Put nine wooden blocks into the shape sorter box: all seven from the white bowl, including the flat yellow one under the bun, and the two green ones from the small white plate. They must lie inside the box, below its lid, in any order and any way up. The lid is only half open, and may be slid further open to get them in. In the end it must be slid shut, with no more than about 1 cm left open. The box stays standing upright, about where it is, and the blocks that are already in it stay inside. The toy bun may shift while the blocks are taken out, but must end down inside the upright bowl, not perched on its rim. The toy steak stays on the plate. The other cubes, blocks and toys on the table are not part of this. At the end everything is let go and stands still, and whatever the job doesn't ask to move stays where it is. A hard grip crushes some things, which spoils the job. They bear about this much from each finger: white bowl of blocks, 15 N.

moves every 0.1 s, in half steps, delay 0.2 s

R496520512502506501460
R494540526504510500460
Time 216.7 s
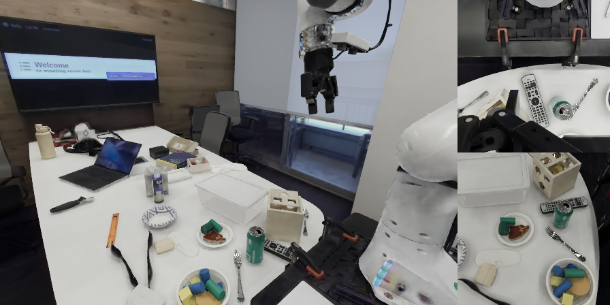C520 R566530401514596475423495436087e629458324

R492584552509524500461
R493620571511536501471
R497646586513546500480
R500658592514550498490
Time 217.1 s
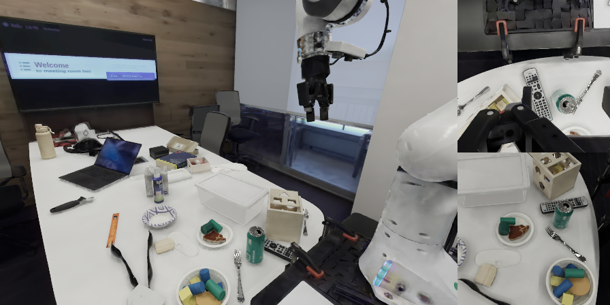C520 R564536405512597477420496440061e627457325

R500660592514552498500
R500660594515552497500
R498658593515552497500
R497658595514552498500
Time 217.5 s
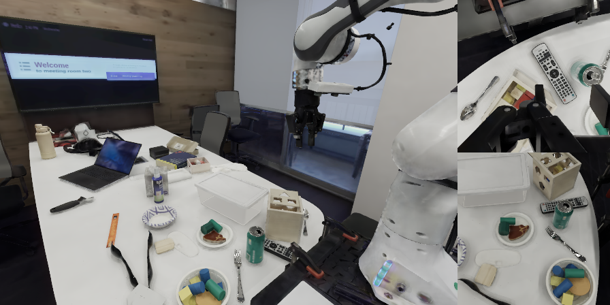C520 R563559418505598483408498461046e619453333

R496658597514554498500
R496658597513554497500
R491654603513554500500
R485650609514554503500
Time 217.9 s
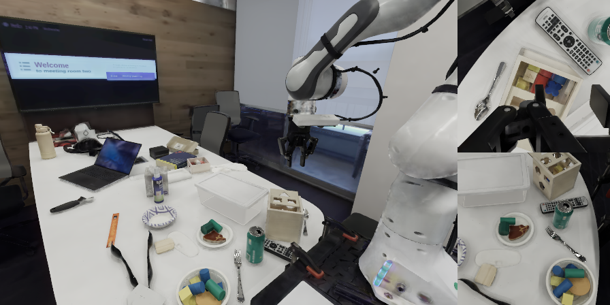C520 R562582431502600491401500485046e607450350

R484632602513548502500
R487618592511542501500
R492590556505528498500
R495568527501516498500
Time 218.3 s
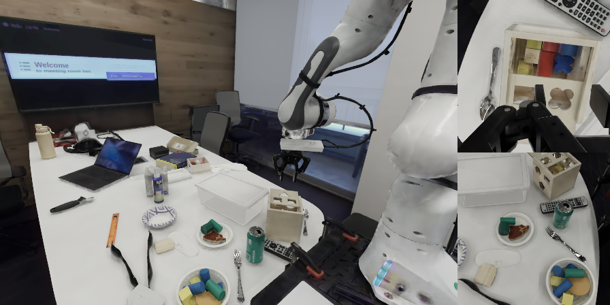C520 R560602444499600499400499510046e594453370

R496538512498508499500
R495516506
R492502507
R492496507
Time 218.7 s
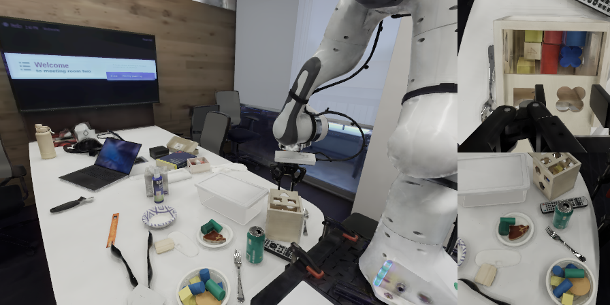C520 R560613447501600500402501517046e587458382

R492496507
R493498505
R494498504
hold
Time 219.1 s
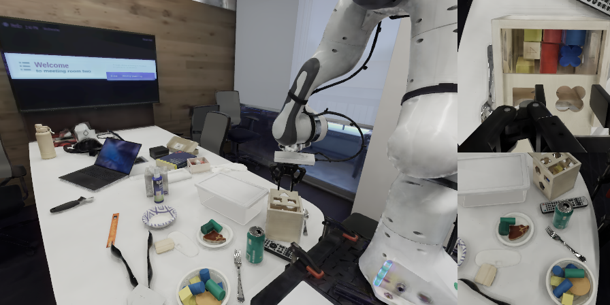C520 R560613448500600500402500518046e587458382

hold
hold
hold
hold
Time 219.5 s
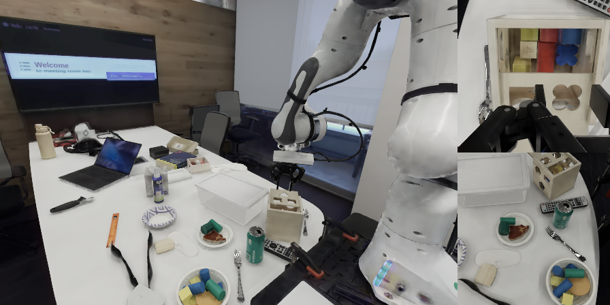C520 R559613448500600500402500519046e586458383

R504518497
R505536491502502501500
R508562484
R512584472
R515592470
R516594472
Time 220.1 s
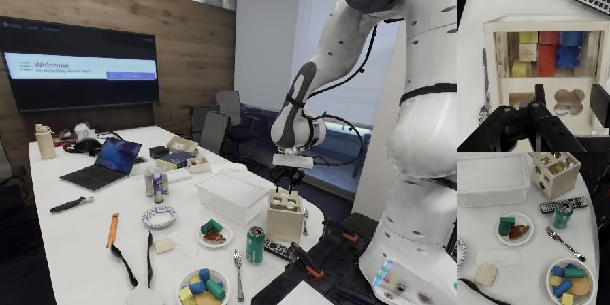C520 R559617447499600500402499521046e585460386

R511582488503496499500
R504570500504496497500
R500554513504494497500
R497544523504494500500
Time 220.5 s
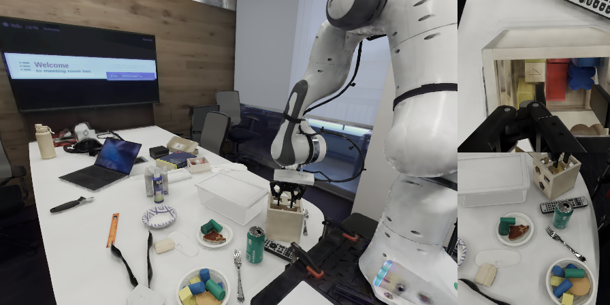C520 R561630443499600500402499522046e580467395

R499528529503494499500
R505518530500494500500
R511510532498494499500
R515506532496494500500
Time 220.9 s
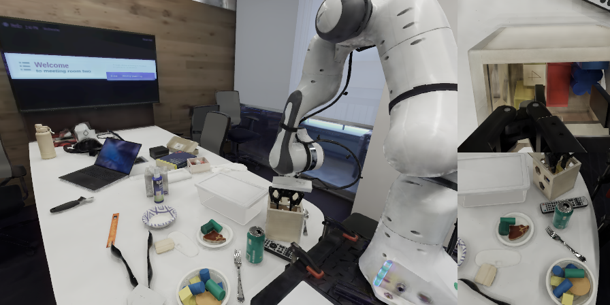C520 R560636445500600501402500521046e578472400

R518504536494494499500
R517502542494494499500
R517502547494494499500
R517502547496494498500
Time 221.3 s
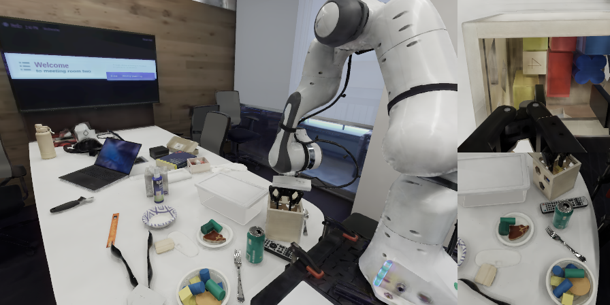C520 R562637450500600501402500521046e579474403

R518502540496494498500
R516502535496494498500
R514500530499494497500
R511496526501494498500
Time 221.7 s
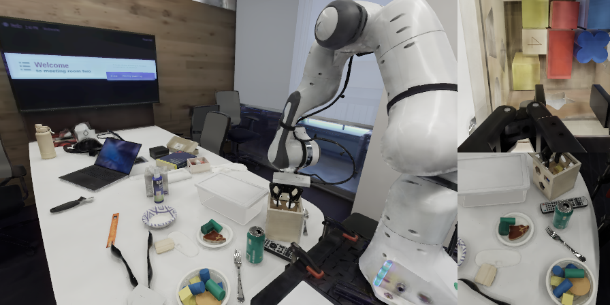C520 R563637456499600500402499522046e580475405

R512496517501494498500
R511496510499494497500
R512496508499494497500
R511496505499492497500
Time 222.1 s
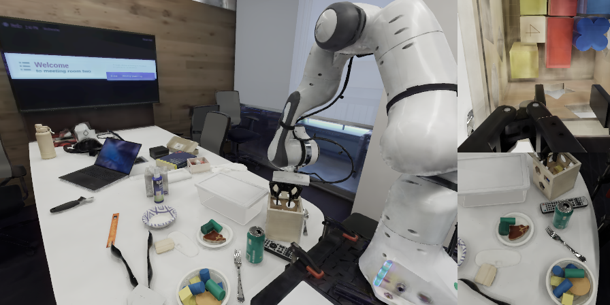C520 R563637459499600500403499522046e581476406

R511496505499492497500
R512496504499492497500
R512498504499494497500
R510498503
R506498501
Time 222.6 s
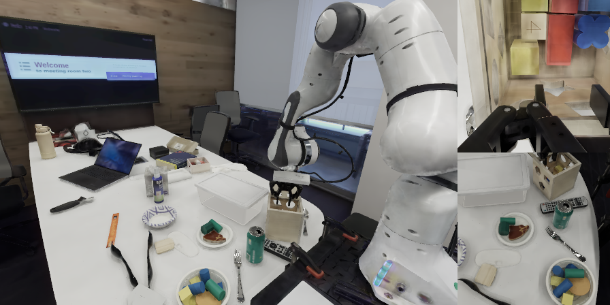C520 R564637460499600500402499521046e581476406

hold
hold
R497498496
R497498496
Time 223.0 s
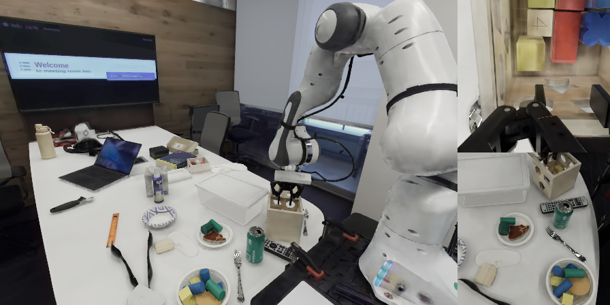C520 R565637460500600500402500519046e581476406

R497498496
R497498496
R497498496
hold
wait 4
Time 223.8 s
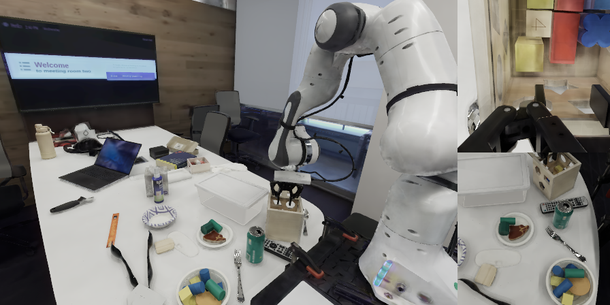C520 R564637460500600500402500519046e581475405

R500482482
R497466467498500499500
R473436439495498497500
R449412416493498496500
R421392399491490495500
R404382389489482495500
R394400381488476492506
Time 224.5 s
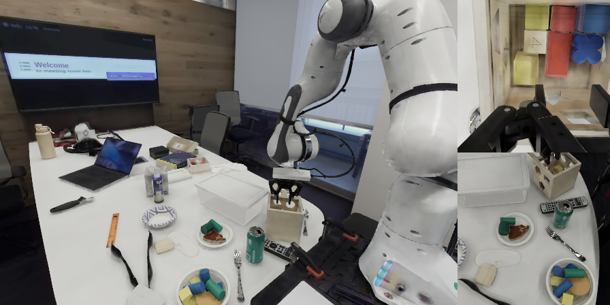C520 R560631453502600497401502516046e580470398

R393420379489474490506
R387458382489474490500
R380488388489476490500
R371512392488476492500
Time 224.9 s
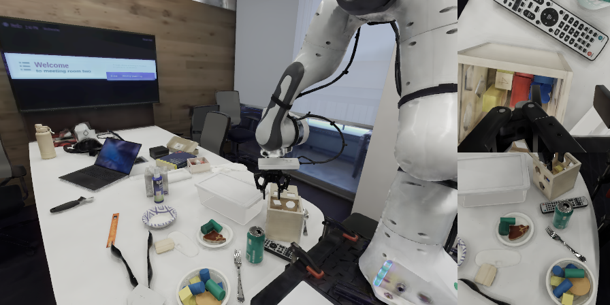C520 R543617436507599491400507503052e578461383

R364524397488476492500
R358534399488474492500
R356540400487474491500
R354544395488474489500
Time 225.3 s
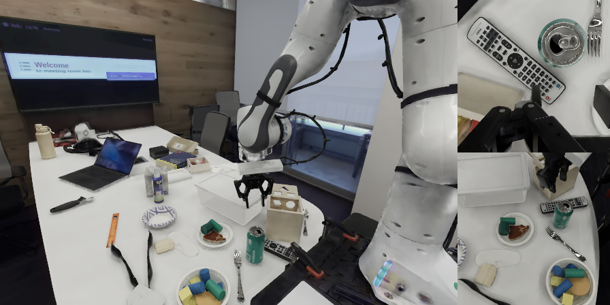C520 R525615418512598487401511488052e573460377

R353546392486474488500
R353546392485474490500
R351548391485474490500
R365546403488478492500
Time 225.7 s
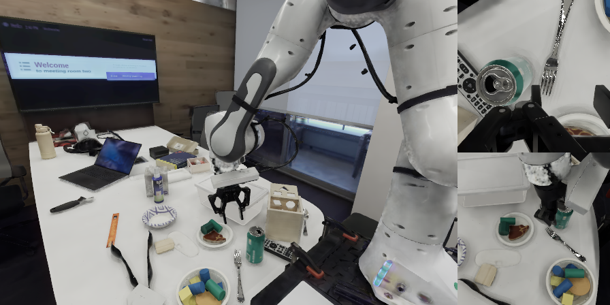C520 R506618400519597483405514473052e562465375

R376544413490484493500
R404538442495490497500
R427530467497496501500
R454524490
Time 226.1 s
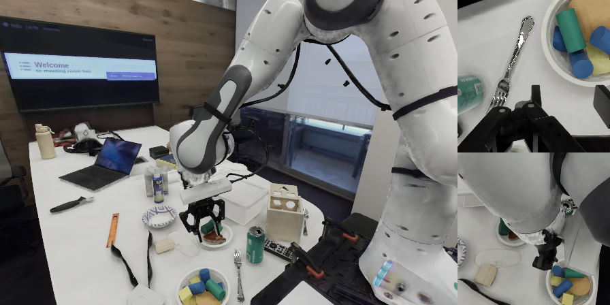C520 R488622384525595481410516460052e551473374

R471518499
R482514500
R485514499
R487514498
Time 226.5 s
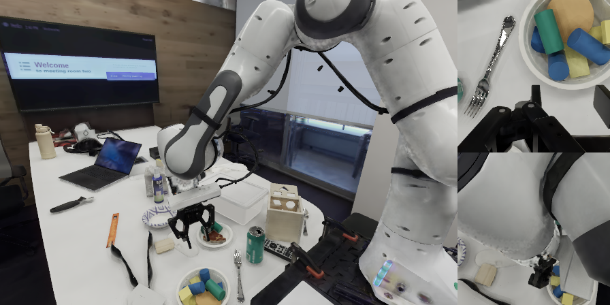C520 R482624382525595481410515458052e547476374

R488512496
R493510496
R495506497
hold
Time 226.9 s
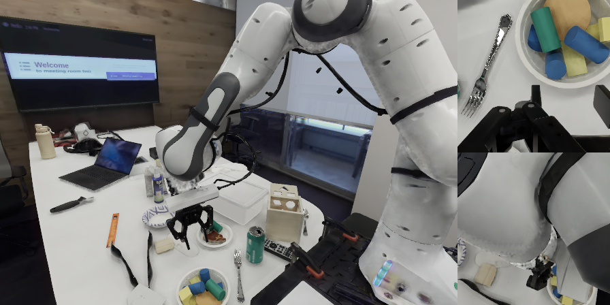C520 R481625382525595481410515459052e546477374

hold
R502496501
R503496499
R503496499
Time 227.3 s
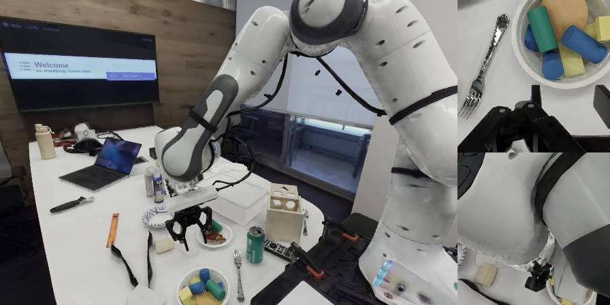C520 R480626382525595480410515459052e546478375

R503496499
R503496499
R503496499
R503496499
R503496499
R506518496504502500500
R511538492507504499500
R521574481510508498500
R524606474513512497500
R526618475512510499500
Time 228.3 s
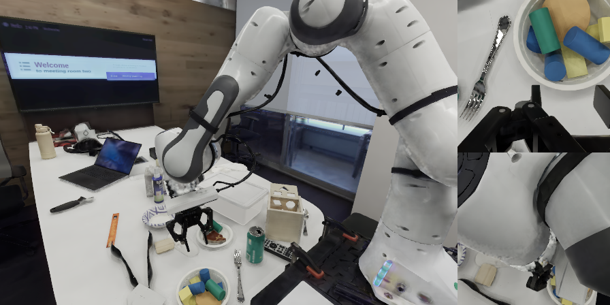C520 R481627381526595481410516461052e545479375

R523616480509506500500
R516594490506504501500
R510572498505502503500
R504554506504502504500
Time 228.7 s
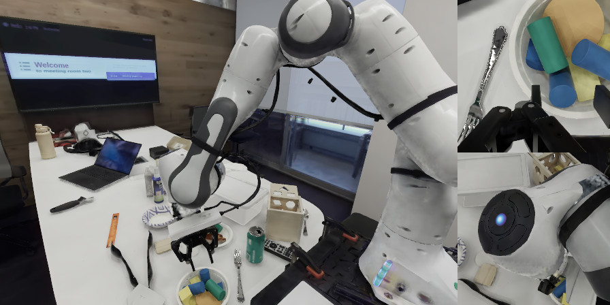C520 R486641376527595483408520465052e540485375

R498544508506500505500
R495528511505502503500
R491514513
R489510512
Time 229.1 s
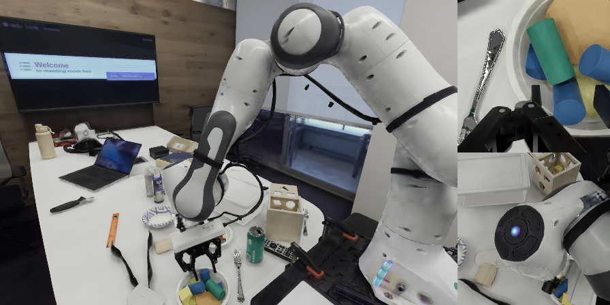C520 R488647375527595482408520466052e538489375

R489508512
R493510510
R495510509
R495510509
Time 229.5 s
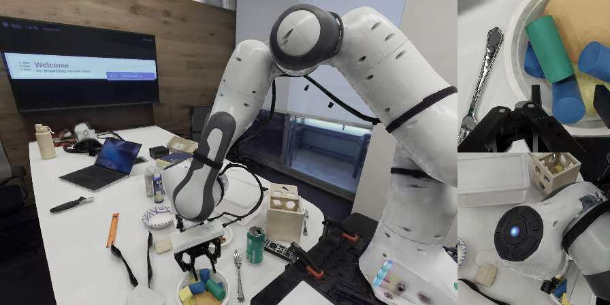C520 R488648376527595483408520466052e538489375

R495510509
R495510506
R494510504
R495508502
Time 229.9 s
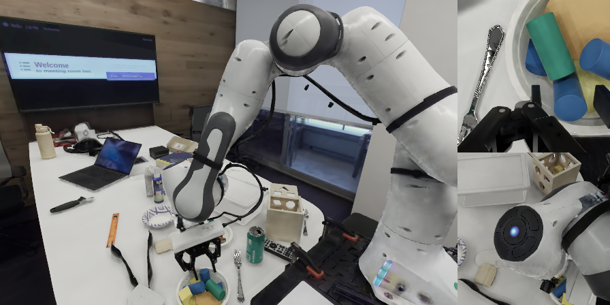C520 R488648376527595484408520467052e537489375

R496506500
R497504501
hold
hold
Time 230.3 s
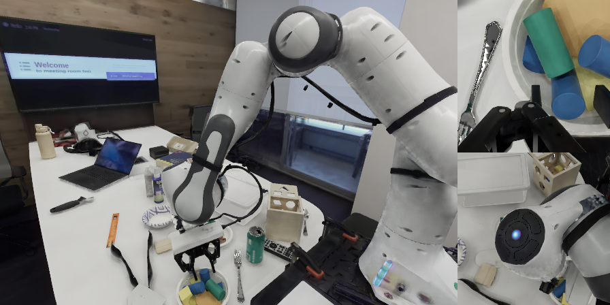C520 R487649377526595485408520467052e537490374

hold
hold
R501498498498500499460
R501498498498500499460
R501498498498500499460
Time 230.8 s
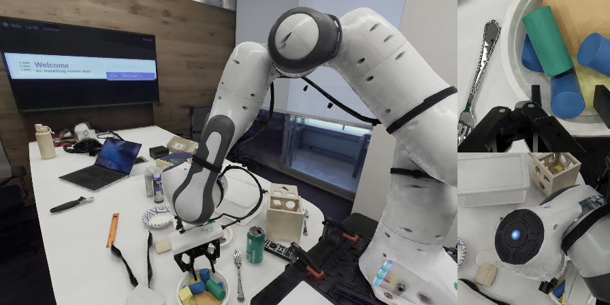C520 R487649377526595485408520467051e536490374

R501498498498500499460
R505482503498500499469
R508464506497500496470
R512438513497500496470
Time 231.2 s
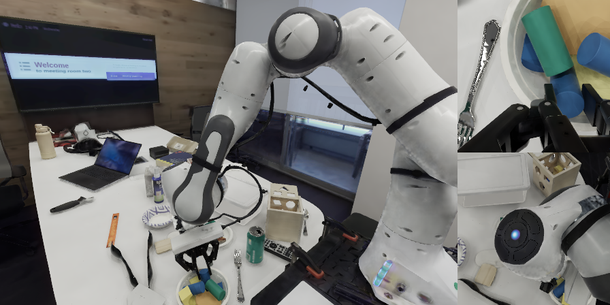C520 R487649377526595485408520467030e537490374

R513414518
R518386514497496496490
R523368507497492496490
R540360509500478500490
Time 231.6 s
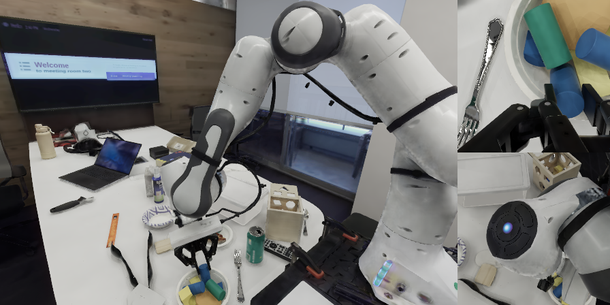C520 R486644379527595485408521468030e539487374

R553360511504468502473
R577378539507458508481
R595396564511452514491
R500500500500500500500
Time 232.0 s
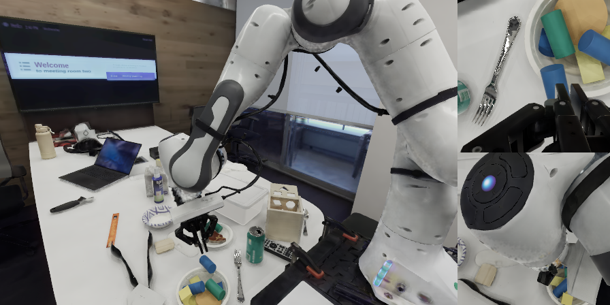C520 R486627381526596487410519460006e546476371

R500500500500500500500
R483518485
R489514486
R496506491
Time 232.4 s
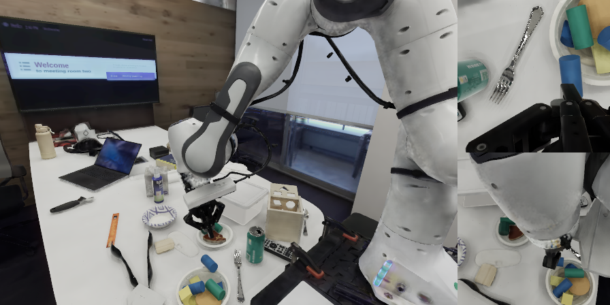C520 R491620385524597491413518454000e553469370

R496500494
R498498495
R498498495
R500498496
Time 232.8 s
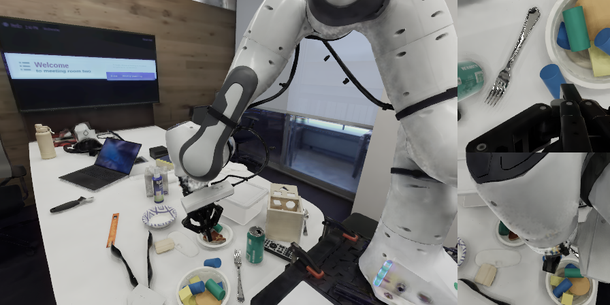C520 R490622385525596491413518453000e552471370

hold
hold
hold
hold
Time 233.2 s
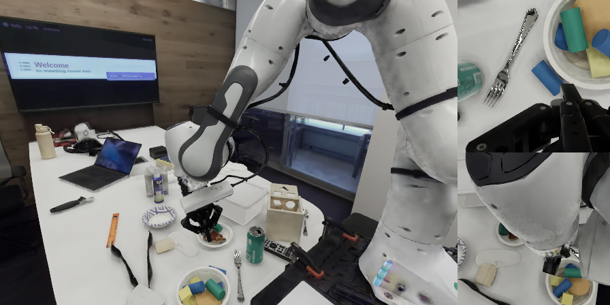C520 R489622384525596491413518454000e552471370

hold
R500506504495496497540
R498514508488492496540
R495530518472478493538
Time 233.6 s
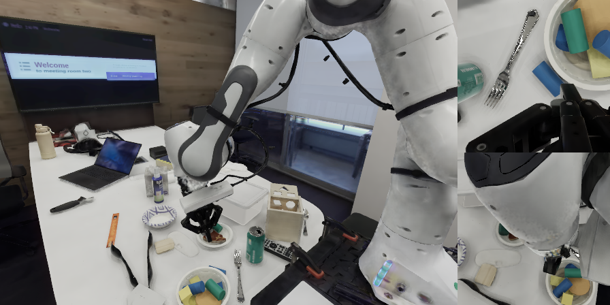C520 R490621384526596490413518454001e551471371

R491546527457466492528
R484560537444456492520
R476570539437452493511
R469576538431450494500
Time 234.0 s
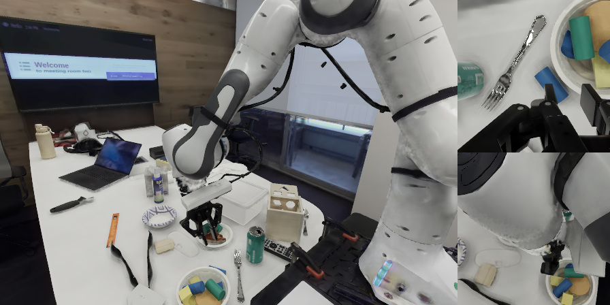C520 R491624385532593483420517443033e549476375

R463578533431448494500
R461578532430448496500
R460578534433448495500
R460580538445456497500
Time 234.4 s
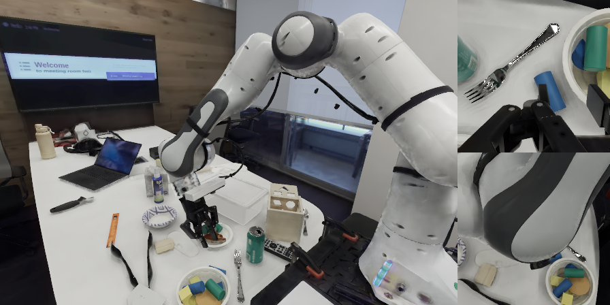C520 R490632391544582465437500422040e542493388

R461582545460466500500
R463576542479478503500
R464564536490486506500
R470542523496490507500
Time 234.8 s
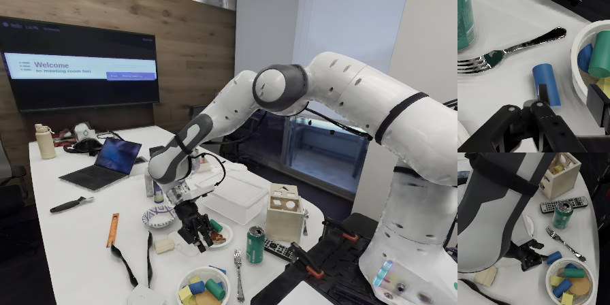C520 R487641395555570454453480414040e536515394

R477524515499492506500
R486510511500492504500
R491506509501492503500
R495506509501494503500
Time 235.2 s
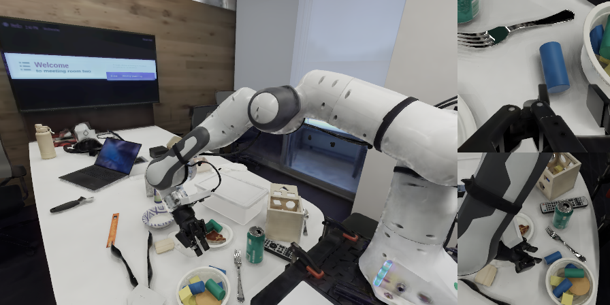C520 R484647398555569453455476414040e535527395

R496508507501494503500
R499508506
R501506503
R499504502
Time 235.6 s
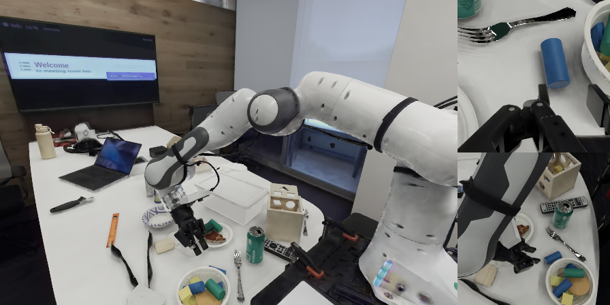C520 R483647399555570454457476413040e535528394

hold
hold
hold
hold
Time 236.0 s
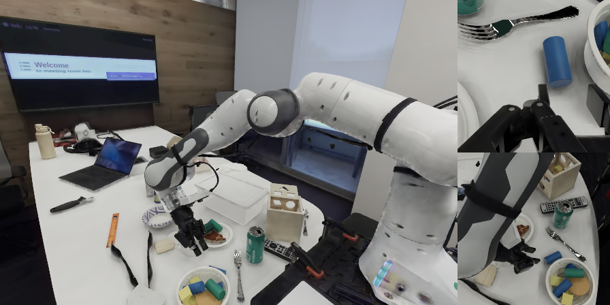C520 R483647399555570454458476412040e534528394

hold
R508514493503502499500
R516526486504504500500
R529542474506504501500
R540554466508506502500
R544550466507506499500
R544538471507506499500
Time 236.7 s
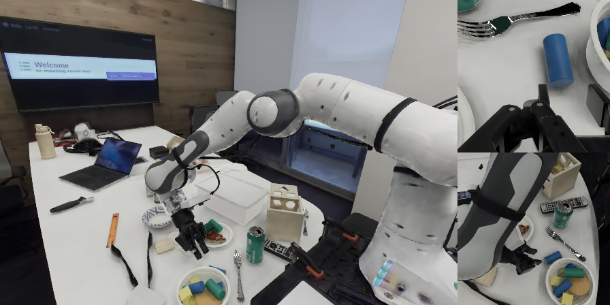C520 R484651397555570455458476412040e534529394

R538524479505506498500
R530516484505506498500
R527510487504506500500
R524508488504504500500
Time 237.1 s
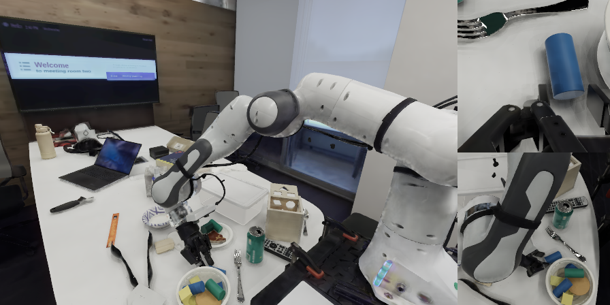C520 R489659393555571455458477412040e534529394

R521498490505504498500
R500500500500500500500
hold
hold
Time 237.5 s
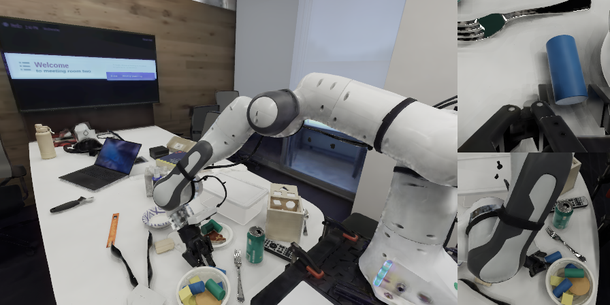C520 R490660392555571455458477412040e534529394

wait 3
R500494500
R497486501
R503484499
R508482497
R514484494
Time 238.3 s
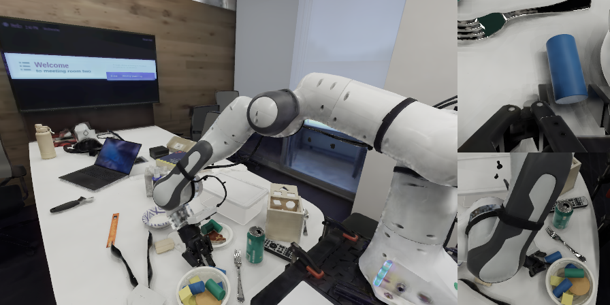C520 R490660392554571455458477412040e534529394

R517484493
R520488492
R517490493
R513492496
R513494497
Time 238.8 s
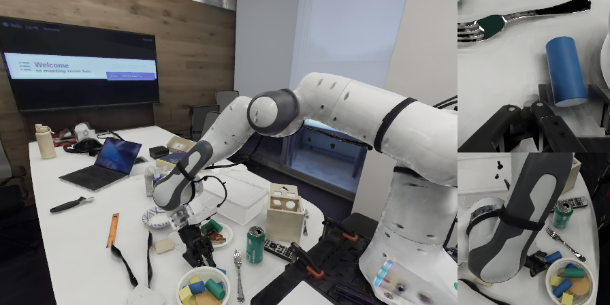C520 R490660391555570455458477412040e534528394

R512494499
R512494499
R512494499
R512494499
R512494499
R510494498
R509494500
R504494500
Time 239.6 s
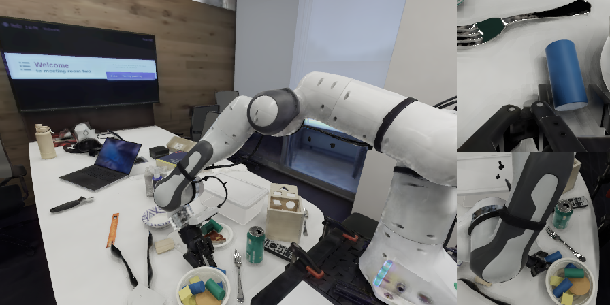C520 R491660391555570455458477412040e535528394

R502496501
hold
hold
hold
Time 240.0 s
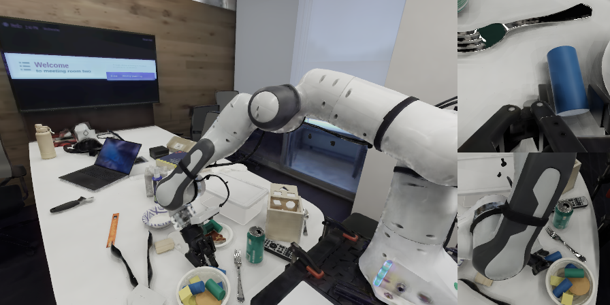C520 R492659391555571455458477412040e535526395

hold
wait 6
R498502499500500500460
R498500499500500500460
R498502499500500500463
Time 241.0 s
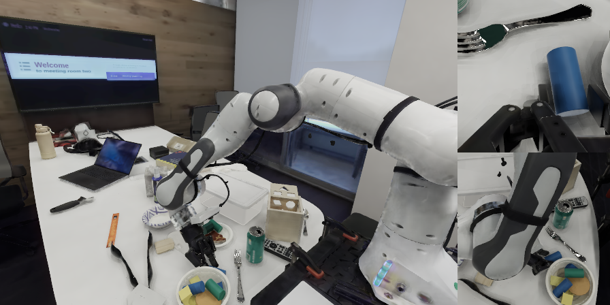C520 R492659391555571455458477412039e535525395

R498502499500500500471
R497482505498500499471
R497462510499500497471
R507430517
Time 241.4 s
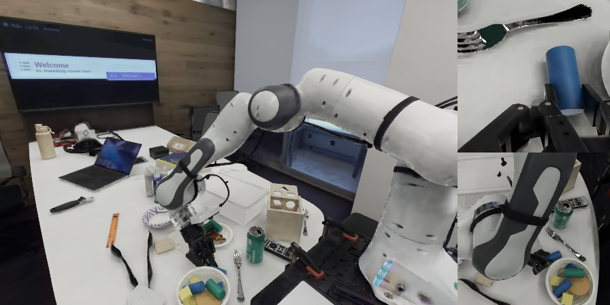C520 R492659391555571455458477412029e535525395

R518400522496500494490
R533366532501498503490
R545342540504496511490
R570326544509490518490
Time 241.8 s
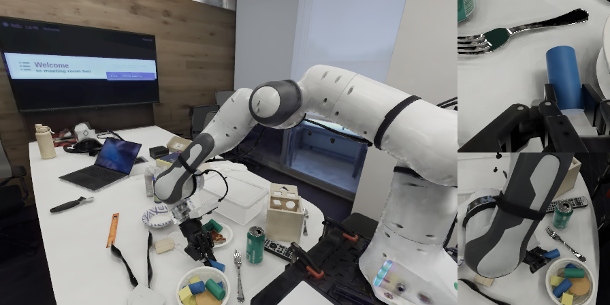C520 R491653394554571456458477412029e536520395

R587318544514486525490
R619332549515482528490
R646348552517478529490
R672384558517478529490
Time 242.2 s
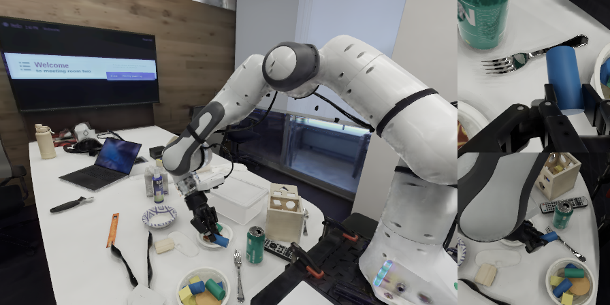C520 R495632403549578461464477410029e544499396

R686412563517478529490
R693434566517478529490
R692444568517478529490
R683452568517478529490
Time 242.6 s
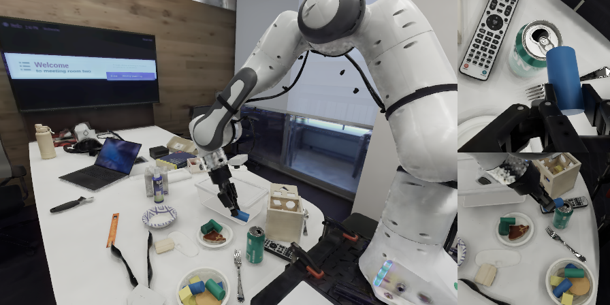C520 R514617415540587472477479405029e561475391

R673456565517478529490
R648472553515480523490
R624488543514484521490
R588500522508490511490
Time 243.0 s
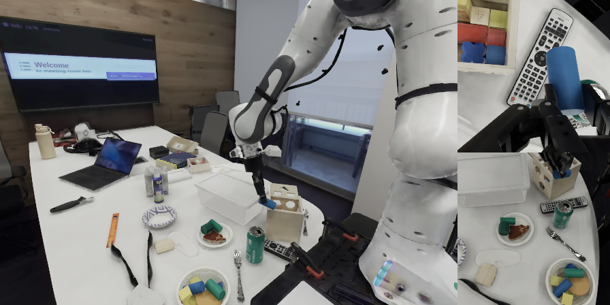C520 R539612428530594481489484402029e577462386

R560510510503494504490
R533506501
R515502501
R506498501
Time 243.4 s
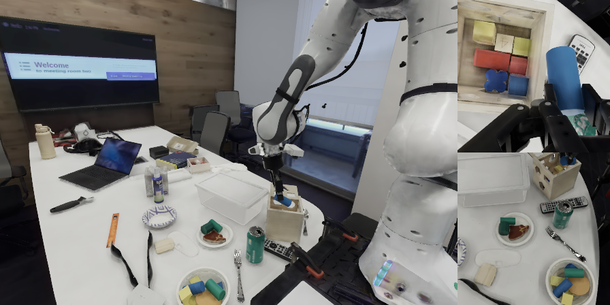C520 R553613432525596485494486401029e584459383

R506498501
R506498501
R506498501
R506498501
R504498500
R504496500
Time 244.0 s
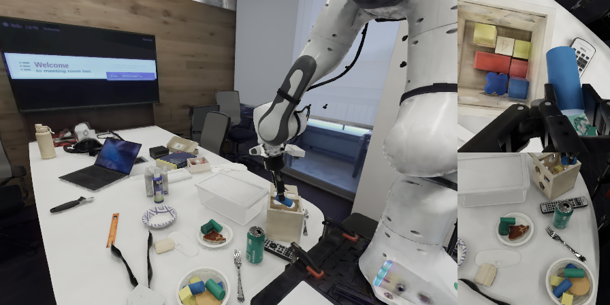C520 R554613432525596486495487401029e584459383

R501496498
R498496499
R498496499
R498496499
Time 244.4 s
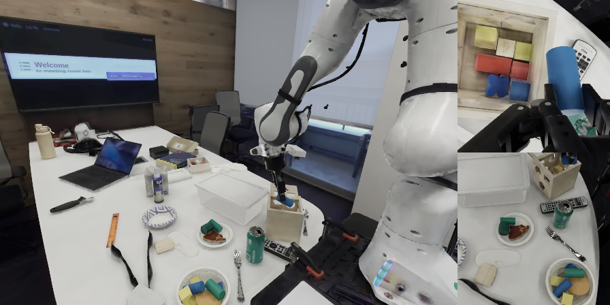C520 R554613432525596486495487401029e584459383

hold
hold
hold
hold
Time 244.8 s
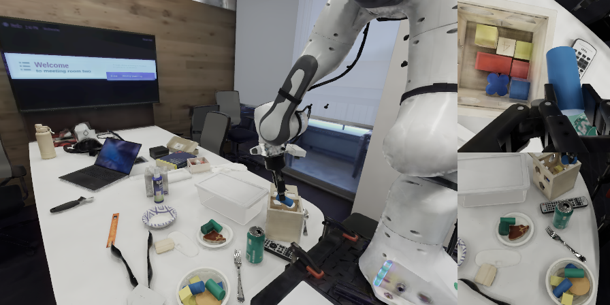C520 R554613432525596486496487401029e584459383

hold
R512504513496502496490
R523506525491504491490
R544514554483506485490
R560522580477510479490
R556538584476508481490
R544554576480506483490
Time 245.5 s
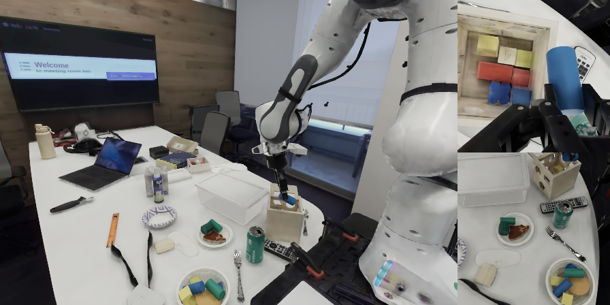C520 R558612435528595483493484402029e585460385

R518580558488504492490
R494598546497500496490
R487610534
R486616527
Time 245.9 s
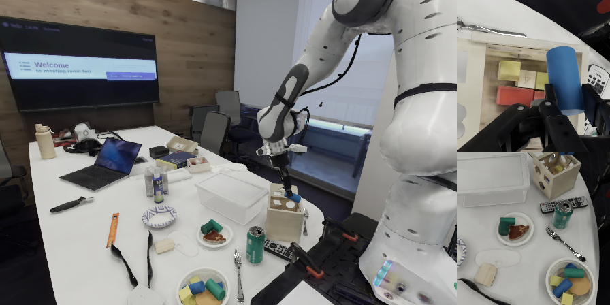C520 R565617444532592475489478403029e583466395

R493608519
R495598518
R498582517
R499570515
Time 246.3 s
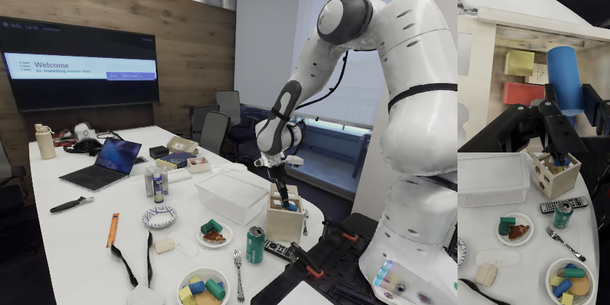C520 R563631446531592475491477403029e580474403

R499558515
R500552513
R500540513
R501530512504502496490
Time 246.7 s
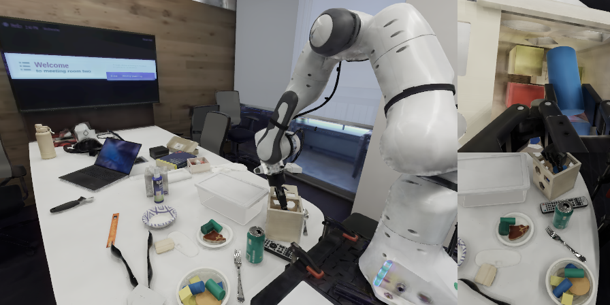C520 R563638446530592475491476403029e578479408

R504520500501502494514
R510512489497504492507
R510512489498504490507
R510512489498504490500
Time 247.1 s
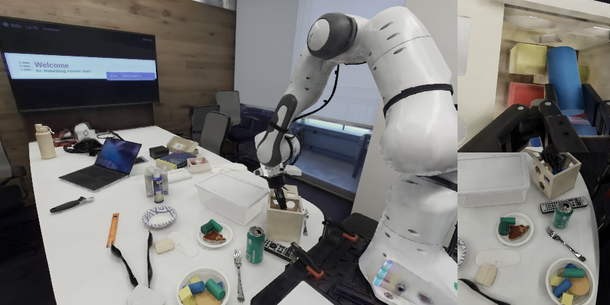C520 R563641447530592475491476403035e577481409

R509512491497502492500
R508510493497502492500
R508510493499502493500
R504510496499502493500
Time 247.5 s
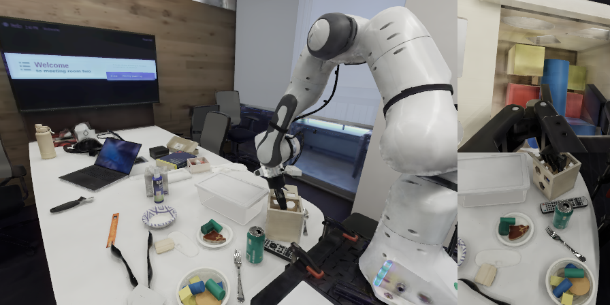C520 R564641446531592474490476403036e577481409

R503508499
R501506503
R499502506
R499502506
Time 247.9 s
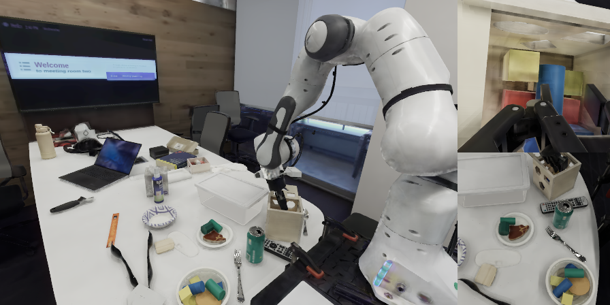C520 R564642445533590473489476404036e576482409

hold
hold
hold
hold
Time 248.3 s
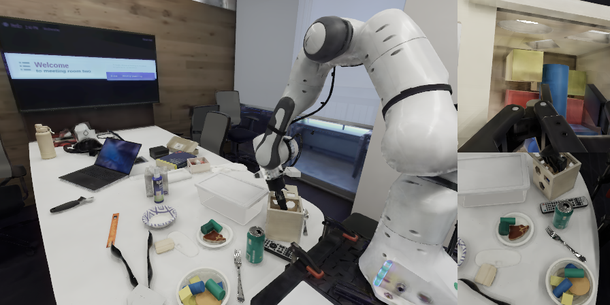C520 R564642445534590473489476404036e575482409

R503478495
R505458489498502499500
R508412484
R507372481496502500500
R495354470497502505500
R483352458497502510500
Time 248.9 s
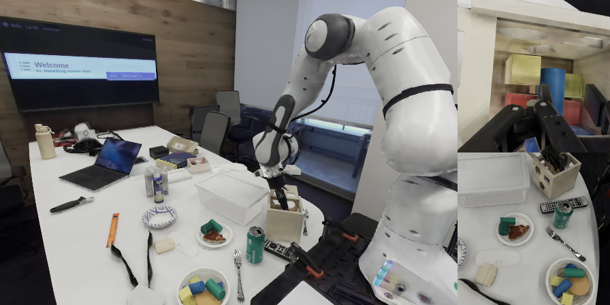C520 R565638446535589473488475404036e576480407

R449384432501502516514
R423418414503500520514
R396460391504500522512
R377490380506502523500
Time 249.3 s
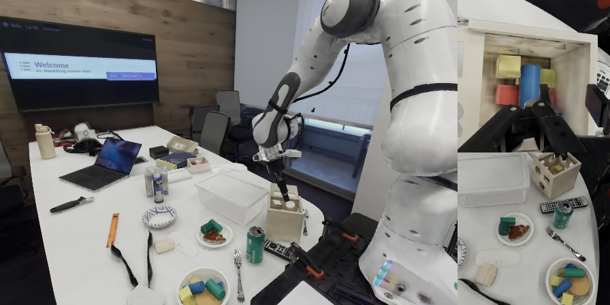C520 R561620443533590472487476404043e580469398

R370510371509504522500
R372518368508506520500
R376520368506506519500
R382520371506506519500
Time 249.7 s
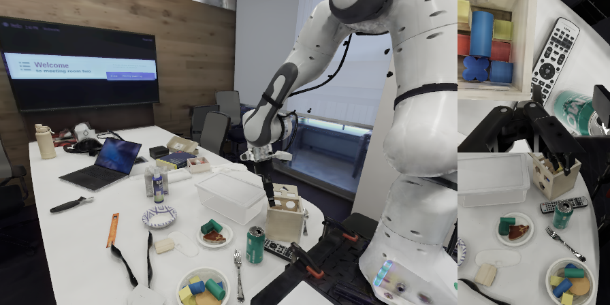C520 R542619427524593474489476404050e578465390

R383524371504508518500
R385530372504508518500
R379532376503508517500
R375532380504508518500
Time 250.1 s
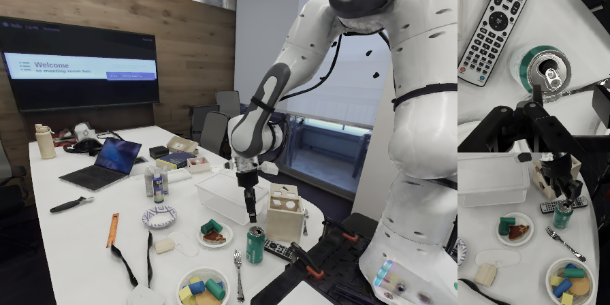C520 R521622405516596475489477403050e571465386

R366530385503508520500
R355526388505508521500
R357526396503508520500
R365528400502508519500
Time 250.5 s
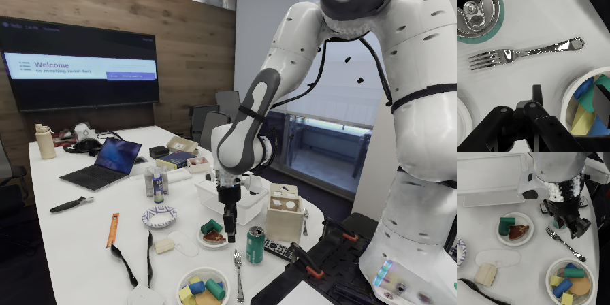C520 R505626389510597477489478403050e564468384

R392532421501508516500
R416536440500508513500
R460538464498506508500
R492538480496504503500
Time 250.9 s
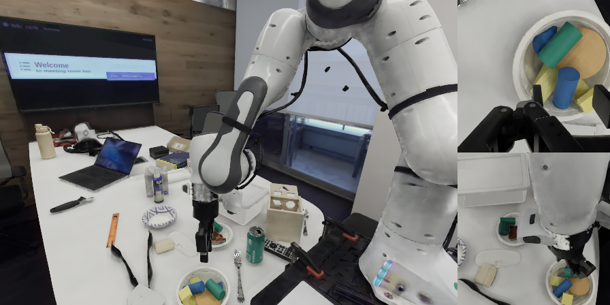C520 R485630372501598479489479403050e554474381

R504528496
R503516504
R497506505
R495500506
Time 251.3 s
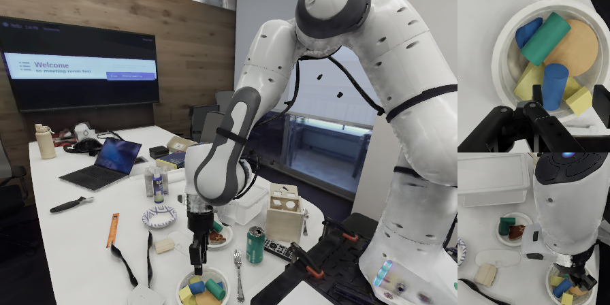C520 R485634369502597477488477403050e550477381

R496498504
hold
hold
R504500500
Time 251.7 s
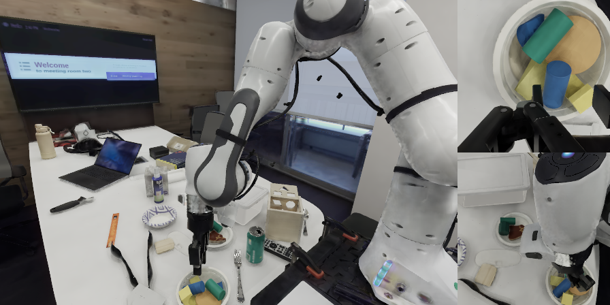C520 R484635370500597477487477403050e550478382

R506500501
R506500501
R504500500
hold
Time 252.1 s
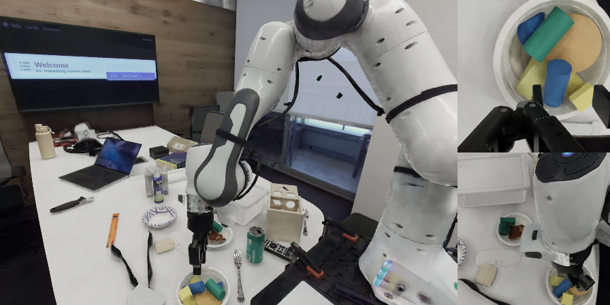C520 R484635370500597477487477403050e550478382

hold
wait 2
R493518492506496501500
R487536487514492503500
R482562482517492502500
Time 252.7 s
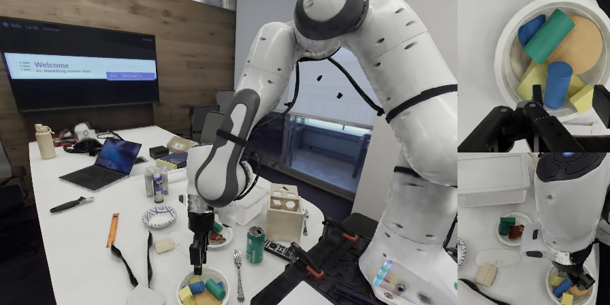C520 R484635370500597477488477403050e549478381

R479582476515492501500
R480580478511496501500
R479572487506500501500
R481560497
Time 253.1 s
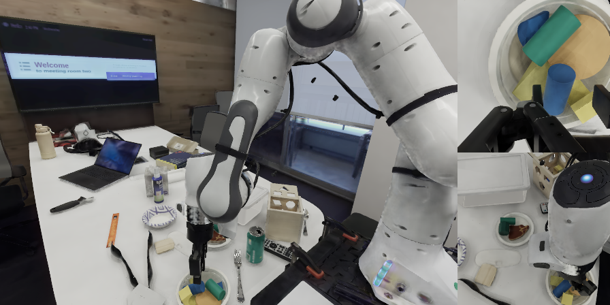C520 R484642367499599483492483402050e544481378

R483550503
R496534504503502495500
R506522501504502493500
R505514498504500493500
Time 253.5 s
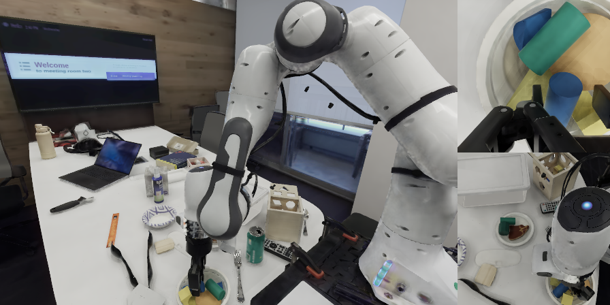C520 R483649366498599484492484402050e539487377

R502508496503500495500
R499506497503500495500
R501506498
R500506500
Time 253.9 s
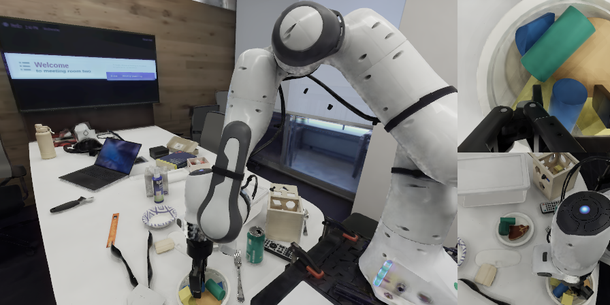C520 R484651366499599484492484402050e539489377

R500506500
R499506497
R498504499
R498502499
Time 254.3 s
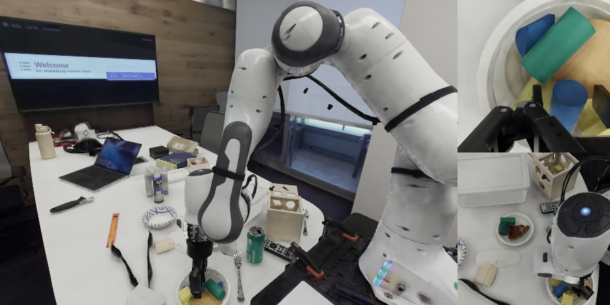C520 R484651366500599485492485401050e538489377

R497502501
hold
hold
hold
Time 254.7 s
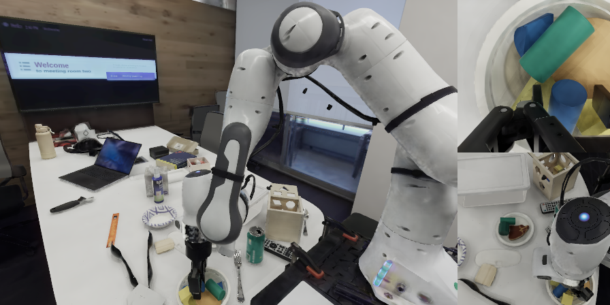C520 R484652366502599485492485401050e538489376

hold
hold
R501498498500500500460
R501498498500500500460
R501498498500500500460
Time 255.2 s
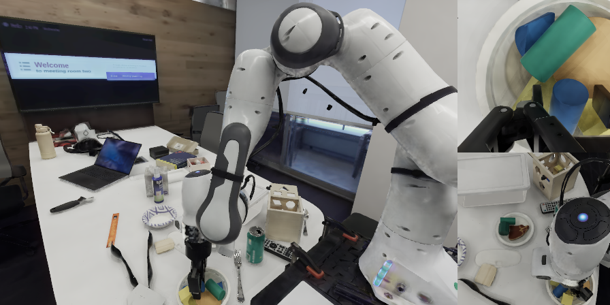C520 R484652366502599485491485401048e538489376

R501500498500500500462
R507482504498500499470
R514466507499500497470
R521436508498500495470
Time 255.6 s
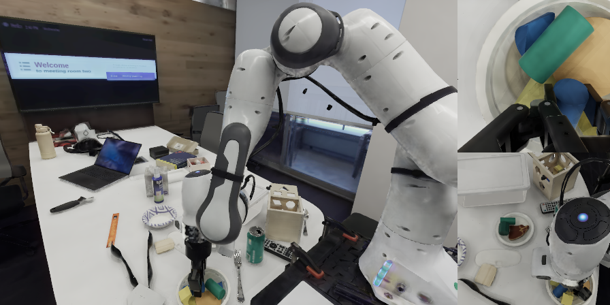C520 R484652366502599485491485401030e538489376

R526408511
R532384512
R537370512497504501490
R562376536498506504490
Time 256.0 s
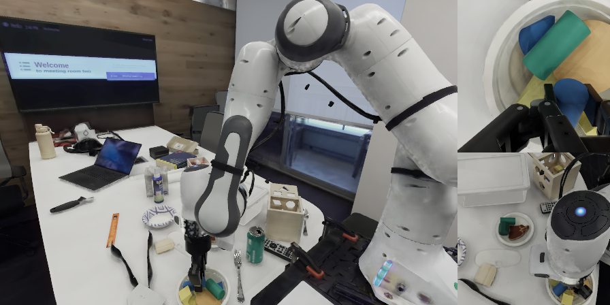C520 R485645368504599485491486401030e542483376

R585388559499508506490
R613412586500508509490
R629430604501506512490
R640442609503504513490
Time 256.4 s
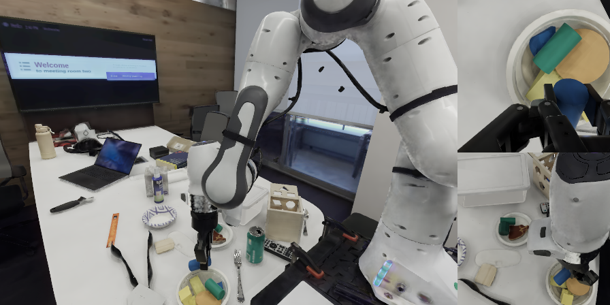C520 R490632373502599485488485402030e552473377

R642450610504504513490
R643454606504504513490
R643456604505504512490
R645456598504504511490
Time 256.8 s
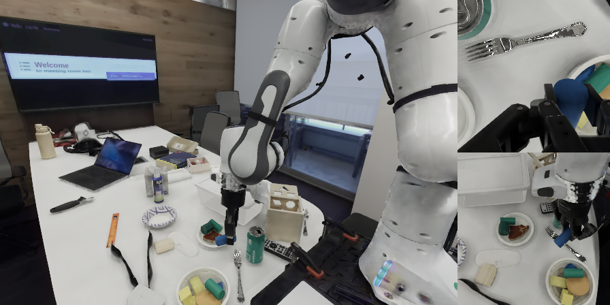C520 R509625390499599485485485402030e567465381

R647458595503504508490
R647460590503502508490
R648460588502502505490
R643460586500500504490
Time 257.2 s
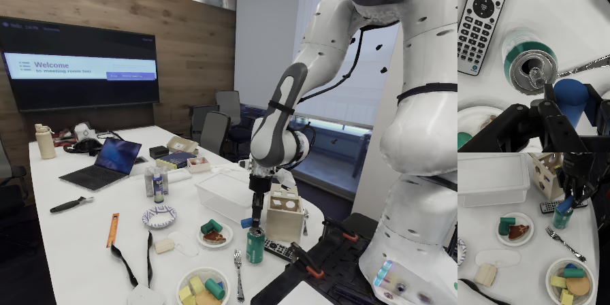C520 R529621406494599484482484403030e581460383

R637460587500500504490
R617460584502498505490
R601462580504498506490
R567470567505498507490
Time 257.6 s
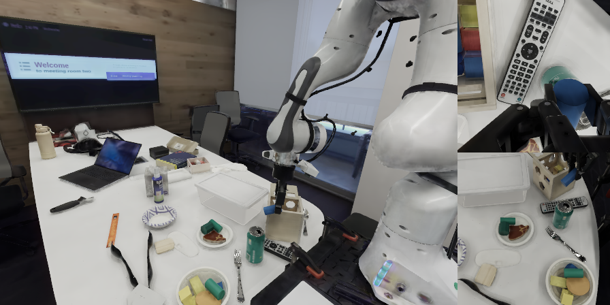C520 R550618420493598483481482403030e591457382

R540476558506498505490
R518482536506498505490
R508486520
R504490509
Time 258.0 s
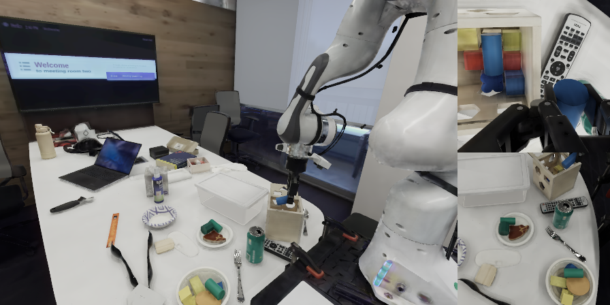C520 R561615430491598485481484403030e595456381

R505490507
R505490507
R505490507
R504490506
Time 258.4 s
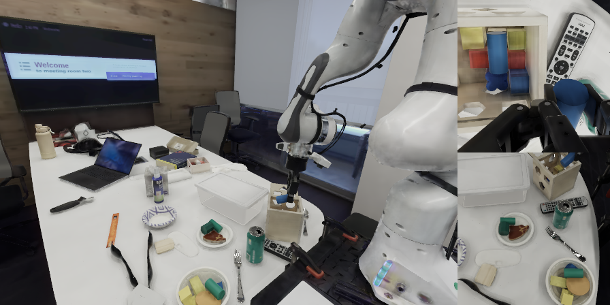C520 R561614431491599486481484403030e595456381

R503492504
R500496500
R500498496
R498500495
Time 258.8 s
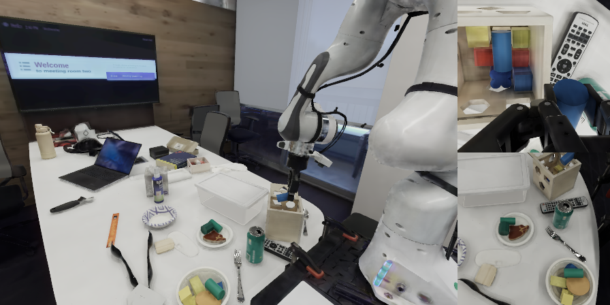C520 R561613432489599487482485403030e596455380

R501500494
R500500496
R502500496
hold
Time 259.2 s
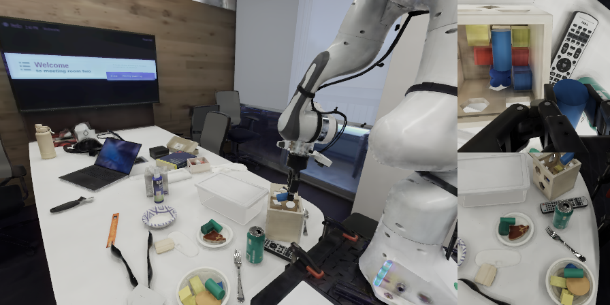C520 R561613432489599487482485403030e596455380

hold
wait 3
R506508510489500504490
R514516521480500508490
R527530545468498515490
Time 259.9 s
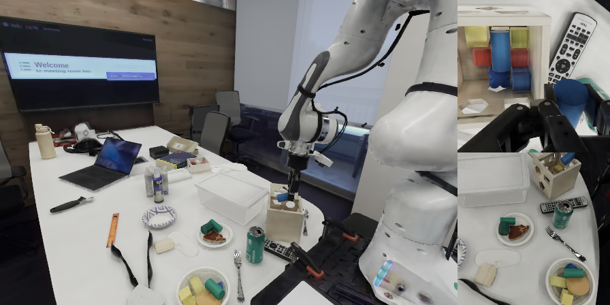C520 R562613432489598486482485403030e596455380

R536544570458496521490
R532572579468498520490
R524596582484500514490
R511620557494498508490
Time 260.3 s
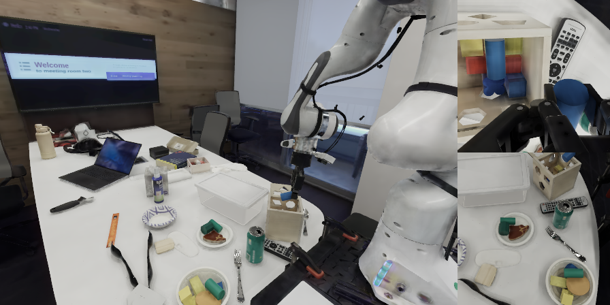C520 R566613435484595473484471406030e599458385

R503630535499498502490
R499624524
R502614519
R503596517
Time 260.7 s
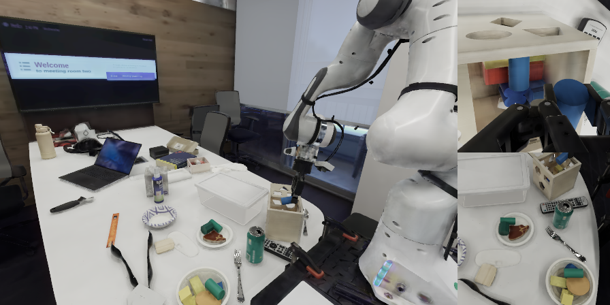C520 R568625442479593469485465407030e603467400

R505584516
R505572516504496497490
R509564513504496497490
R509552513502496496490
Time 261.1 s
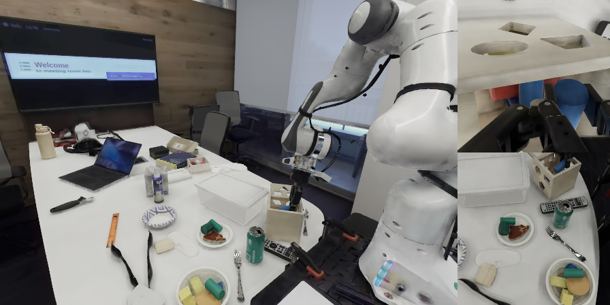C520 R568635442478592469484465408030e604474408

R510544512503496495490
R508534497500494496514
R507528481496494494507
R507528481496494494507
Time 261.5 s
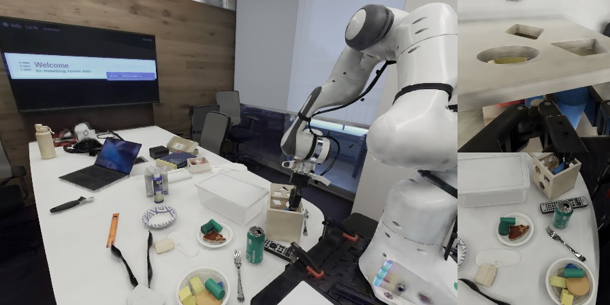C520 R567639443477592468485465408030e604477411

R508526484496494494500
R510524489498494495500
R513524491498496495500
R513524493498496495500
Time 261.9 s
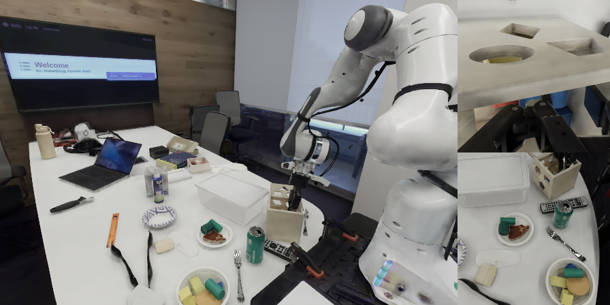C520 R567639442477592468485464408036e604477411

R513524493498496495500
R510522494498496495500
R505516498
R500510504
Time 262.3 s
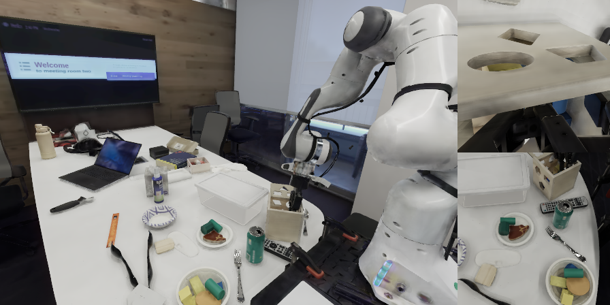C520 R568640441479592467487463408036e604478412

R498504508
R498502508
R499500506
hold
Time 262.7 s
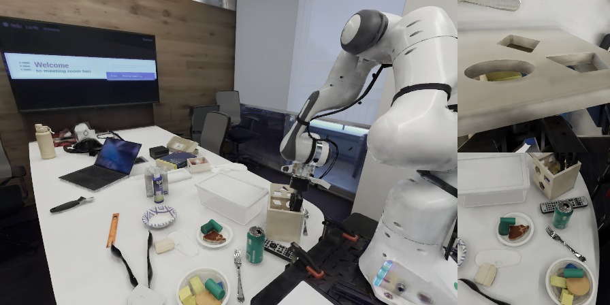C520 R568642440481592466487463408036e603479413

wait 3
R497480496
R496458496497500501500
R494414490
R490370484496498500500
R483350471498492499500
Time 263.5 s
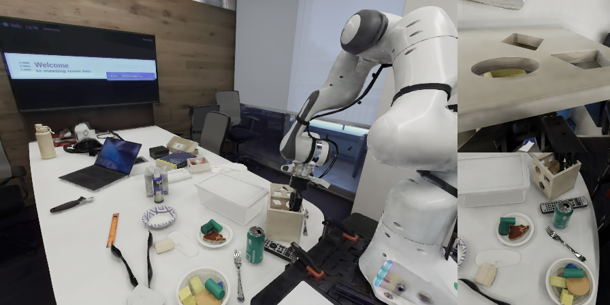C520 R568641441481592466486463408036e603478412

R479344458503488499500
R453378438510484498514
R430412422517482497514
R401454394519480498512
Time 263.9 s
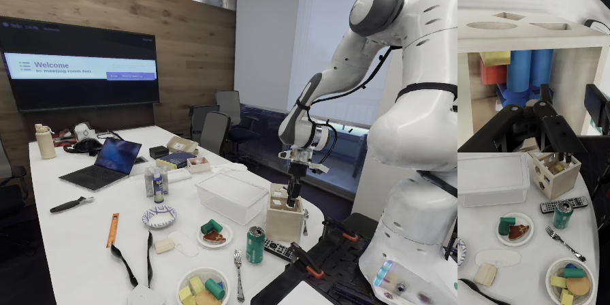C520 R565625442483593467491465407038e601468402

R384484379520478497500
R378502369520476497500
R379510367518476496500
R384514367517476497500
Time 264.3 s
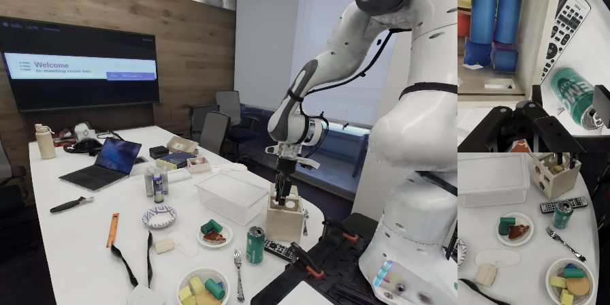C520 R549619429488595473501473404051e594461391

R387518369515474497500
R387522373515474497500
R383526378515474497500
R372528386515472497500
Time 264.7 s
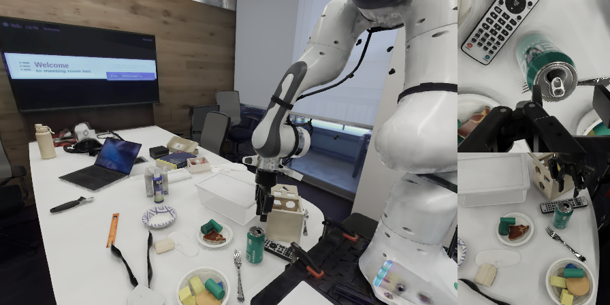C520 R530621409493598480514481403051e583461386

R364526393516472499500
R353524396516472499500
R350524397515474501500
R355528393514474498500
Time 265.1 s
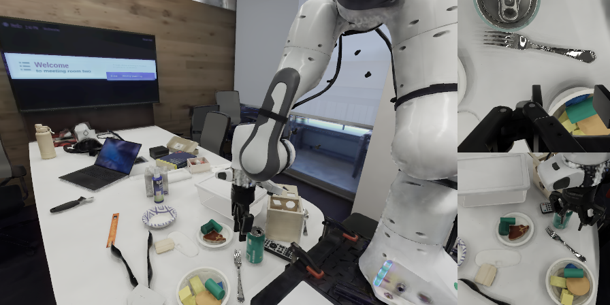C520 R510625390497599487529489405051e568464381

R362532387513474497500
R388536398509478491500
R411538410506482488500
R438528446505492489500
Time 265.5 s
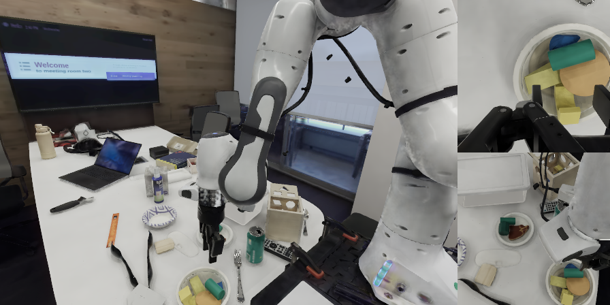C520 R488627372497600494542496410051e554469371

R457518474504498493500
R479510498503502495500
R494504508
R502502510
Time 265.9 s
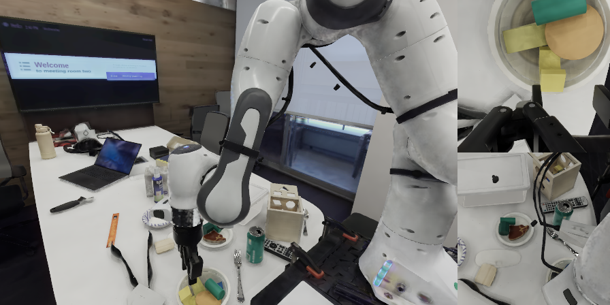C520 R477631360499600496547497412051e546474364

R505500507
R504500504
R504500502
hold
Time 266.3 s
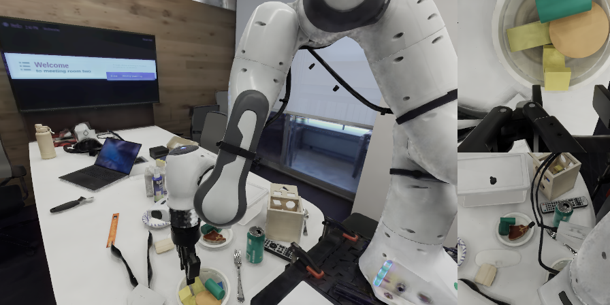C520 R477631361500600497546497411051e545475364

hold
hold
hold
R498500499505498491500
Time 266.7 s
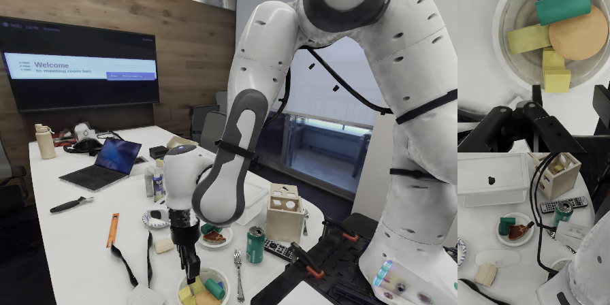C520 R477631362502600497546497411051e545475364

R496502498506498483500
R491502495515496470500
R485504490520496461500
R479512489519498467500
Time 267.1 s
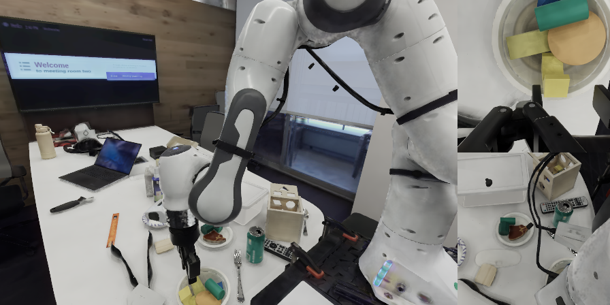C520 R478631362507600499547496412051e544476363

R472520488514500476500
R471546494507500490500
R472568502502500501500
R483578507
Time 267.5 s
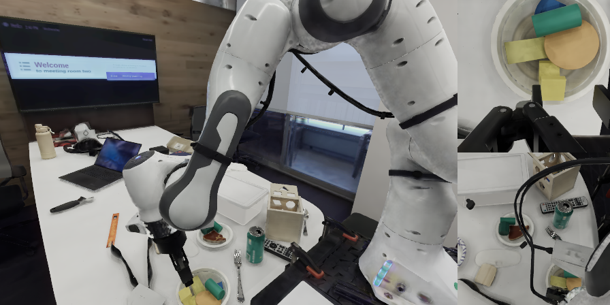C520 R476631360523597508547496412051e540480357

R490582506496502507500
R494572504496502507500
R495560502496500507500
R496546500497500505500
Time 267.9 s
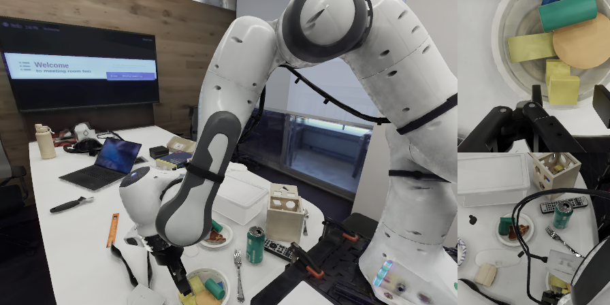C520 R475641361524597509547497412051e535486357

R494536499497500505500
R504524497498502504500
R513514497500502500500
R511506496
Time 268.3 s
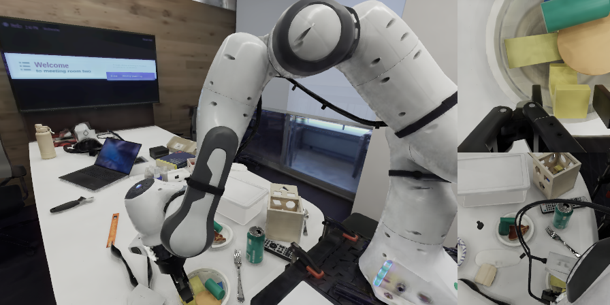C520 R476647361524597509547497412051e532491358

R508502497
R506500496
R504500496
R504500496
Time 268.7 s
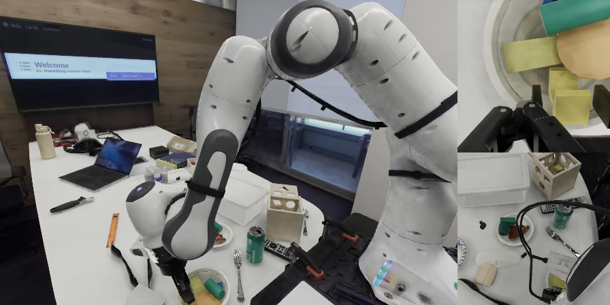C520 R477649362525596509546497411051e532491358

R505500494
R504500496
R504500496
hold
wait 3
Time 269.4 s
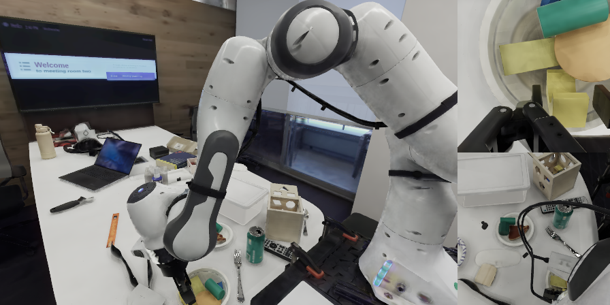C520 R478649361524597509546497411051e532491358

R500496500
R500496500
R500496500
hold
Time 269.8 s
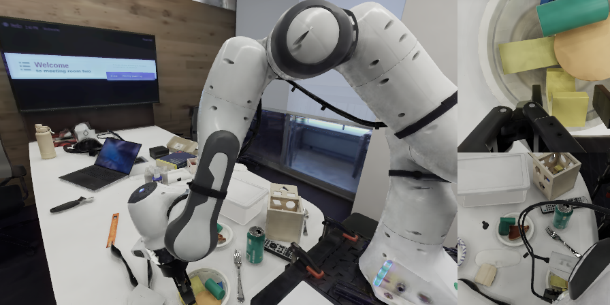C520 R478649361524597509546497411051e532491357

hold
hold
hold
hold
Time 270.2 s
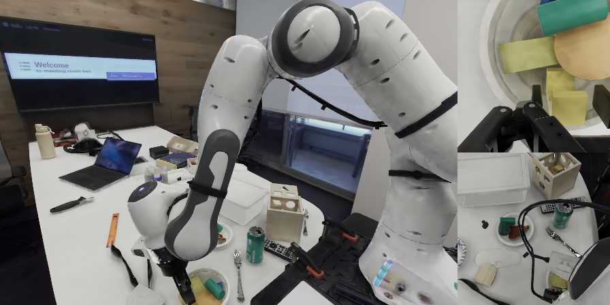C520 R478649361524597509546497411051e532491357

R502500501498500499460
R502500501498500499460
R500500500498500499460
R500500500498500499462
R498480499498500499470
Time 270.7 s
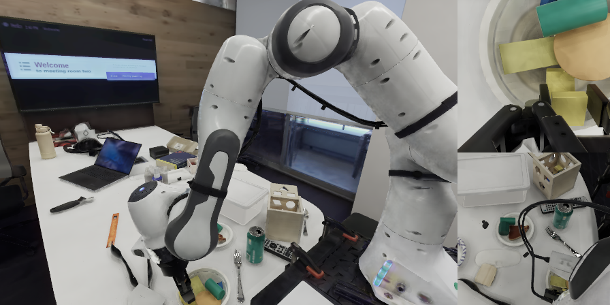C520 R478649361524597509546497411034e532491357

R496462498499500497470
R496436498499500497470
R499416497498500495490
R527404514498502495490
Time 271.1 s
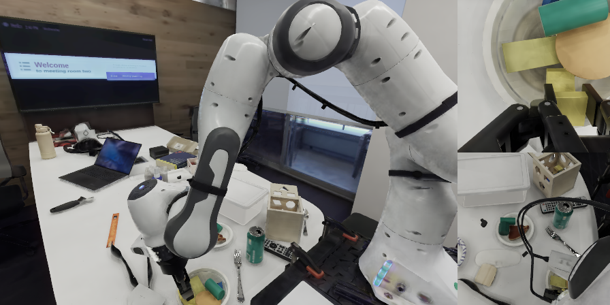C520 R477647362523597509546498411030e533489358

R554398530496502494490
R576386554499508502490
R586376568500514509490
R603378584502518514490
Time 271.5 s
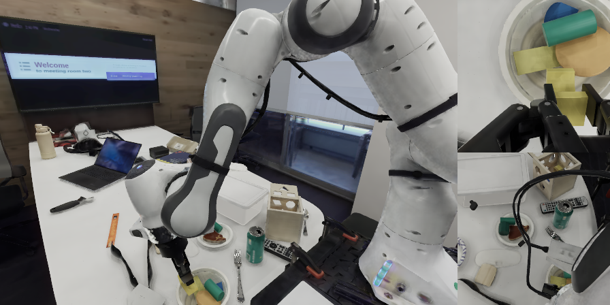C520 R478635365524597510544498410030e539481358

R615388592504522518490
R631416600504522518490
R639440602507524517490
R644460605507522517490
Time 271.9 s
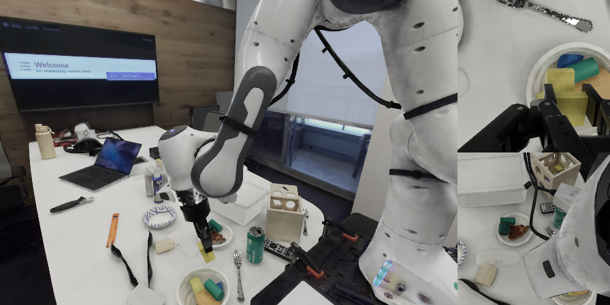C520 R492619378520598510534502406030e554467361

R643472608508522515490
R640478609508524515490
R637478610508524515490
R633478610508524515490
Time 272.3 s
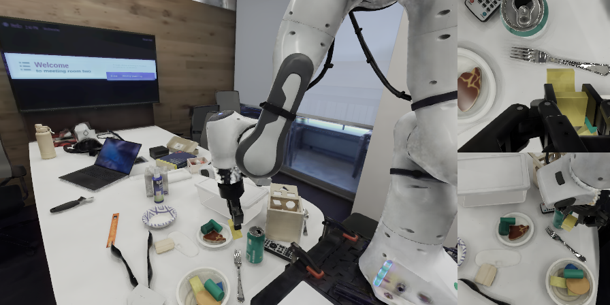C520 R513614395515598510521507402030e569458364

R630478611510524516490
R627478612510524516490
R626478613510526516490
R612480602509522513490
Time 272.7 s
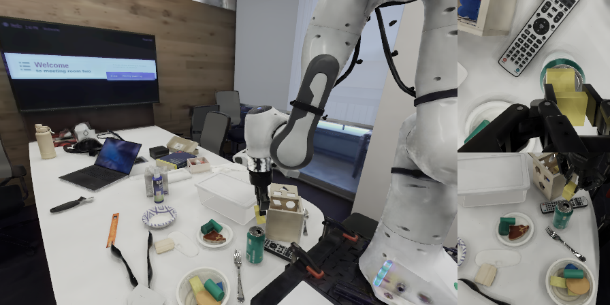C520 R535613412510599512507511401030e580455367

R598480594508516511490
R572486575504506504490
R550490561503500499490
R524492541
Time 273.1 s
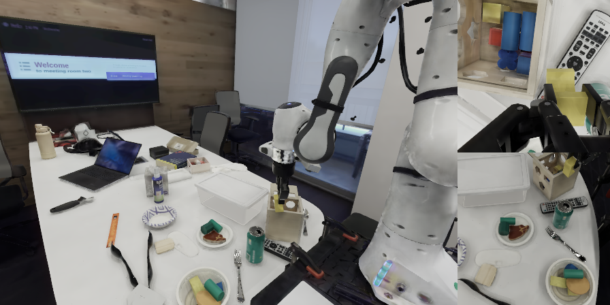C520 R553611427507599514492515401030e588453370

R508492529
R499492524
R497494523
R497494523
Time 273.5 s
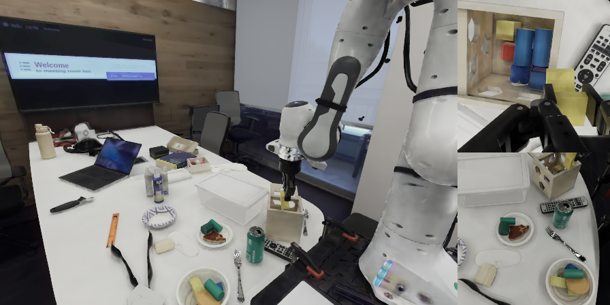C520 R558611430507599514491515401030e590453371

R497494523
R498494521
R502496514
R503500508
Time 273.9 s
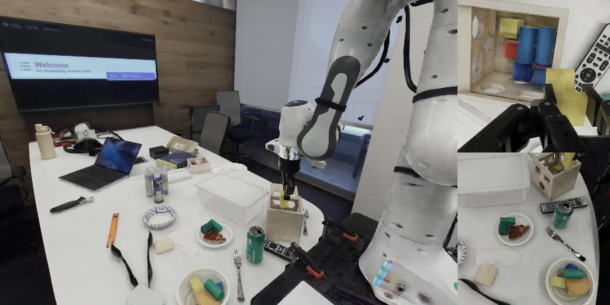C520 R557610432506599515493516401030e590453371

R504502502
R503504499
R501504498
hold
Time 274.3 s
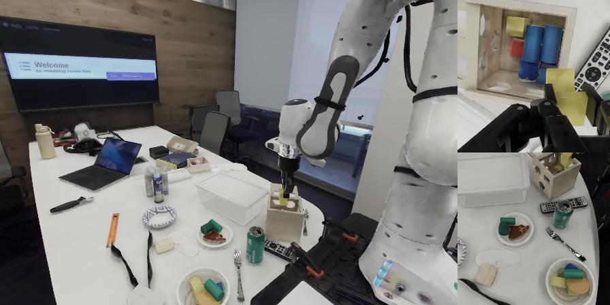C520 R557609433506599516493516402030e590453371

hold
hold
hold
hold
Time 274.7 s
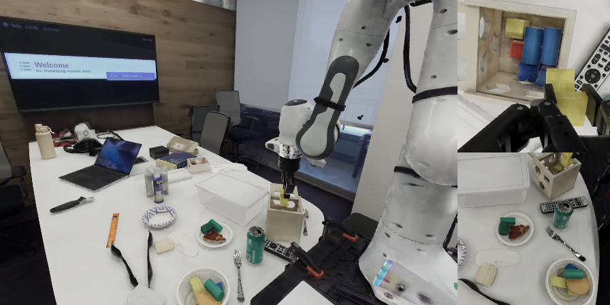C520 R558610433507599515493516401030e590453372

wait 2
R494500521504502506490
R489500544508504511490
R489502588513508518490
R493506624519512525490
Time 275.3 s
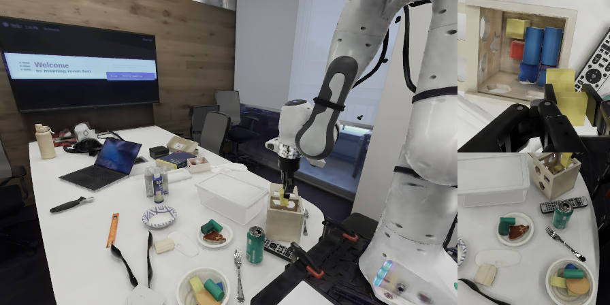C520 R557610434507599516492516402030e589454372

R502514633520512523490
R505520628519510521490
R502542589513504513490
R496562556509500509490
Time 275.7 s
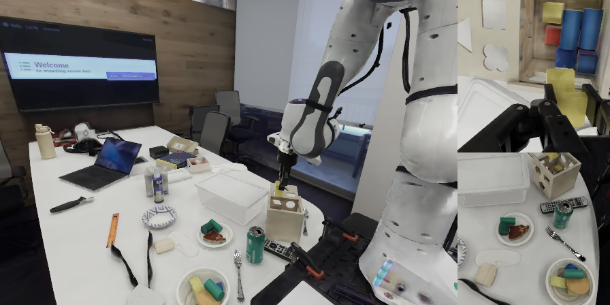C520 R557609452497597524484523404030e586457380

R492584529506496505490
R488598514503496504490
R488606510
R487608509
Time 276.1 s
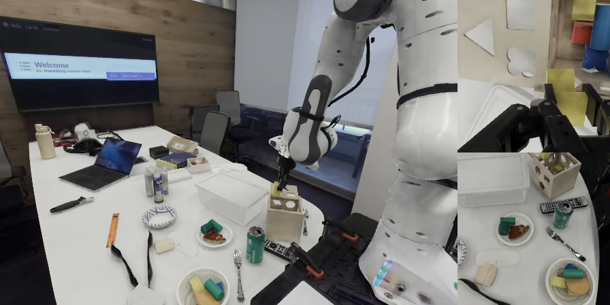C520 R557617457495596526483525405030e582463389

R487600509
R485592508504498504490
R485576508504498506490
R487560509504500506490
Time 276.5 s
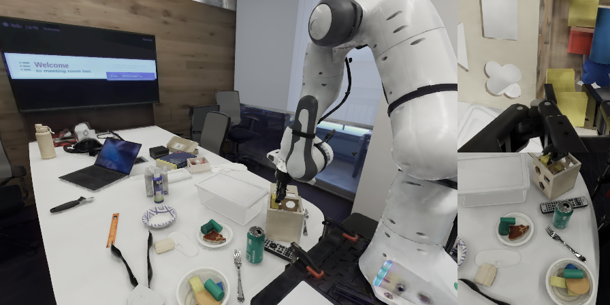C520 R556631457495597525484524404030e573473399

R487546509504500506490
R488536510504502506490
R490522506504502506490
R493512505504504506490
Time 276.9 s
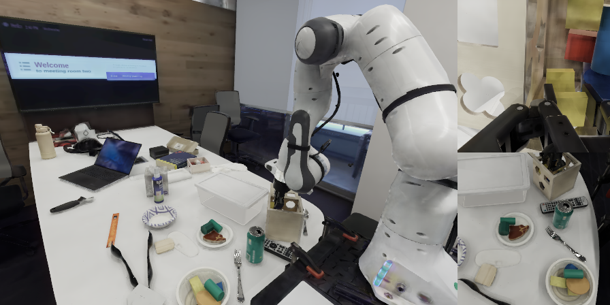C520 R555641457494597525486524404030e568482405

R501504498501504503514
R510502489499506502507
R510500489499506502507
R509498491499506502500
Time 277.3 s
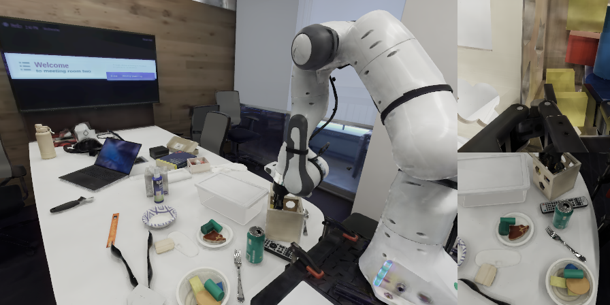C520 R555643458494597525486524404032e567485407

R506498492499506502500
R505496494
R505496494
R505496494
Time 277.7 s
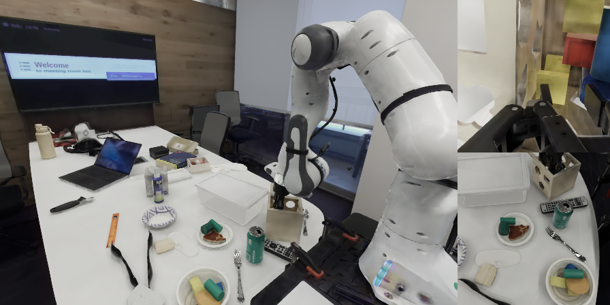C520 R555644457495597525485524404036e567485407

R505496494
R505496494
R504496497
R503494499
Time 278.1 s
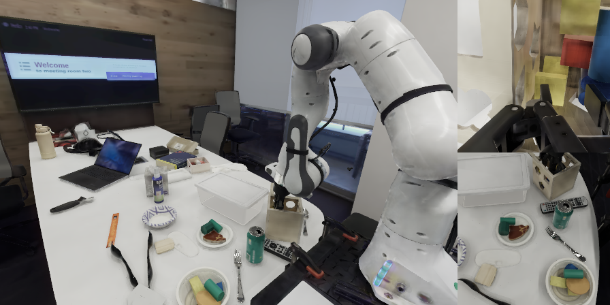C520 R556644457495597525483524404036e567485407

R503494499
R501496498
R500496500
R497496501
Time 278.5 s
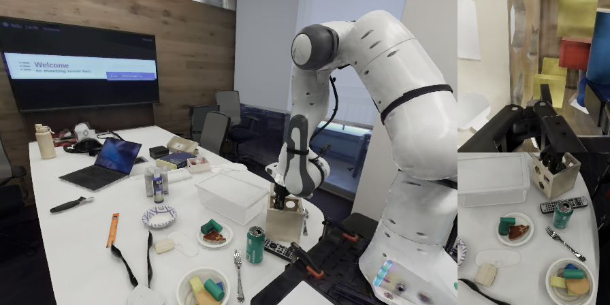C520 R556644456495597525483523404036e567485407

R496496503
R497496501
hold
hold
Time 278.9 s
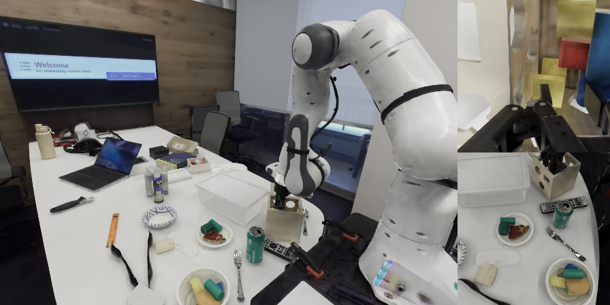C520 R556643456495597525482524404036e567484407

hold
hold
R503484495
R506468488497500496500
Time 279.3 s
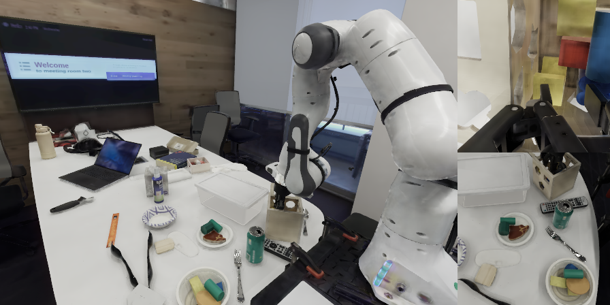C520 R556643456494597525483524404036e567484406

R509432482
R509402478496500496500
R501388476492490494500
R492384476491480491500
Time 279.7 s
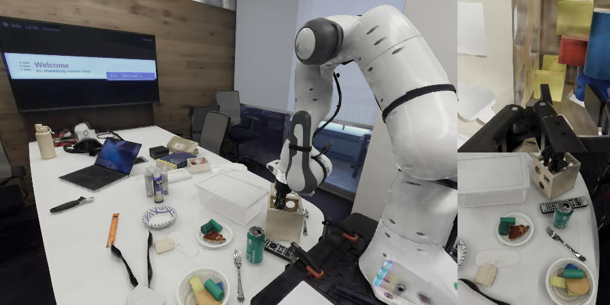C520 R556639456494597525483524404036e570480404

R452400485491468491522
R417420496493462492522
R379462490490456488520
R358500484488452485511
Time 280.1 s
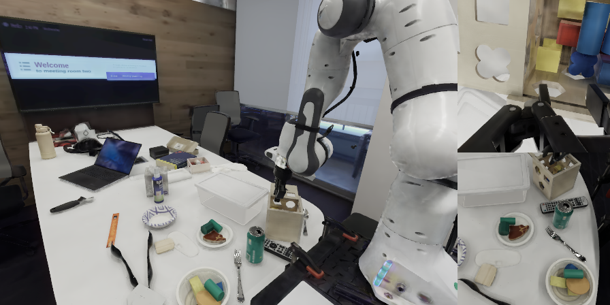C520 R553624454494597522492522403043e578468395

R343526479486446484500
R332542478485444486500
R328550480484444487500
R326554481484444487500
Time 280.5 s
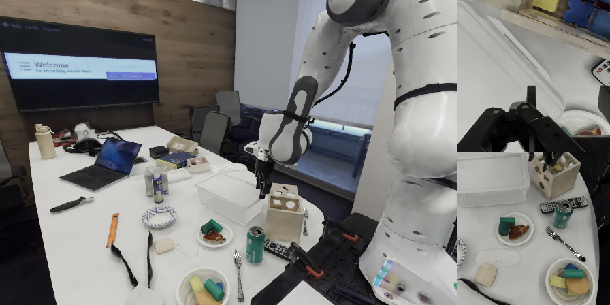C520 R533620450495599516517517403059e578466392

R323556482481444488500
R319556480481444488500
R325556479480448490500
R333558476480452490500
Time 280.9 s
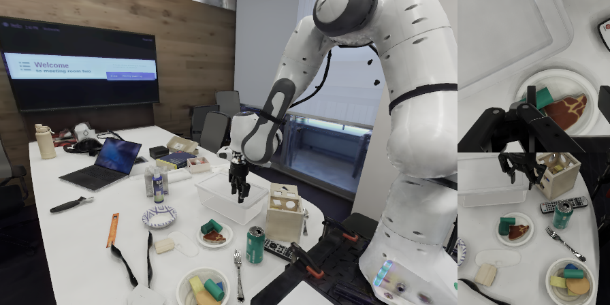C520 R510623446498600510545510411059e571472396

R366560477484460492500
R392562479486468493500
R429558489490480497500
R456552498493488501500
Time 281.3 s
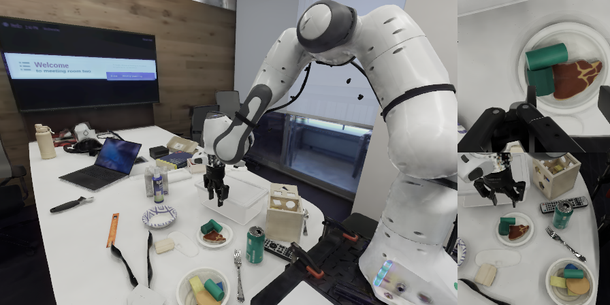C520 R489628443501600504564503424059e563482401

R474540498496494500500
R481530497
R482522495
R483518494
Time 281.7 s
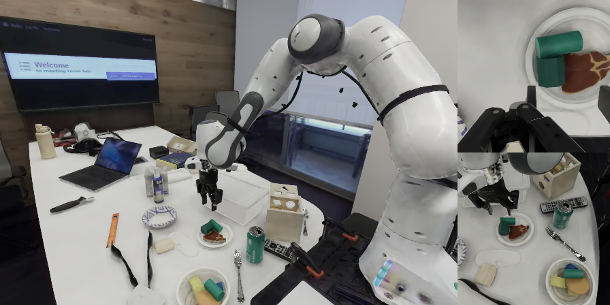C520 R484633443501600502569501427059e560487404

R483518494
R486518493
R486518493
R488514492
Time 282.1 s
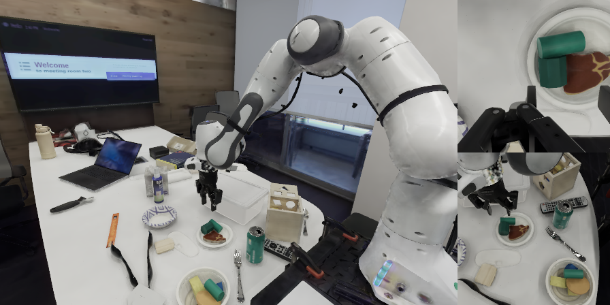C520 R484633443501600502569501428059e559488404

R492508494
R497502496
hold
R504494500
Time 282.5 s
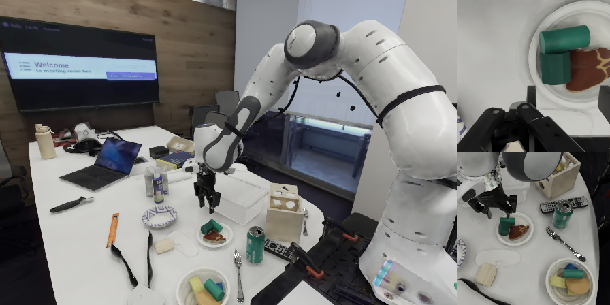C520 R482635443501600501570501428059e558490404

R503494499
R504496497
R504496497
R504496497
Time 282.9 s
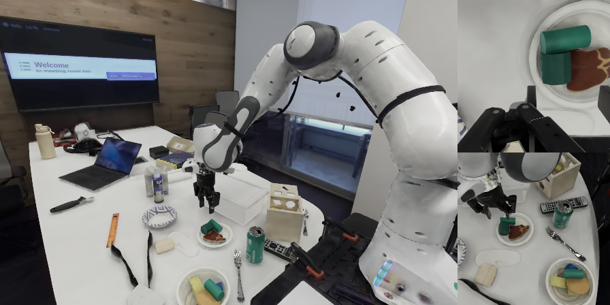C520 R482635443501600501570500428059e558491404

R503496499
R503496499
R503496499
R498514499
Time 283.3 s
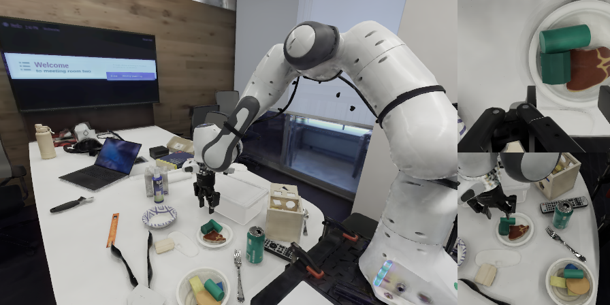C520 R482636443501600501570500428059e557492405

R496532500500498500500
R488564496501496498500
R481596497504494497500
R477608502505494498500
R474612507505494503500
R475596514504496504500
R479578519506498505500
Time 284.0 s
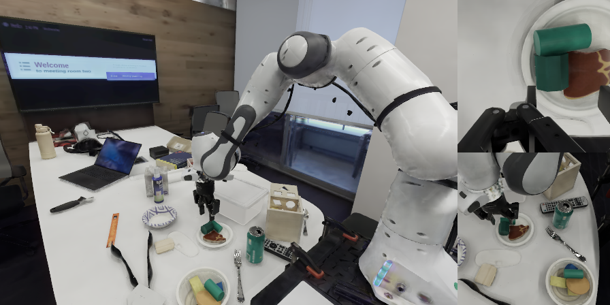C520 R482645440504600500571497429059e554496405

R483562520506500505500
R484550519506498505500
R490538511505500503500
R498528504504500500500
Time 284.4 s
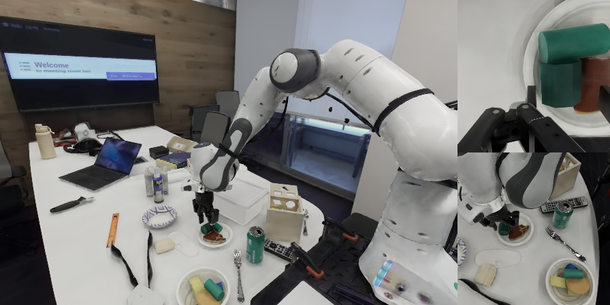C520 R481655441504600500571497430059e551504407

R498520504
R496516504
R496516504
R496516504
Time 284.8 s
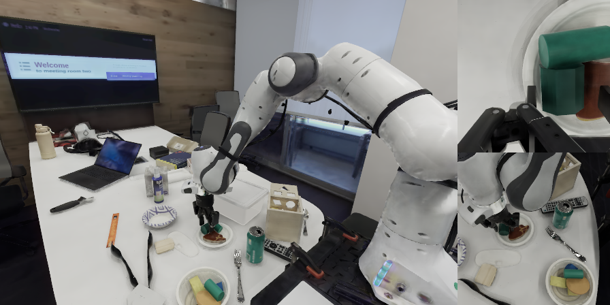C520 R482656441504600499571497430059e550506407

R496516504
R496516504
R493514505
R493512505
R493508505
R496502504
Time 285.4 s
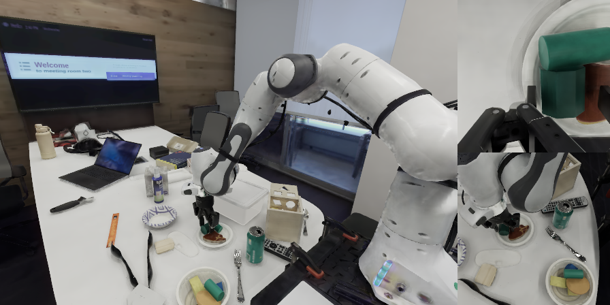C520 R482658441504600501571497430059e550507407

R496500503
hold
hold
hold
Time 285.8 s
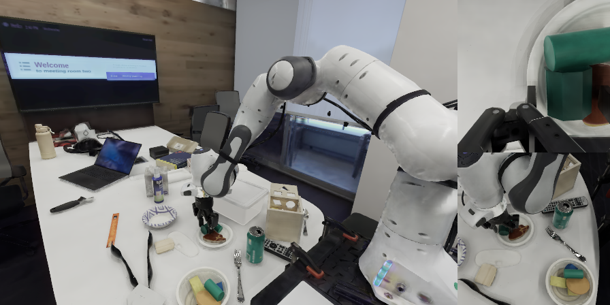C520 R481659442504600502571499430059e549508407

hold
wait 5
R504498497500500500460
R504496497500500500460
R502498496500500500460
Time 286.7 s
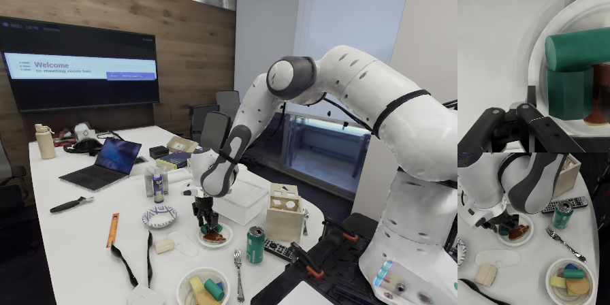C520 R481658442503600502571499430058e549508407

R502498496500500500460
R504480496498500499461
R508460493498500499462
R512424490497510496462
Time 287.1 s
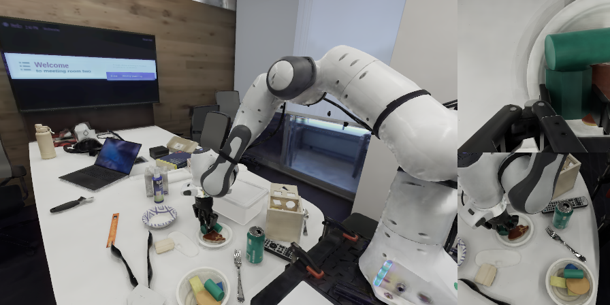C520 R481658442503600502571499430038e549508407

R518390487496522496490
R524376483494548495490
R531372482494568495490
R546382485493580496490
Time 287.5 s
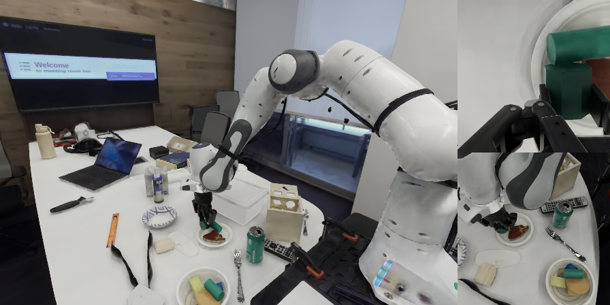C520 R480649442503600502564500423038e551501405

R556392486493586496490
R572408494494590499490
R582418501496592500490
R590430508496592503490
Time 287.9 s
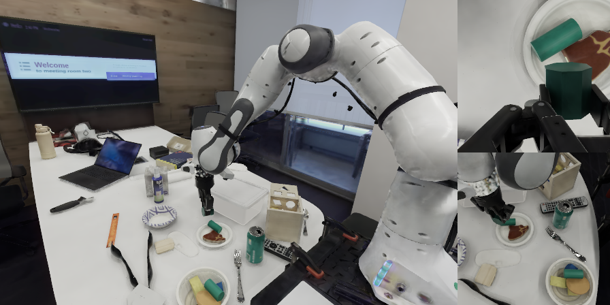C520 R482636443503600500533499406038e555491402

R589440509497592505490
R594452509498592508490
R595462508498592508490
R598466505497592505490
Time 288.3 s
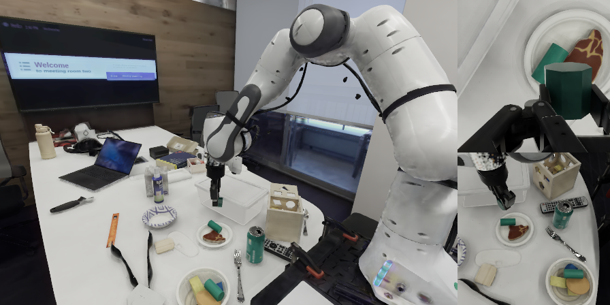C520 R492628446501600499488499401038e560481398

R599468503497592505490
R599468503496590504490
R599468503496590504490
R598468505496590504490
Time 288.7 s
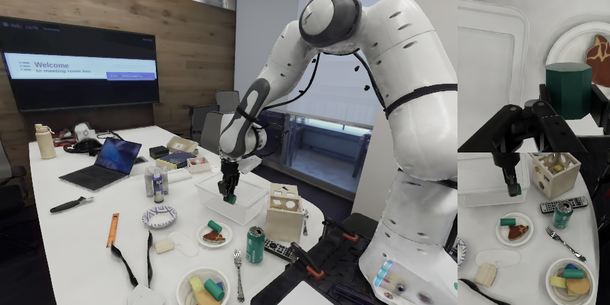C520 R505625449498600499445498417038e565475396

R598470505497592505490
R597470504497592505490
R597470502497592505490
R596470501496590504490
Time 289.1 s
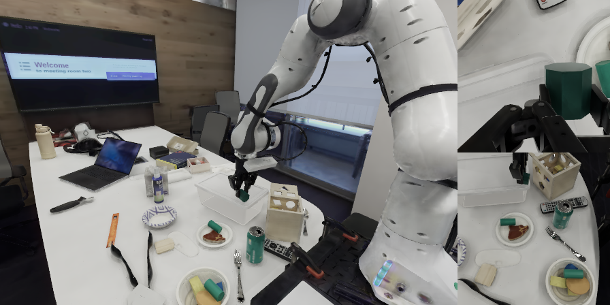C520 R519623452496600499414497450038e569471393

R595470503496590504490
R590470503497574505490
R587472501497560505490
R572478496496536503490
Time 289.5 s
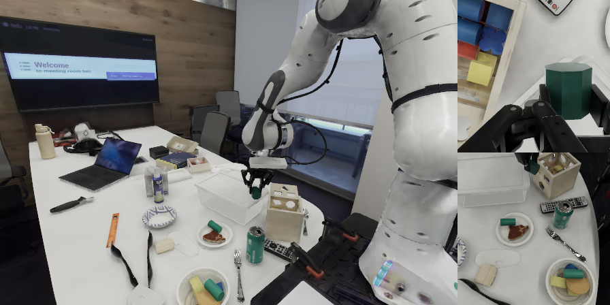C520 R533620455495600501400495493038e573467391

R556484490495518502490
R532486489495508502490
R517488488495504502490
R506490488
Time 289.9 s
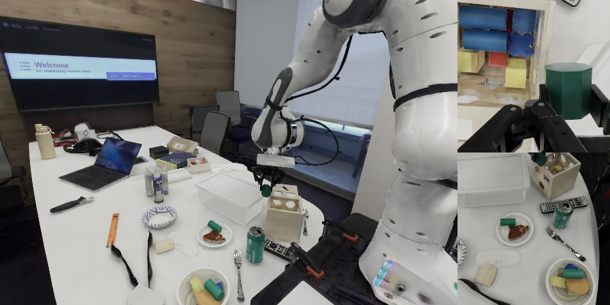C520 R543619456495600501401495511038e576465390

R505490487
R505490487
R505490487
R504490488
R503490490
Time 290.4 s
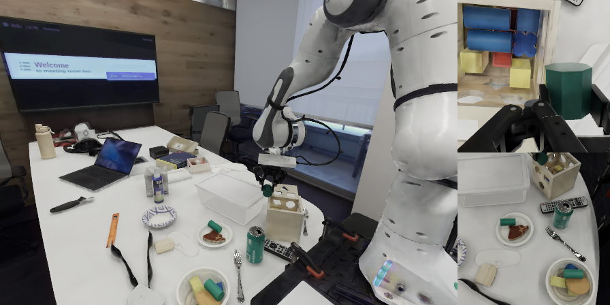C520 R544619456495600501401495512038e577465390

R503494495
R502496496
hold
hold
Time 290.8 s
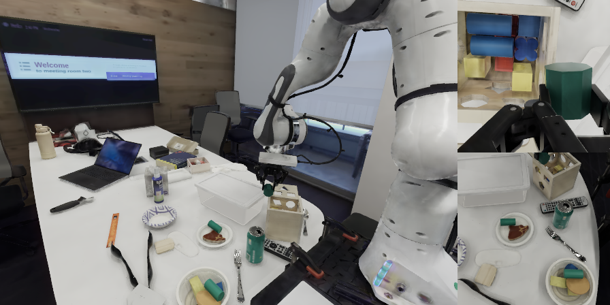C520 R545617455495600499401495513038e578464389

R497504501
R497504501
R499504502
R499504502
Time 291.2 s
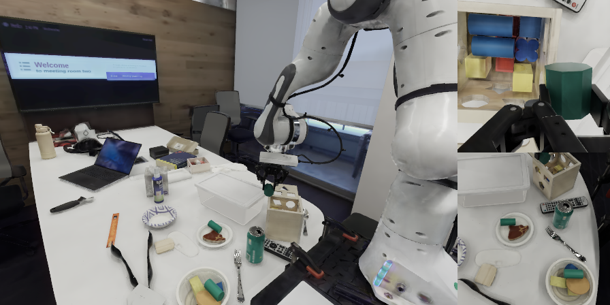C520 R545617454494600499401495513038e578463388

R499504502
R499504502
R498502504
R518504505503504499490
R537506507504506497490
R574510513506512496490
R606512520509516496490
R609518519509516496490
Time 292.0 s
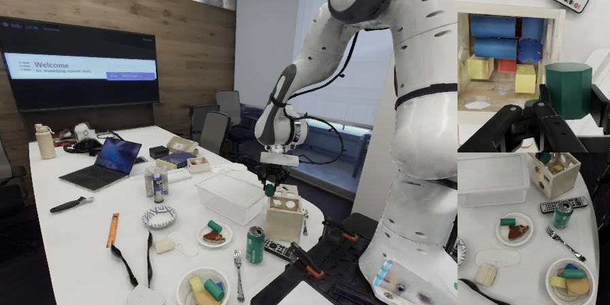C520 R547617454495600499401495514038e579463389

R598524514509514496490
R558544514508510497490
R524564519508506497490
R500582522507502499490
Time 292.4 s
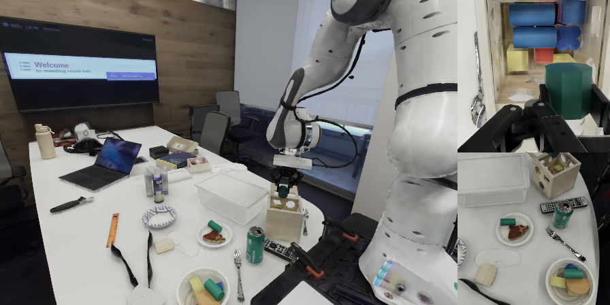C520 R562620456496600501402496522038e582464391

R489596526507500499490
R487594529507500499490
R492588529505500498490
R495574527
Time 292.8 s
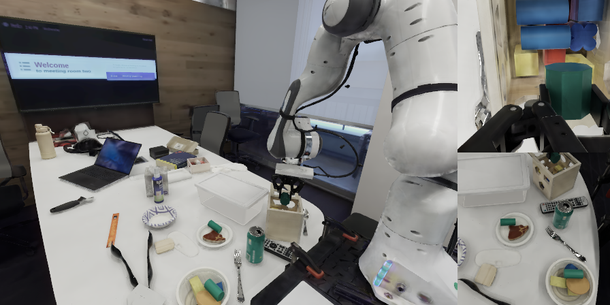C520 R563630457497600503403496523038e580469398

R496560525
R497548523
R497540523
R496528521
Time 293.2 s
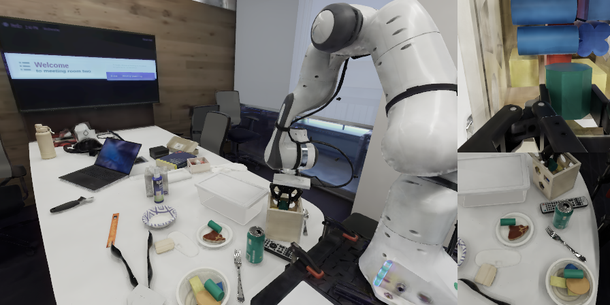C520 R563640458498600503403497524038e578477406

R497520519
R500514504502498501514
R501510494500498500507
R503508495500498500507
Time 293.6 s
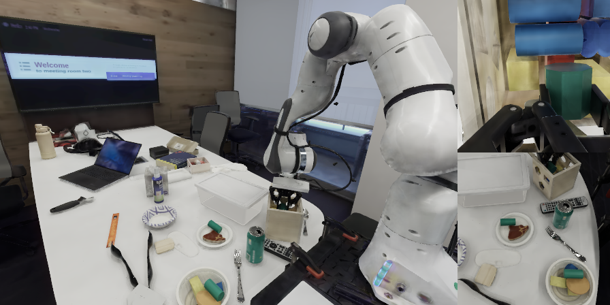C520 R563643459497600503403497524038e578480408

R504506497
R501504498
hold
hold
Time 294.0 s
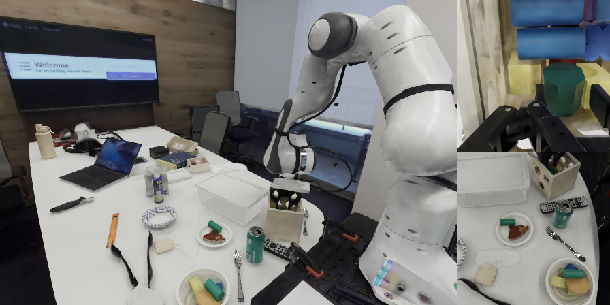C520 R563644458497600502403497523045e578480409

hold
hold
hold
hold
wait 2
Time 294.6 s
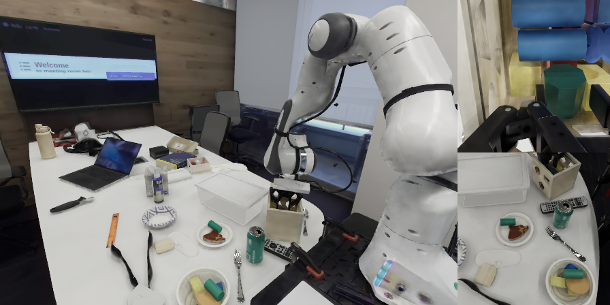C520 R563644458497600502403497523045e578481409

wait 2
R502480492498500499500
R505462482496498500500
R501432467
R497406453494498499500
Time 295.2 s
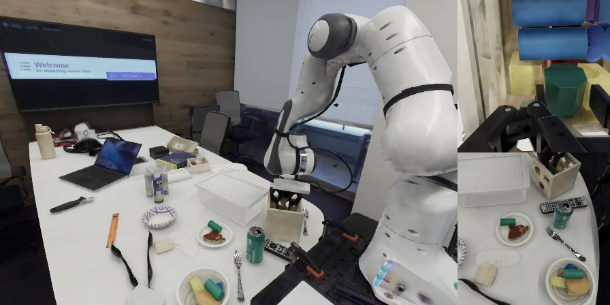C520 R563644458497600503403497523045e578480408

R474384431492486498500
R456372415490476497500
R441374403488452496500
R441380399488434496500
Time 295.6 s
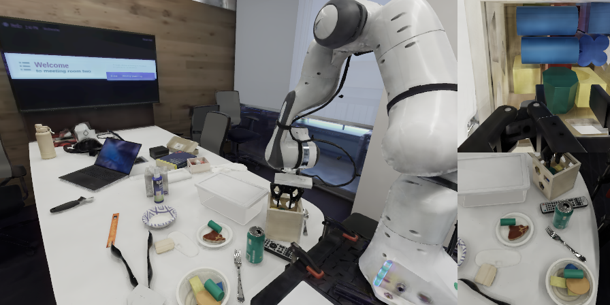C520 R562635453497600502402497519045e579473401

R443398395487422495535
R448414395488416494535
R444440393488412494532
R439462391488410494523
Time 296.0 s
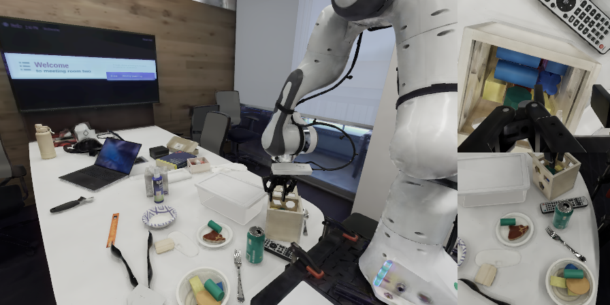C520 R550621440498600496401498487052e580462386

R435490389488410494514
R436512391486410493505
R434522399488410494500
R430528408488408494500
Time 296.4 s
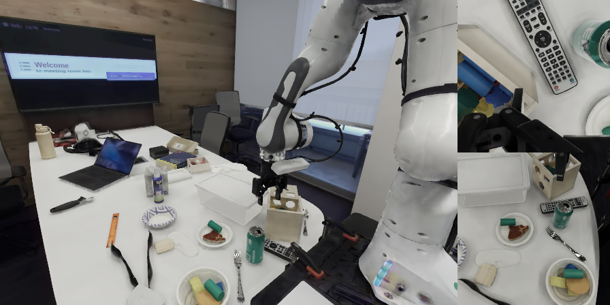C520 R538617423503600491420497440080e579458379

R424530415488408492500
R419532421490410493500
R414532423490410493500
R415534421490410493500
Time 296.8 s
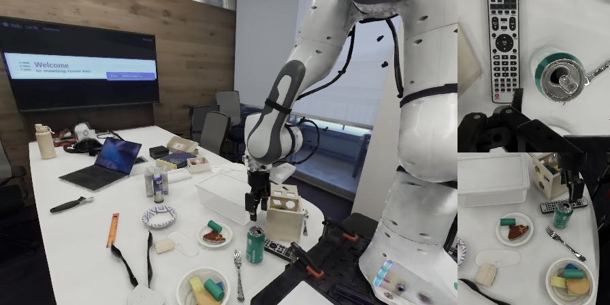C520 R529620409508599489450494414080e574460378

R415536419489410490500
R417536420489410490500
R417538420491410491500
R417538420491410491500
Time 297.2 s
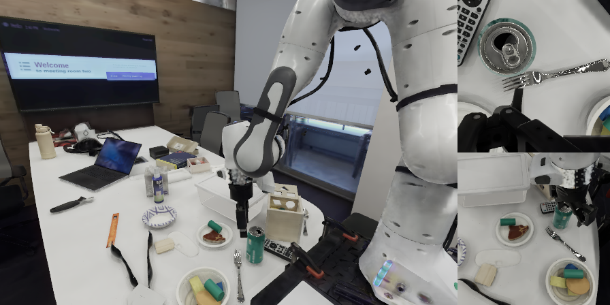C520 R516625395514598489493490401080e566464378

R419540421491410491500
R419540421492410489500
R423538430496424491500
R429536437497440492500
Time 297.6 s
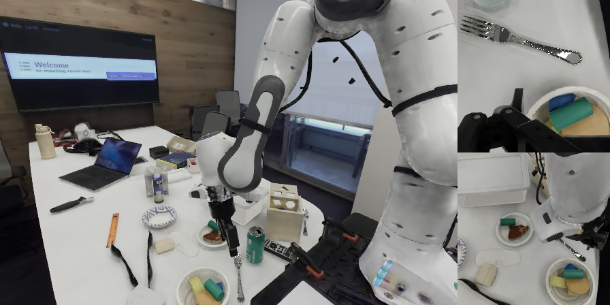C520 R504629381519598491538484409080e557470378

R443528458501464494500
R455520477504482497500
R473512500505492498500
R487506512506496496500
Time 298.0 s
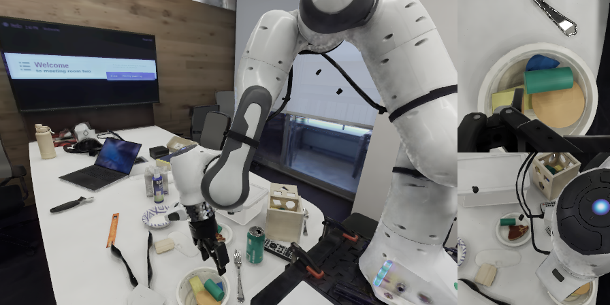C520 R493634368522597494562481424080e549476376

R495504515506496496500
R496502516506496496500
R499502515506498496500
R499502515506498496500
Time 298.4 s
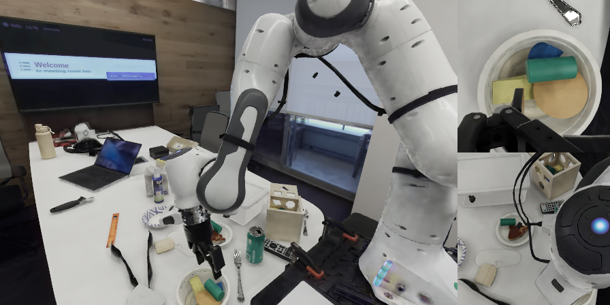C520 R492635368521598494563482425080e548477376

R500502513506498496500
R501502512504500496500
R502502505
hold
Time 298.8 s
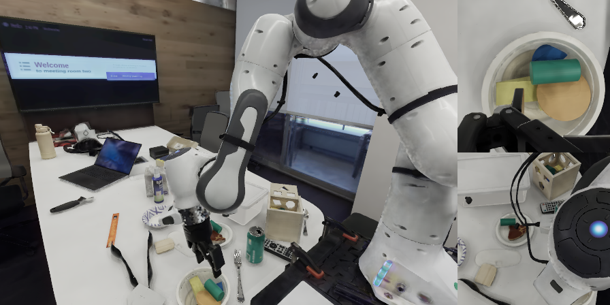C520 R491635369522597496565482426080e547477376

hold
hold
hold
hold
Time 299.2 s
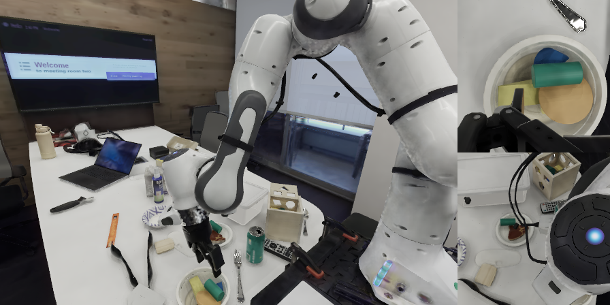C520 R491635369523597497564482425080e547478376

hold
R500500500506498492500
R498502499513496484500
R492506494527494469500
R484510487539492459500
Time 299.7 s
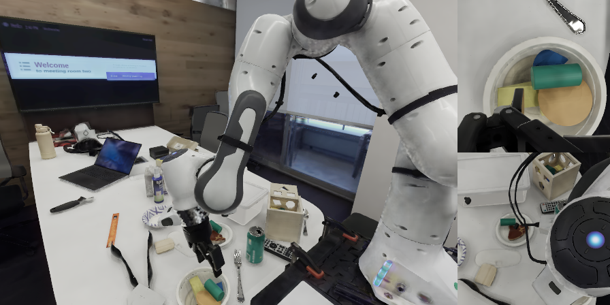C520 R492635370525597498564482425080e546478375

R476518481538492461500
R468526479532494467500
R471552486520498483500
R477574497508500497500
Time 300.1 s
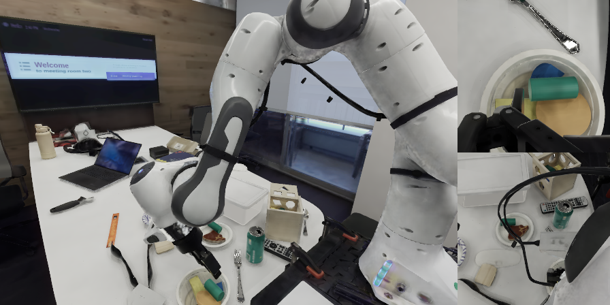C520 R491634367544588518563484424080e538484366

R502588510
R521592515496502503500
R525580513494502504500
R522566505494502504500
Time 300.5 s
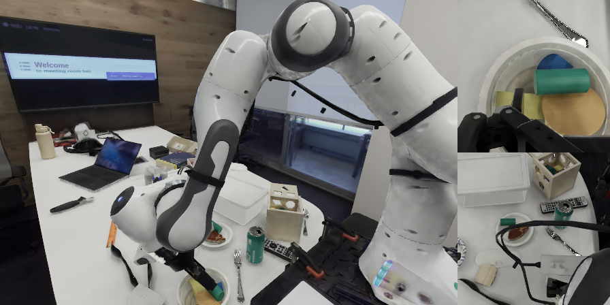C520 R490642367547585523563486424080e533491363

R516550499494502504500
R513538497494502504500
R508520497
R505506498496502503500
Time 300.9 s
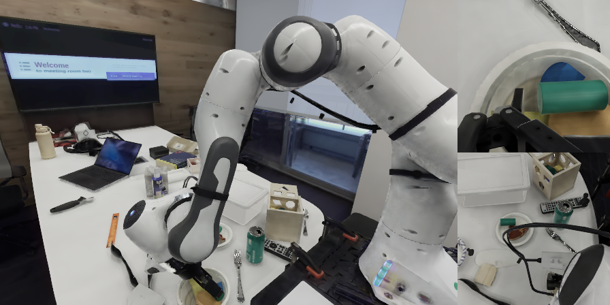C520 R494651370547585522563485424080e530497364

R504502497
R503502495
R503502495
R503502495
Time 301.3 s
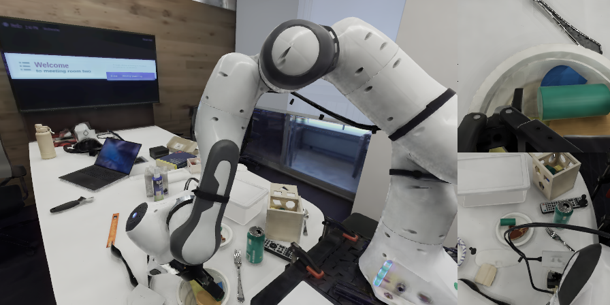C520 R495653370548585522562485423080e530498364

R503502495
R503502495
R503500495
R503500495
R503498495
R501496494
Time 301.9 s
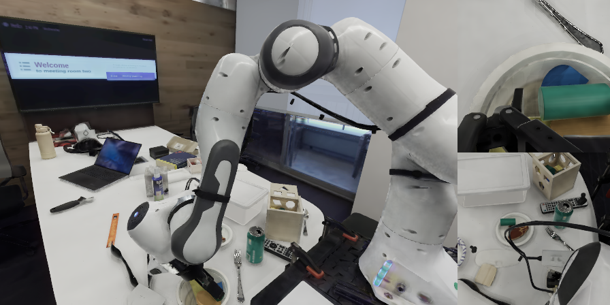C520 R495653370547586521562485423080e530497365

R500494496
R500494500
R499496502
R501496503
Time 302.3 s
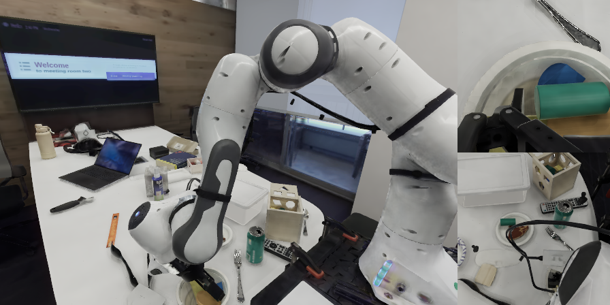C520 R495653369547586520562484423080e530497365

hold
hold
hold
hold
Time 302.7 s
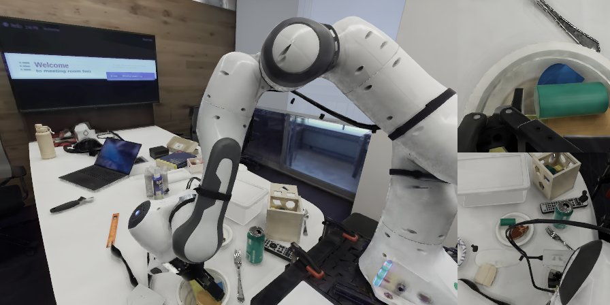C520 R495653369547586520562485423080e530497365

R500500500501500498460
R500500500501500498460
R500500500501500498460
R500500500501500498460
R504480502501500498460
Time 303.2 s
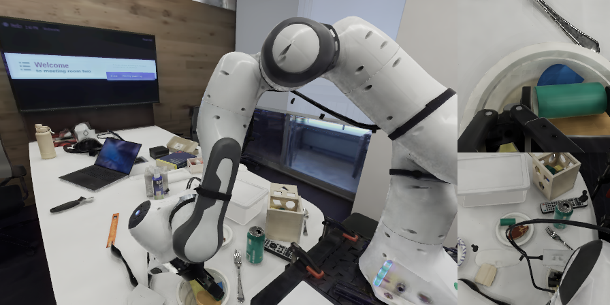C520 R495653369547586520562485423065e530497365

R508460502502500496460
R524430514500500496460
R539406524
R553380542495516509490
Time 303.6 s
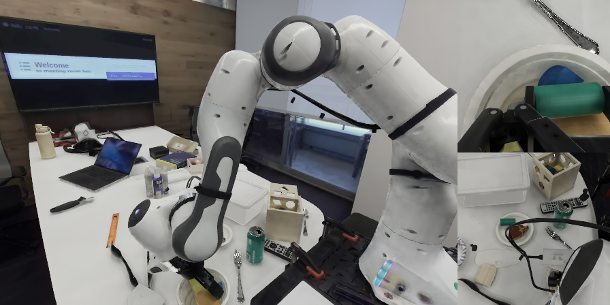C520 R495651370547586521562485423062e532495365

R561364556492530521490
R583364576489544530490
R601372589488552537490
R622398600488554537490
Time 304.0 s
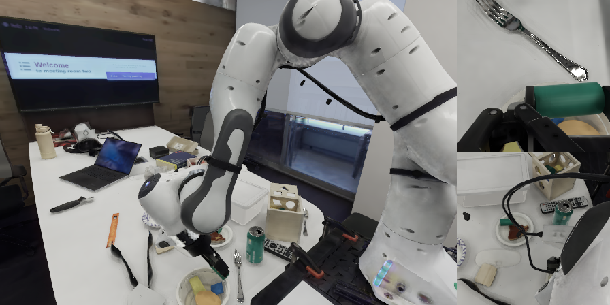C520 R500637377545588518557487419062e541482368

R634422604490556538490
R636444607492556538490
R634458611493556537490
R628464614494556538490
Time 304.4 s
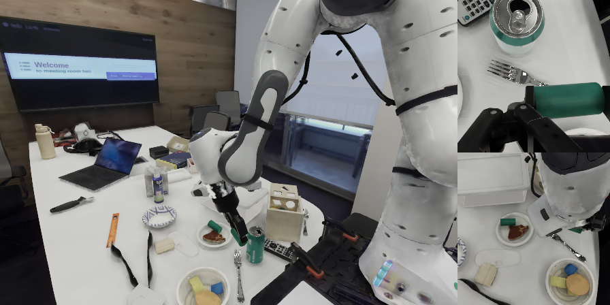C520 R516623394532595502535490407062e561466374

R624466619494556538490
R620466621496556538490
R620466626497556537490
R607468621501546530490
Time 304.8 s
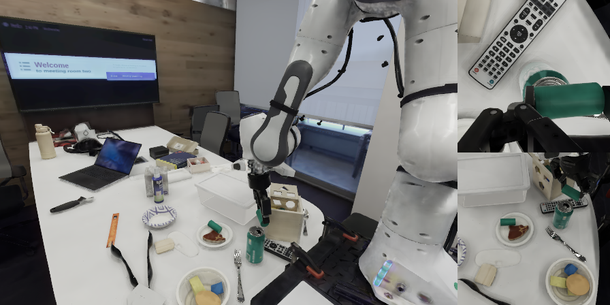C520 R537619411515598491509489401062e577459377

R592468616503536524490
R561478583502520514490
R540488554499508506490
R514494530
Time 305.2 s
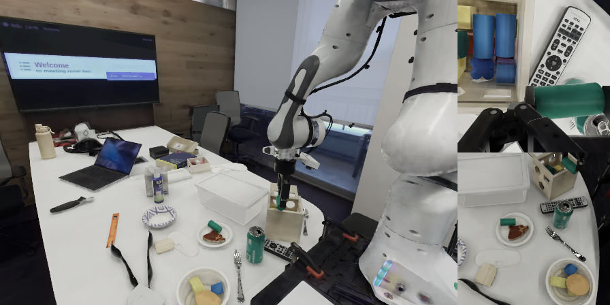C520 R554616428499599488487487402062e588456379

R499496515
R492496512
R492496512
R492496512
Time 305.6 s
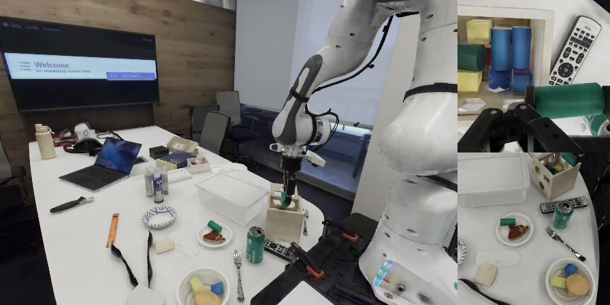C520 R559615432497599488485488402062e590456380

R492496512
R494496512
R495500509
R497502505
R499504502
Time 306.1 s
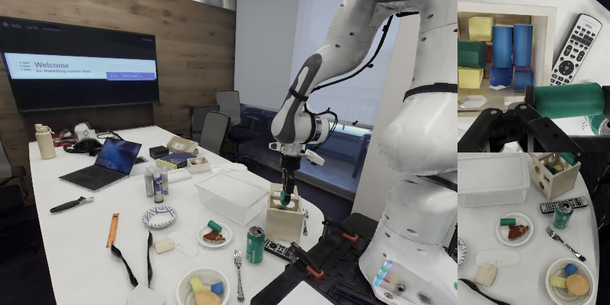C520 R558614433497599487486487402062e590456380

R498504499
R499504497
hold
hold
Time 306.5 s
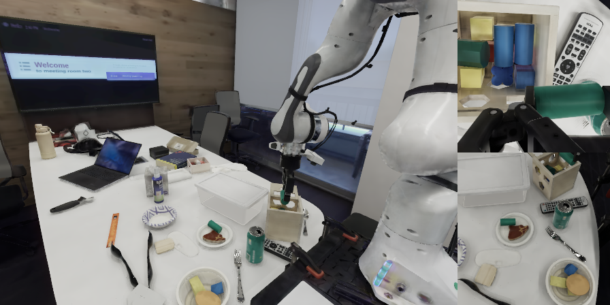C520 R558614434496599487485487402062e590456380

hold
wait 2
R496506521501502498490
R492510538500504496490
R488524568500508491490
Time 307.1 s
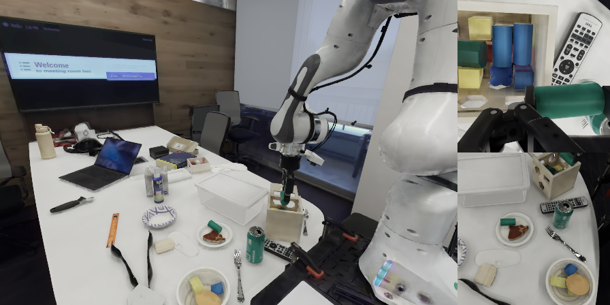C520 R558615434497599487485486402062e589457381

R488538590497512485490
R488554590499512484490
R487564583500510487490
R487582561503506490490
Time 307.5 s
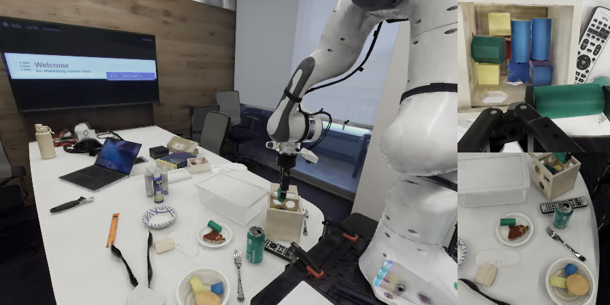C520 R556616442498599487482487402062e587460386

R487594543504504496490
R489594530506502496490
R490590520505502498490
R491574513
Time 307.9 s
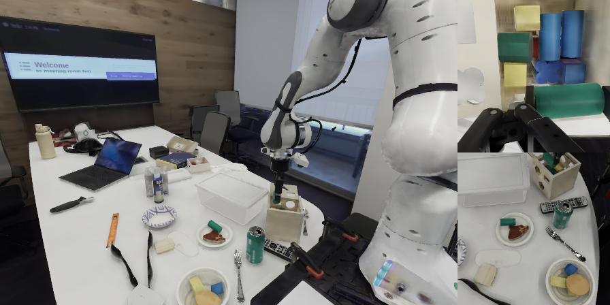C520 R554628451501599488479488403062e581468397

R489560512
R487546512
R487538509
R486526506
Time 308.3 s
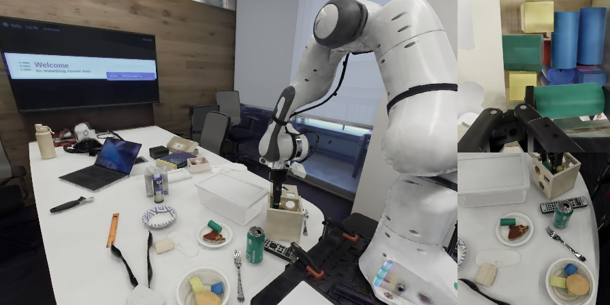C520 R554637452502599488479489403062e578475404

R487516504
R491508491501502498514
R497506479497502496507
R497506479497502496507
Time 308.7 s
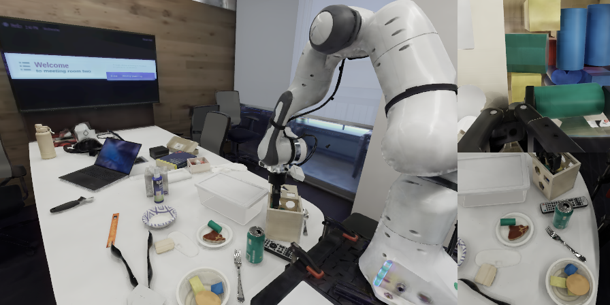C520 R554640453502599488479489403062e577477406

R500506482
R502504487
R502502487
R502502487
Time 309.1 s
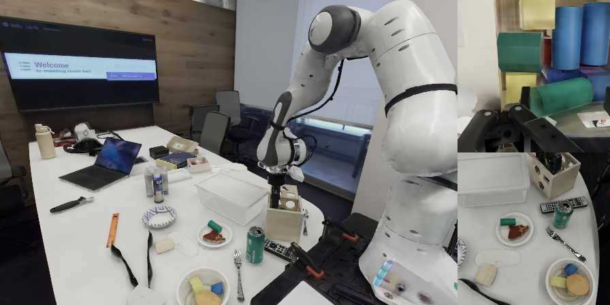C520 R553640451503599487479488403068e576478406

R502502487
R502502487
R500502491
R498500495
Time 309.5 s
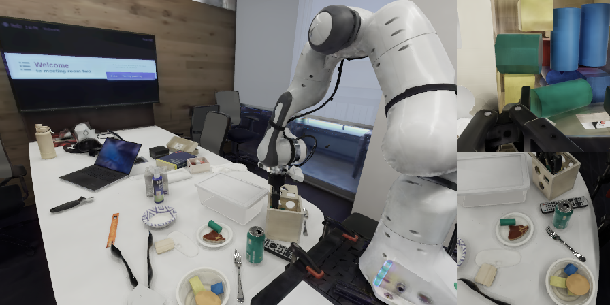C520 R554640451503599487478488403068e576478406

hold
hold
hold
hold
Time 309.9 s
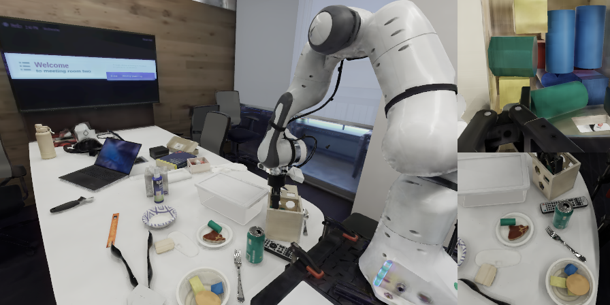C520 R554641450504599487478488403068e576478406

hold
hold
hold
hold
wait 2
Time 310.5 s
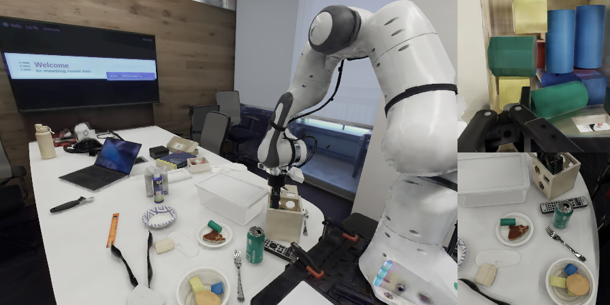C520 R554641450504599487478488403068e577477406

R505480498
R512462495498500499500
R505436478
R496416460494500499500
R474390435496504498500
R454370418499510497500
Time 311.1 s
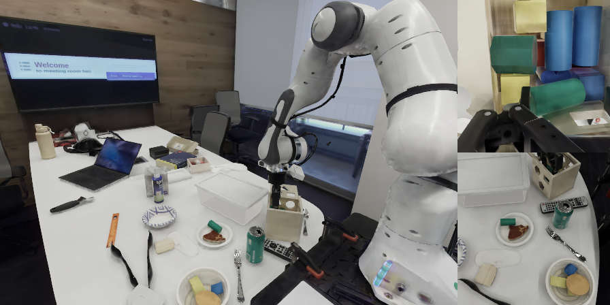C520 R554637450504599486478487403068e578475403

R433368397502518496500
R421372382504524497500
R405408378509528500482
R394444381514532503482
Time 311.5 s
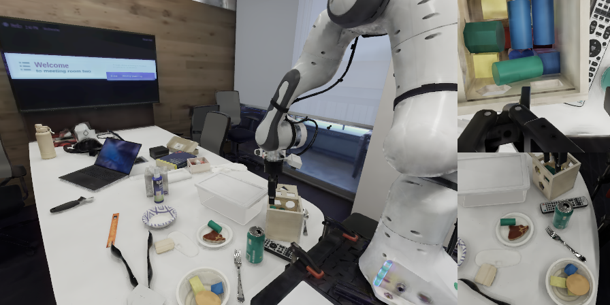C520 R546621441504599486473487405068e580464391

R393500374512532504485
R397544372508534502495
R399568372506534501500
R398580379506534501500
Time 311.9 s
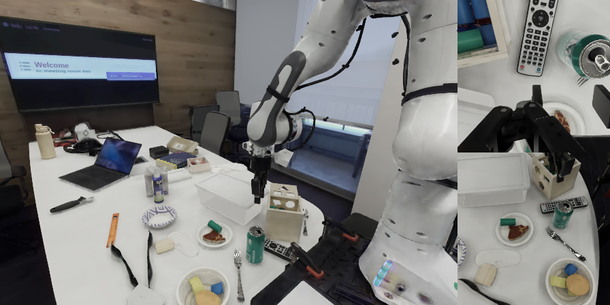C520 R530613423502600491461493408050e579458378

R384580388507534504500
R374576396507534504500
R369574400507534504500
R365574404507534504500
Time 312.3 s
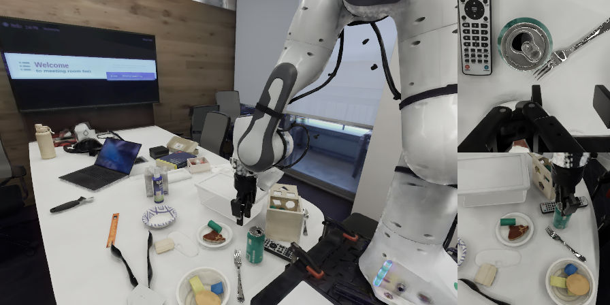C520 R515622404501600494447495415051e568462375

R370578403508532502500
R374584400508532502500
R389580410506526501500
R399576420506522501500
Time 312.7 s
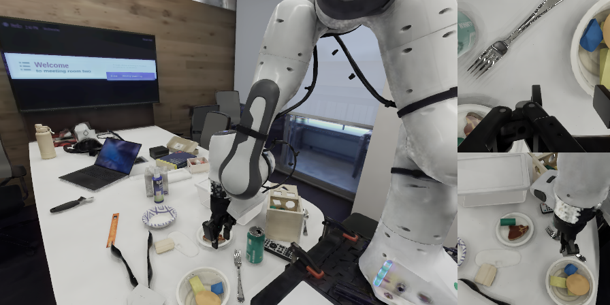C520 R496629386499600496435496424051e554469370

R437562448504516497500
R469550469503512495500
R488536492503508495500
R497524505502506496500
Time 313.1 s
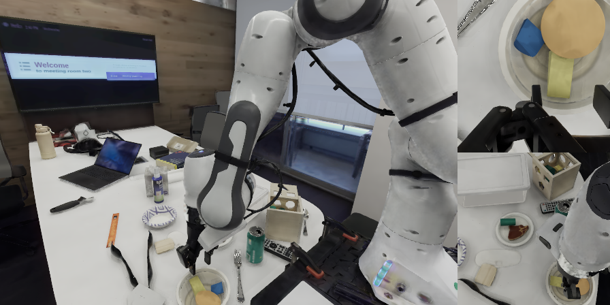C520 R483638372499600498429497430051e543477361

R499516511
R500512509
R499510506
R499510506
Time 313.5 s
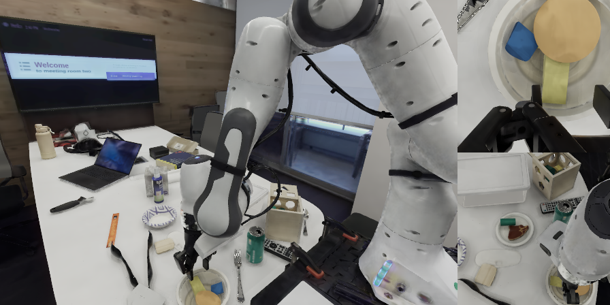C520 R483640371500600498428498431051e541479360

R500510504
R499508502
R500506500
hold
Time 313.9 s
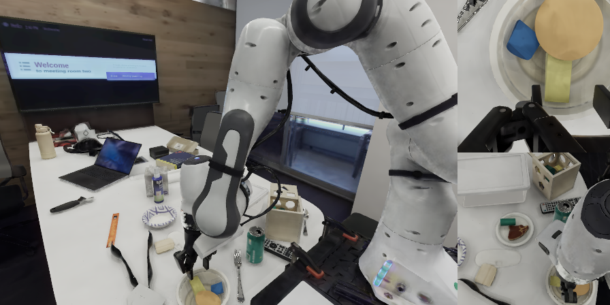C520 R483641372500600498426499432051e540480360

hold
hold
hold
hold
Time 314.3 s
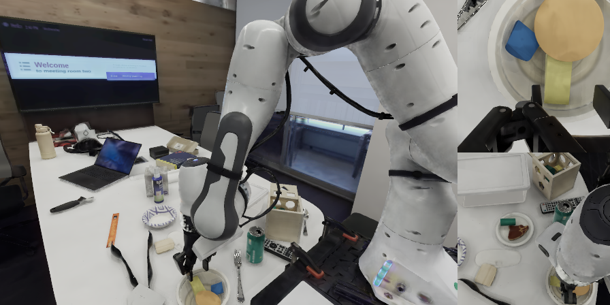C520 R482642371500600499427499432051e539481359

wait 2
R504520497502500505500
R504542496506500510500
R497570496509500513500
R491590495510500516500
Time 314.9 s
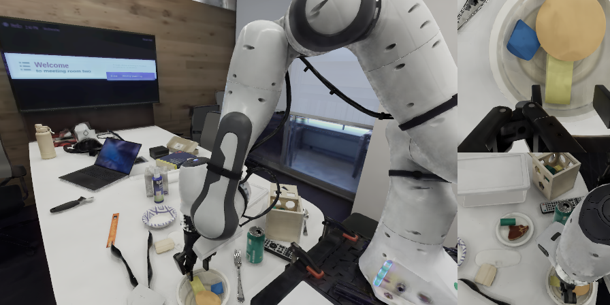C520 R482642372500600499427499432051e539482359

R487586495507500513500
R480574499504500511500
R478556500503502508500
R475544501501502507500
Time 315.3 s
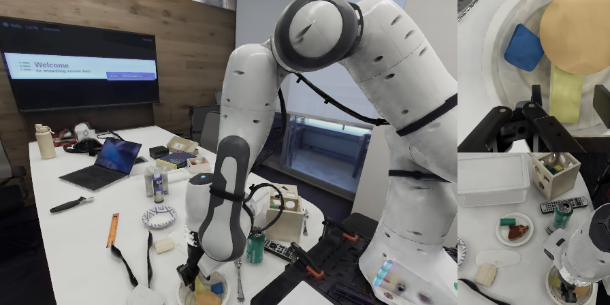C520 R483652371496600502428499431051e534489358

R488528496
R504518493499502502500
R506510492
R502504492
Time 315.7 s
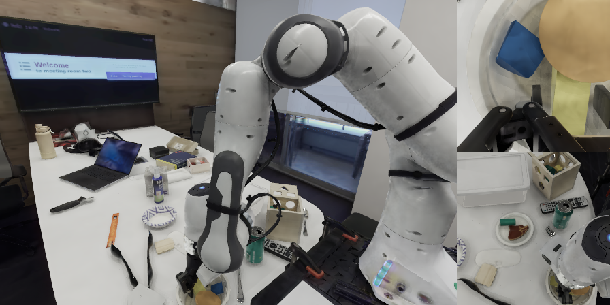C520 R482658372496600503428499431051e530495359

R499502493
R499502493
R499502493
R499502493
R499502493
R498500495
hold
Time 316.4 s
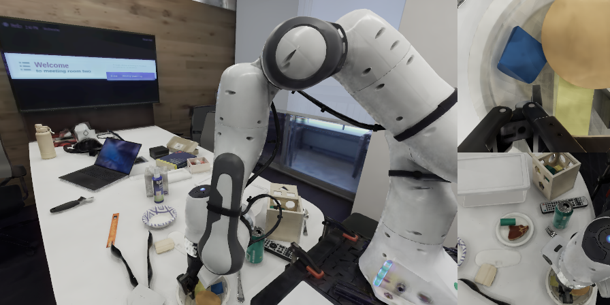C520 R483659372496600503428499431051e530495359

hold
hold
hold
hold
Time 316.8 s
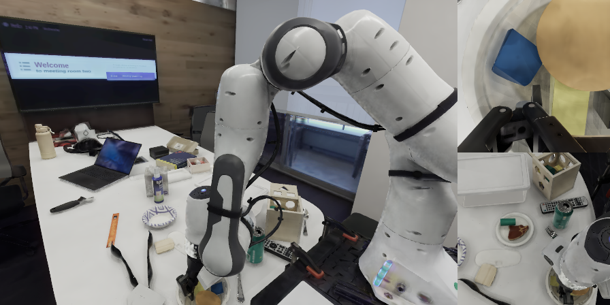C520 R482660371495600503428498431051e530496359

hold
hold
hold
R500498500500500500460
R502498501500500500460
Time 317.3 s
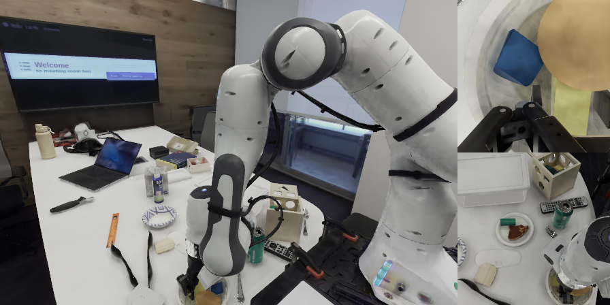C520 R483660371495600502427498432051e530496359

R502498501500500500460
R500498500500500500461
R501492498505500507469
R501486498513500513470
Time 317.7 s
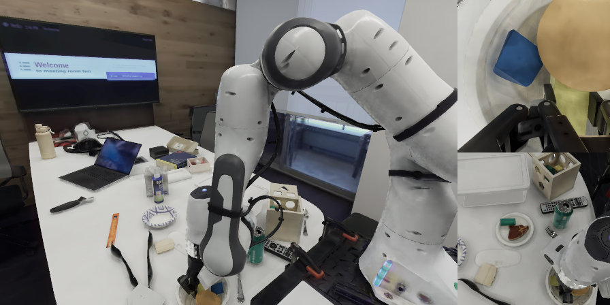C520 R483660371495600503427498432030e530496359

R505484498528500525470
R513484497542500532490
R507484499547500535490
R499484502546498532490
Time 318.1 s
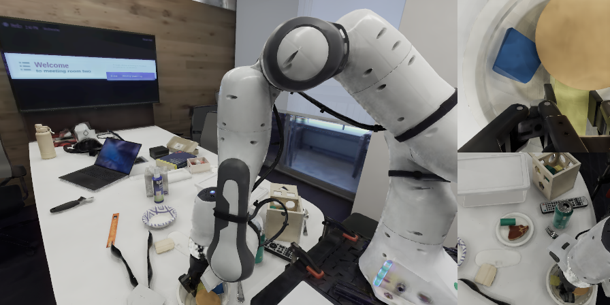C520 R482658372486599509427496432030e529496354

R483468512532498521490
R472452524517500511490
R473436540507502504490
R481424551
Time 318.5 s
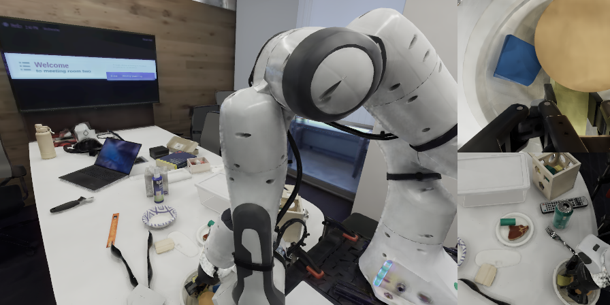C520 R483655369472592527427498431030e529500335

R512402560497506496490
R542386564493508492490
R567372572484518487490
R581360579476528486490
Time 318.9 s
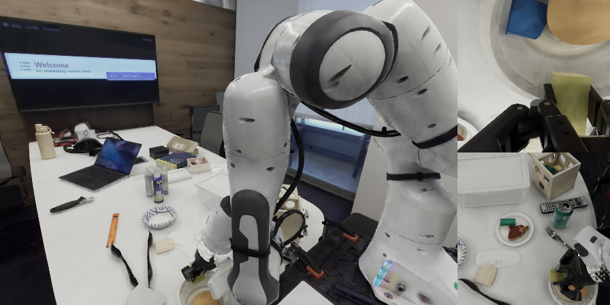C520 R481646377470591530425497434030e532494336

R593368587471534486490
R601378592469536486490
R610406598466536487490
R613430604468536488490
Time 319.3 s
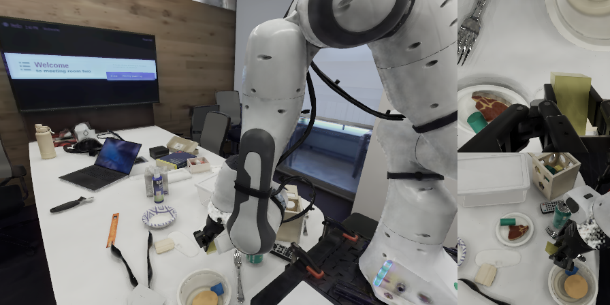C520 R491630391479594526414495449030e543477348

R613452609467536490490
R608464611469536491490
R601472610469534491490
R596474611471534492490
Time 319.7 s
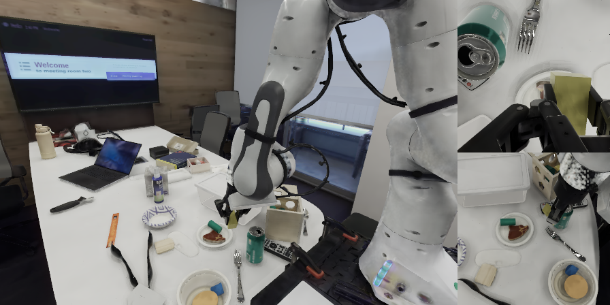C520 R508621408489598515405494470030e558464363

R586474618471534492490
R578474625471536494490
R574474636472538493490
R574474645472538493490
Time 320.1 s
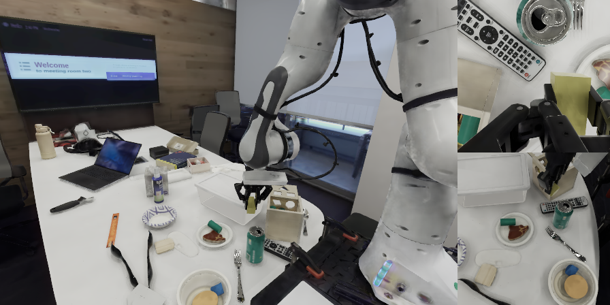C520 R525619426496600503400496492030e568461374

R570482632477530493490
R568492618481522493490
R549502585489512495490
R531508558495504497490
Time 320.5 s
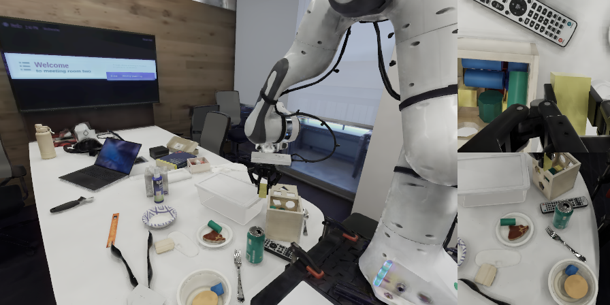C520 R539614445498600492401499513030e573462381

R511508532
R498506517
R493502510
R493500510
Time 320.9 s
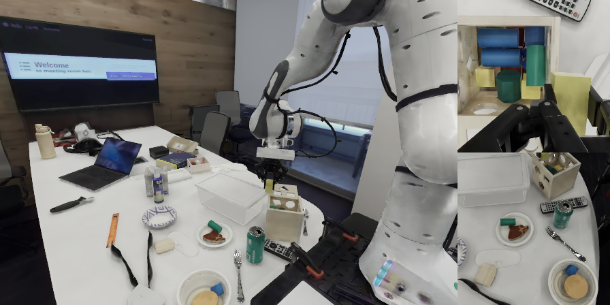C520 R545615454499600490402500518030e574464386

R493500510
R493500510
R494500508
R496502507
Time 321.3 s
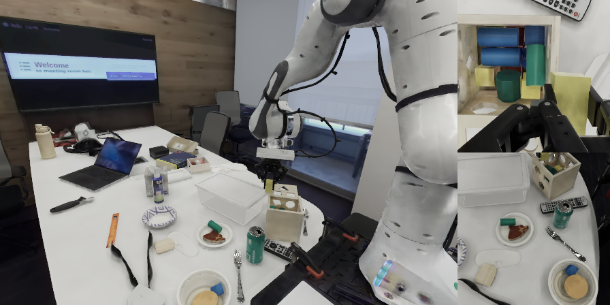C520 R545615454499599490402500518030e573464386

R498502504
hold
hold
hold
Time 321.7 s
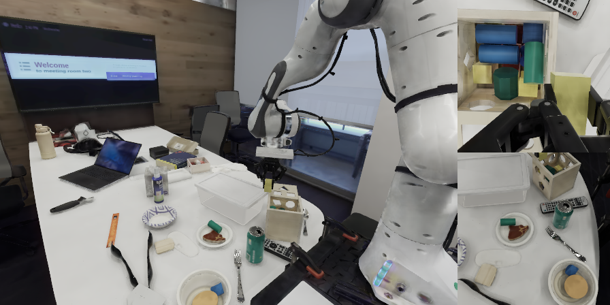C520 R544615455499599489401501516030e573465387

R499498497
hold
hold
hold
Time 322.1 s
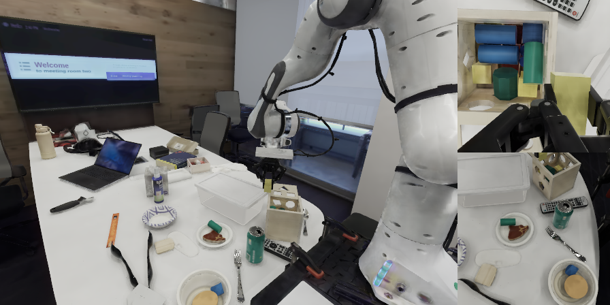C520 R544615455499599489401501516030e572465387

R517504484493502501490
R531510469484502501490
R563522447471500503490
R592532434462500505490
R599538433461498507490
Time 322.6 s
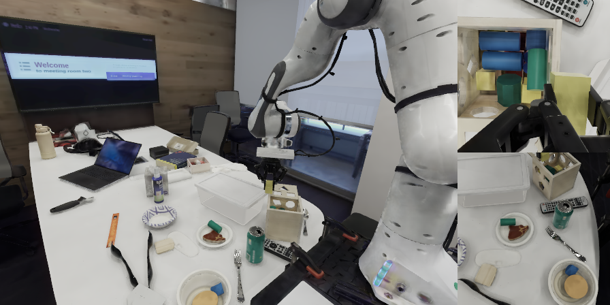C520 R546616452499599484401502517030e573465387

R593538440462498508490
R562550466477498506490
R530564490491500504490
R503580508501498503490
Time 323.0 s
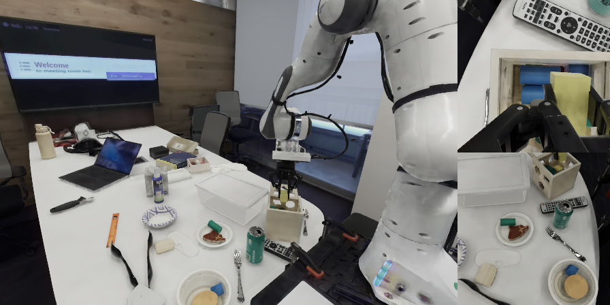C520 R560620443497594465401502516030e576467392

R488592519506498501490
R487592521509498500490
R491588518507498499490
R495574515
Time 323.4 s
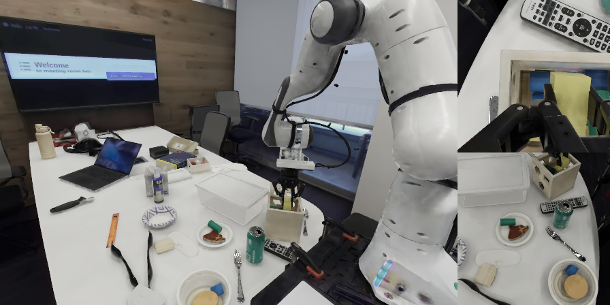C520 R562630442495593463401501515030e574472398

R495562513
R495550513
R496542512
R497530510
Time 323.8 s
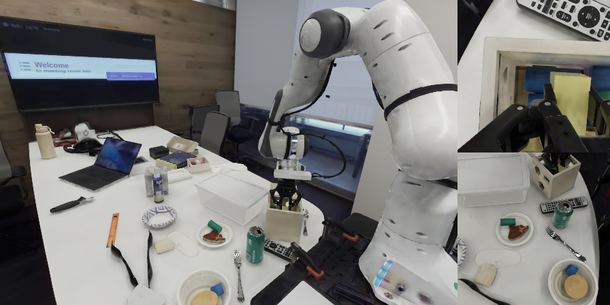C520 R561639442497593464401502514030e570478403

R497520510
R500510500503500504514
R501504489498500504507
R501504489498500504507
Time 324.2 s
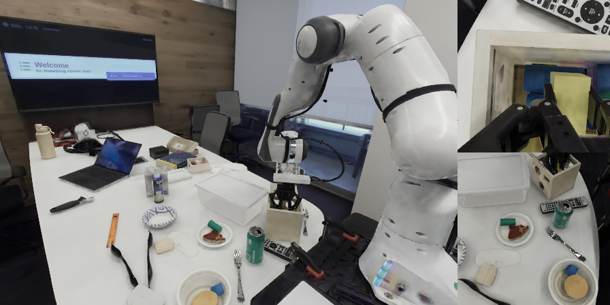C520 R561643443497593464401502514030e569481405

R501502489
R501502489
R500502491
R502502492
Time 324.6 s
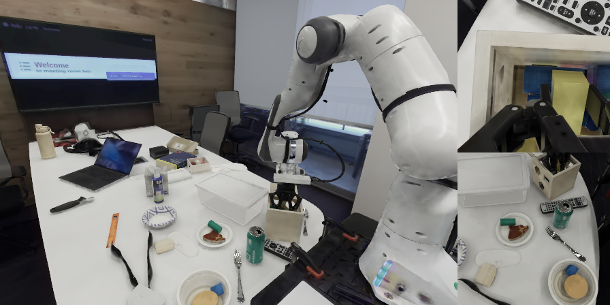C520 R561643442497593463401502514036e569481405

R502502492
R503502495
R502500496
hold
hold
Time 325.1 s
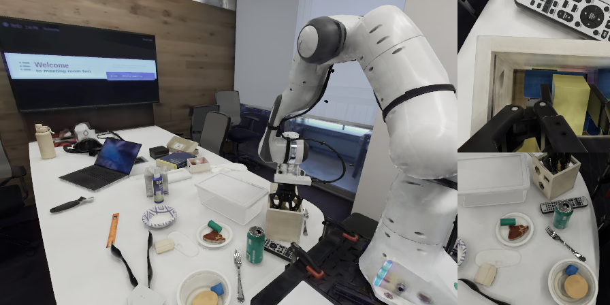C520 R561643441495592462401501514036e570481406

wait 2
R502480501
R500460500
R490424497498498499500
R480396495
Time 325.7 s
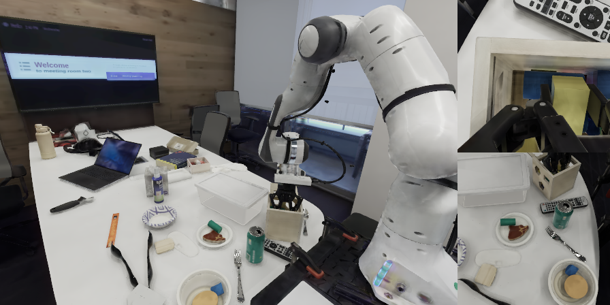C520 R561643441495592462401500514036e571480406

R454368490502486496500
R430352487512474495500
R401366492524460492508
R380388498533454492508
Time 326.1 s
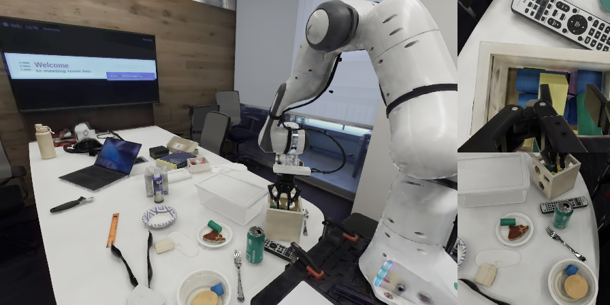C520 R558631443496593464400499509036e573473399

R361442504538446492506
R348490513541444494500
R342536516541440494500
R334562517539438493500
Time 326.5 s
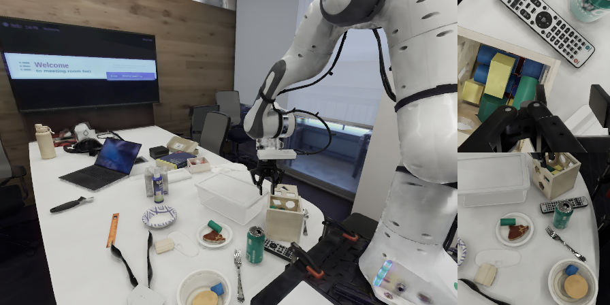C520 R539615443505598480401501483045e572465386

R330578517539438493500
R327586518538438492500
R329594519538438492500
R334598521540438491500
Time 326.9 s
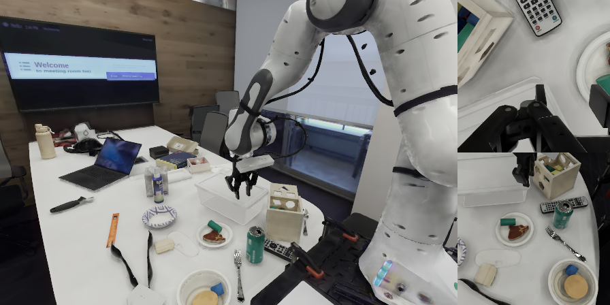C520 R515620443508600502412508453045e560470382

R360600523535450493500
R384600522528460494500
R430586523518478491500
R467568526512492490500
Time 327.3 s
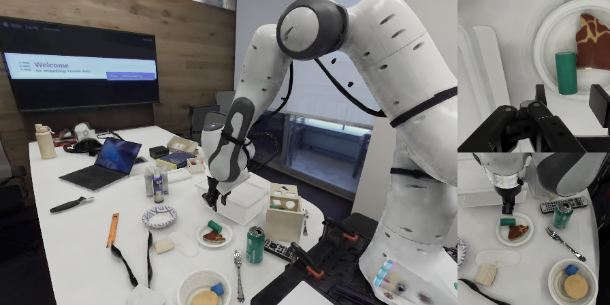C520 R491634441506597522432520429045e543483378

R486542527508500493500
R490520524507502495500
R490508520506502496500
R488504514506500496500
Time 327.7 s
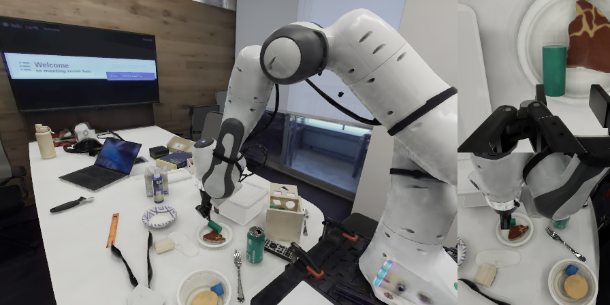C520 R488642442508597524436523427045e537491378

R491504513504500496500
R492506512504500496500
R494506508
R497506505
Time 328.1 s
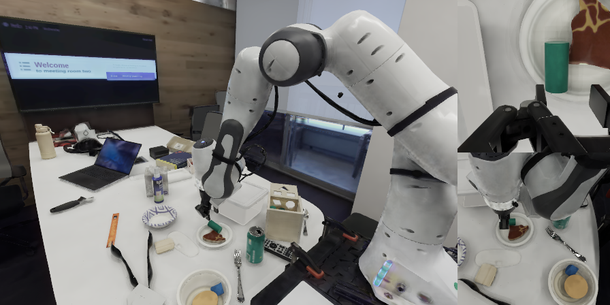C520 R487642443507597525436524427045e537492378

R499504502
hold
hold
hold
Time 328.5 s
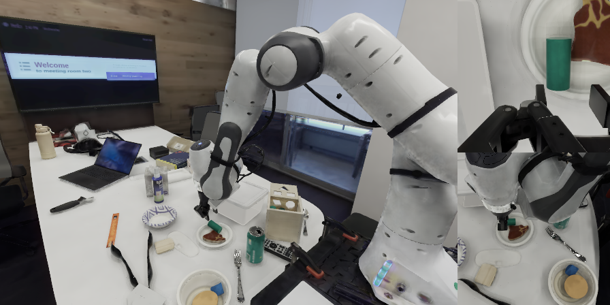C520 R486643444509596527436526428045e536494377

hold
hold
hold
hold
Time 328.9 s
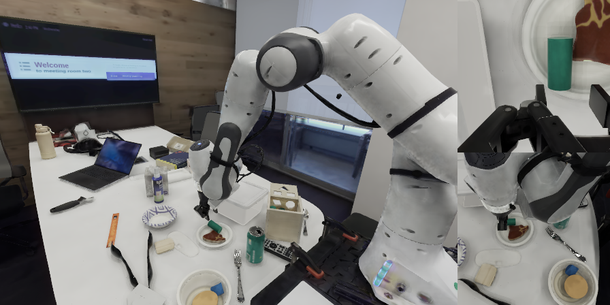C520 R486643444509596527436526428045e535494377

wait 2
R501500498498492499535
R501500498498484499535
R504504500495462497533
R506508501494442495524
R508512502490426493515
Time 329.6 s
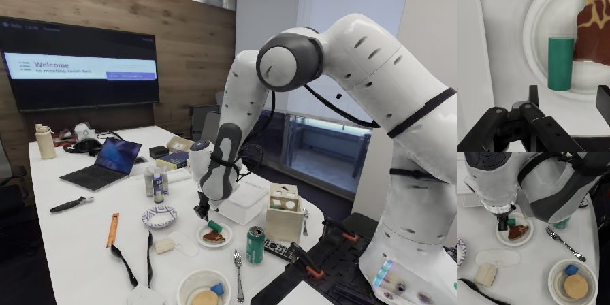C520 R487643444510596527439527425060e536494378

R510514503490418493506
R509512500488414492500
R508510497488412492500
R505510494487410491500
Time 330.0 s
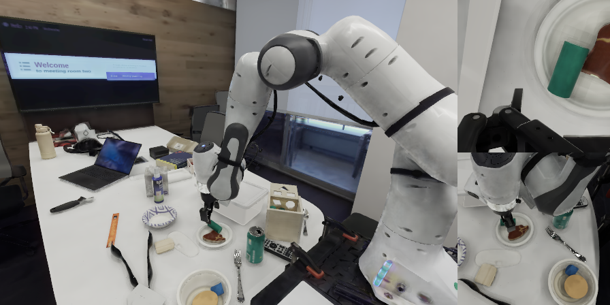C520 R488645446507596527470528409080e538494383

R504508493488410492500
R501506494488410492500
R500504496488410492500
R497504496487410491500
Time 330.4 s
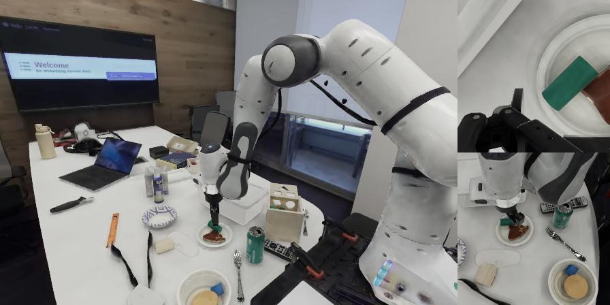C520 R491648447504597524514523404080e542495391

R495504497487410491500
R495504497487418491500
R493508496487426491500
R486526502491450495500
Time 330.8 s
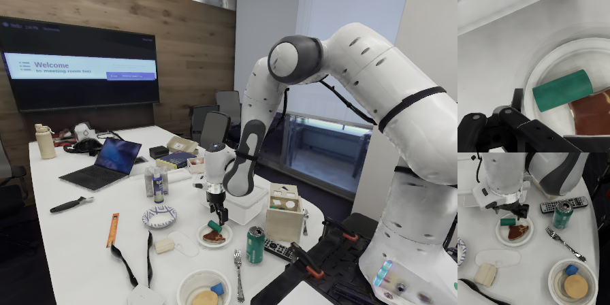C520 R492649447501598519555516418080e548495398

R478544509496468500500
R477554511498484504500
R477560506500490504500
R477554506499494506500
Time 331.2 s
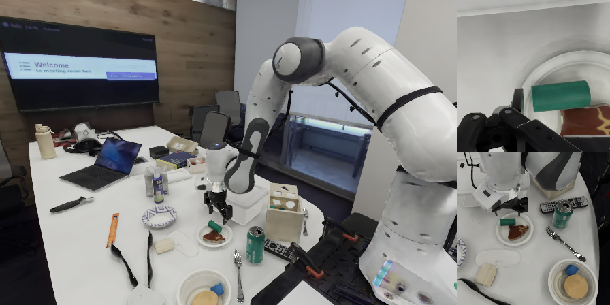C520 R493651448500599516573511433080e552497404

R478548507499494506500
R480532499499494506500
R484522492498492504500
R485512490498492504500
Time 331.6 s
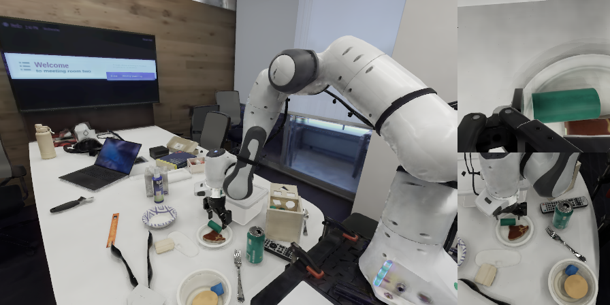C520 R492657449501599516574510434080e550502405

R484508492499494506500
R484506492499494506500
R484506492499496506500
R484506492499496506500
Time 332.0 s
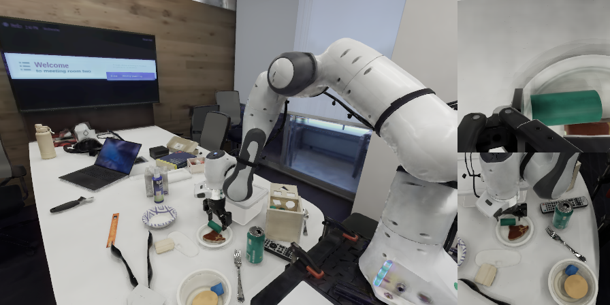C520 R492659448501599516575509435080e550504406

R484506492499496506500
R488506494500496504500
R493506496
R496504498
hold
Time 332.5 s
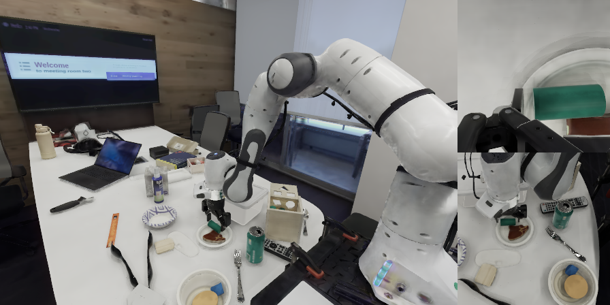C520 R491659447499599515576511436080e550504406

R500500504
R500500504
hold
hold
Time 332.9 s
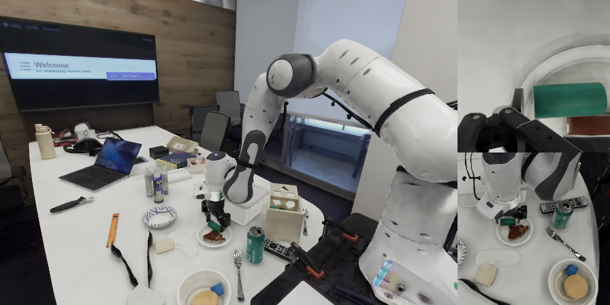C520 R490660447498599516577511437080e549505406

hold
hold
R501500498498500499460
R501498498498500499460
R501500498498500499460
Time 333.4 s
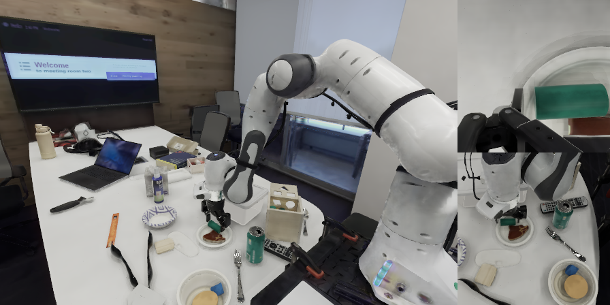C520 R490660448499599516577511437079e549505405

R501500498498502499460
R506482496498502499460
R512462495498502499460
R532418494498504499460
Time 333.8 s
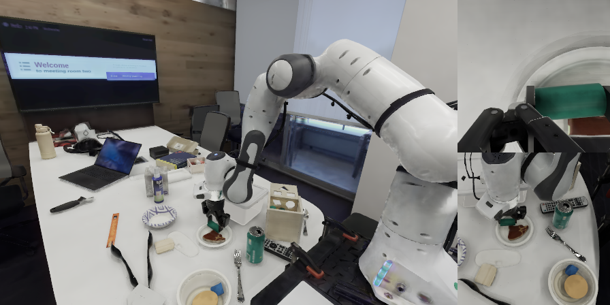C520 R490660448498599516576511437061e549504405

R552374490496508500490
R574334486490524506490
R592310482487538509490
R619314477483548512490
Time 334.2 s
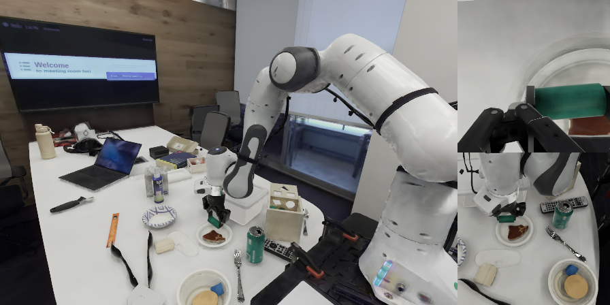C520 R491652449497599515574513434061e553498405

R641326470482550513490
R669362462482552513490
R689394459483552512490
R701424458483554512490
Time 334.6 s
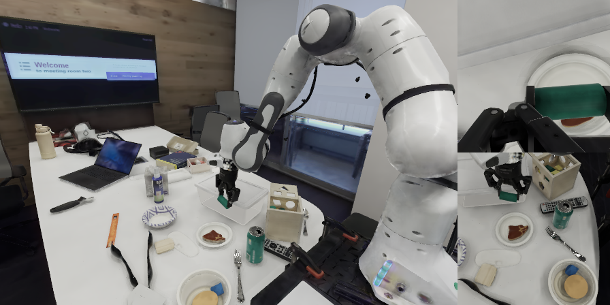C520 R503629450491599509555512417061e570479403

R702442459487554513490
R703454453485554512490
R704462447482554509490
R681466448483544507490
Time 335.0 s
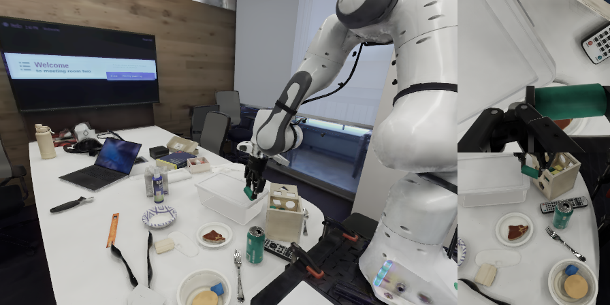C520 R533618447485599501525505403061e592466397

R659468453488534505490
R612472469496518500490
R575474484502506496490
R541480489503498495490
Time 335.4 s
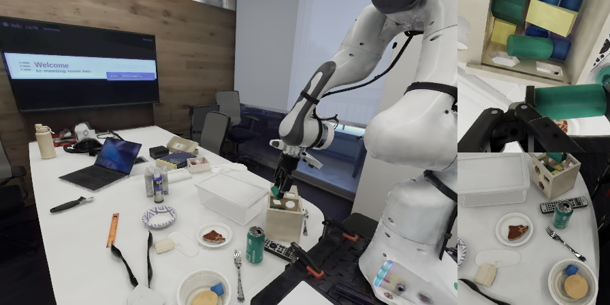C520 R554616444479598497505498400061e605461392

R522484488503496495490
R513488487501498494490
R514490485501498494490
R515490488501498494490
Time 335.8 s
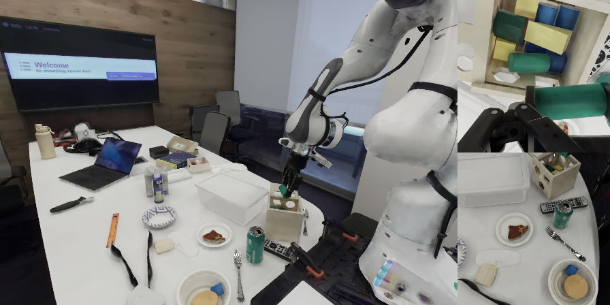C520 R560614444478598498504499400061e608459388

R517490488501500494490
R516490490
R513492493
R509496496
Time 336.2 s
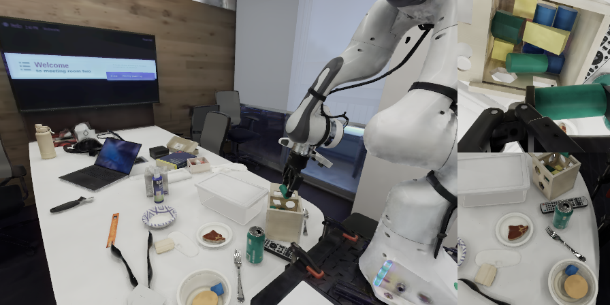C520 R560613443479598499504499400061e608458387

hold
hold
R495502502
R495502502
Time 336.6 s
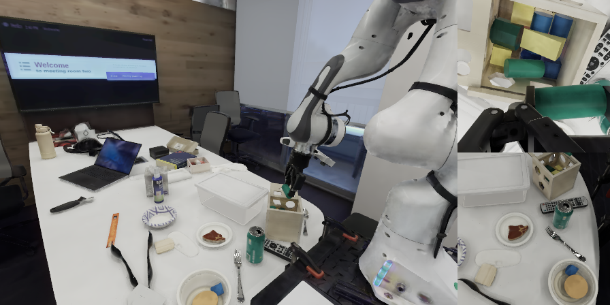C520 R562612442481598499504500400061e606457385

R495502502
R495502502
R495502502
R495502502
R495502502
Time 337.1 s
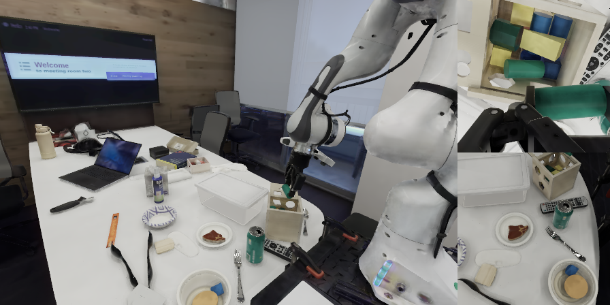C520 R562612442481598499504500400061e606457384

R495502502
R504508504496504496490
R514514507493508487490
R537526521486520470490
R552536535483532458490
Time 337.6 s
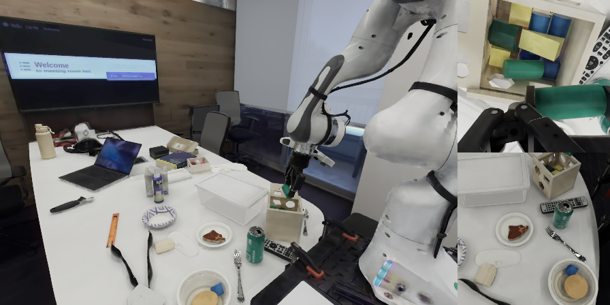C520 R562613441482598498502498400061e606457385

R553550538483534458490
R549560536486532461490
R534582526490520475490
R525600517495510484490
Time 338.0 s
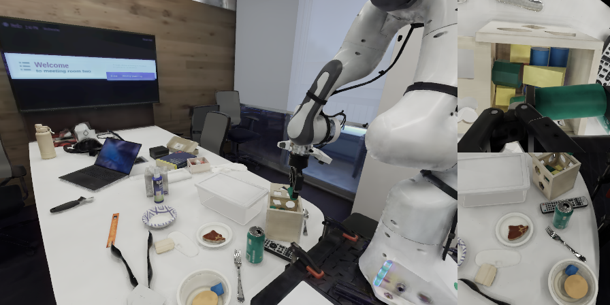C520 R569617444499600491487491401061e602460390

R516604513497504492490
R510602512
R504586513
R504570513
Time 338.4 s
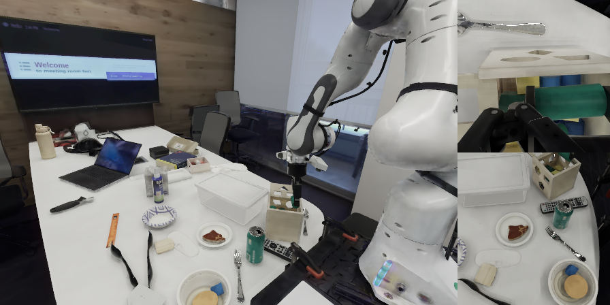C520 R573628446507599487478488403061e600467400

R503554513505498498490
R503544513507496499490
R501532512507496499490
R502520510505496498490
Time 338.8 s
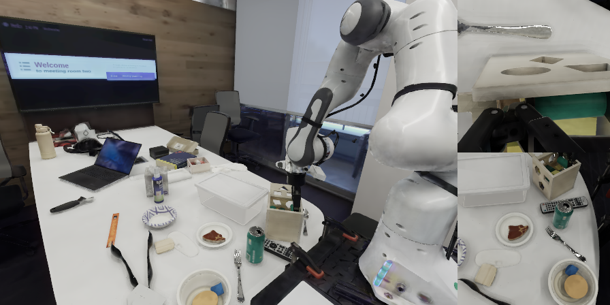C520 R574638446507599486477488403061e598474408

R494512504506496501514
R487504498505496503507
R487504498505496503507
R491504495504496502500
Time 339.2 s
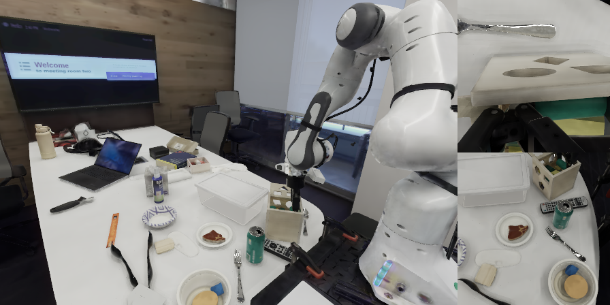C520 R573640447507599487478488403063e597476410

R494504495
R496504496
R496504496
R496504496
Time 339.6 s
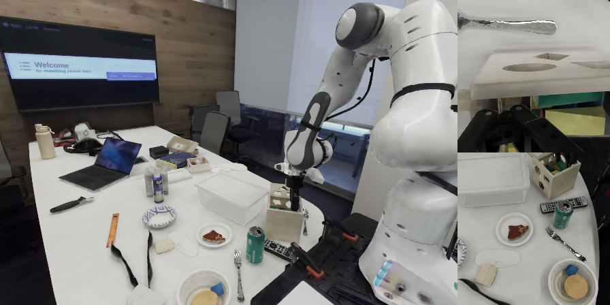C520 R572640447507599487478489403068e597476410

R497504496
R500502496
R504502497
R504500500
R505500503
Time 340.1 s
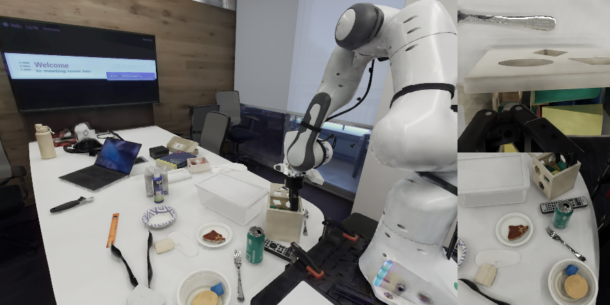C520 R571641446506599488479489403068e597476410

R504500502
hold
hold
hold
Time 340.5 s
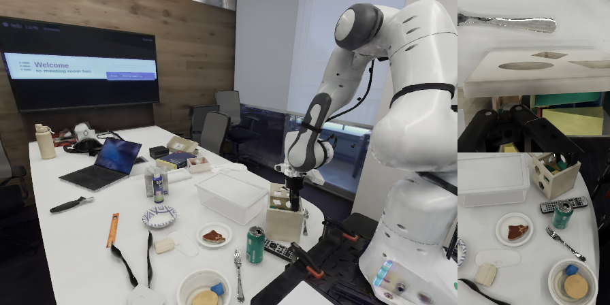C520 R572641446506599488480490403068e596476410

hold
R497482501
R496464500498500499500
R494436495
R495408488495500497500
R491400473495498497500
R489398461496494498500
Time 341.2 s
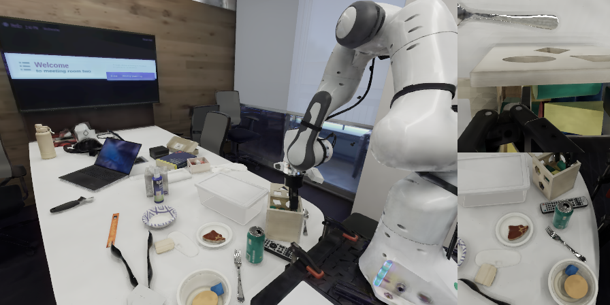C520 R571638447506599489480491403068e596474408

R464418439501490503460
R438436419504488504460
R417460393506486505460
R402478379509486505460
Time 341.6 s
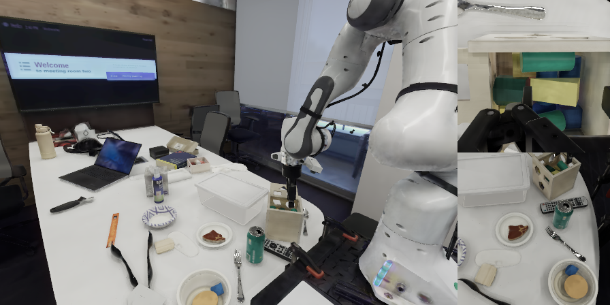C520 R566627444506599490482492402060e596466399

R395488366507486504460
R396494364508484502463
R399496368508484502473
R403496372508484502482
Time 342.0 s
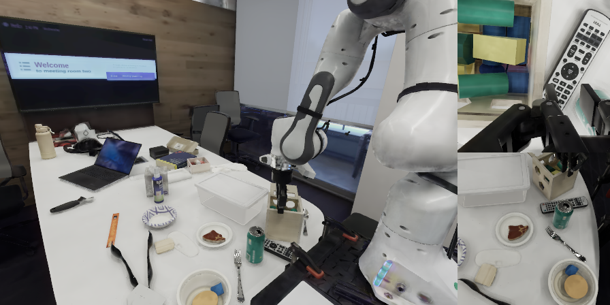C520 R551625426504600494490494401023e590462392

R405500373508486502491
R407502374508486502500
R400502380508486502500
R393504383508486502500
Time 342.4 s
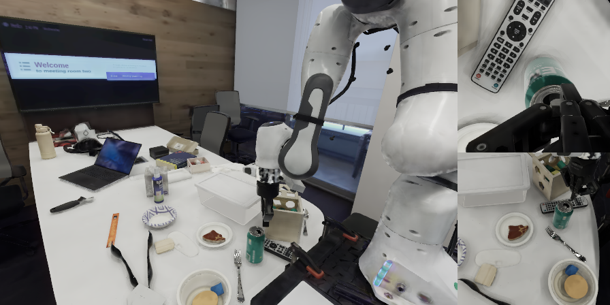C520 R534626405503600497499497400000e579462386

R389508388506488501500
R385514390506488501500
R388522389505488498500
R395528389505486494500
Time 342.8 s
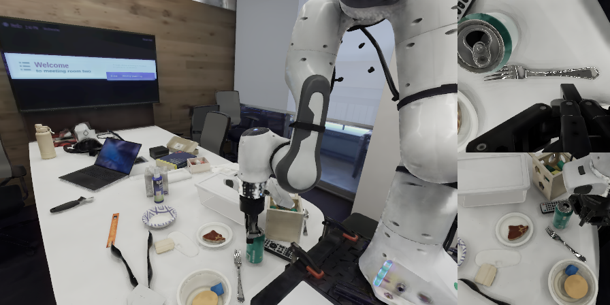C520 R519626385501600501506501400000e568462377

R408538402506488492500
R418544414509488491500
R438556446507492495500
R455566473506496496500
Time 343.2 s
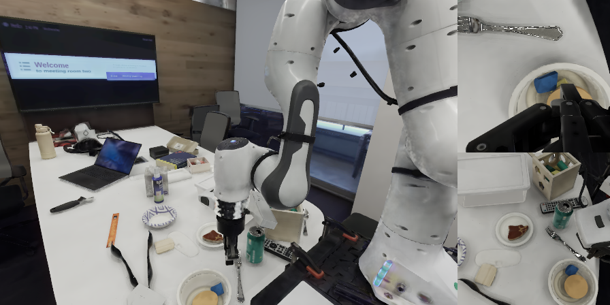C520 R504628367501600503513503401000e558466369

R479566498
R493560510502502496500
R496542512
R495524509
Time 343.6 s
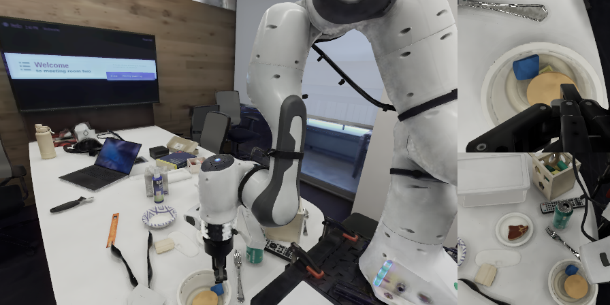C520 R498635360502600506516505401000e549472365

R490512506
R489506504
R489504504
R492504503
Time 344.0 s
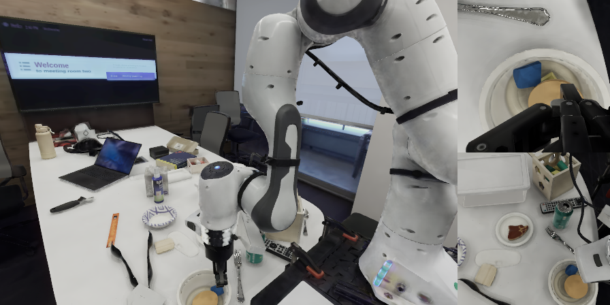C520 R499639361503600505515505401000e546475366

R494504504
R496504503
hold
hold
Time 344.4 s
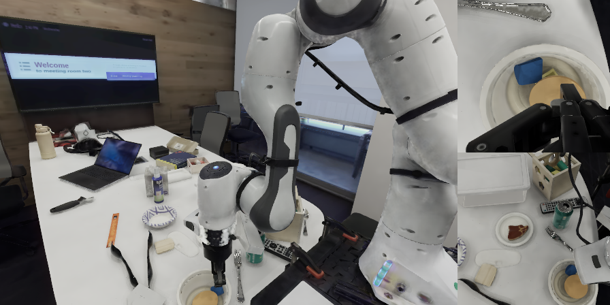C520 R498639361502600505515505401000e546475366

hold
hold
hold
hold
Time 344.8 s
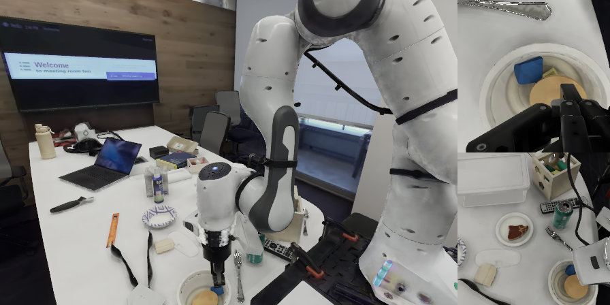C520 R497640361503600505515505401000e545476366

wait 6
R496516503499498502500
R491532504499496502500
R488560505
R483582503498496504500
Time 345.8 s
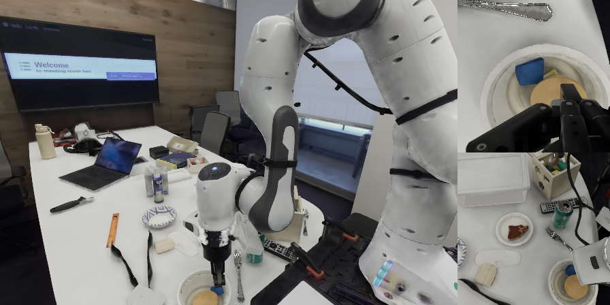C520 R498640362503600506516505401000e545476366

R484584496496496504500
R488580494496498504500
R488566492
R489552495
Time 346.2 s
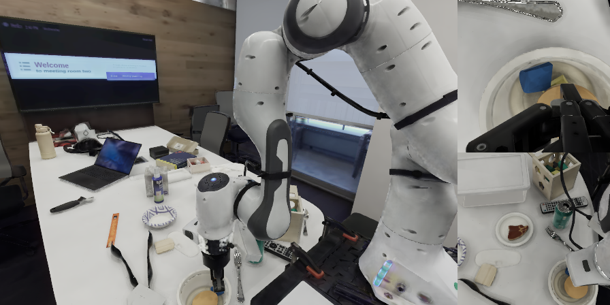C520 R497648363503600506517506402000e539482365

R496534494498500504500
R505518494500500500500
R505514491
R505514491
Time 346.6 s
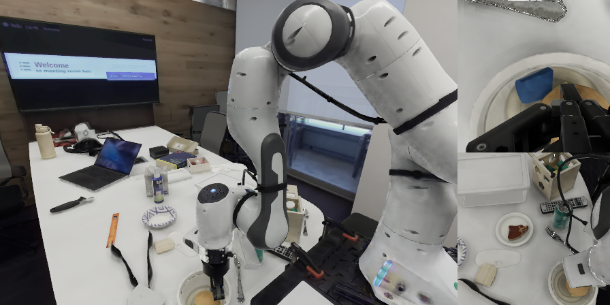C520 R497654364503600506517506402000e535487364

R505514491
R504514493
R504514493
R504514493
R504514493
R504512493
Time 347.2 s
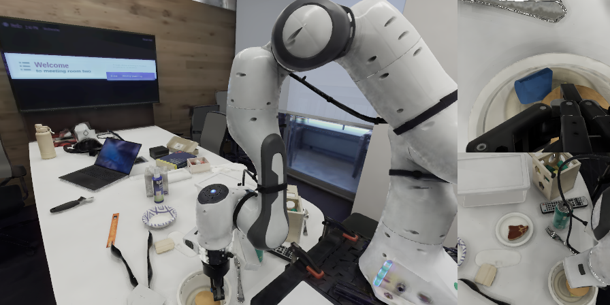C520 R497654363503600507518506402000e535488364

R504512493
R504512493
R504512493
R504512493
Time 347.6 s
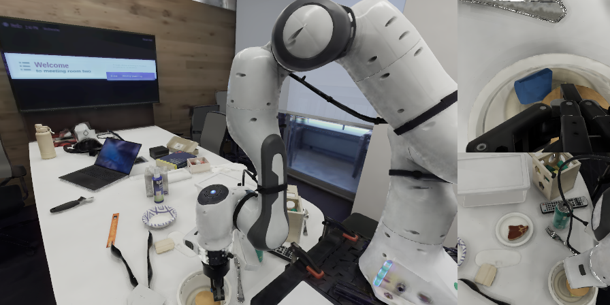C520 R497654363504600507518506402000e535488363

R504512493
R496512491
R487512491
R477512488
R466512487
R463512485
R462514487
R471514490
R479514492
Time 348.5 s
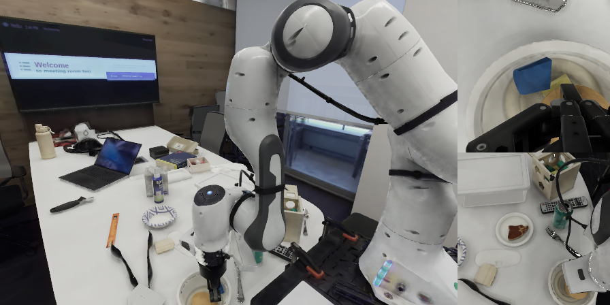C520 R494654362503600508518507402000e535488363

R488514494
R491514495
R497498496495504497500
R502482496496504496500
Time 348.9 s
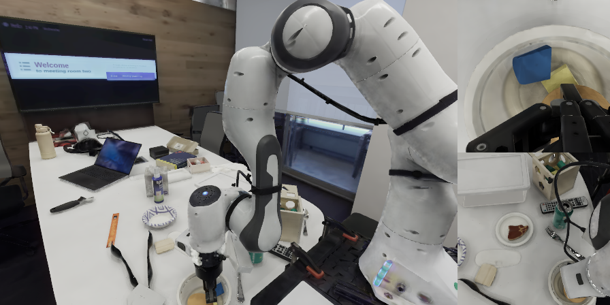C520 R492654362503600508518507402000e535488363

R506462501496494496540
R512444508496484496540
R506430519491460500540
R503422530488442505540
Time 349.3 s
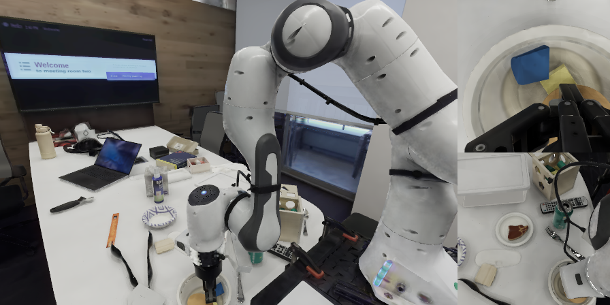C520 R492653362504600507519506402007e536488366

R504424536488436505535
R509432540490438506526
R512448529495450502517
R511462519496460498509
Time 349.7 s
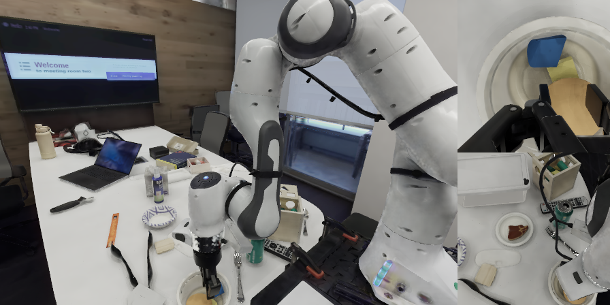C520 R491647364500600502542502409043e540484373

R512470508499474497500
R507474504501482498500
R506474505500490500500
R505476507502492501500
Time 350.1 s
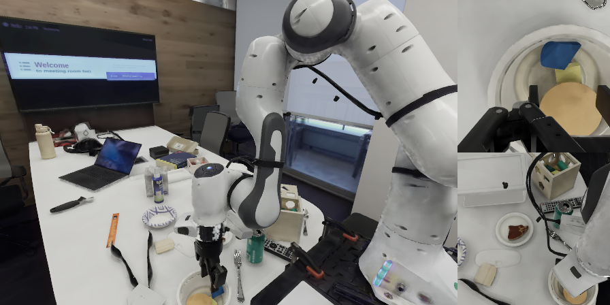C520 R491644367500600499556499417056e544482379

R507476508502494501500
R506476510502494501500
R507476508
R507480508
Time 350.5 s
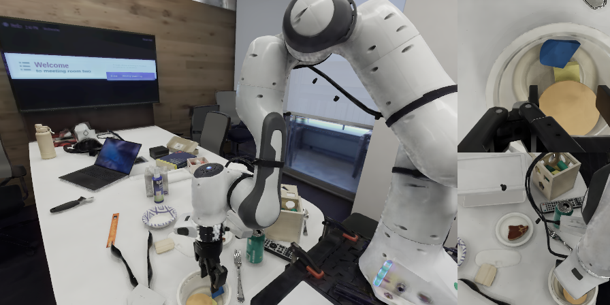C520 R491644366500600499558500419056e545482379

R507488504
R504496500
hold
R497504496
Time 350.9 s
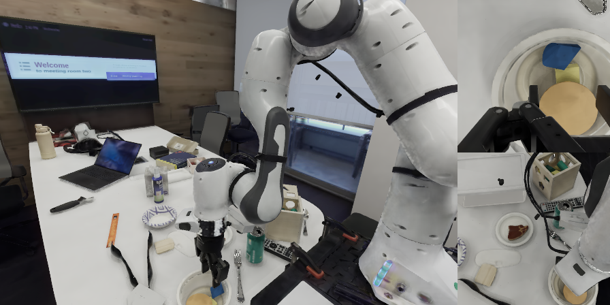C520 R492641368500600500560500420056e547480379

R496504498
R496504500
R496504500
R496504500
R496504500
R496504500
R496504500
R495518502496504504500
R496530503493506510500
R496550507491510518500
R498566513489512521500
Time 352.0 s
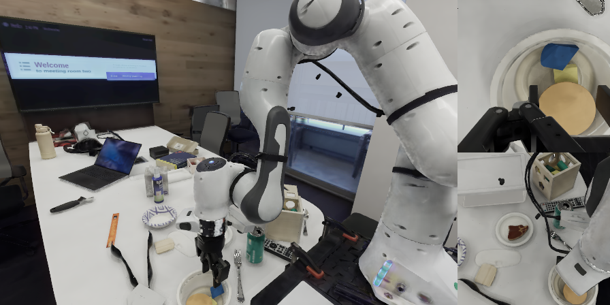C520 R492641368499600500560500420056e546480379

R499574506493510514500
R497574501496506507500
R491564495
R487552495
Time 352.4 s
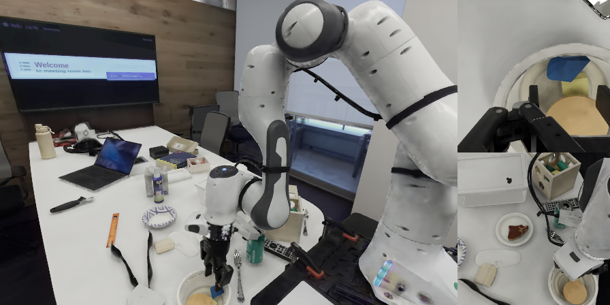C520 R494649370493600496556501417056e541486379

R486542497
R488536501
R496524500499504502500
R502514496
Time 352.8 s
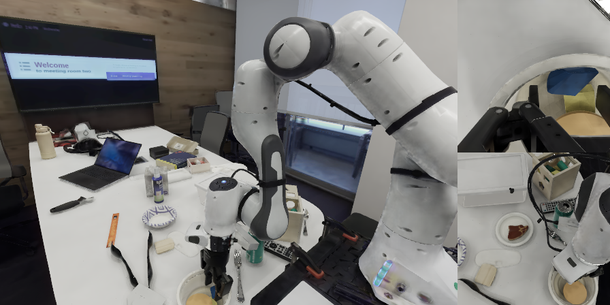C520 R493656369493600496556501417056e536492376

R502506496
hold
hold
hold
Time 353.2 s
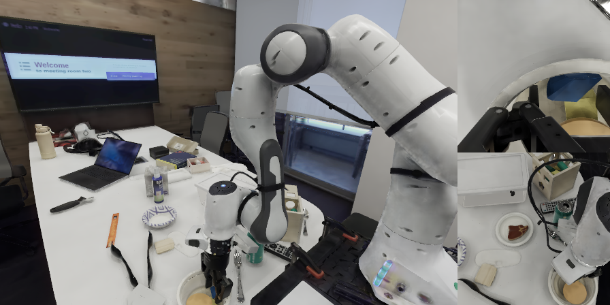C520 R494658369493600496556501417056e535494376

hold
hold
hold
hold
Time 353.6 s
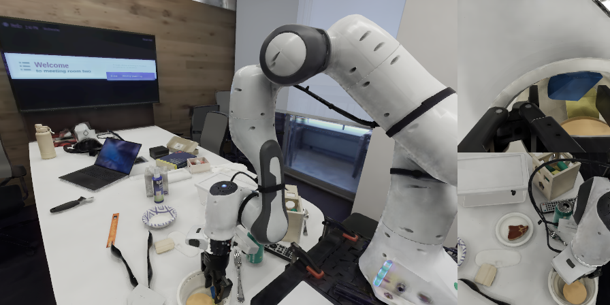C520 R493659369492600496555501416056e534495375

hold
hold
hold
R501498498500498500460
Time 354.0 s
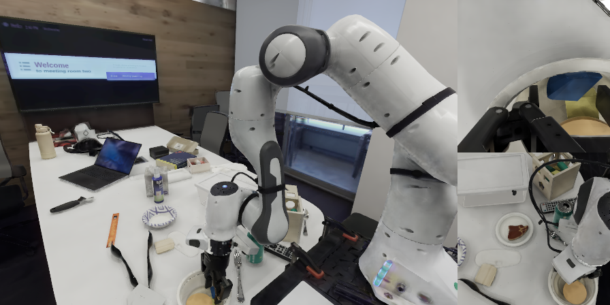C520 R493659369492600496555501416056e534495375

R501496498500498500460
R501498498500500500460
R500498500500500500460
R504480500501500498464
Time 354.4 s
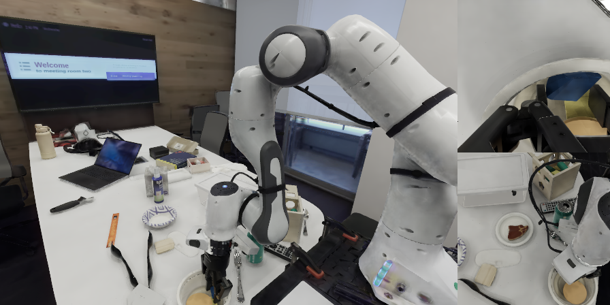C520 R494659369492600496555501417039e534495375

R511462501501500498464
R515436505502500496464
R520414510
R536388531502506496490
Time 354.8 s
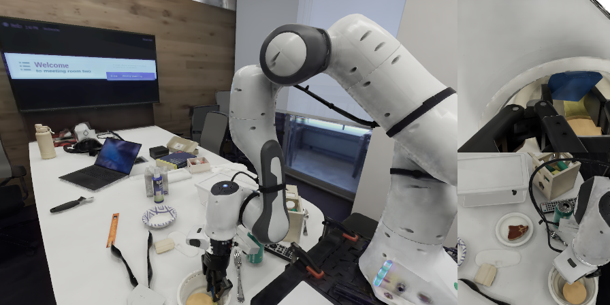C520 R494658369492600496555501417035e535493375

R552372553500510496490
R570358574494528499490
R581348584489544504490
R601360598487554504490
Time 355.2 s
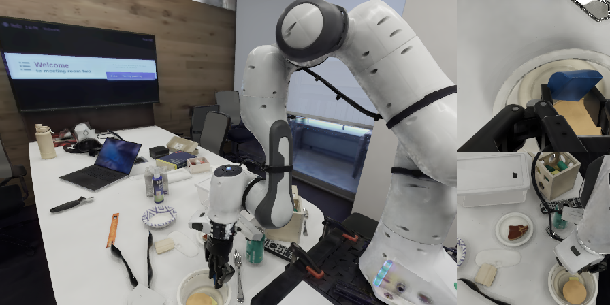C520 R496645371491599495550500414035e546483381

R617374602486556502490
R631400609487556500490
R637420614485560499490e694438511
R641434621485562499490e688452501
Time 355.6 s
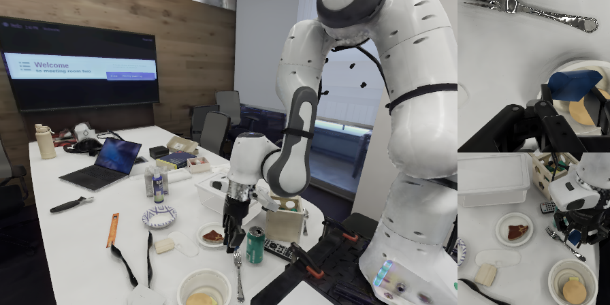C520 R508625387484598489522493403035e574468392

R644442627483566498490e687464489
R642446635483568498490e683474480
R641448641480570499490e675482468
R640448649481572502490e664490460
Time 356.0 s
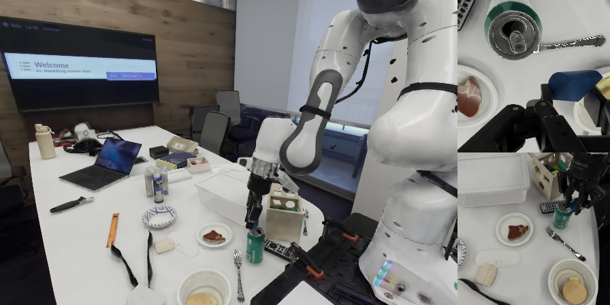C520 R522618401480597487496486401035e595463394

R635448654480570503490e648496456
R616452635484558505490
R592458614487542504490
R558468572490522502490
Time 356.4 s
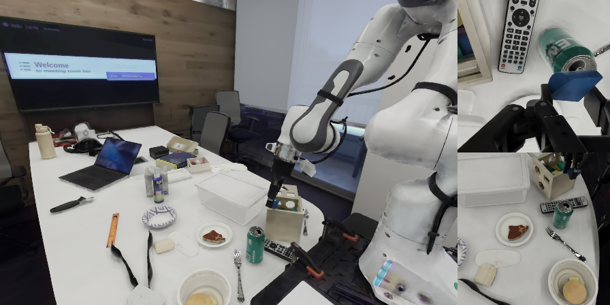C520 R543612422476596488461479410035e616461390

R537474541492508498490
R515480519494500499490
R502484510
R496488507
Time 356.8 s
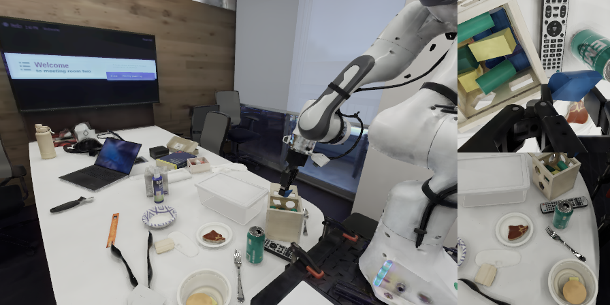C520 R555609433474596488448476418035e626462386

R496488507
R498488508
R498488508
R498490508
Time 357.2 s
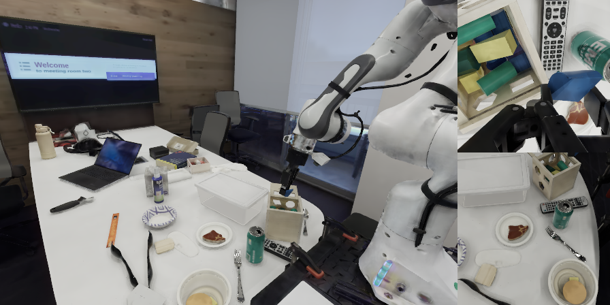C520 R555608433475596488448476418035e626461386

R501492507
R501496503
hold
hold
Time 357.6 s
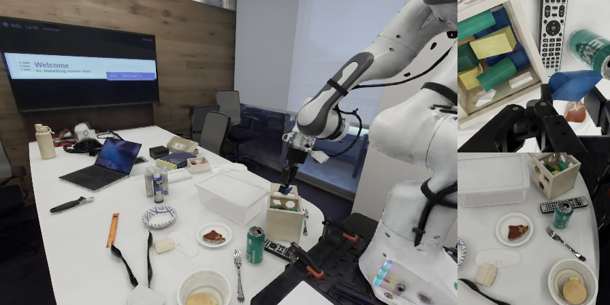C520 R554607434474596486449475418035e626461385

hold
hold
R496514512502492505490
R495526524503486508490
R489558553506470519490
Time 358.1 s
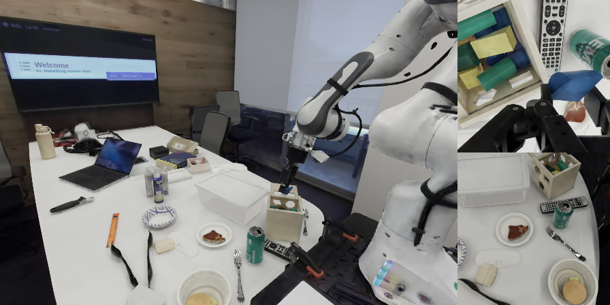C520 R555607435474596486450475417035e627462386

R481584578508456529490
R475602575505458530490
R471614562503464529490
R474620534501478521490
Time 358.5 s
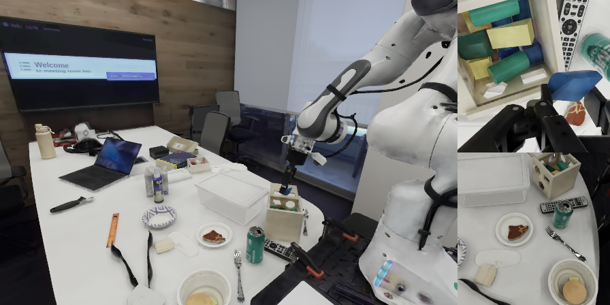C520 R556612442471595486464476410035e629467393

R476618517501486512490
R478600509502494505490
R481580506
R486562506
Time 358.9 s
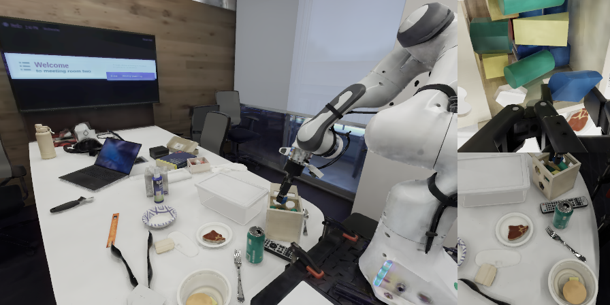C520 R554629447464592481477472407035e636483407

R491554504
R495540502
R496532500
R488522494504500500514
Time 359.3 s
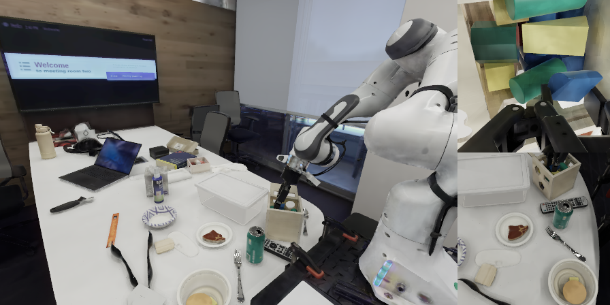C520 R553634448464591481478472407035e634488412

R482514491505500503507
R483514489504498502507
R487514487
R490514488
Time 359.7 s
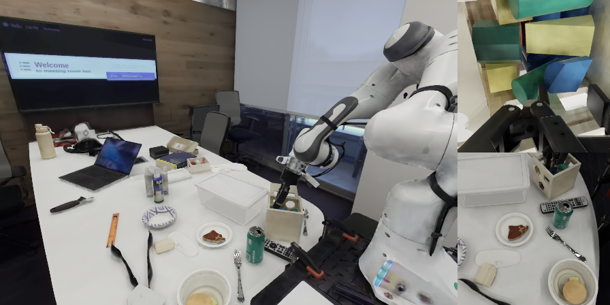C520 R552635449463591482478472406041e634490413

R492514489
R492514489
R492514489
R494514490
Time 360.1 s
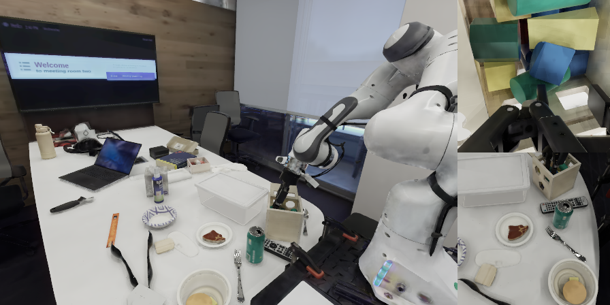C520 R552635448463591482479472406042e634490413

R496510491
R498506495
hold
hold
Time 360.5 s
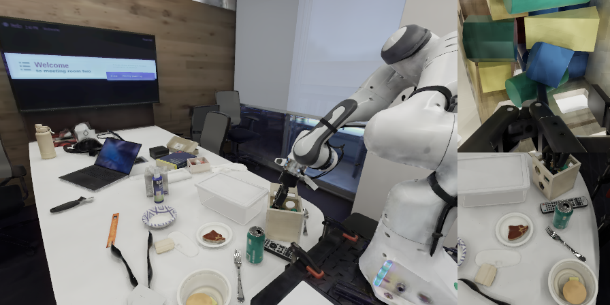C520 R551637447463591482480473406042e634491414

R504498502
R504498502
R504498502
R504498502
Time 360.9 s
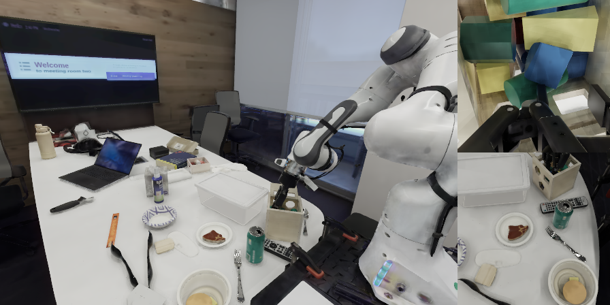C520 R551637447463591482479473406042e633491414

R504498502
R504498502
R504498502
R504498502
R510482498
R516464495
R515428488499496497500
R511396479499492497500
R502386461497484496500
R497390445496476494500
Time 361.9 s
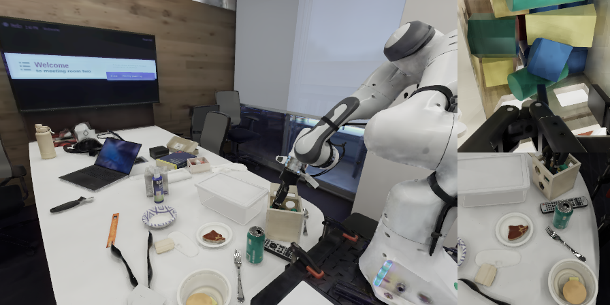C520 R551633448463591484479475406042e634488412

R472422423502470492508
R451448410508468493508
R430480391510462494507
R417502380513458493500
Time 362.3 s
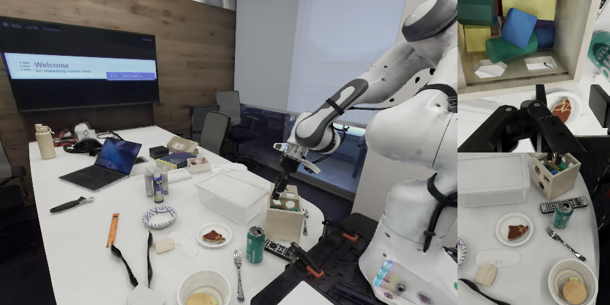C520 R548619442466592481488476404047e635479404

R408516373514454494500e377464512
R404524371515456492500
R405526373515456492500
R405526378515458492500
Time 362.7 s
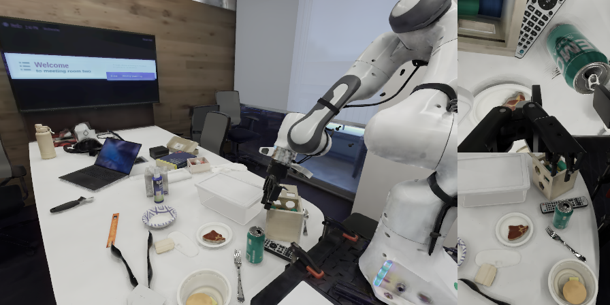C520 R535619423472594479508480402051e622474404

R406524381514458494500
R407526383514458494500
R403526386513460493500
R399526390513460493500
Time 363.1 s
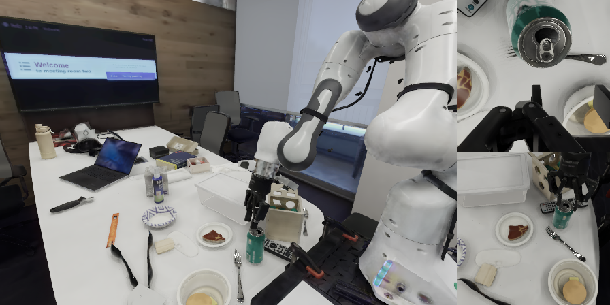C520 R520624402480596478529485406051e600472406

R393528392513460493500
R390532390511458492500
R399544393506460492500
R412558399505462491500
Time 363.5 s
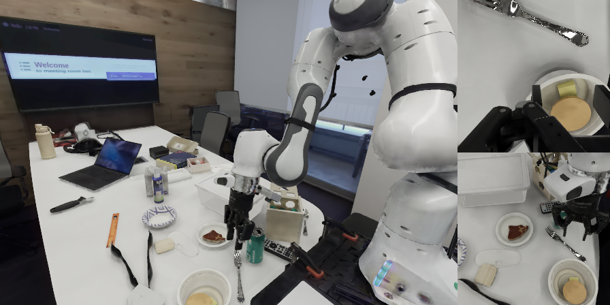C520 R506627383488597481548489413051e579473402

R441578430501472489500
R465592458500482491500
R486588484499492493500
R495578497
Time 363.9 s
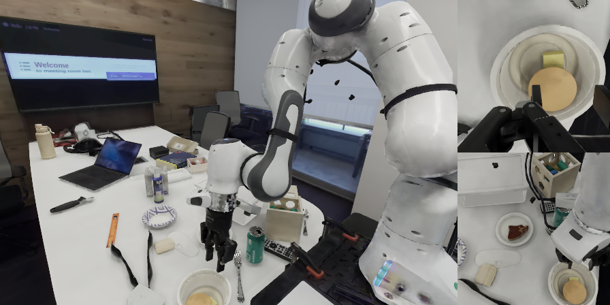C520 R494631368494598484563491423051e563477397

R496554498
R493534496
R492520494
R492514494
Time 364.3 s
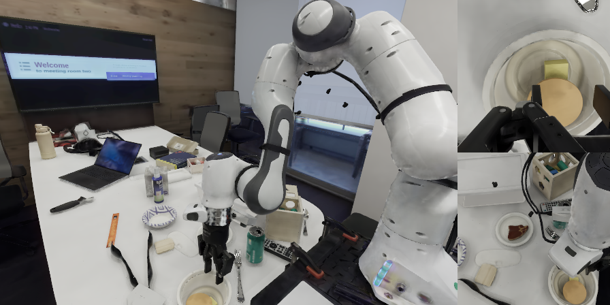C520 R494641368497599484565490424051e556484398

R495514493
R496514491
R497514492
R496512494
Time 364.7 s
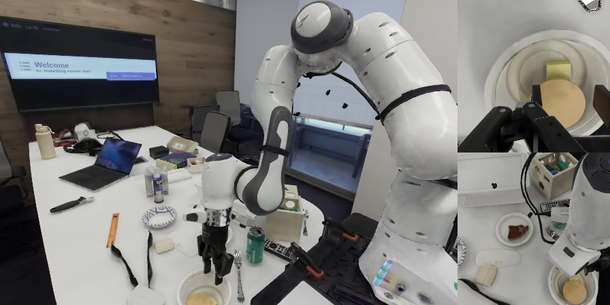C520 R493641368496599484565490424051e556485398

R496508498
R497502501
hold
hold
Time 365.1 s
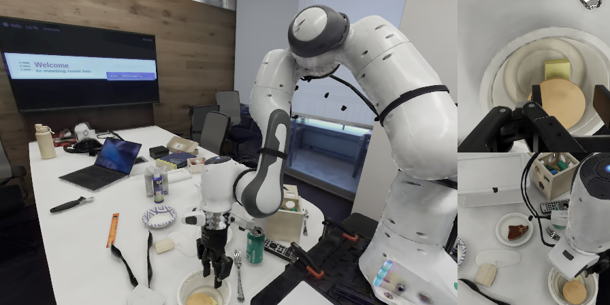C520 R493643367497598483565489424051e555487399

R502496501
R502496501
R504496502
R504496502
R504496502
R504496502
R504496502
R505520503499502497500
R505544503501502494500
R507574499500502491500
R502598492500502491500
R495598484
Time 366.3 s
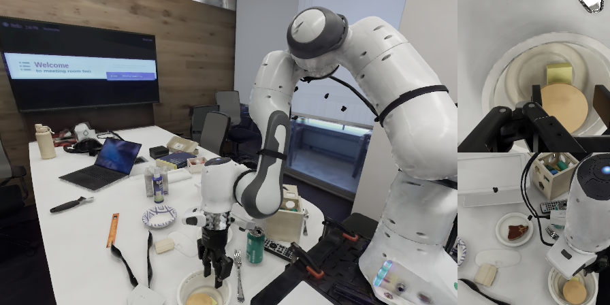C520 R494645368498599483564489424051e554488399

R488590483
R486574484
R484560487
R485538486499502502500
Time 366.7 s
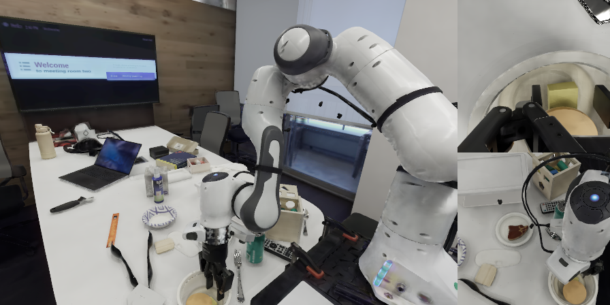C520 R495657366501599483564486424051e547496399

R487520482498502504500
R491512487
R494510490
R498510495
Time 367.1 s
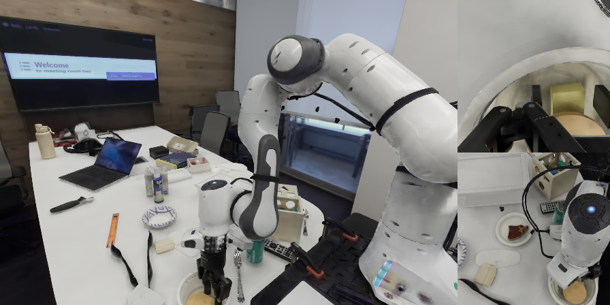C520 R493660365500598483564487424051e545500398

R500510496
R500512496
R500512496
R498510495
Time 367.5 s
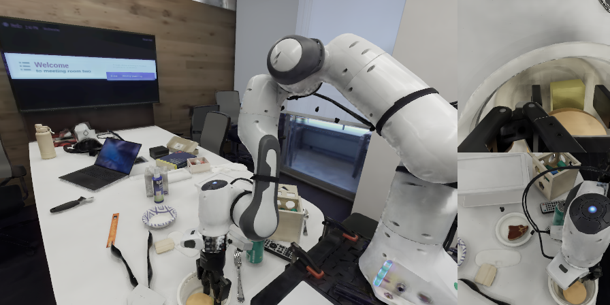C520 R493659365499598482564487424051e544500398

R497508496
R496506498
R497504501
hold
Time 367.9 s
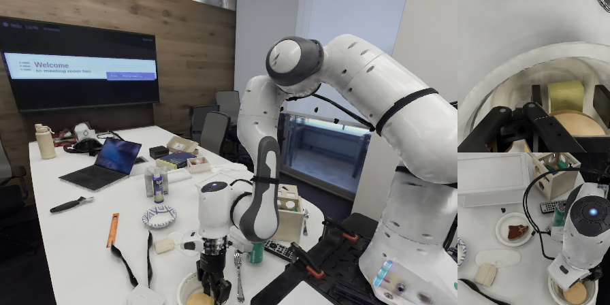C520 R493660364499598482563487424051e544501397

hold
hold
hold
hold
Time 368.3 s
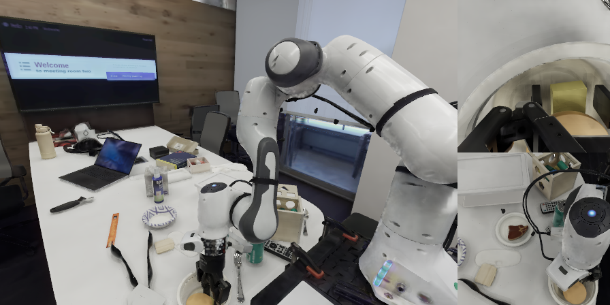C520 R493661364499598482563487424051e543501397

R500498500500500500460
R500496500500500500460
R500498500500500500460
R500498500500500500461
R512494513503502495469
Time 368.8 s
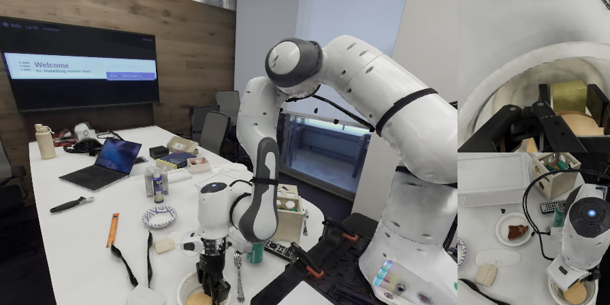C520 R493661364499598482563487424035e543501397

R523490525505502491469
R528484534514502480469
R531476540522502471490
R521462542536502455490
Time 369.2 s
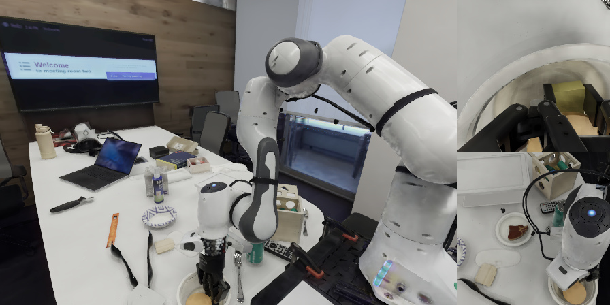C520 R493661365500599483563487423031e543501397

R505450538546504445490
R495444522549504442490
R492442507548502441490
R500444496534502455490
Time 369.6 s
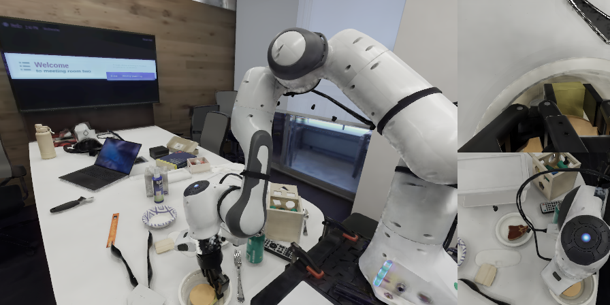C520 R496658372520598499560487421030e542497392

R507446495524504465490
R530444499512504477490
R552440504503504481490
R551422501499506488490
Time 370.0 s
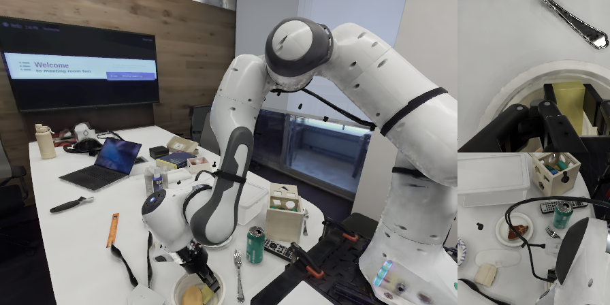C520 R494651371539591518558491419030e536495381

R549404496496508494490
R547394508493516505490
R550390525492522516490
R579398560492528525490e618372506
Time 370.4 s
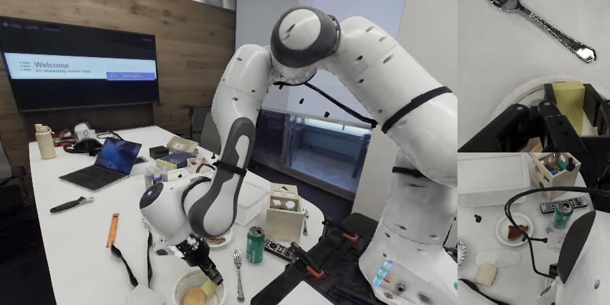C520 R497644373541589518555491417030e540490380

R609410586492534529490e636370502
R636422603494536530490
R649428609496536529490
R651432608496536529490
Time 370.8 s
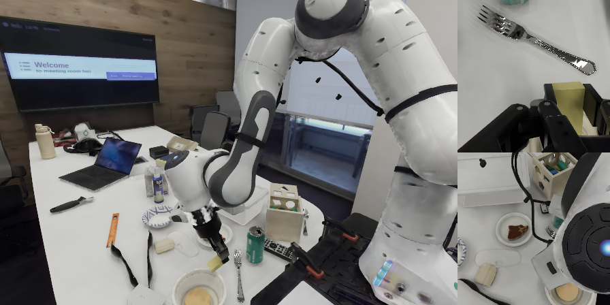C520 R503633382531594511544496410030e552476383

R646432605498534530490
R643434604497536532490
R638434604497536532490
R636436607500536531490
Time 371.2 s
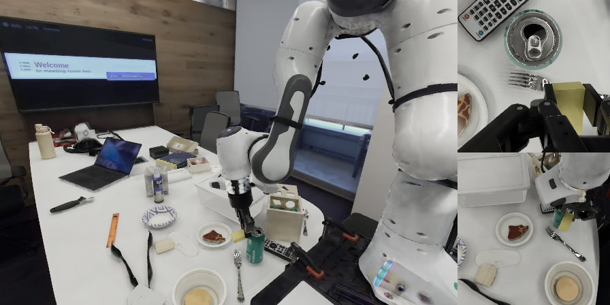C520 R521626401517598505526500403030e570465384

R635438609500536531490
R633442610503536530490
R630444606503534530490
R616452599504526522490
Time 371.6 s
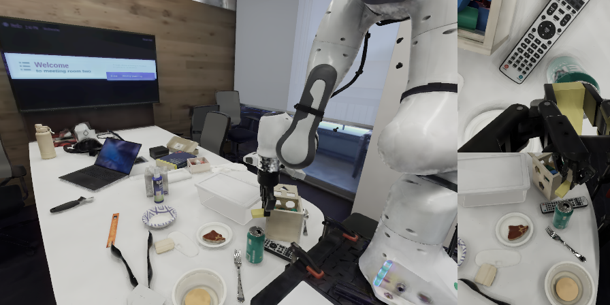C520 R539618419500600501505501400030e586458382

R602460590503518517490
R579472560501508507490
R555480532497500501490
R528488507495496497490
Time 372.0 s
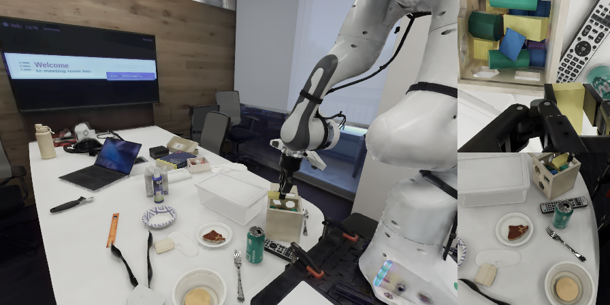C520 R555612436488599504489503401030e597455380

R512490495495494497490
R506490492496496498490
R506492492496496498490
R509492491
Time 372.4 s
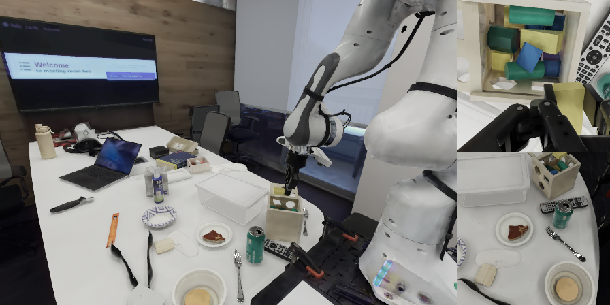C520 R559611439487599504489503401030e599455379

R511494492
R510494494
R506494496
R504496497
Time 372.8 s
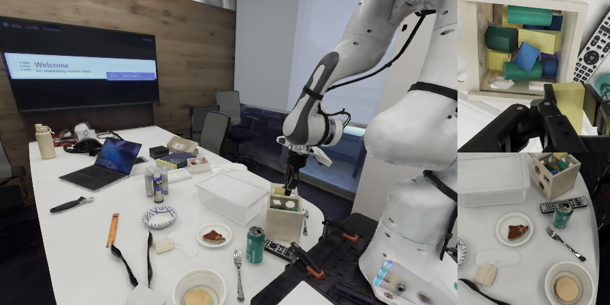C520 R560610439487599503490502401030e599455379

hold
hold
hold
hold
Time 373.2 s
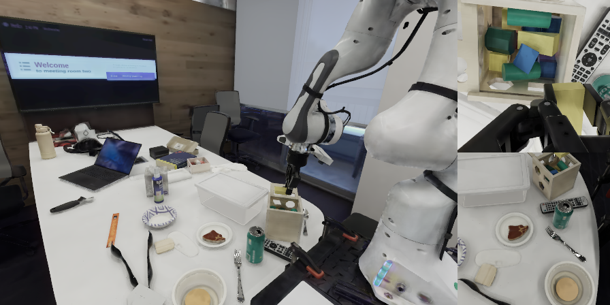C520 R560609438488599503490501400030e599454377

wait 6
R499504502498508499490
R498506504496516498490
R499510511493538496490
R495514513489556495490
R493518519486570493490
R489520521484580492490
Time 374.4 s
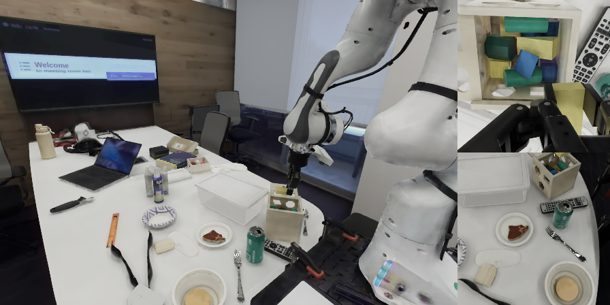C520 R562610439490599502476500403030e598454378

R489522526484584492490
R489524526484586492490
R491526527484586492490
R494528526484588492490
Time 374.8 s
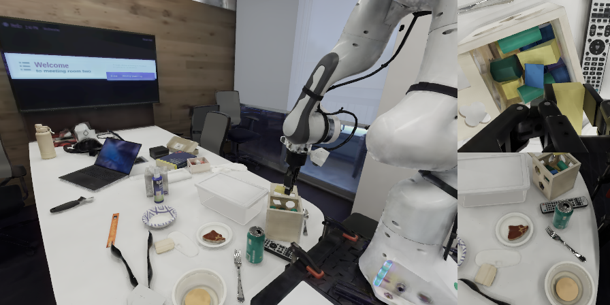C520 R562611441493600499444495417030e598455380

R495528527485588490490
R496530525483588489490
R496530525483586489490
R496530525483586489490
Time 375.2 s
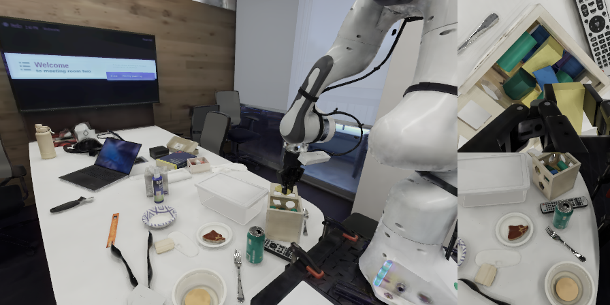C520 R561613444494600495414493450030e596457385

R495530524483588489490
R495532522485588490490
R494538521487576491490
R495544518487564491490
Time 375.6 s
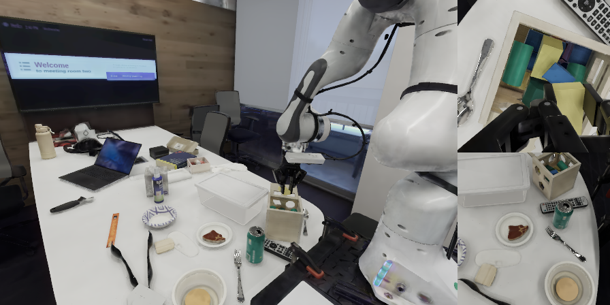C520 R561616447495599490401494491030e595460389

R493564523493542496490
R490584529498526499490
R492594525502514501490
R495600522502510501490
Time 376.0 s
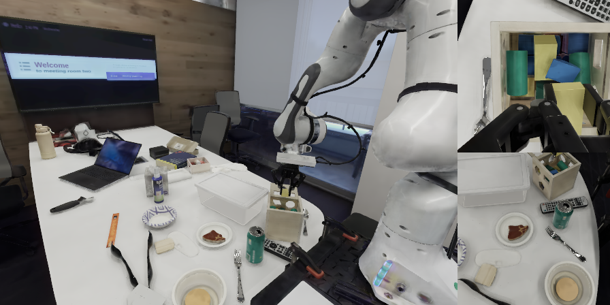C520 R561620449494599488402496519030e593463394

R500592513501508498490
R501580512499506497490
R504566511
R504556509
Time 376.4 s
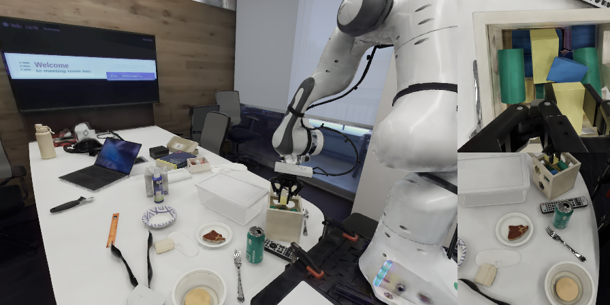C520 R561631451492599488403495523030e592470403

R504542509
R503532508e478522518
R502522501500500496514e477516511
R499518493500500496507
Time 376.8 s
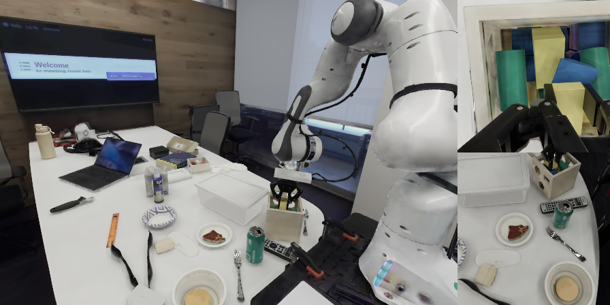C520 R561636451492599487403495524030e591474407

R499516493500498496507
R503516495
R506516496
R506516496
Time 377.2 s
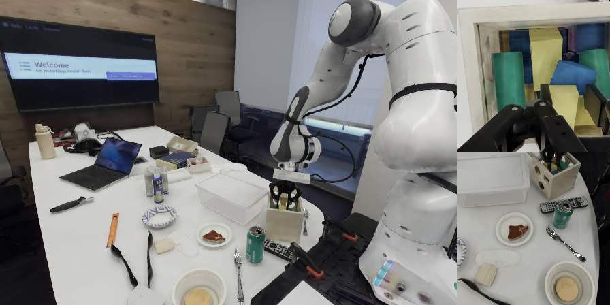C520 R560637451493599487403496524036e590474407

R506516496
R504514496
R503510499
R499506502
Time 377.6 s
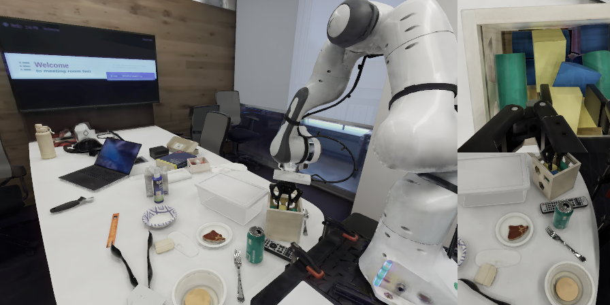C520 R561638450494599487403497524036e589475407

R498502504
R498500504
R498498504
hold
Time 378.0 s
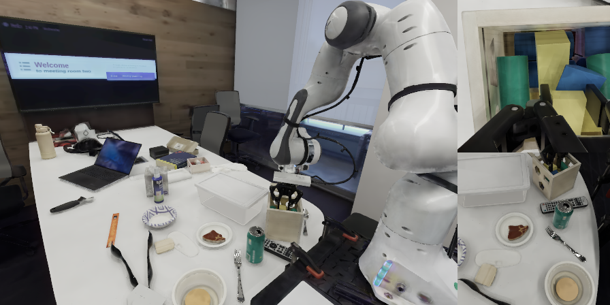C520 R561639450494599487403498523036e588475408

hold
hold
R501484494498500499500
R503470490496500498500
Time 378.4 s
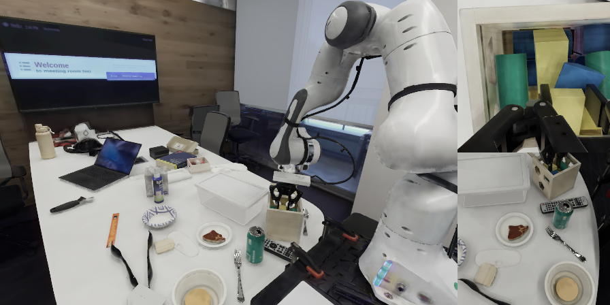C520 R561639451494599487403497524036e588475408

R503446490499498497500
R503424490500496496500
R502390496509492491509
R504366500517488488509
R507362499515488488507
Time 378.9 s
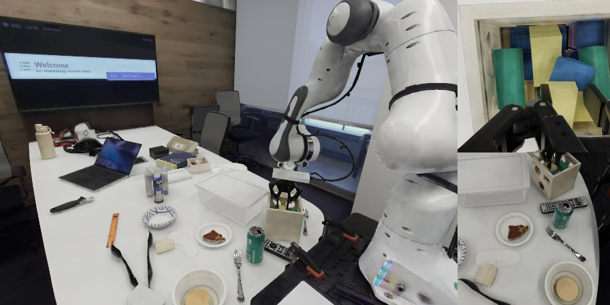C520 R560634452495599489403497524037e588472404

R512368495511492488500
R513396500508496493500
R512422511506500496500
R514454503
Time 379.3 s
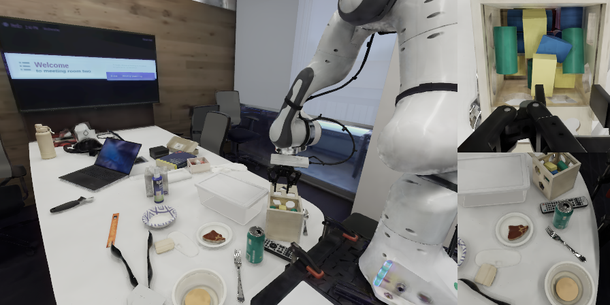C520 R558618456498600497402499520046e588463393

R516476495
R515488488
R514492485498498495500
R514492485498498495500
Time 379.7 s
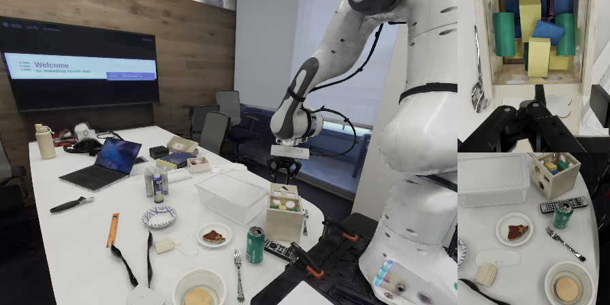C520 R558611459498600501402498521046e589460387

R514492485498496495500
R512490486
R508490488
R505492494
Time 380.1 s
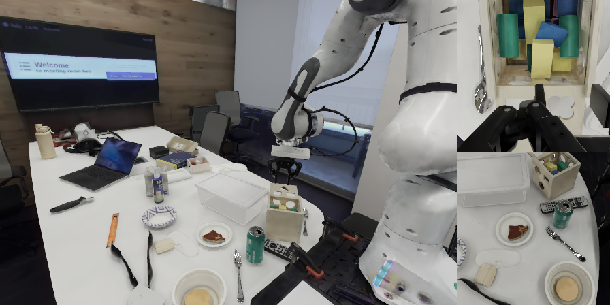C520 R559611458499600500402499520046e590460387

R502496496
hold
hold
hold
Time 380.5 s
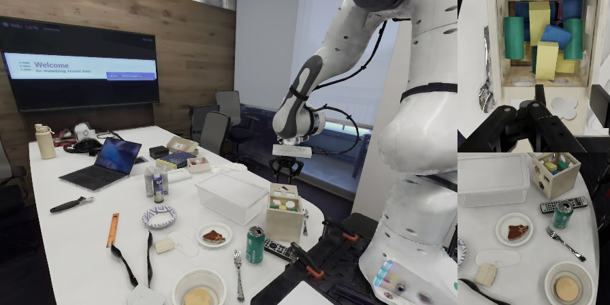C520 R560610457500600500402500519046e590459386

R498502504
R498502504
R498502504
R498502504
R498502504
R498502504
R503508524
R509514545
R523530588497502501500
R536546624
R547560654
R552570672494498499500
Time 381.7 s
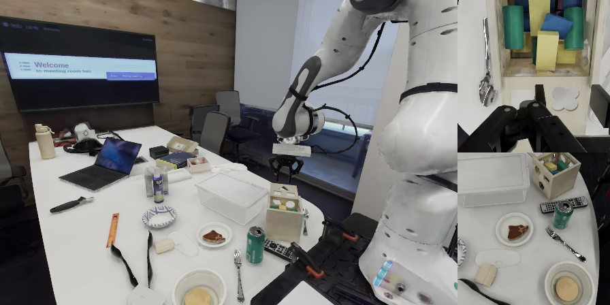C520 R562610462501600501402500521046e590460389

R547576672493496501500
R539578670495496502500
R526584643496496503500
R515588615497496505500
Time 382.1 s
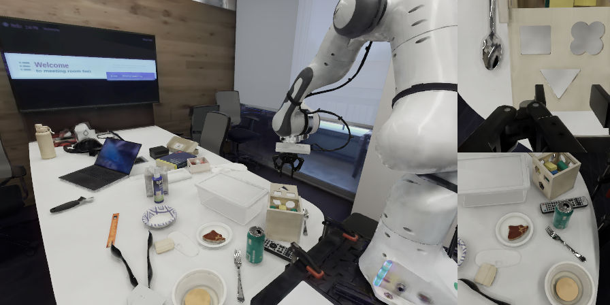C520 R570616484502600500402502522046e590470402

R502594584502496505500
R494596564504496506500
R488586541505496507500
R487574525505496507500
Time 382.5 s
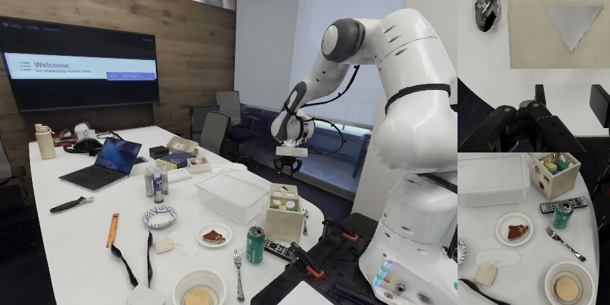C520 R574626500503600499402503521046e590482414

R486550497504496506500
R486532475502496505500
R482514464504496506500
R480506456504496506500
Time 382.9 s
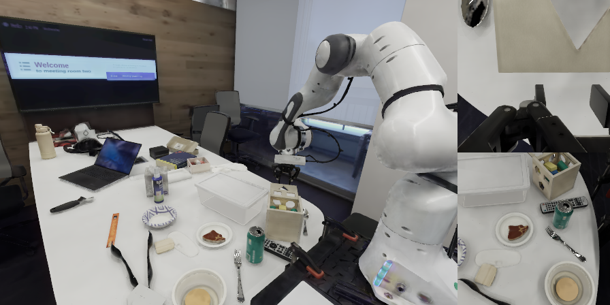C520 R574636501503600500402503521046e589489419

R478498446504498506500
R476490436504498506500
R476488427502498505500
R475486420
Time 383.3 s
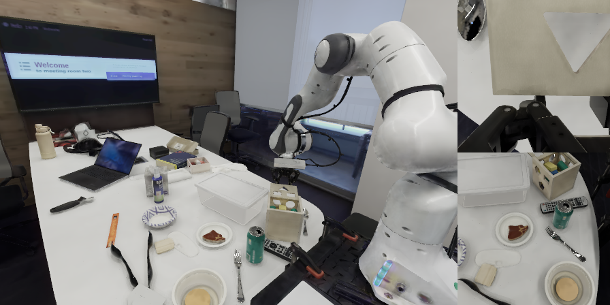C520 R572638496502600501402502519046e588488418

R475488416
R476488414
R480490416502502505500
R481490419
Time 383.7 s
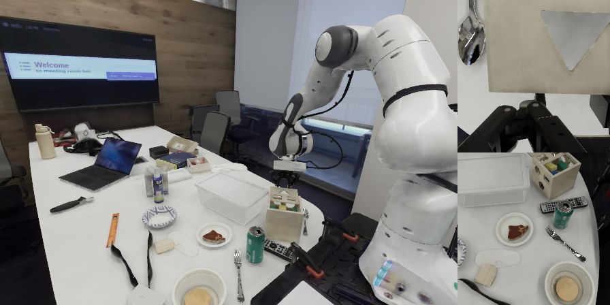C520 R569637488502600501402502518046e587485415

R485490432
R487490442
R489490452
R490490457
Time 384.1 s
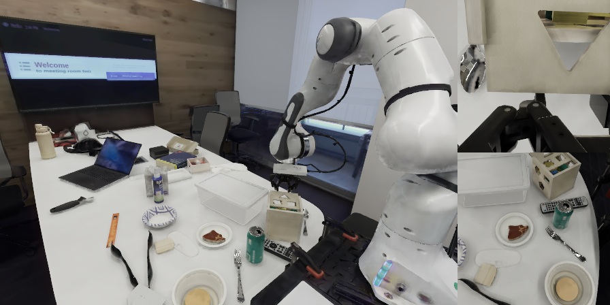C520 R567637479501600501402501517046e586481412

R493494461
R498498461498504504500
R497498470
R498498477
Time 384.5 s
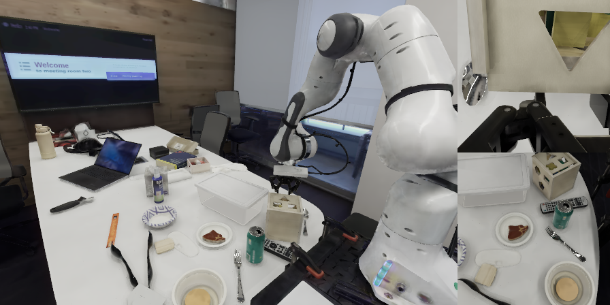C520 R567637474501600500402501517046e585480411

R495496484
R496496487
R495494488
R495494488
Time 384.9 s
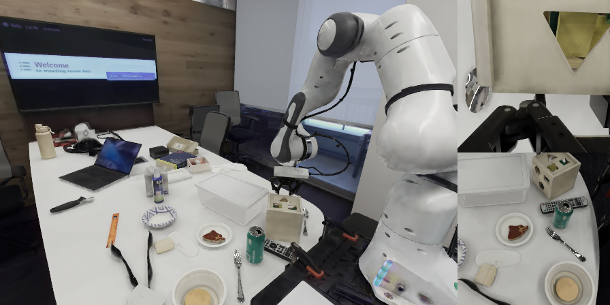C520 R567638472501600500402502518046e585479410

R495494488
R495496493
R497496496
hold
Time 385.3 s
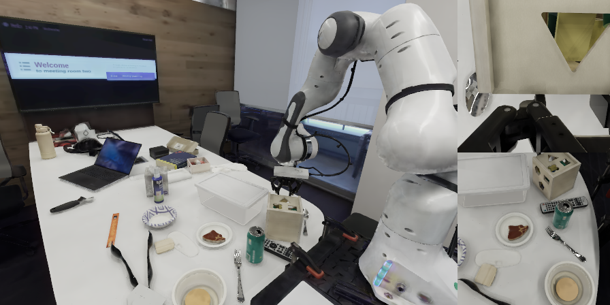C520 R566637471501600499402501519046e585479410

hold
R503502504
R503502504
R503502504
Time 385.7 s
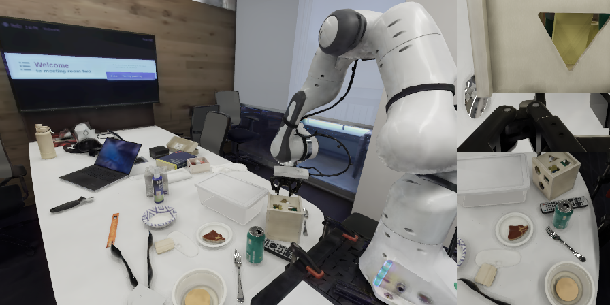C520 R566637470500600500402500520046e586478410

R501502503
hold
hold
hold
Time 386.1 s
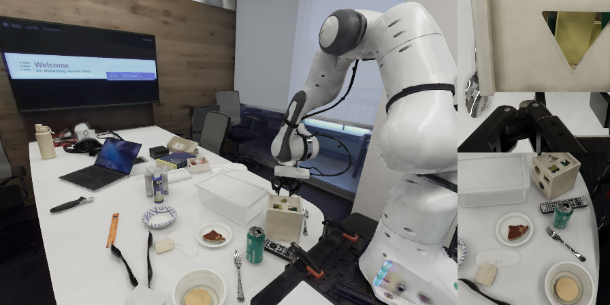C520 R566637470500600500402500519046e586478409

hold
R502488510
R503472517498500499500
R506444510496502498540
R508420497495502497540
R505386476493500496539
R504360457493500496530
R501342445493500496521
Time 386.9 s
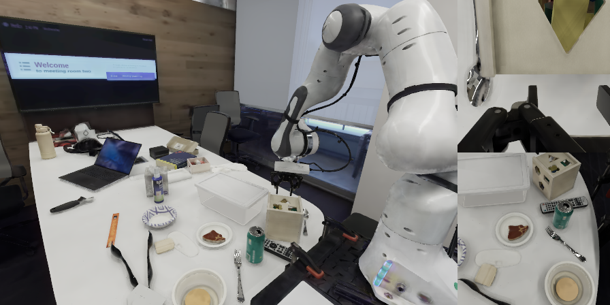C520 R566631473500600500402500519061e587474406

R499334439495500497513
R498350443
R498368445
R497402467500502500500
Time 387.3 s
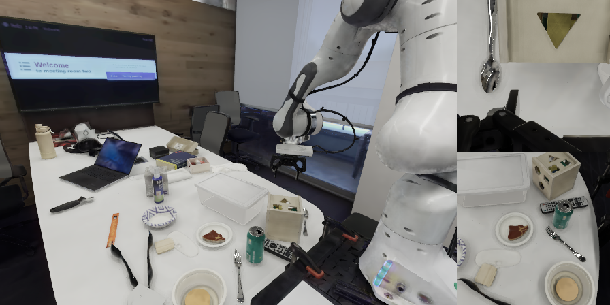C520 R566610469500600499402500518087e591463393

R497430487503504499500
R498460495
R499482493
R498494490
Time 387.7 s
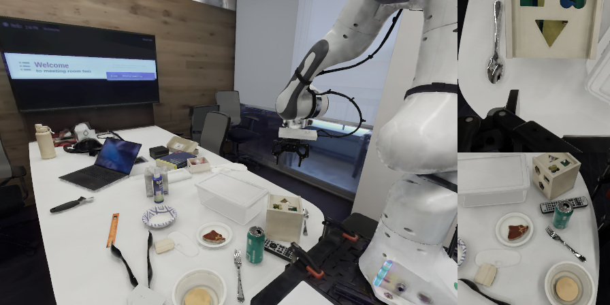C520 R565595467499600501402499518087e594456380

R499498488496504498500
R498496490
R499496493
R500494496
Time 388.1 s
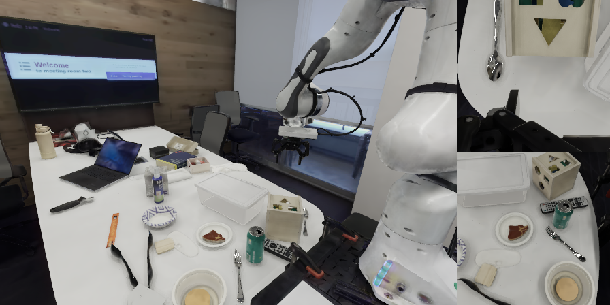C520 R565594467499600501402499518087e595455379

R503494499
R504496502
R504498502
hold
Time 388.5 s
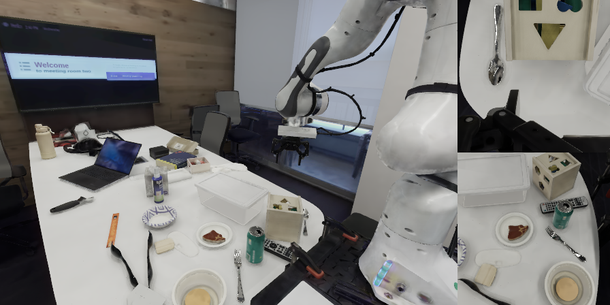C520 R565594466500600500402500519087e595455378

hold
hold
hold
hold
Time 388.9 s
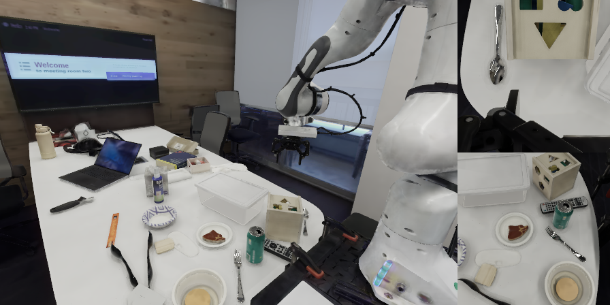C520 R565594466500600500402500520087e595455378

hold
hold
hold
hold
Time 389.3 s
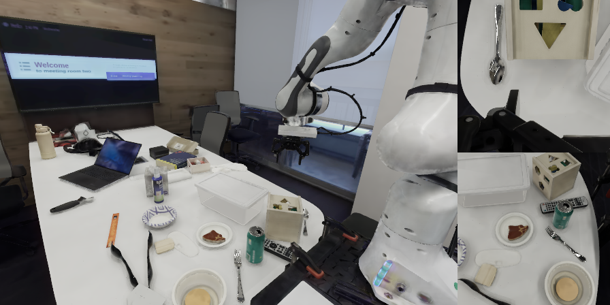C520 R565594466500600500402500520087e595455378

hold
hold
hold
hold
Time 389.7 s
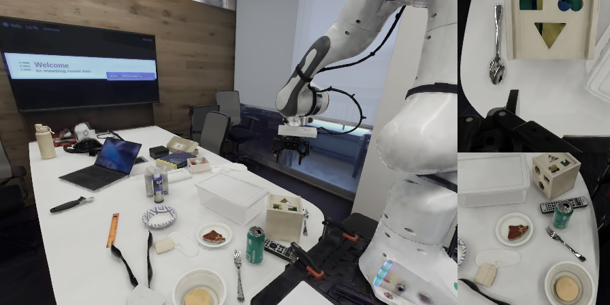C520 R565594466500600500402500520087e595455378

hold
hold
hold
hold
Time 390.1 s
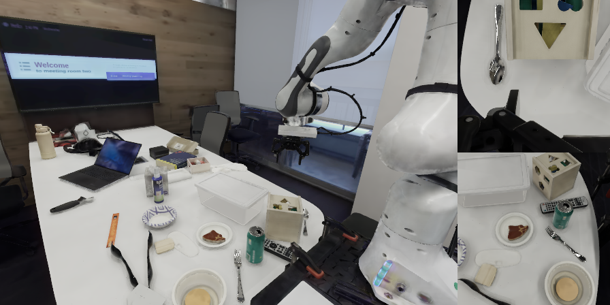C520 R565594466500600500402500520087e595455378

done
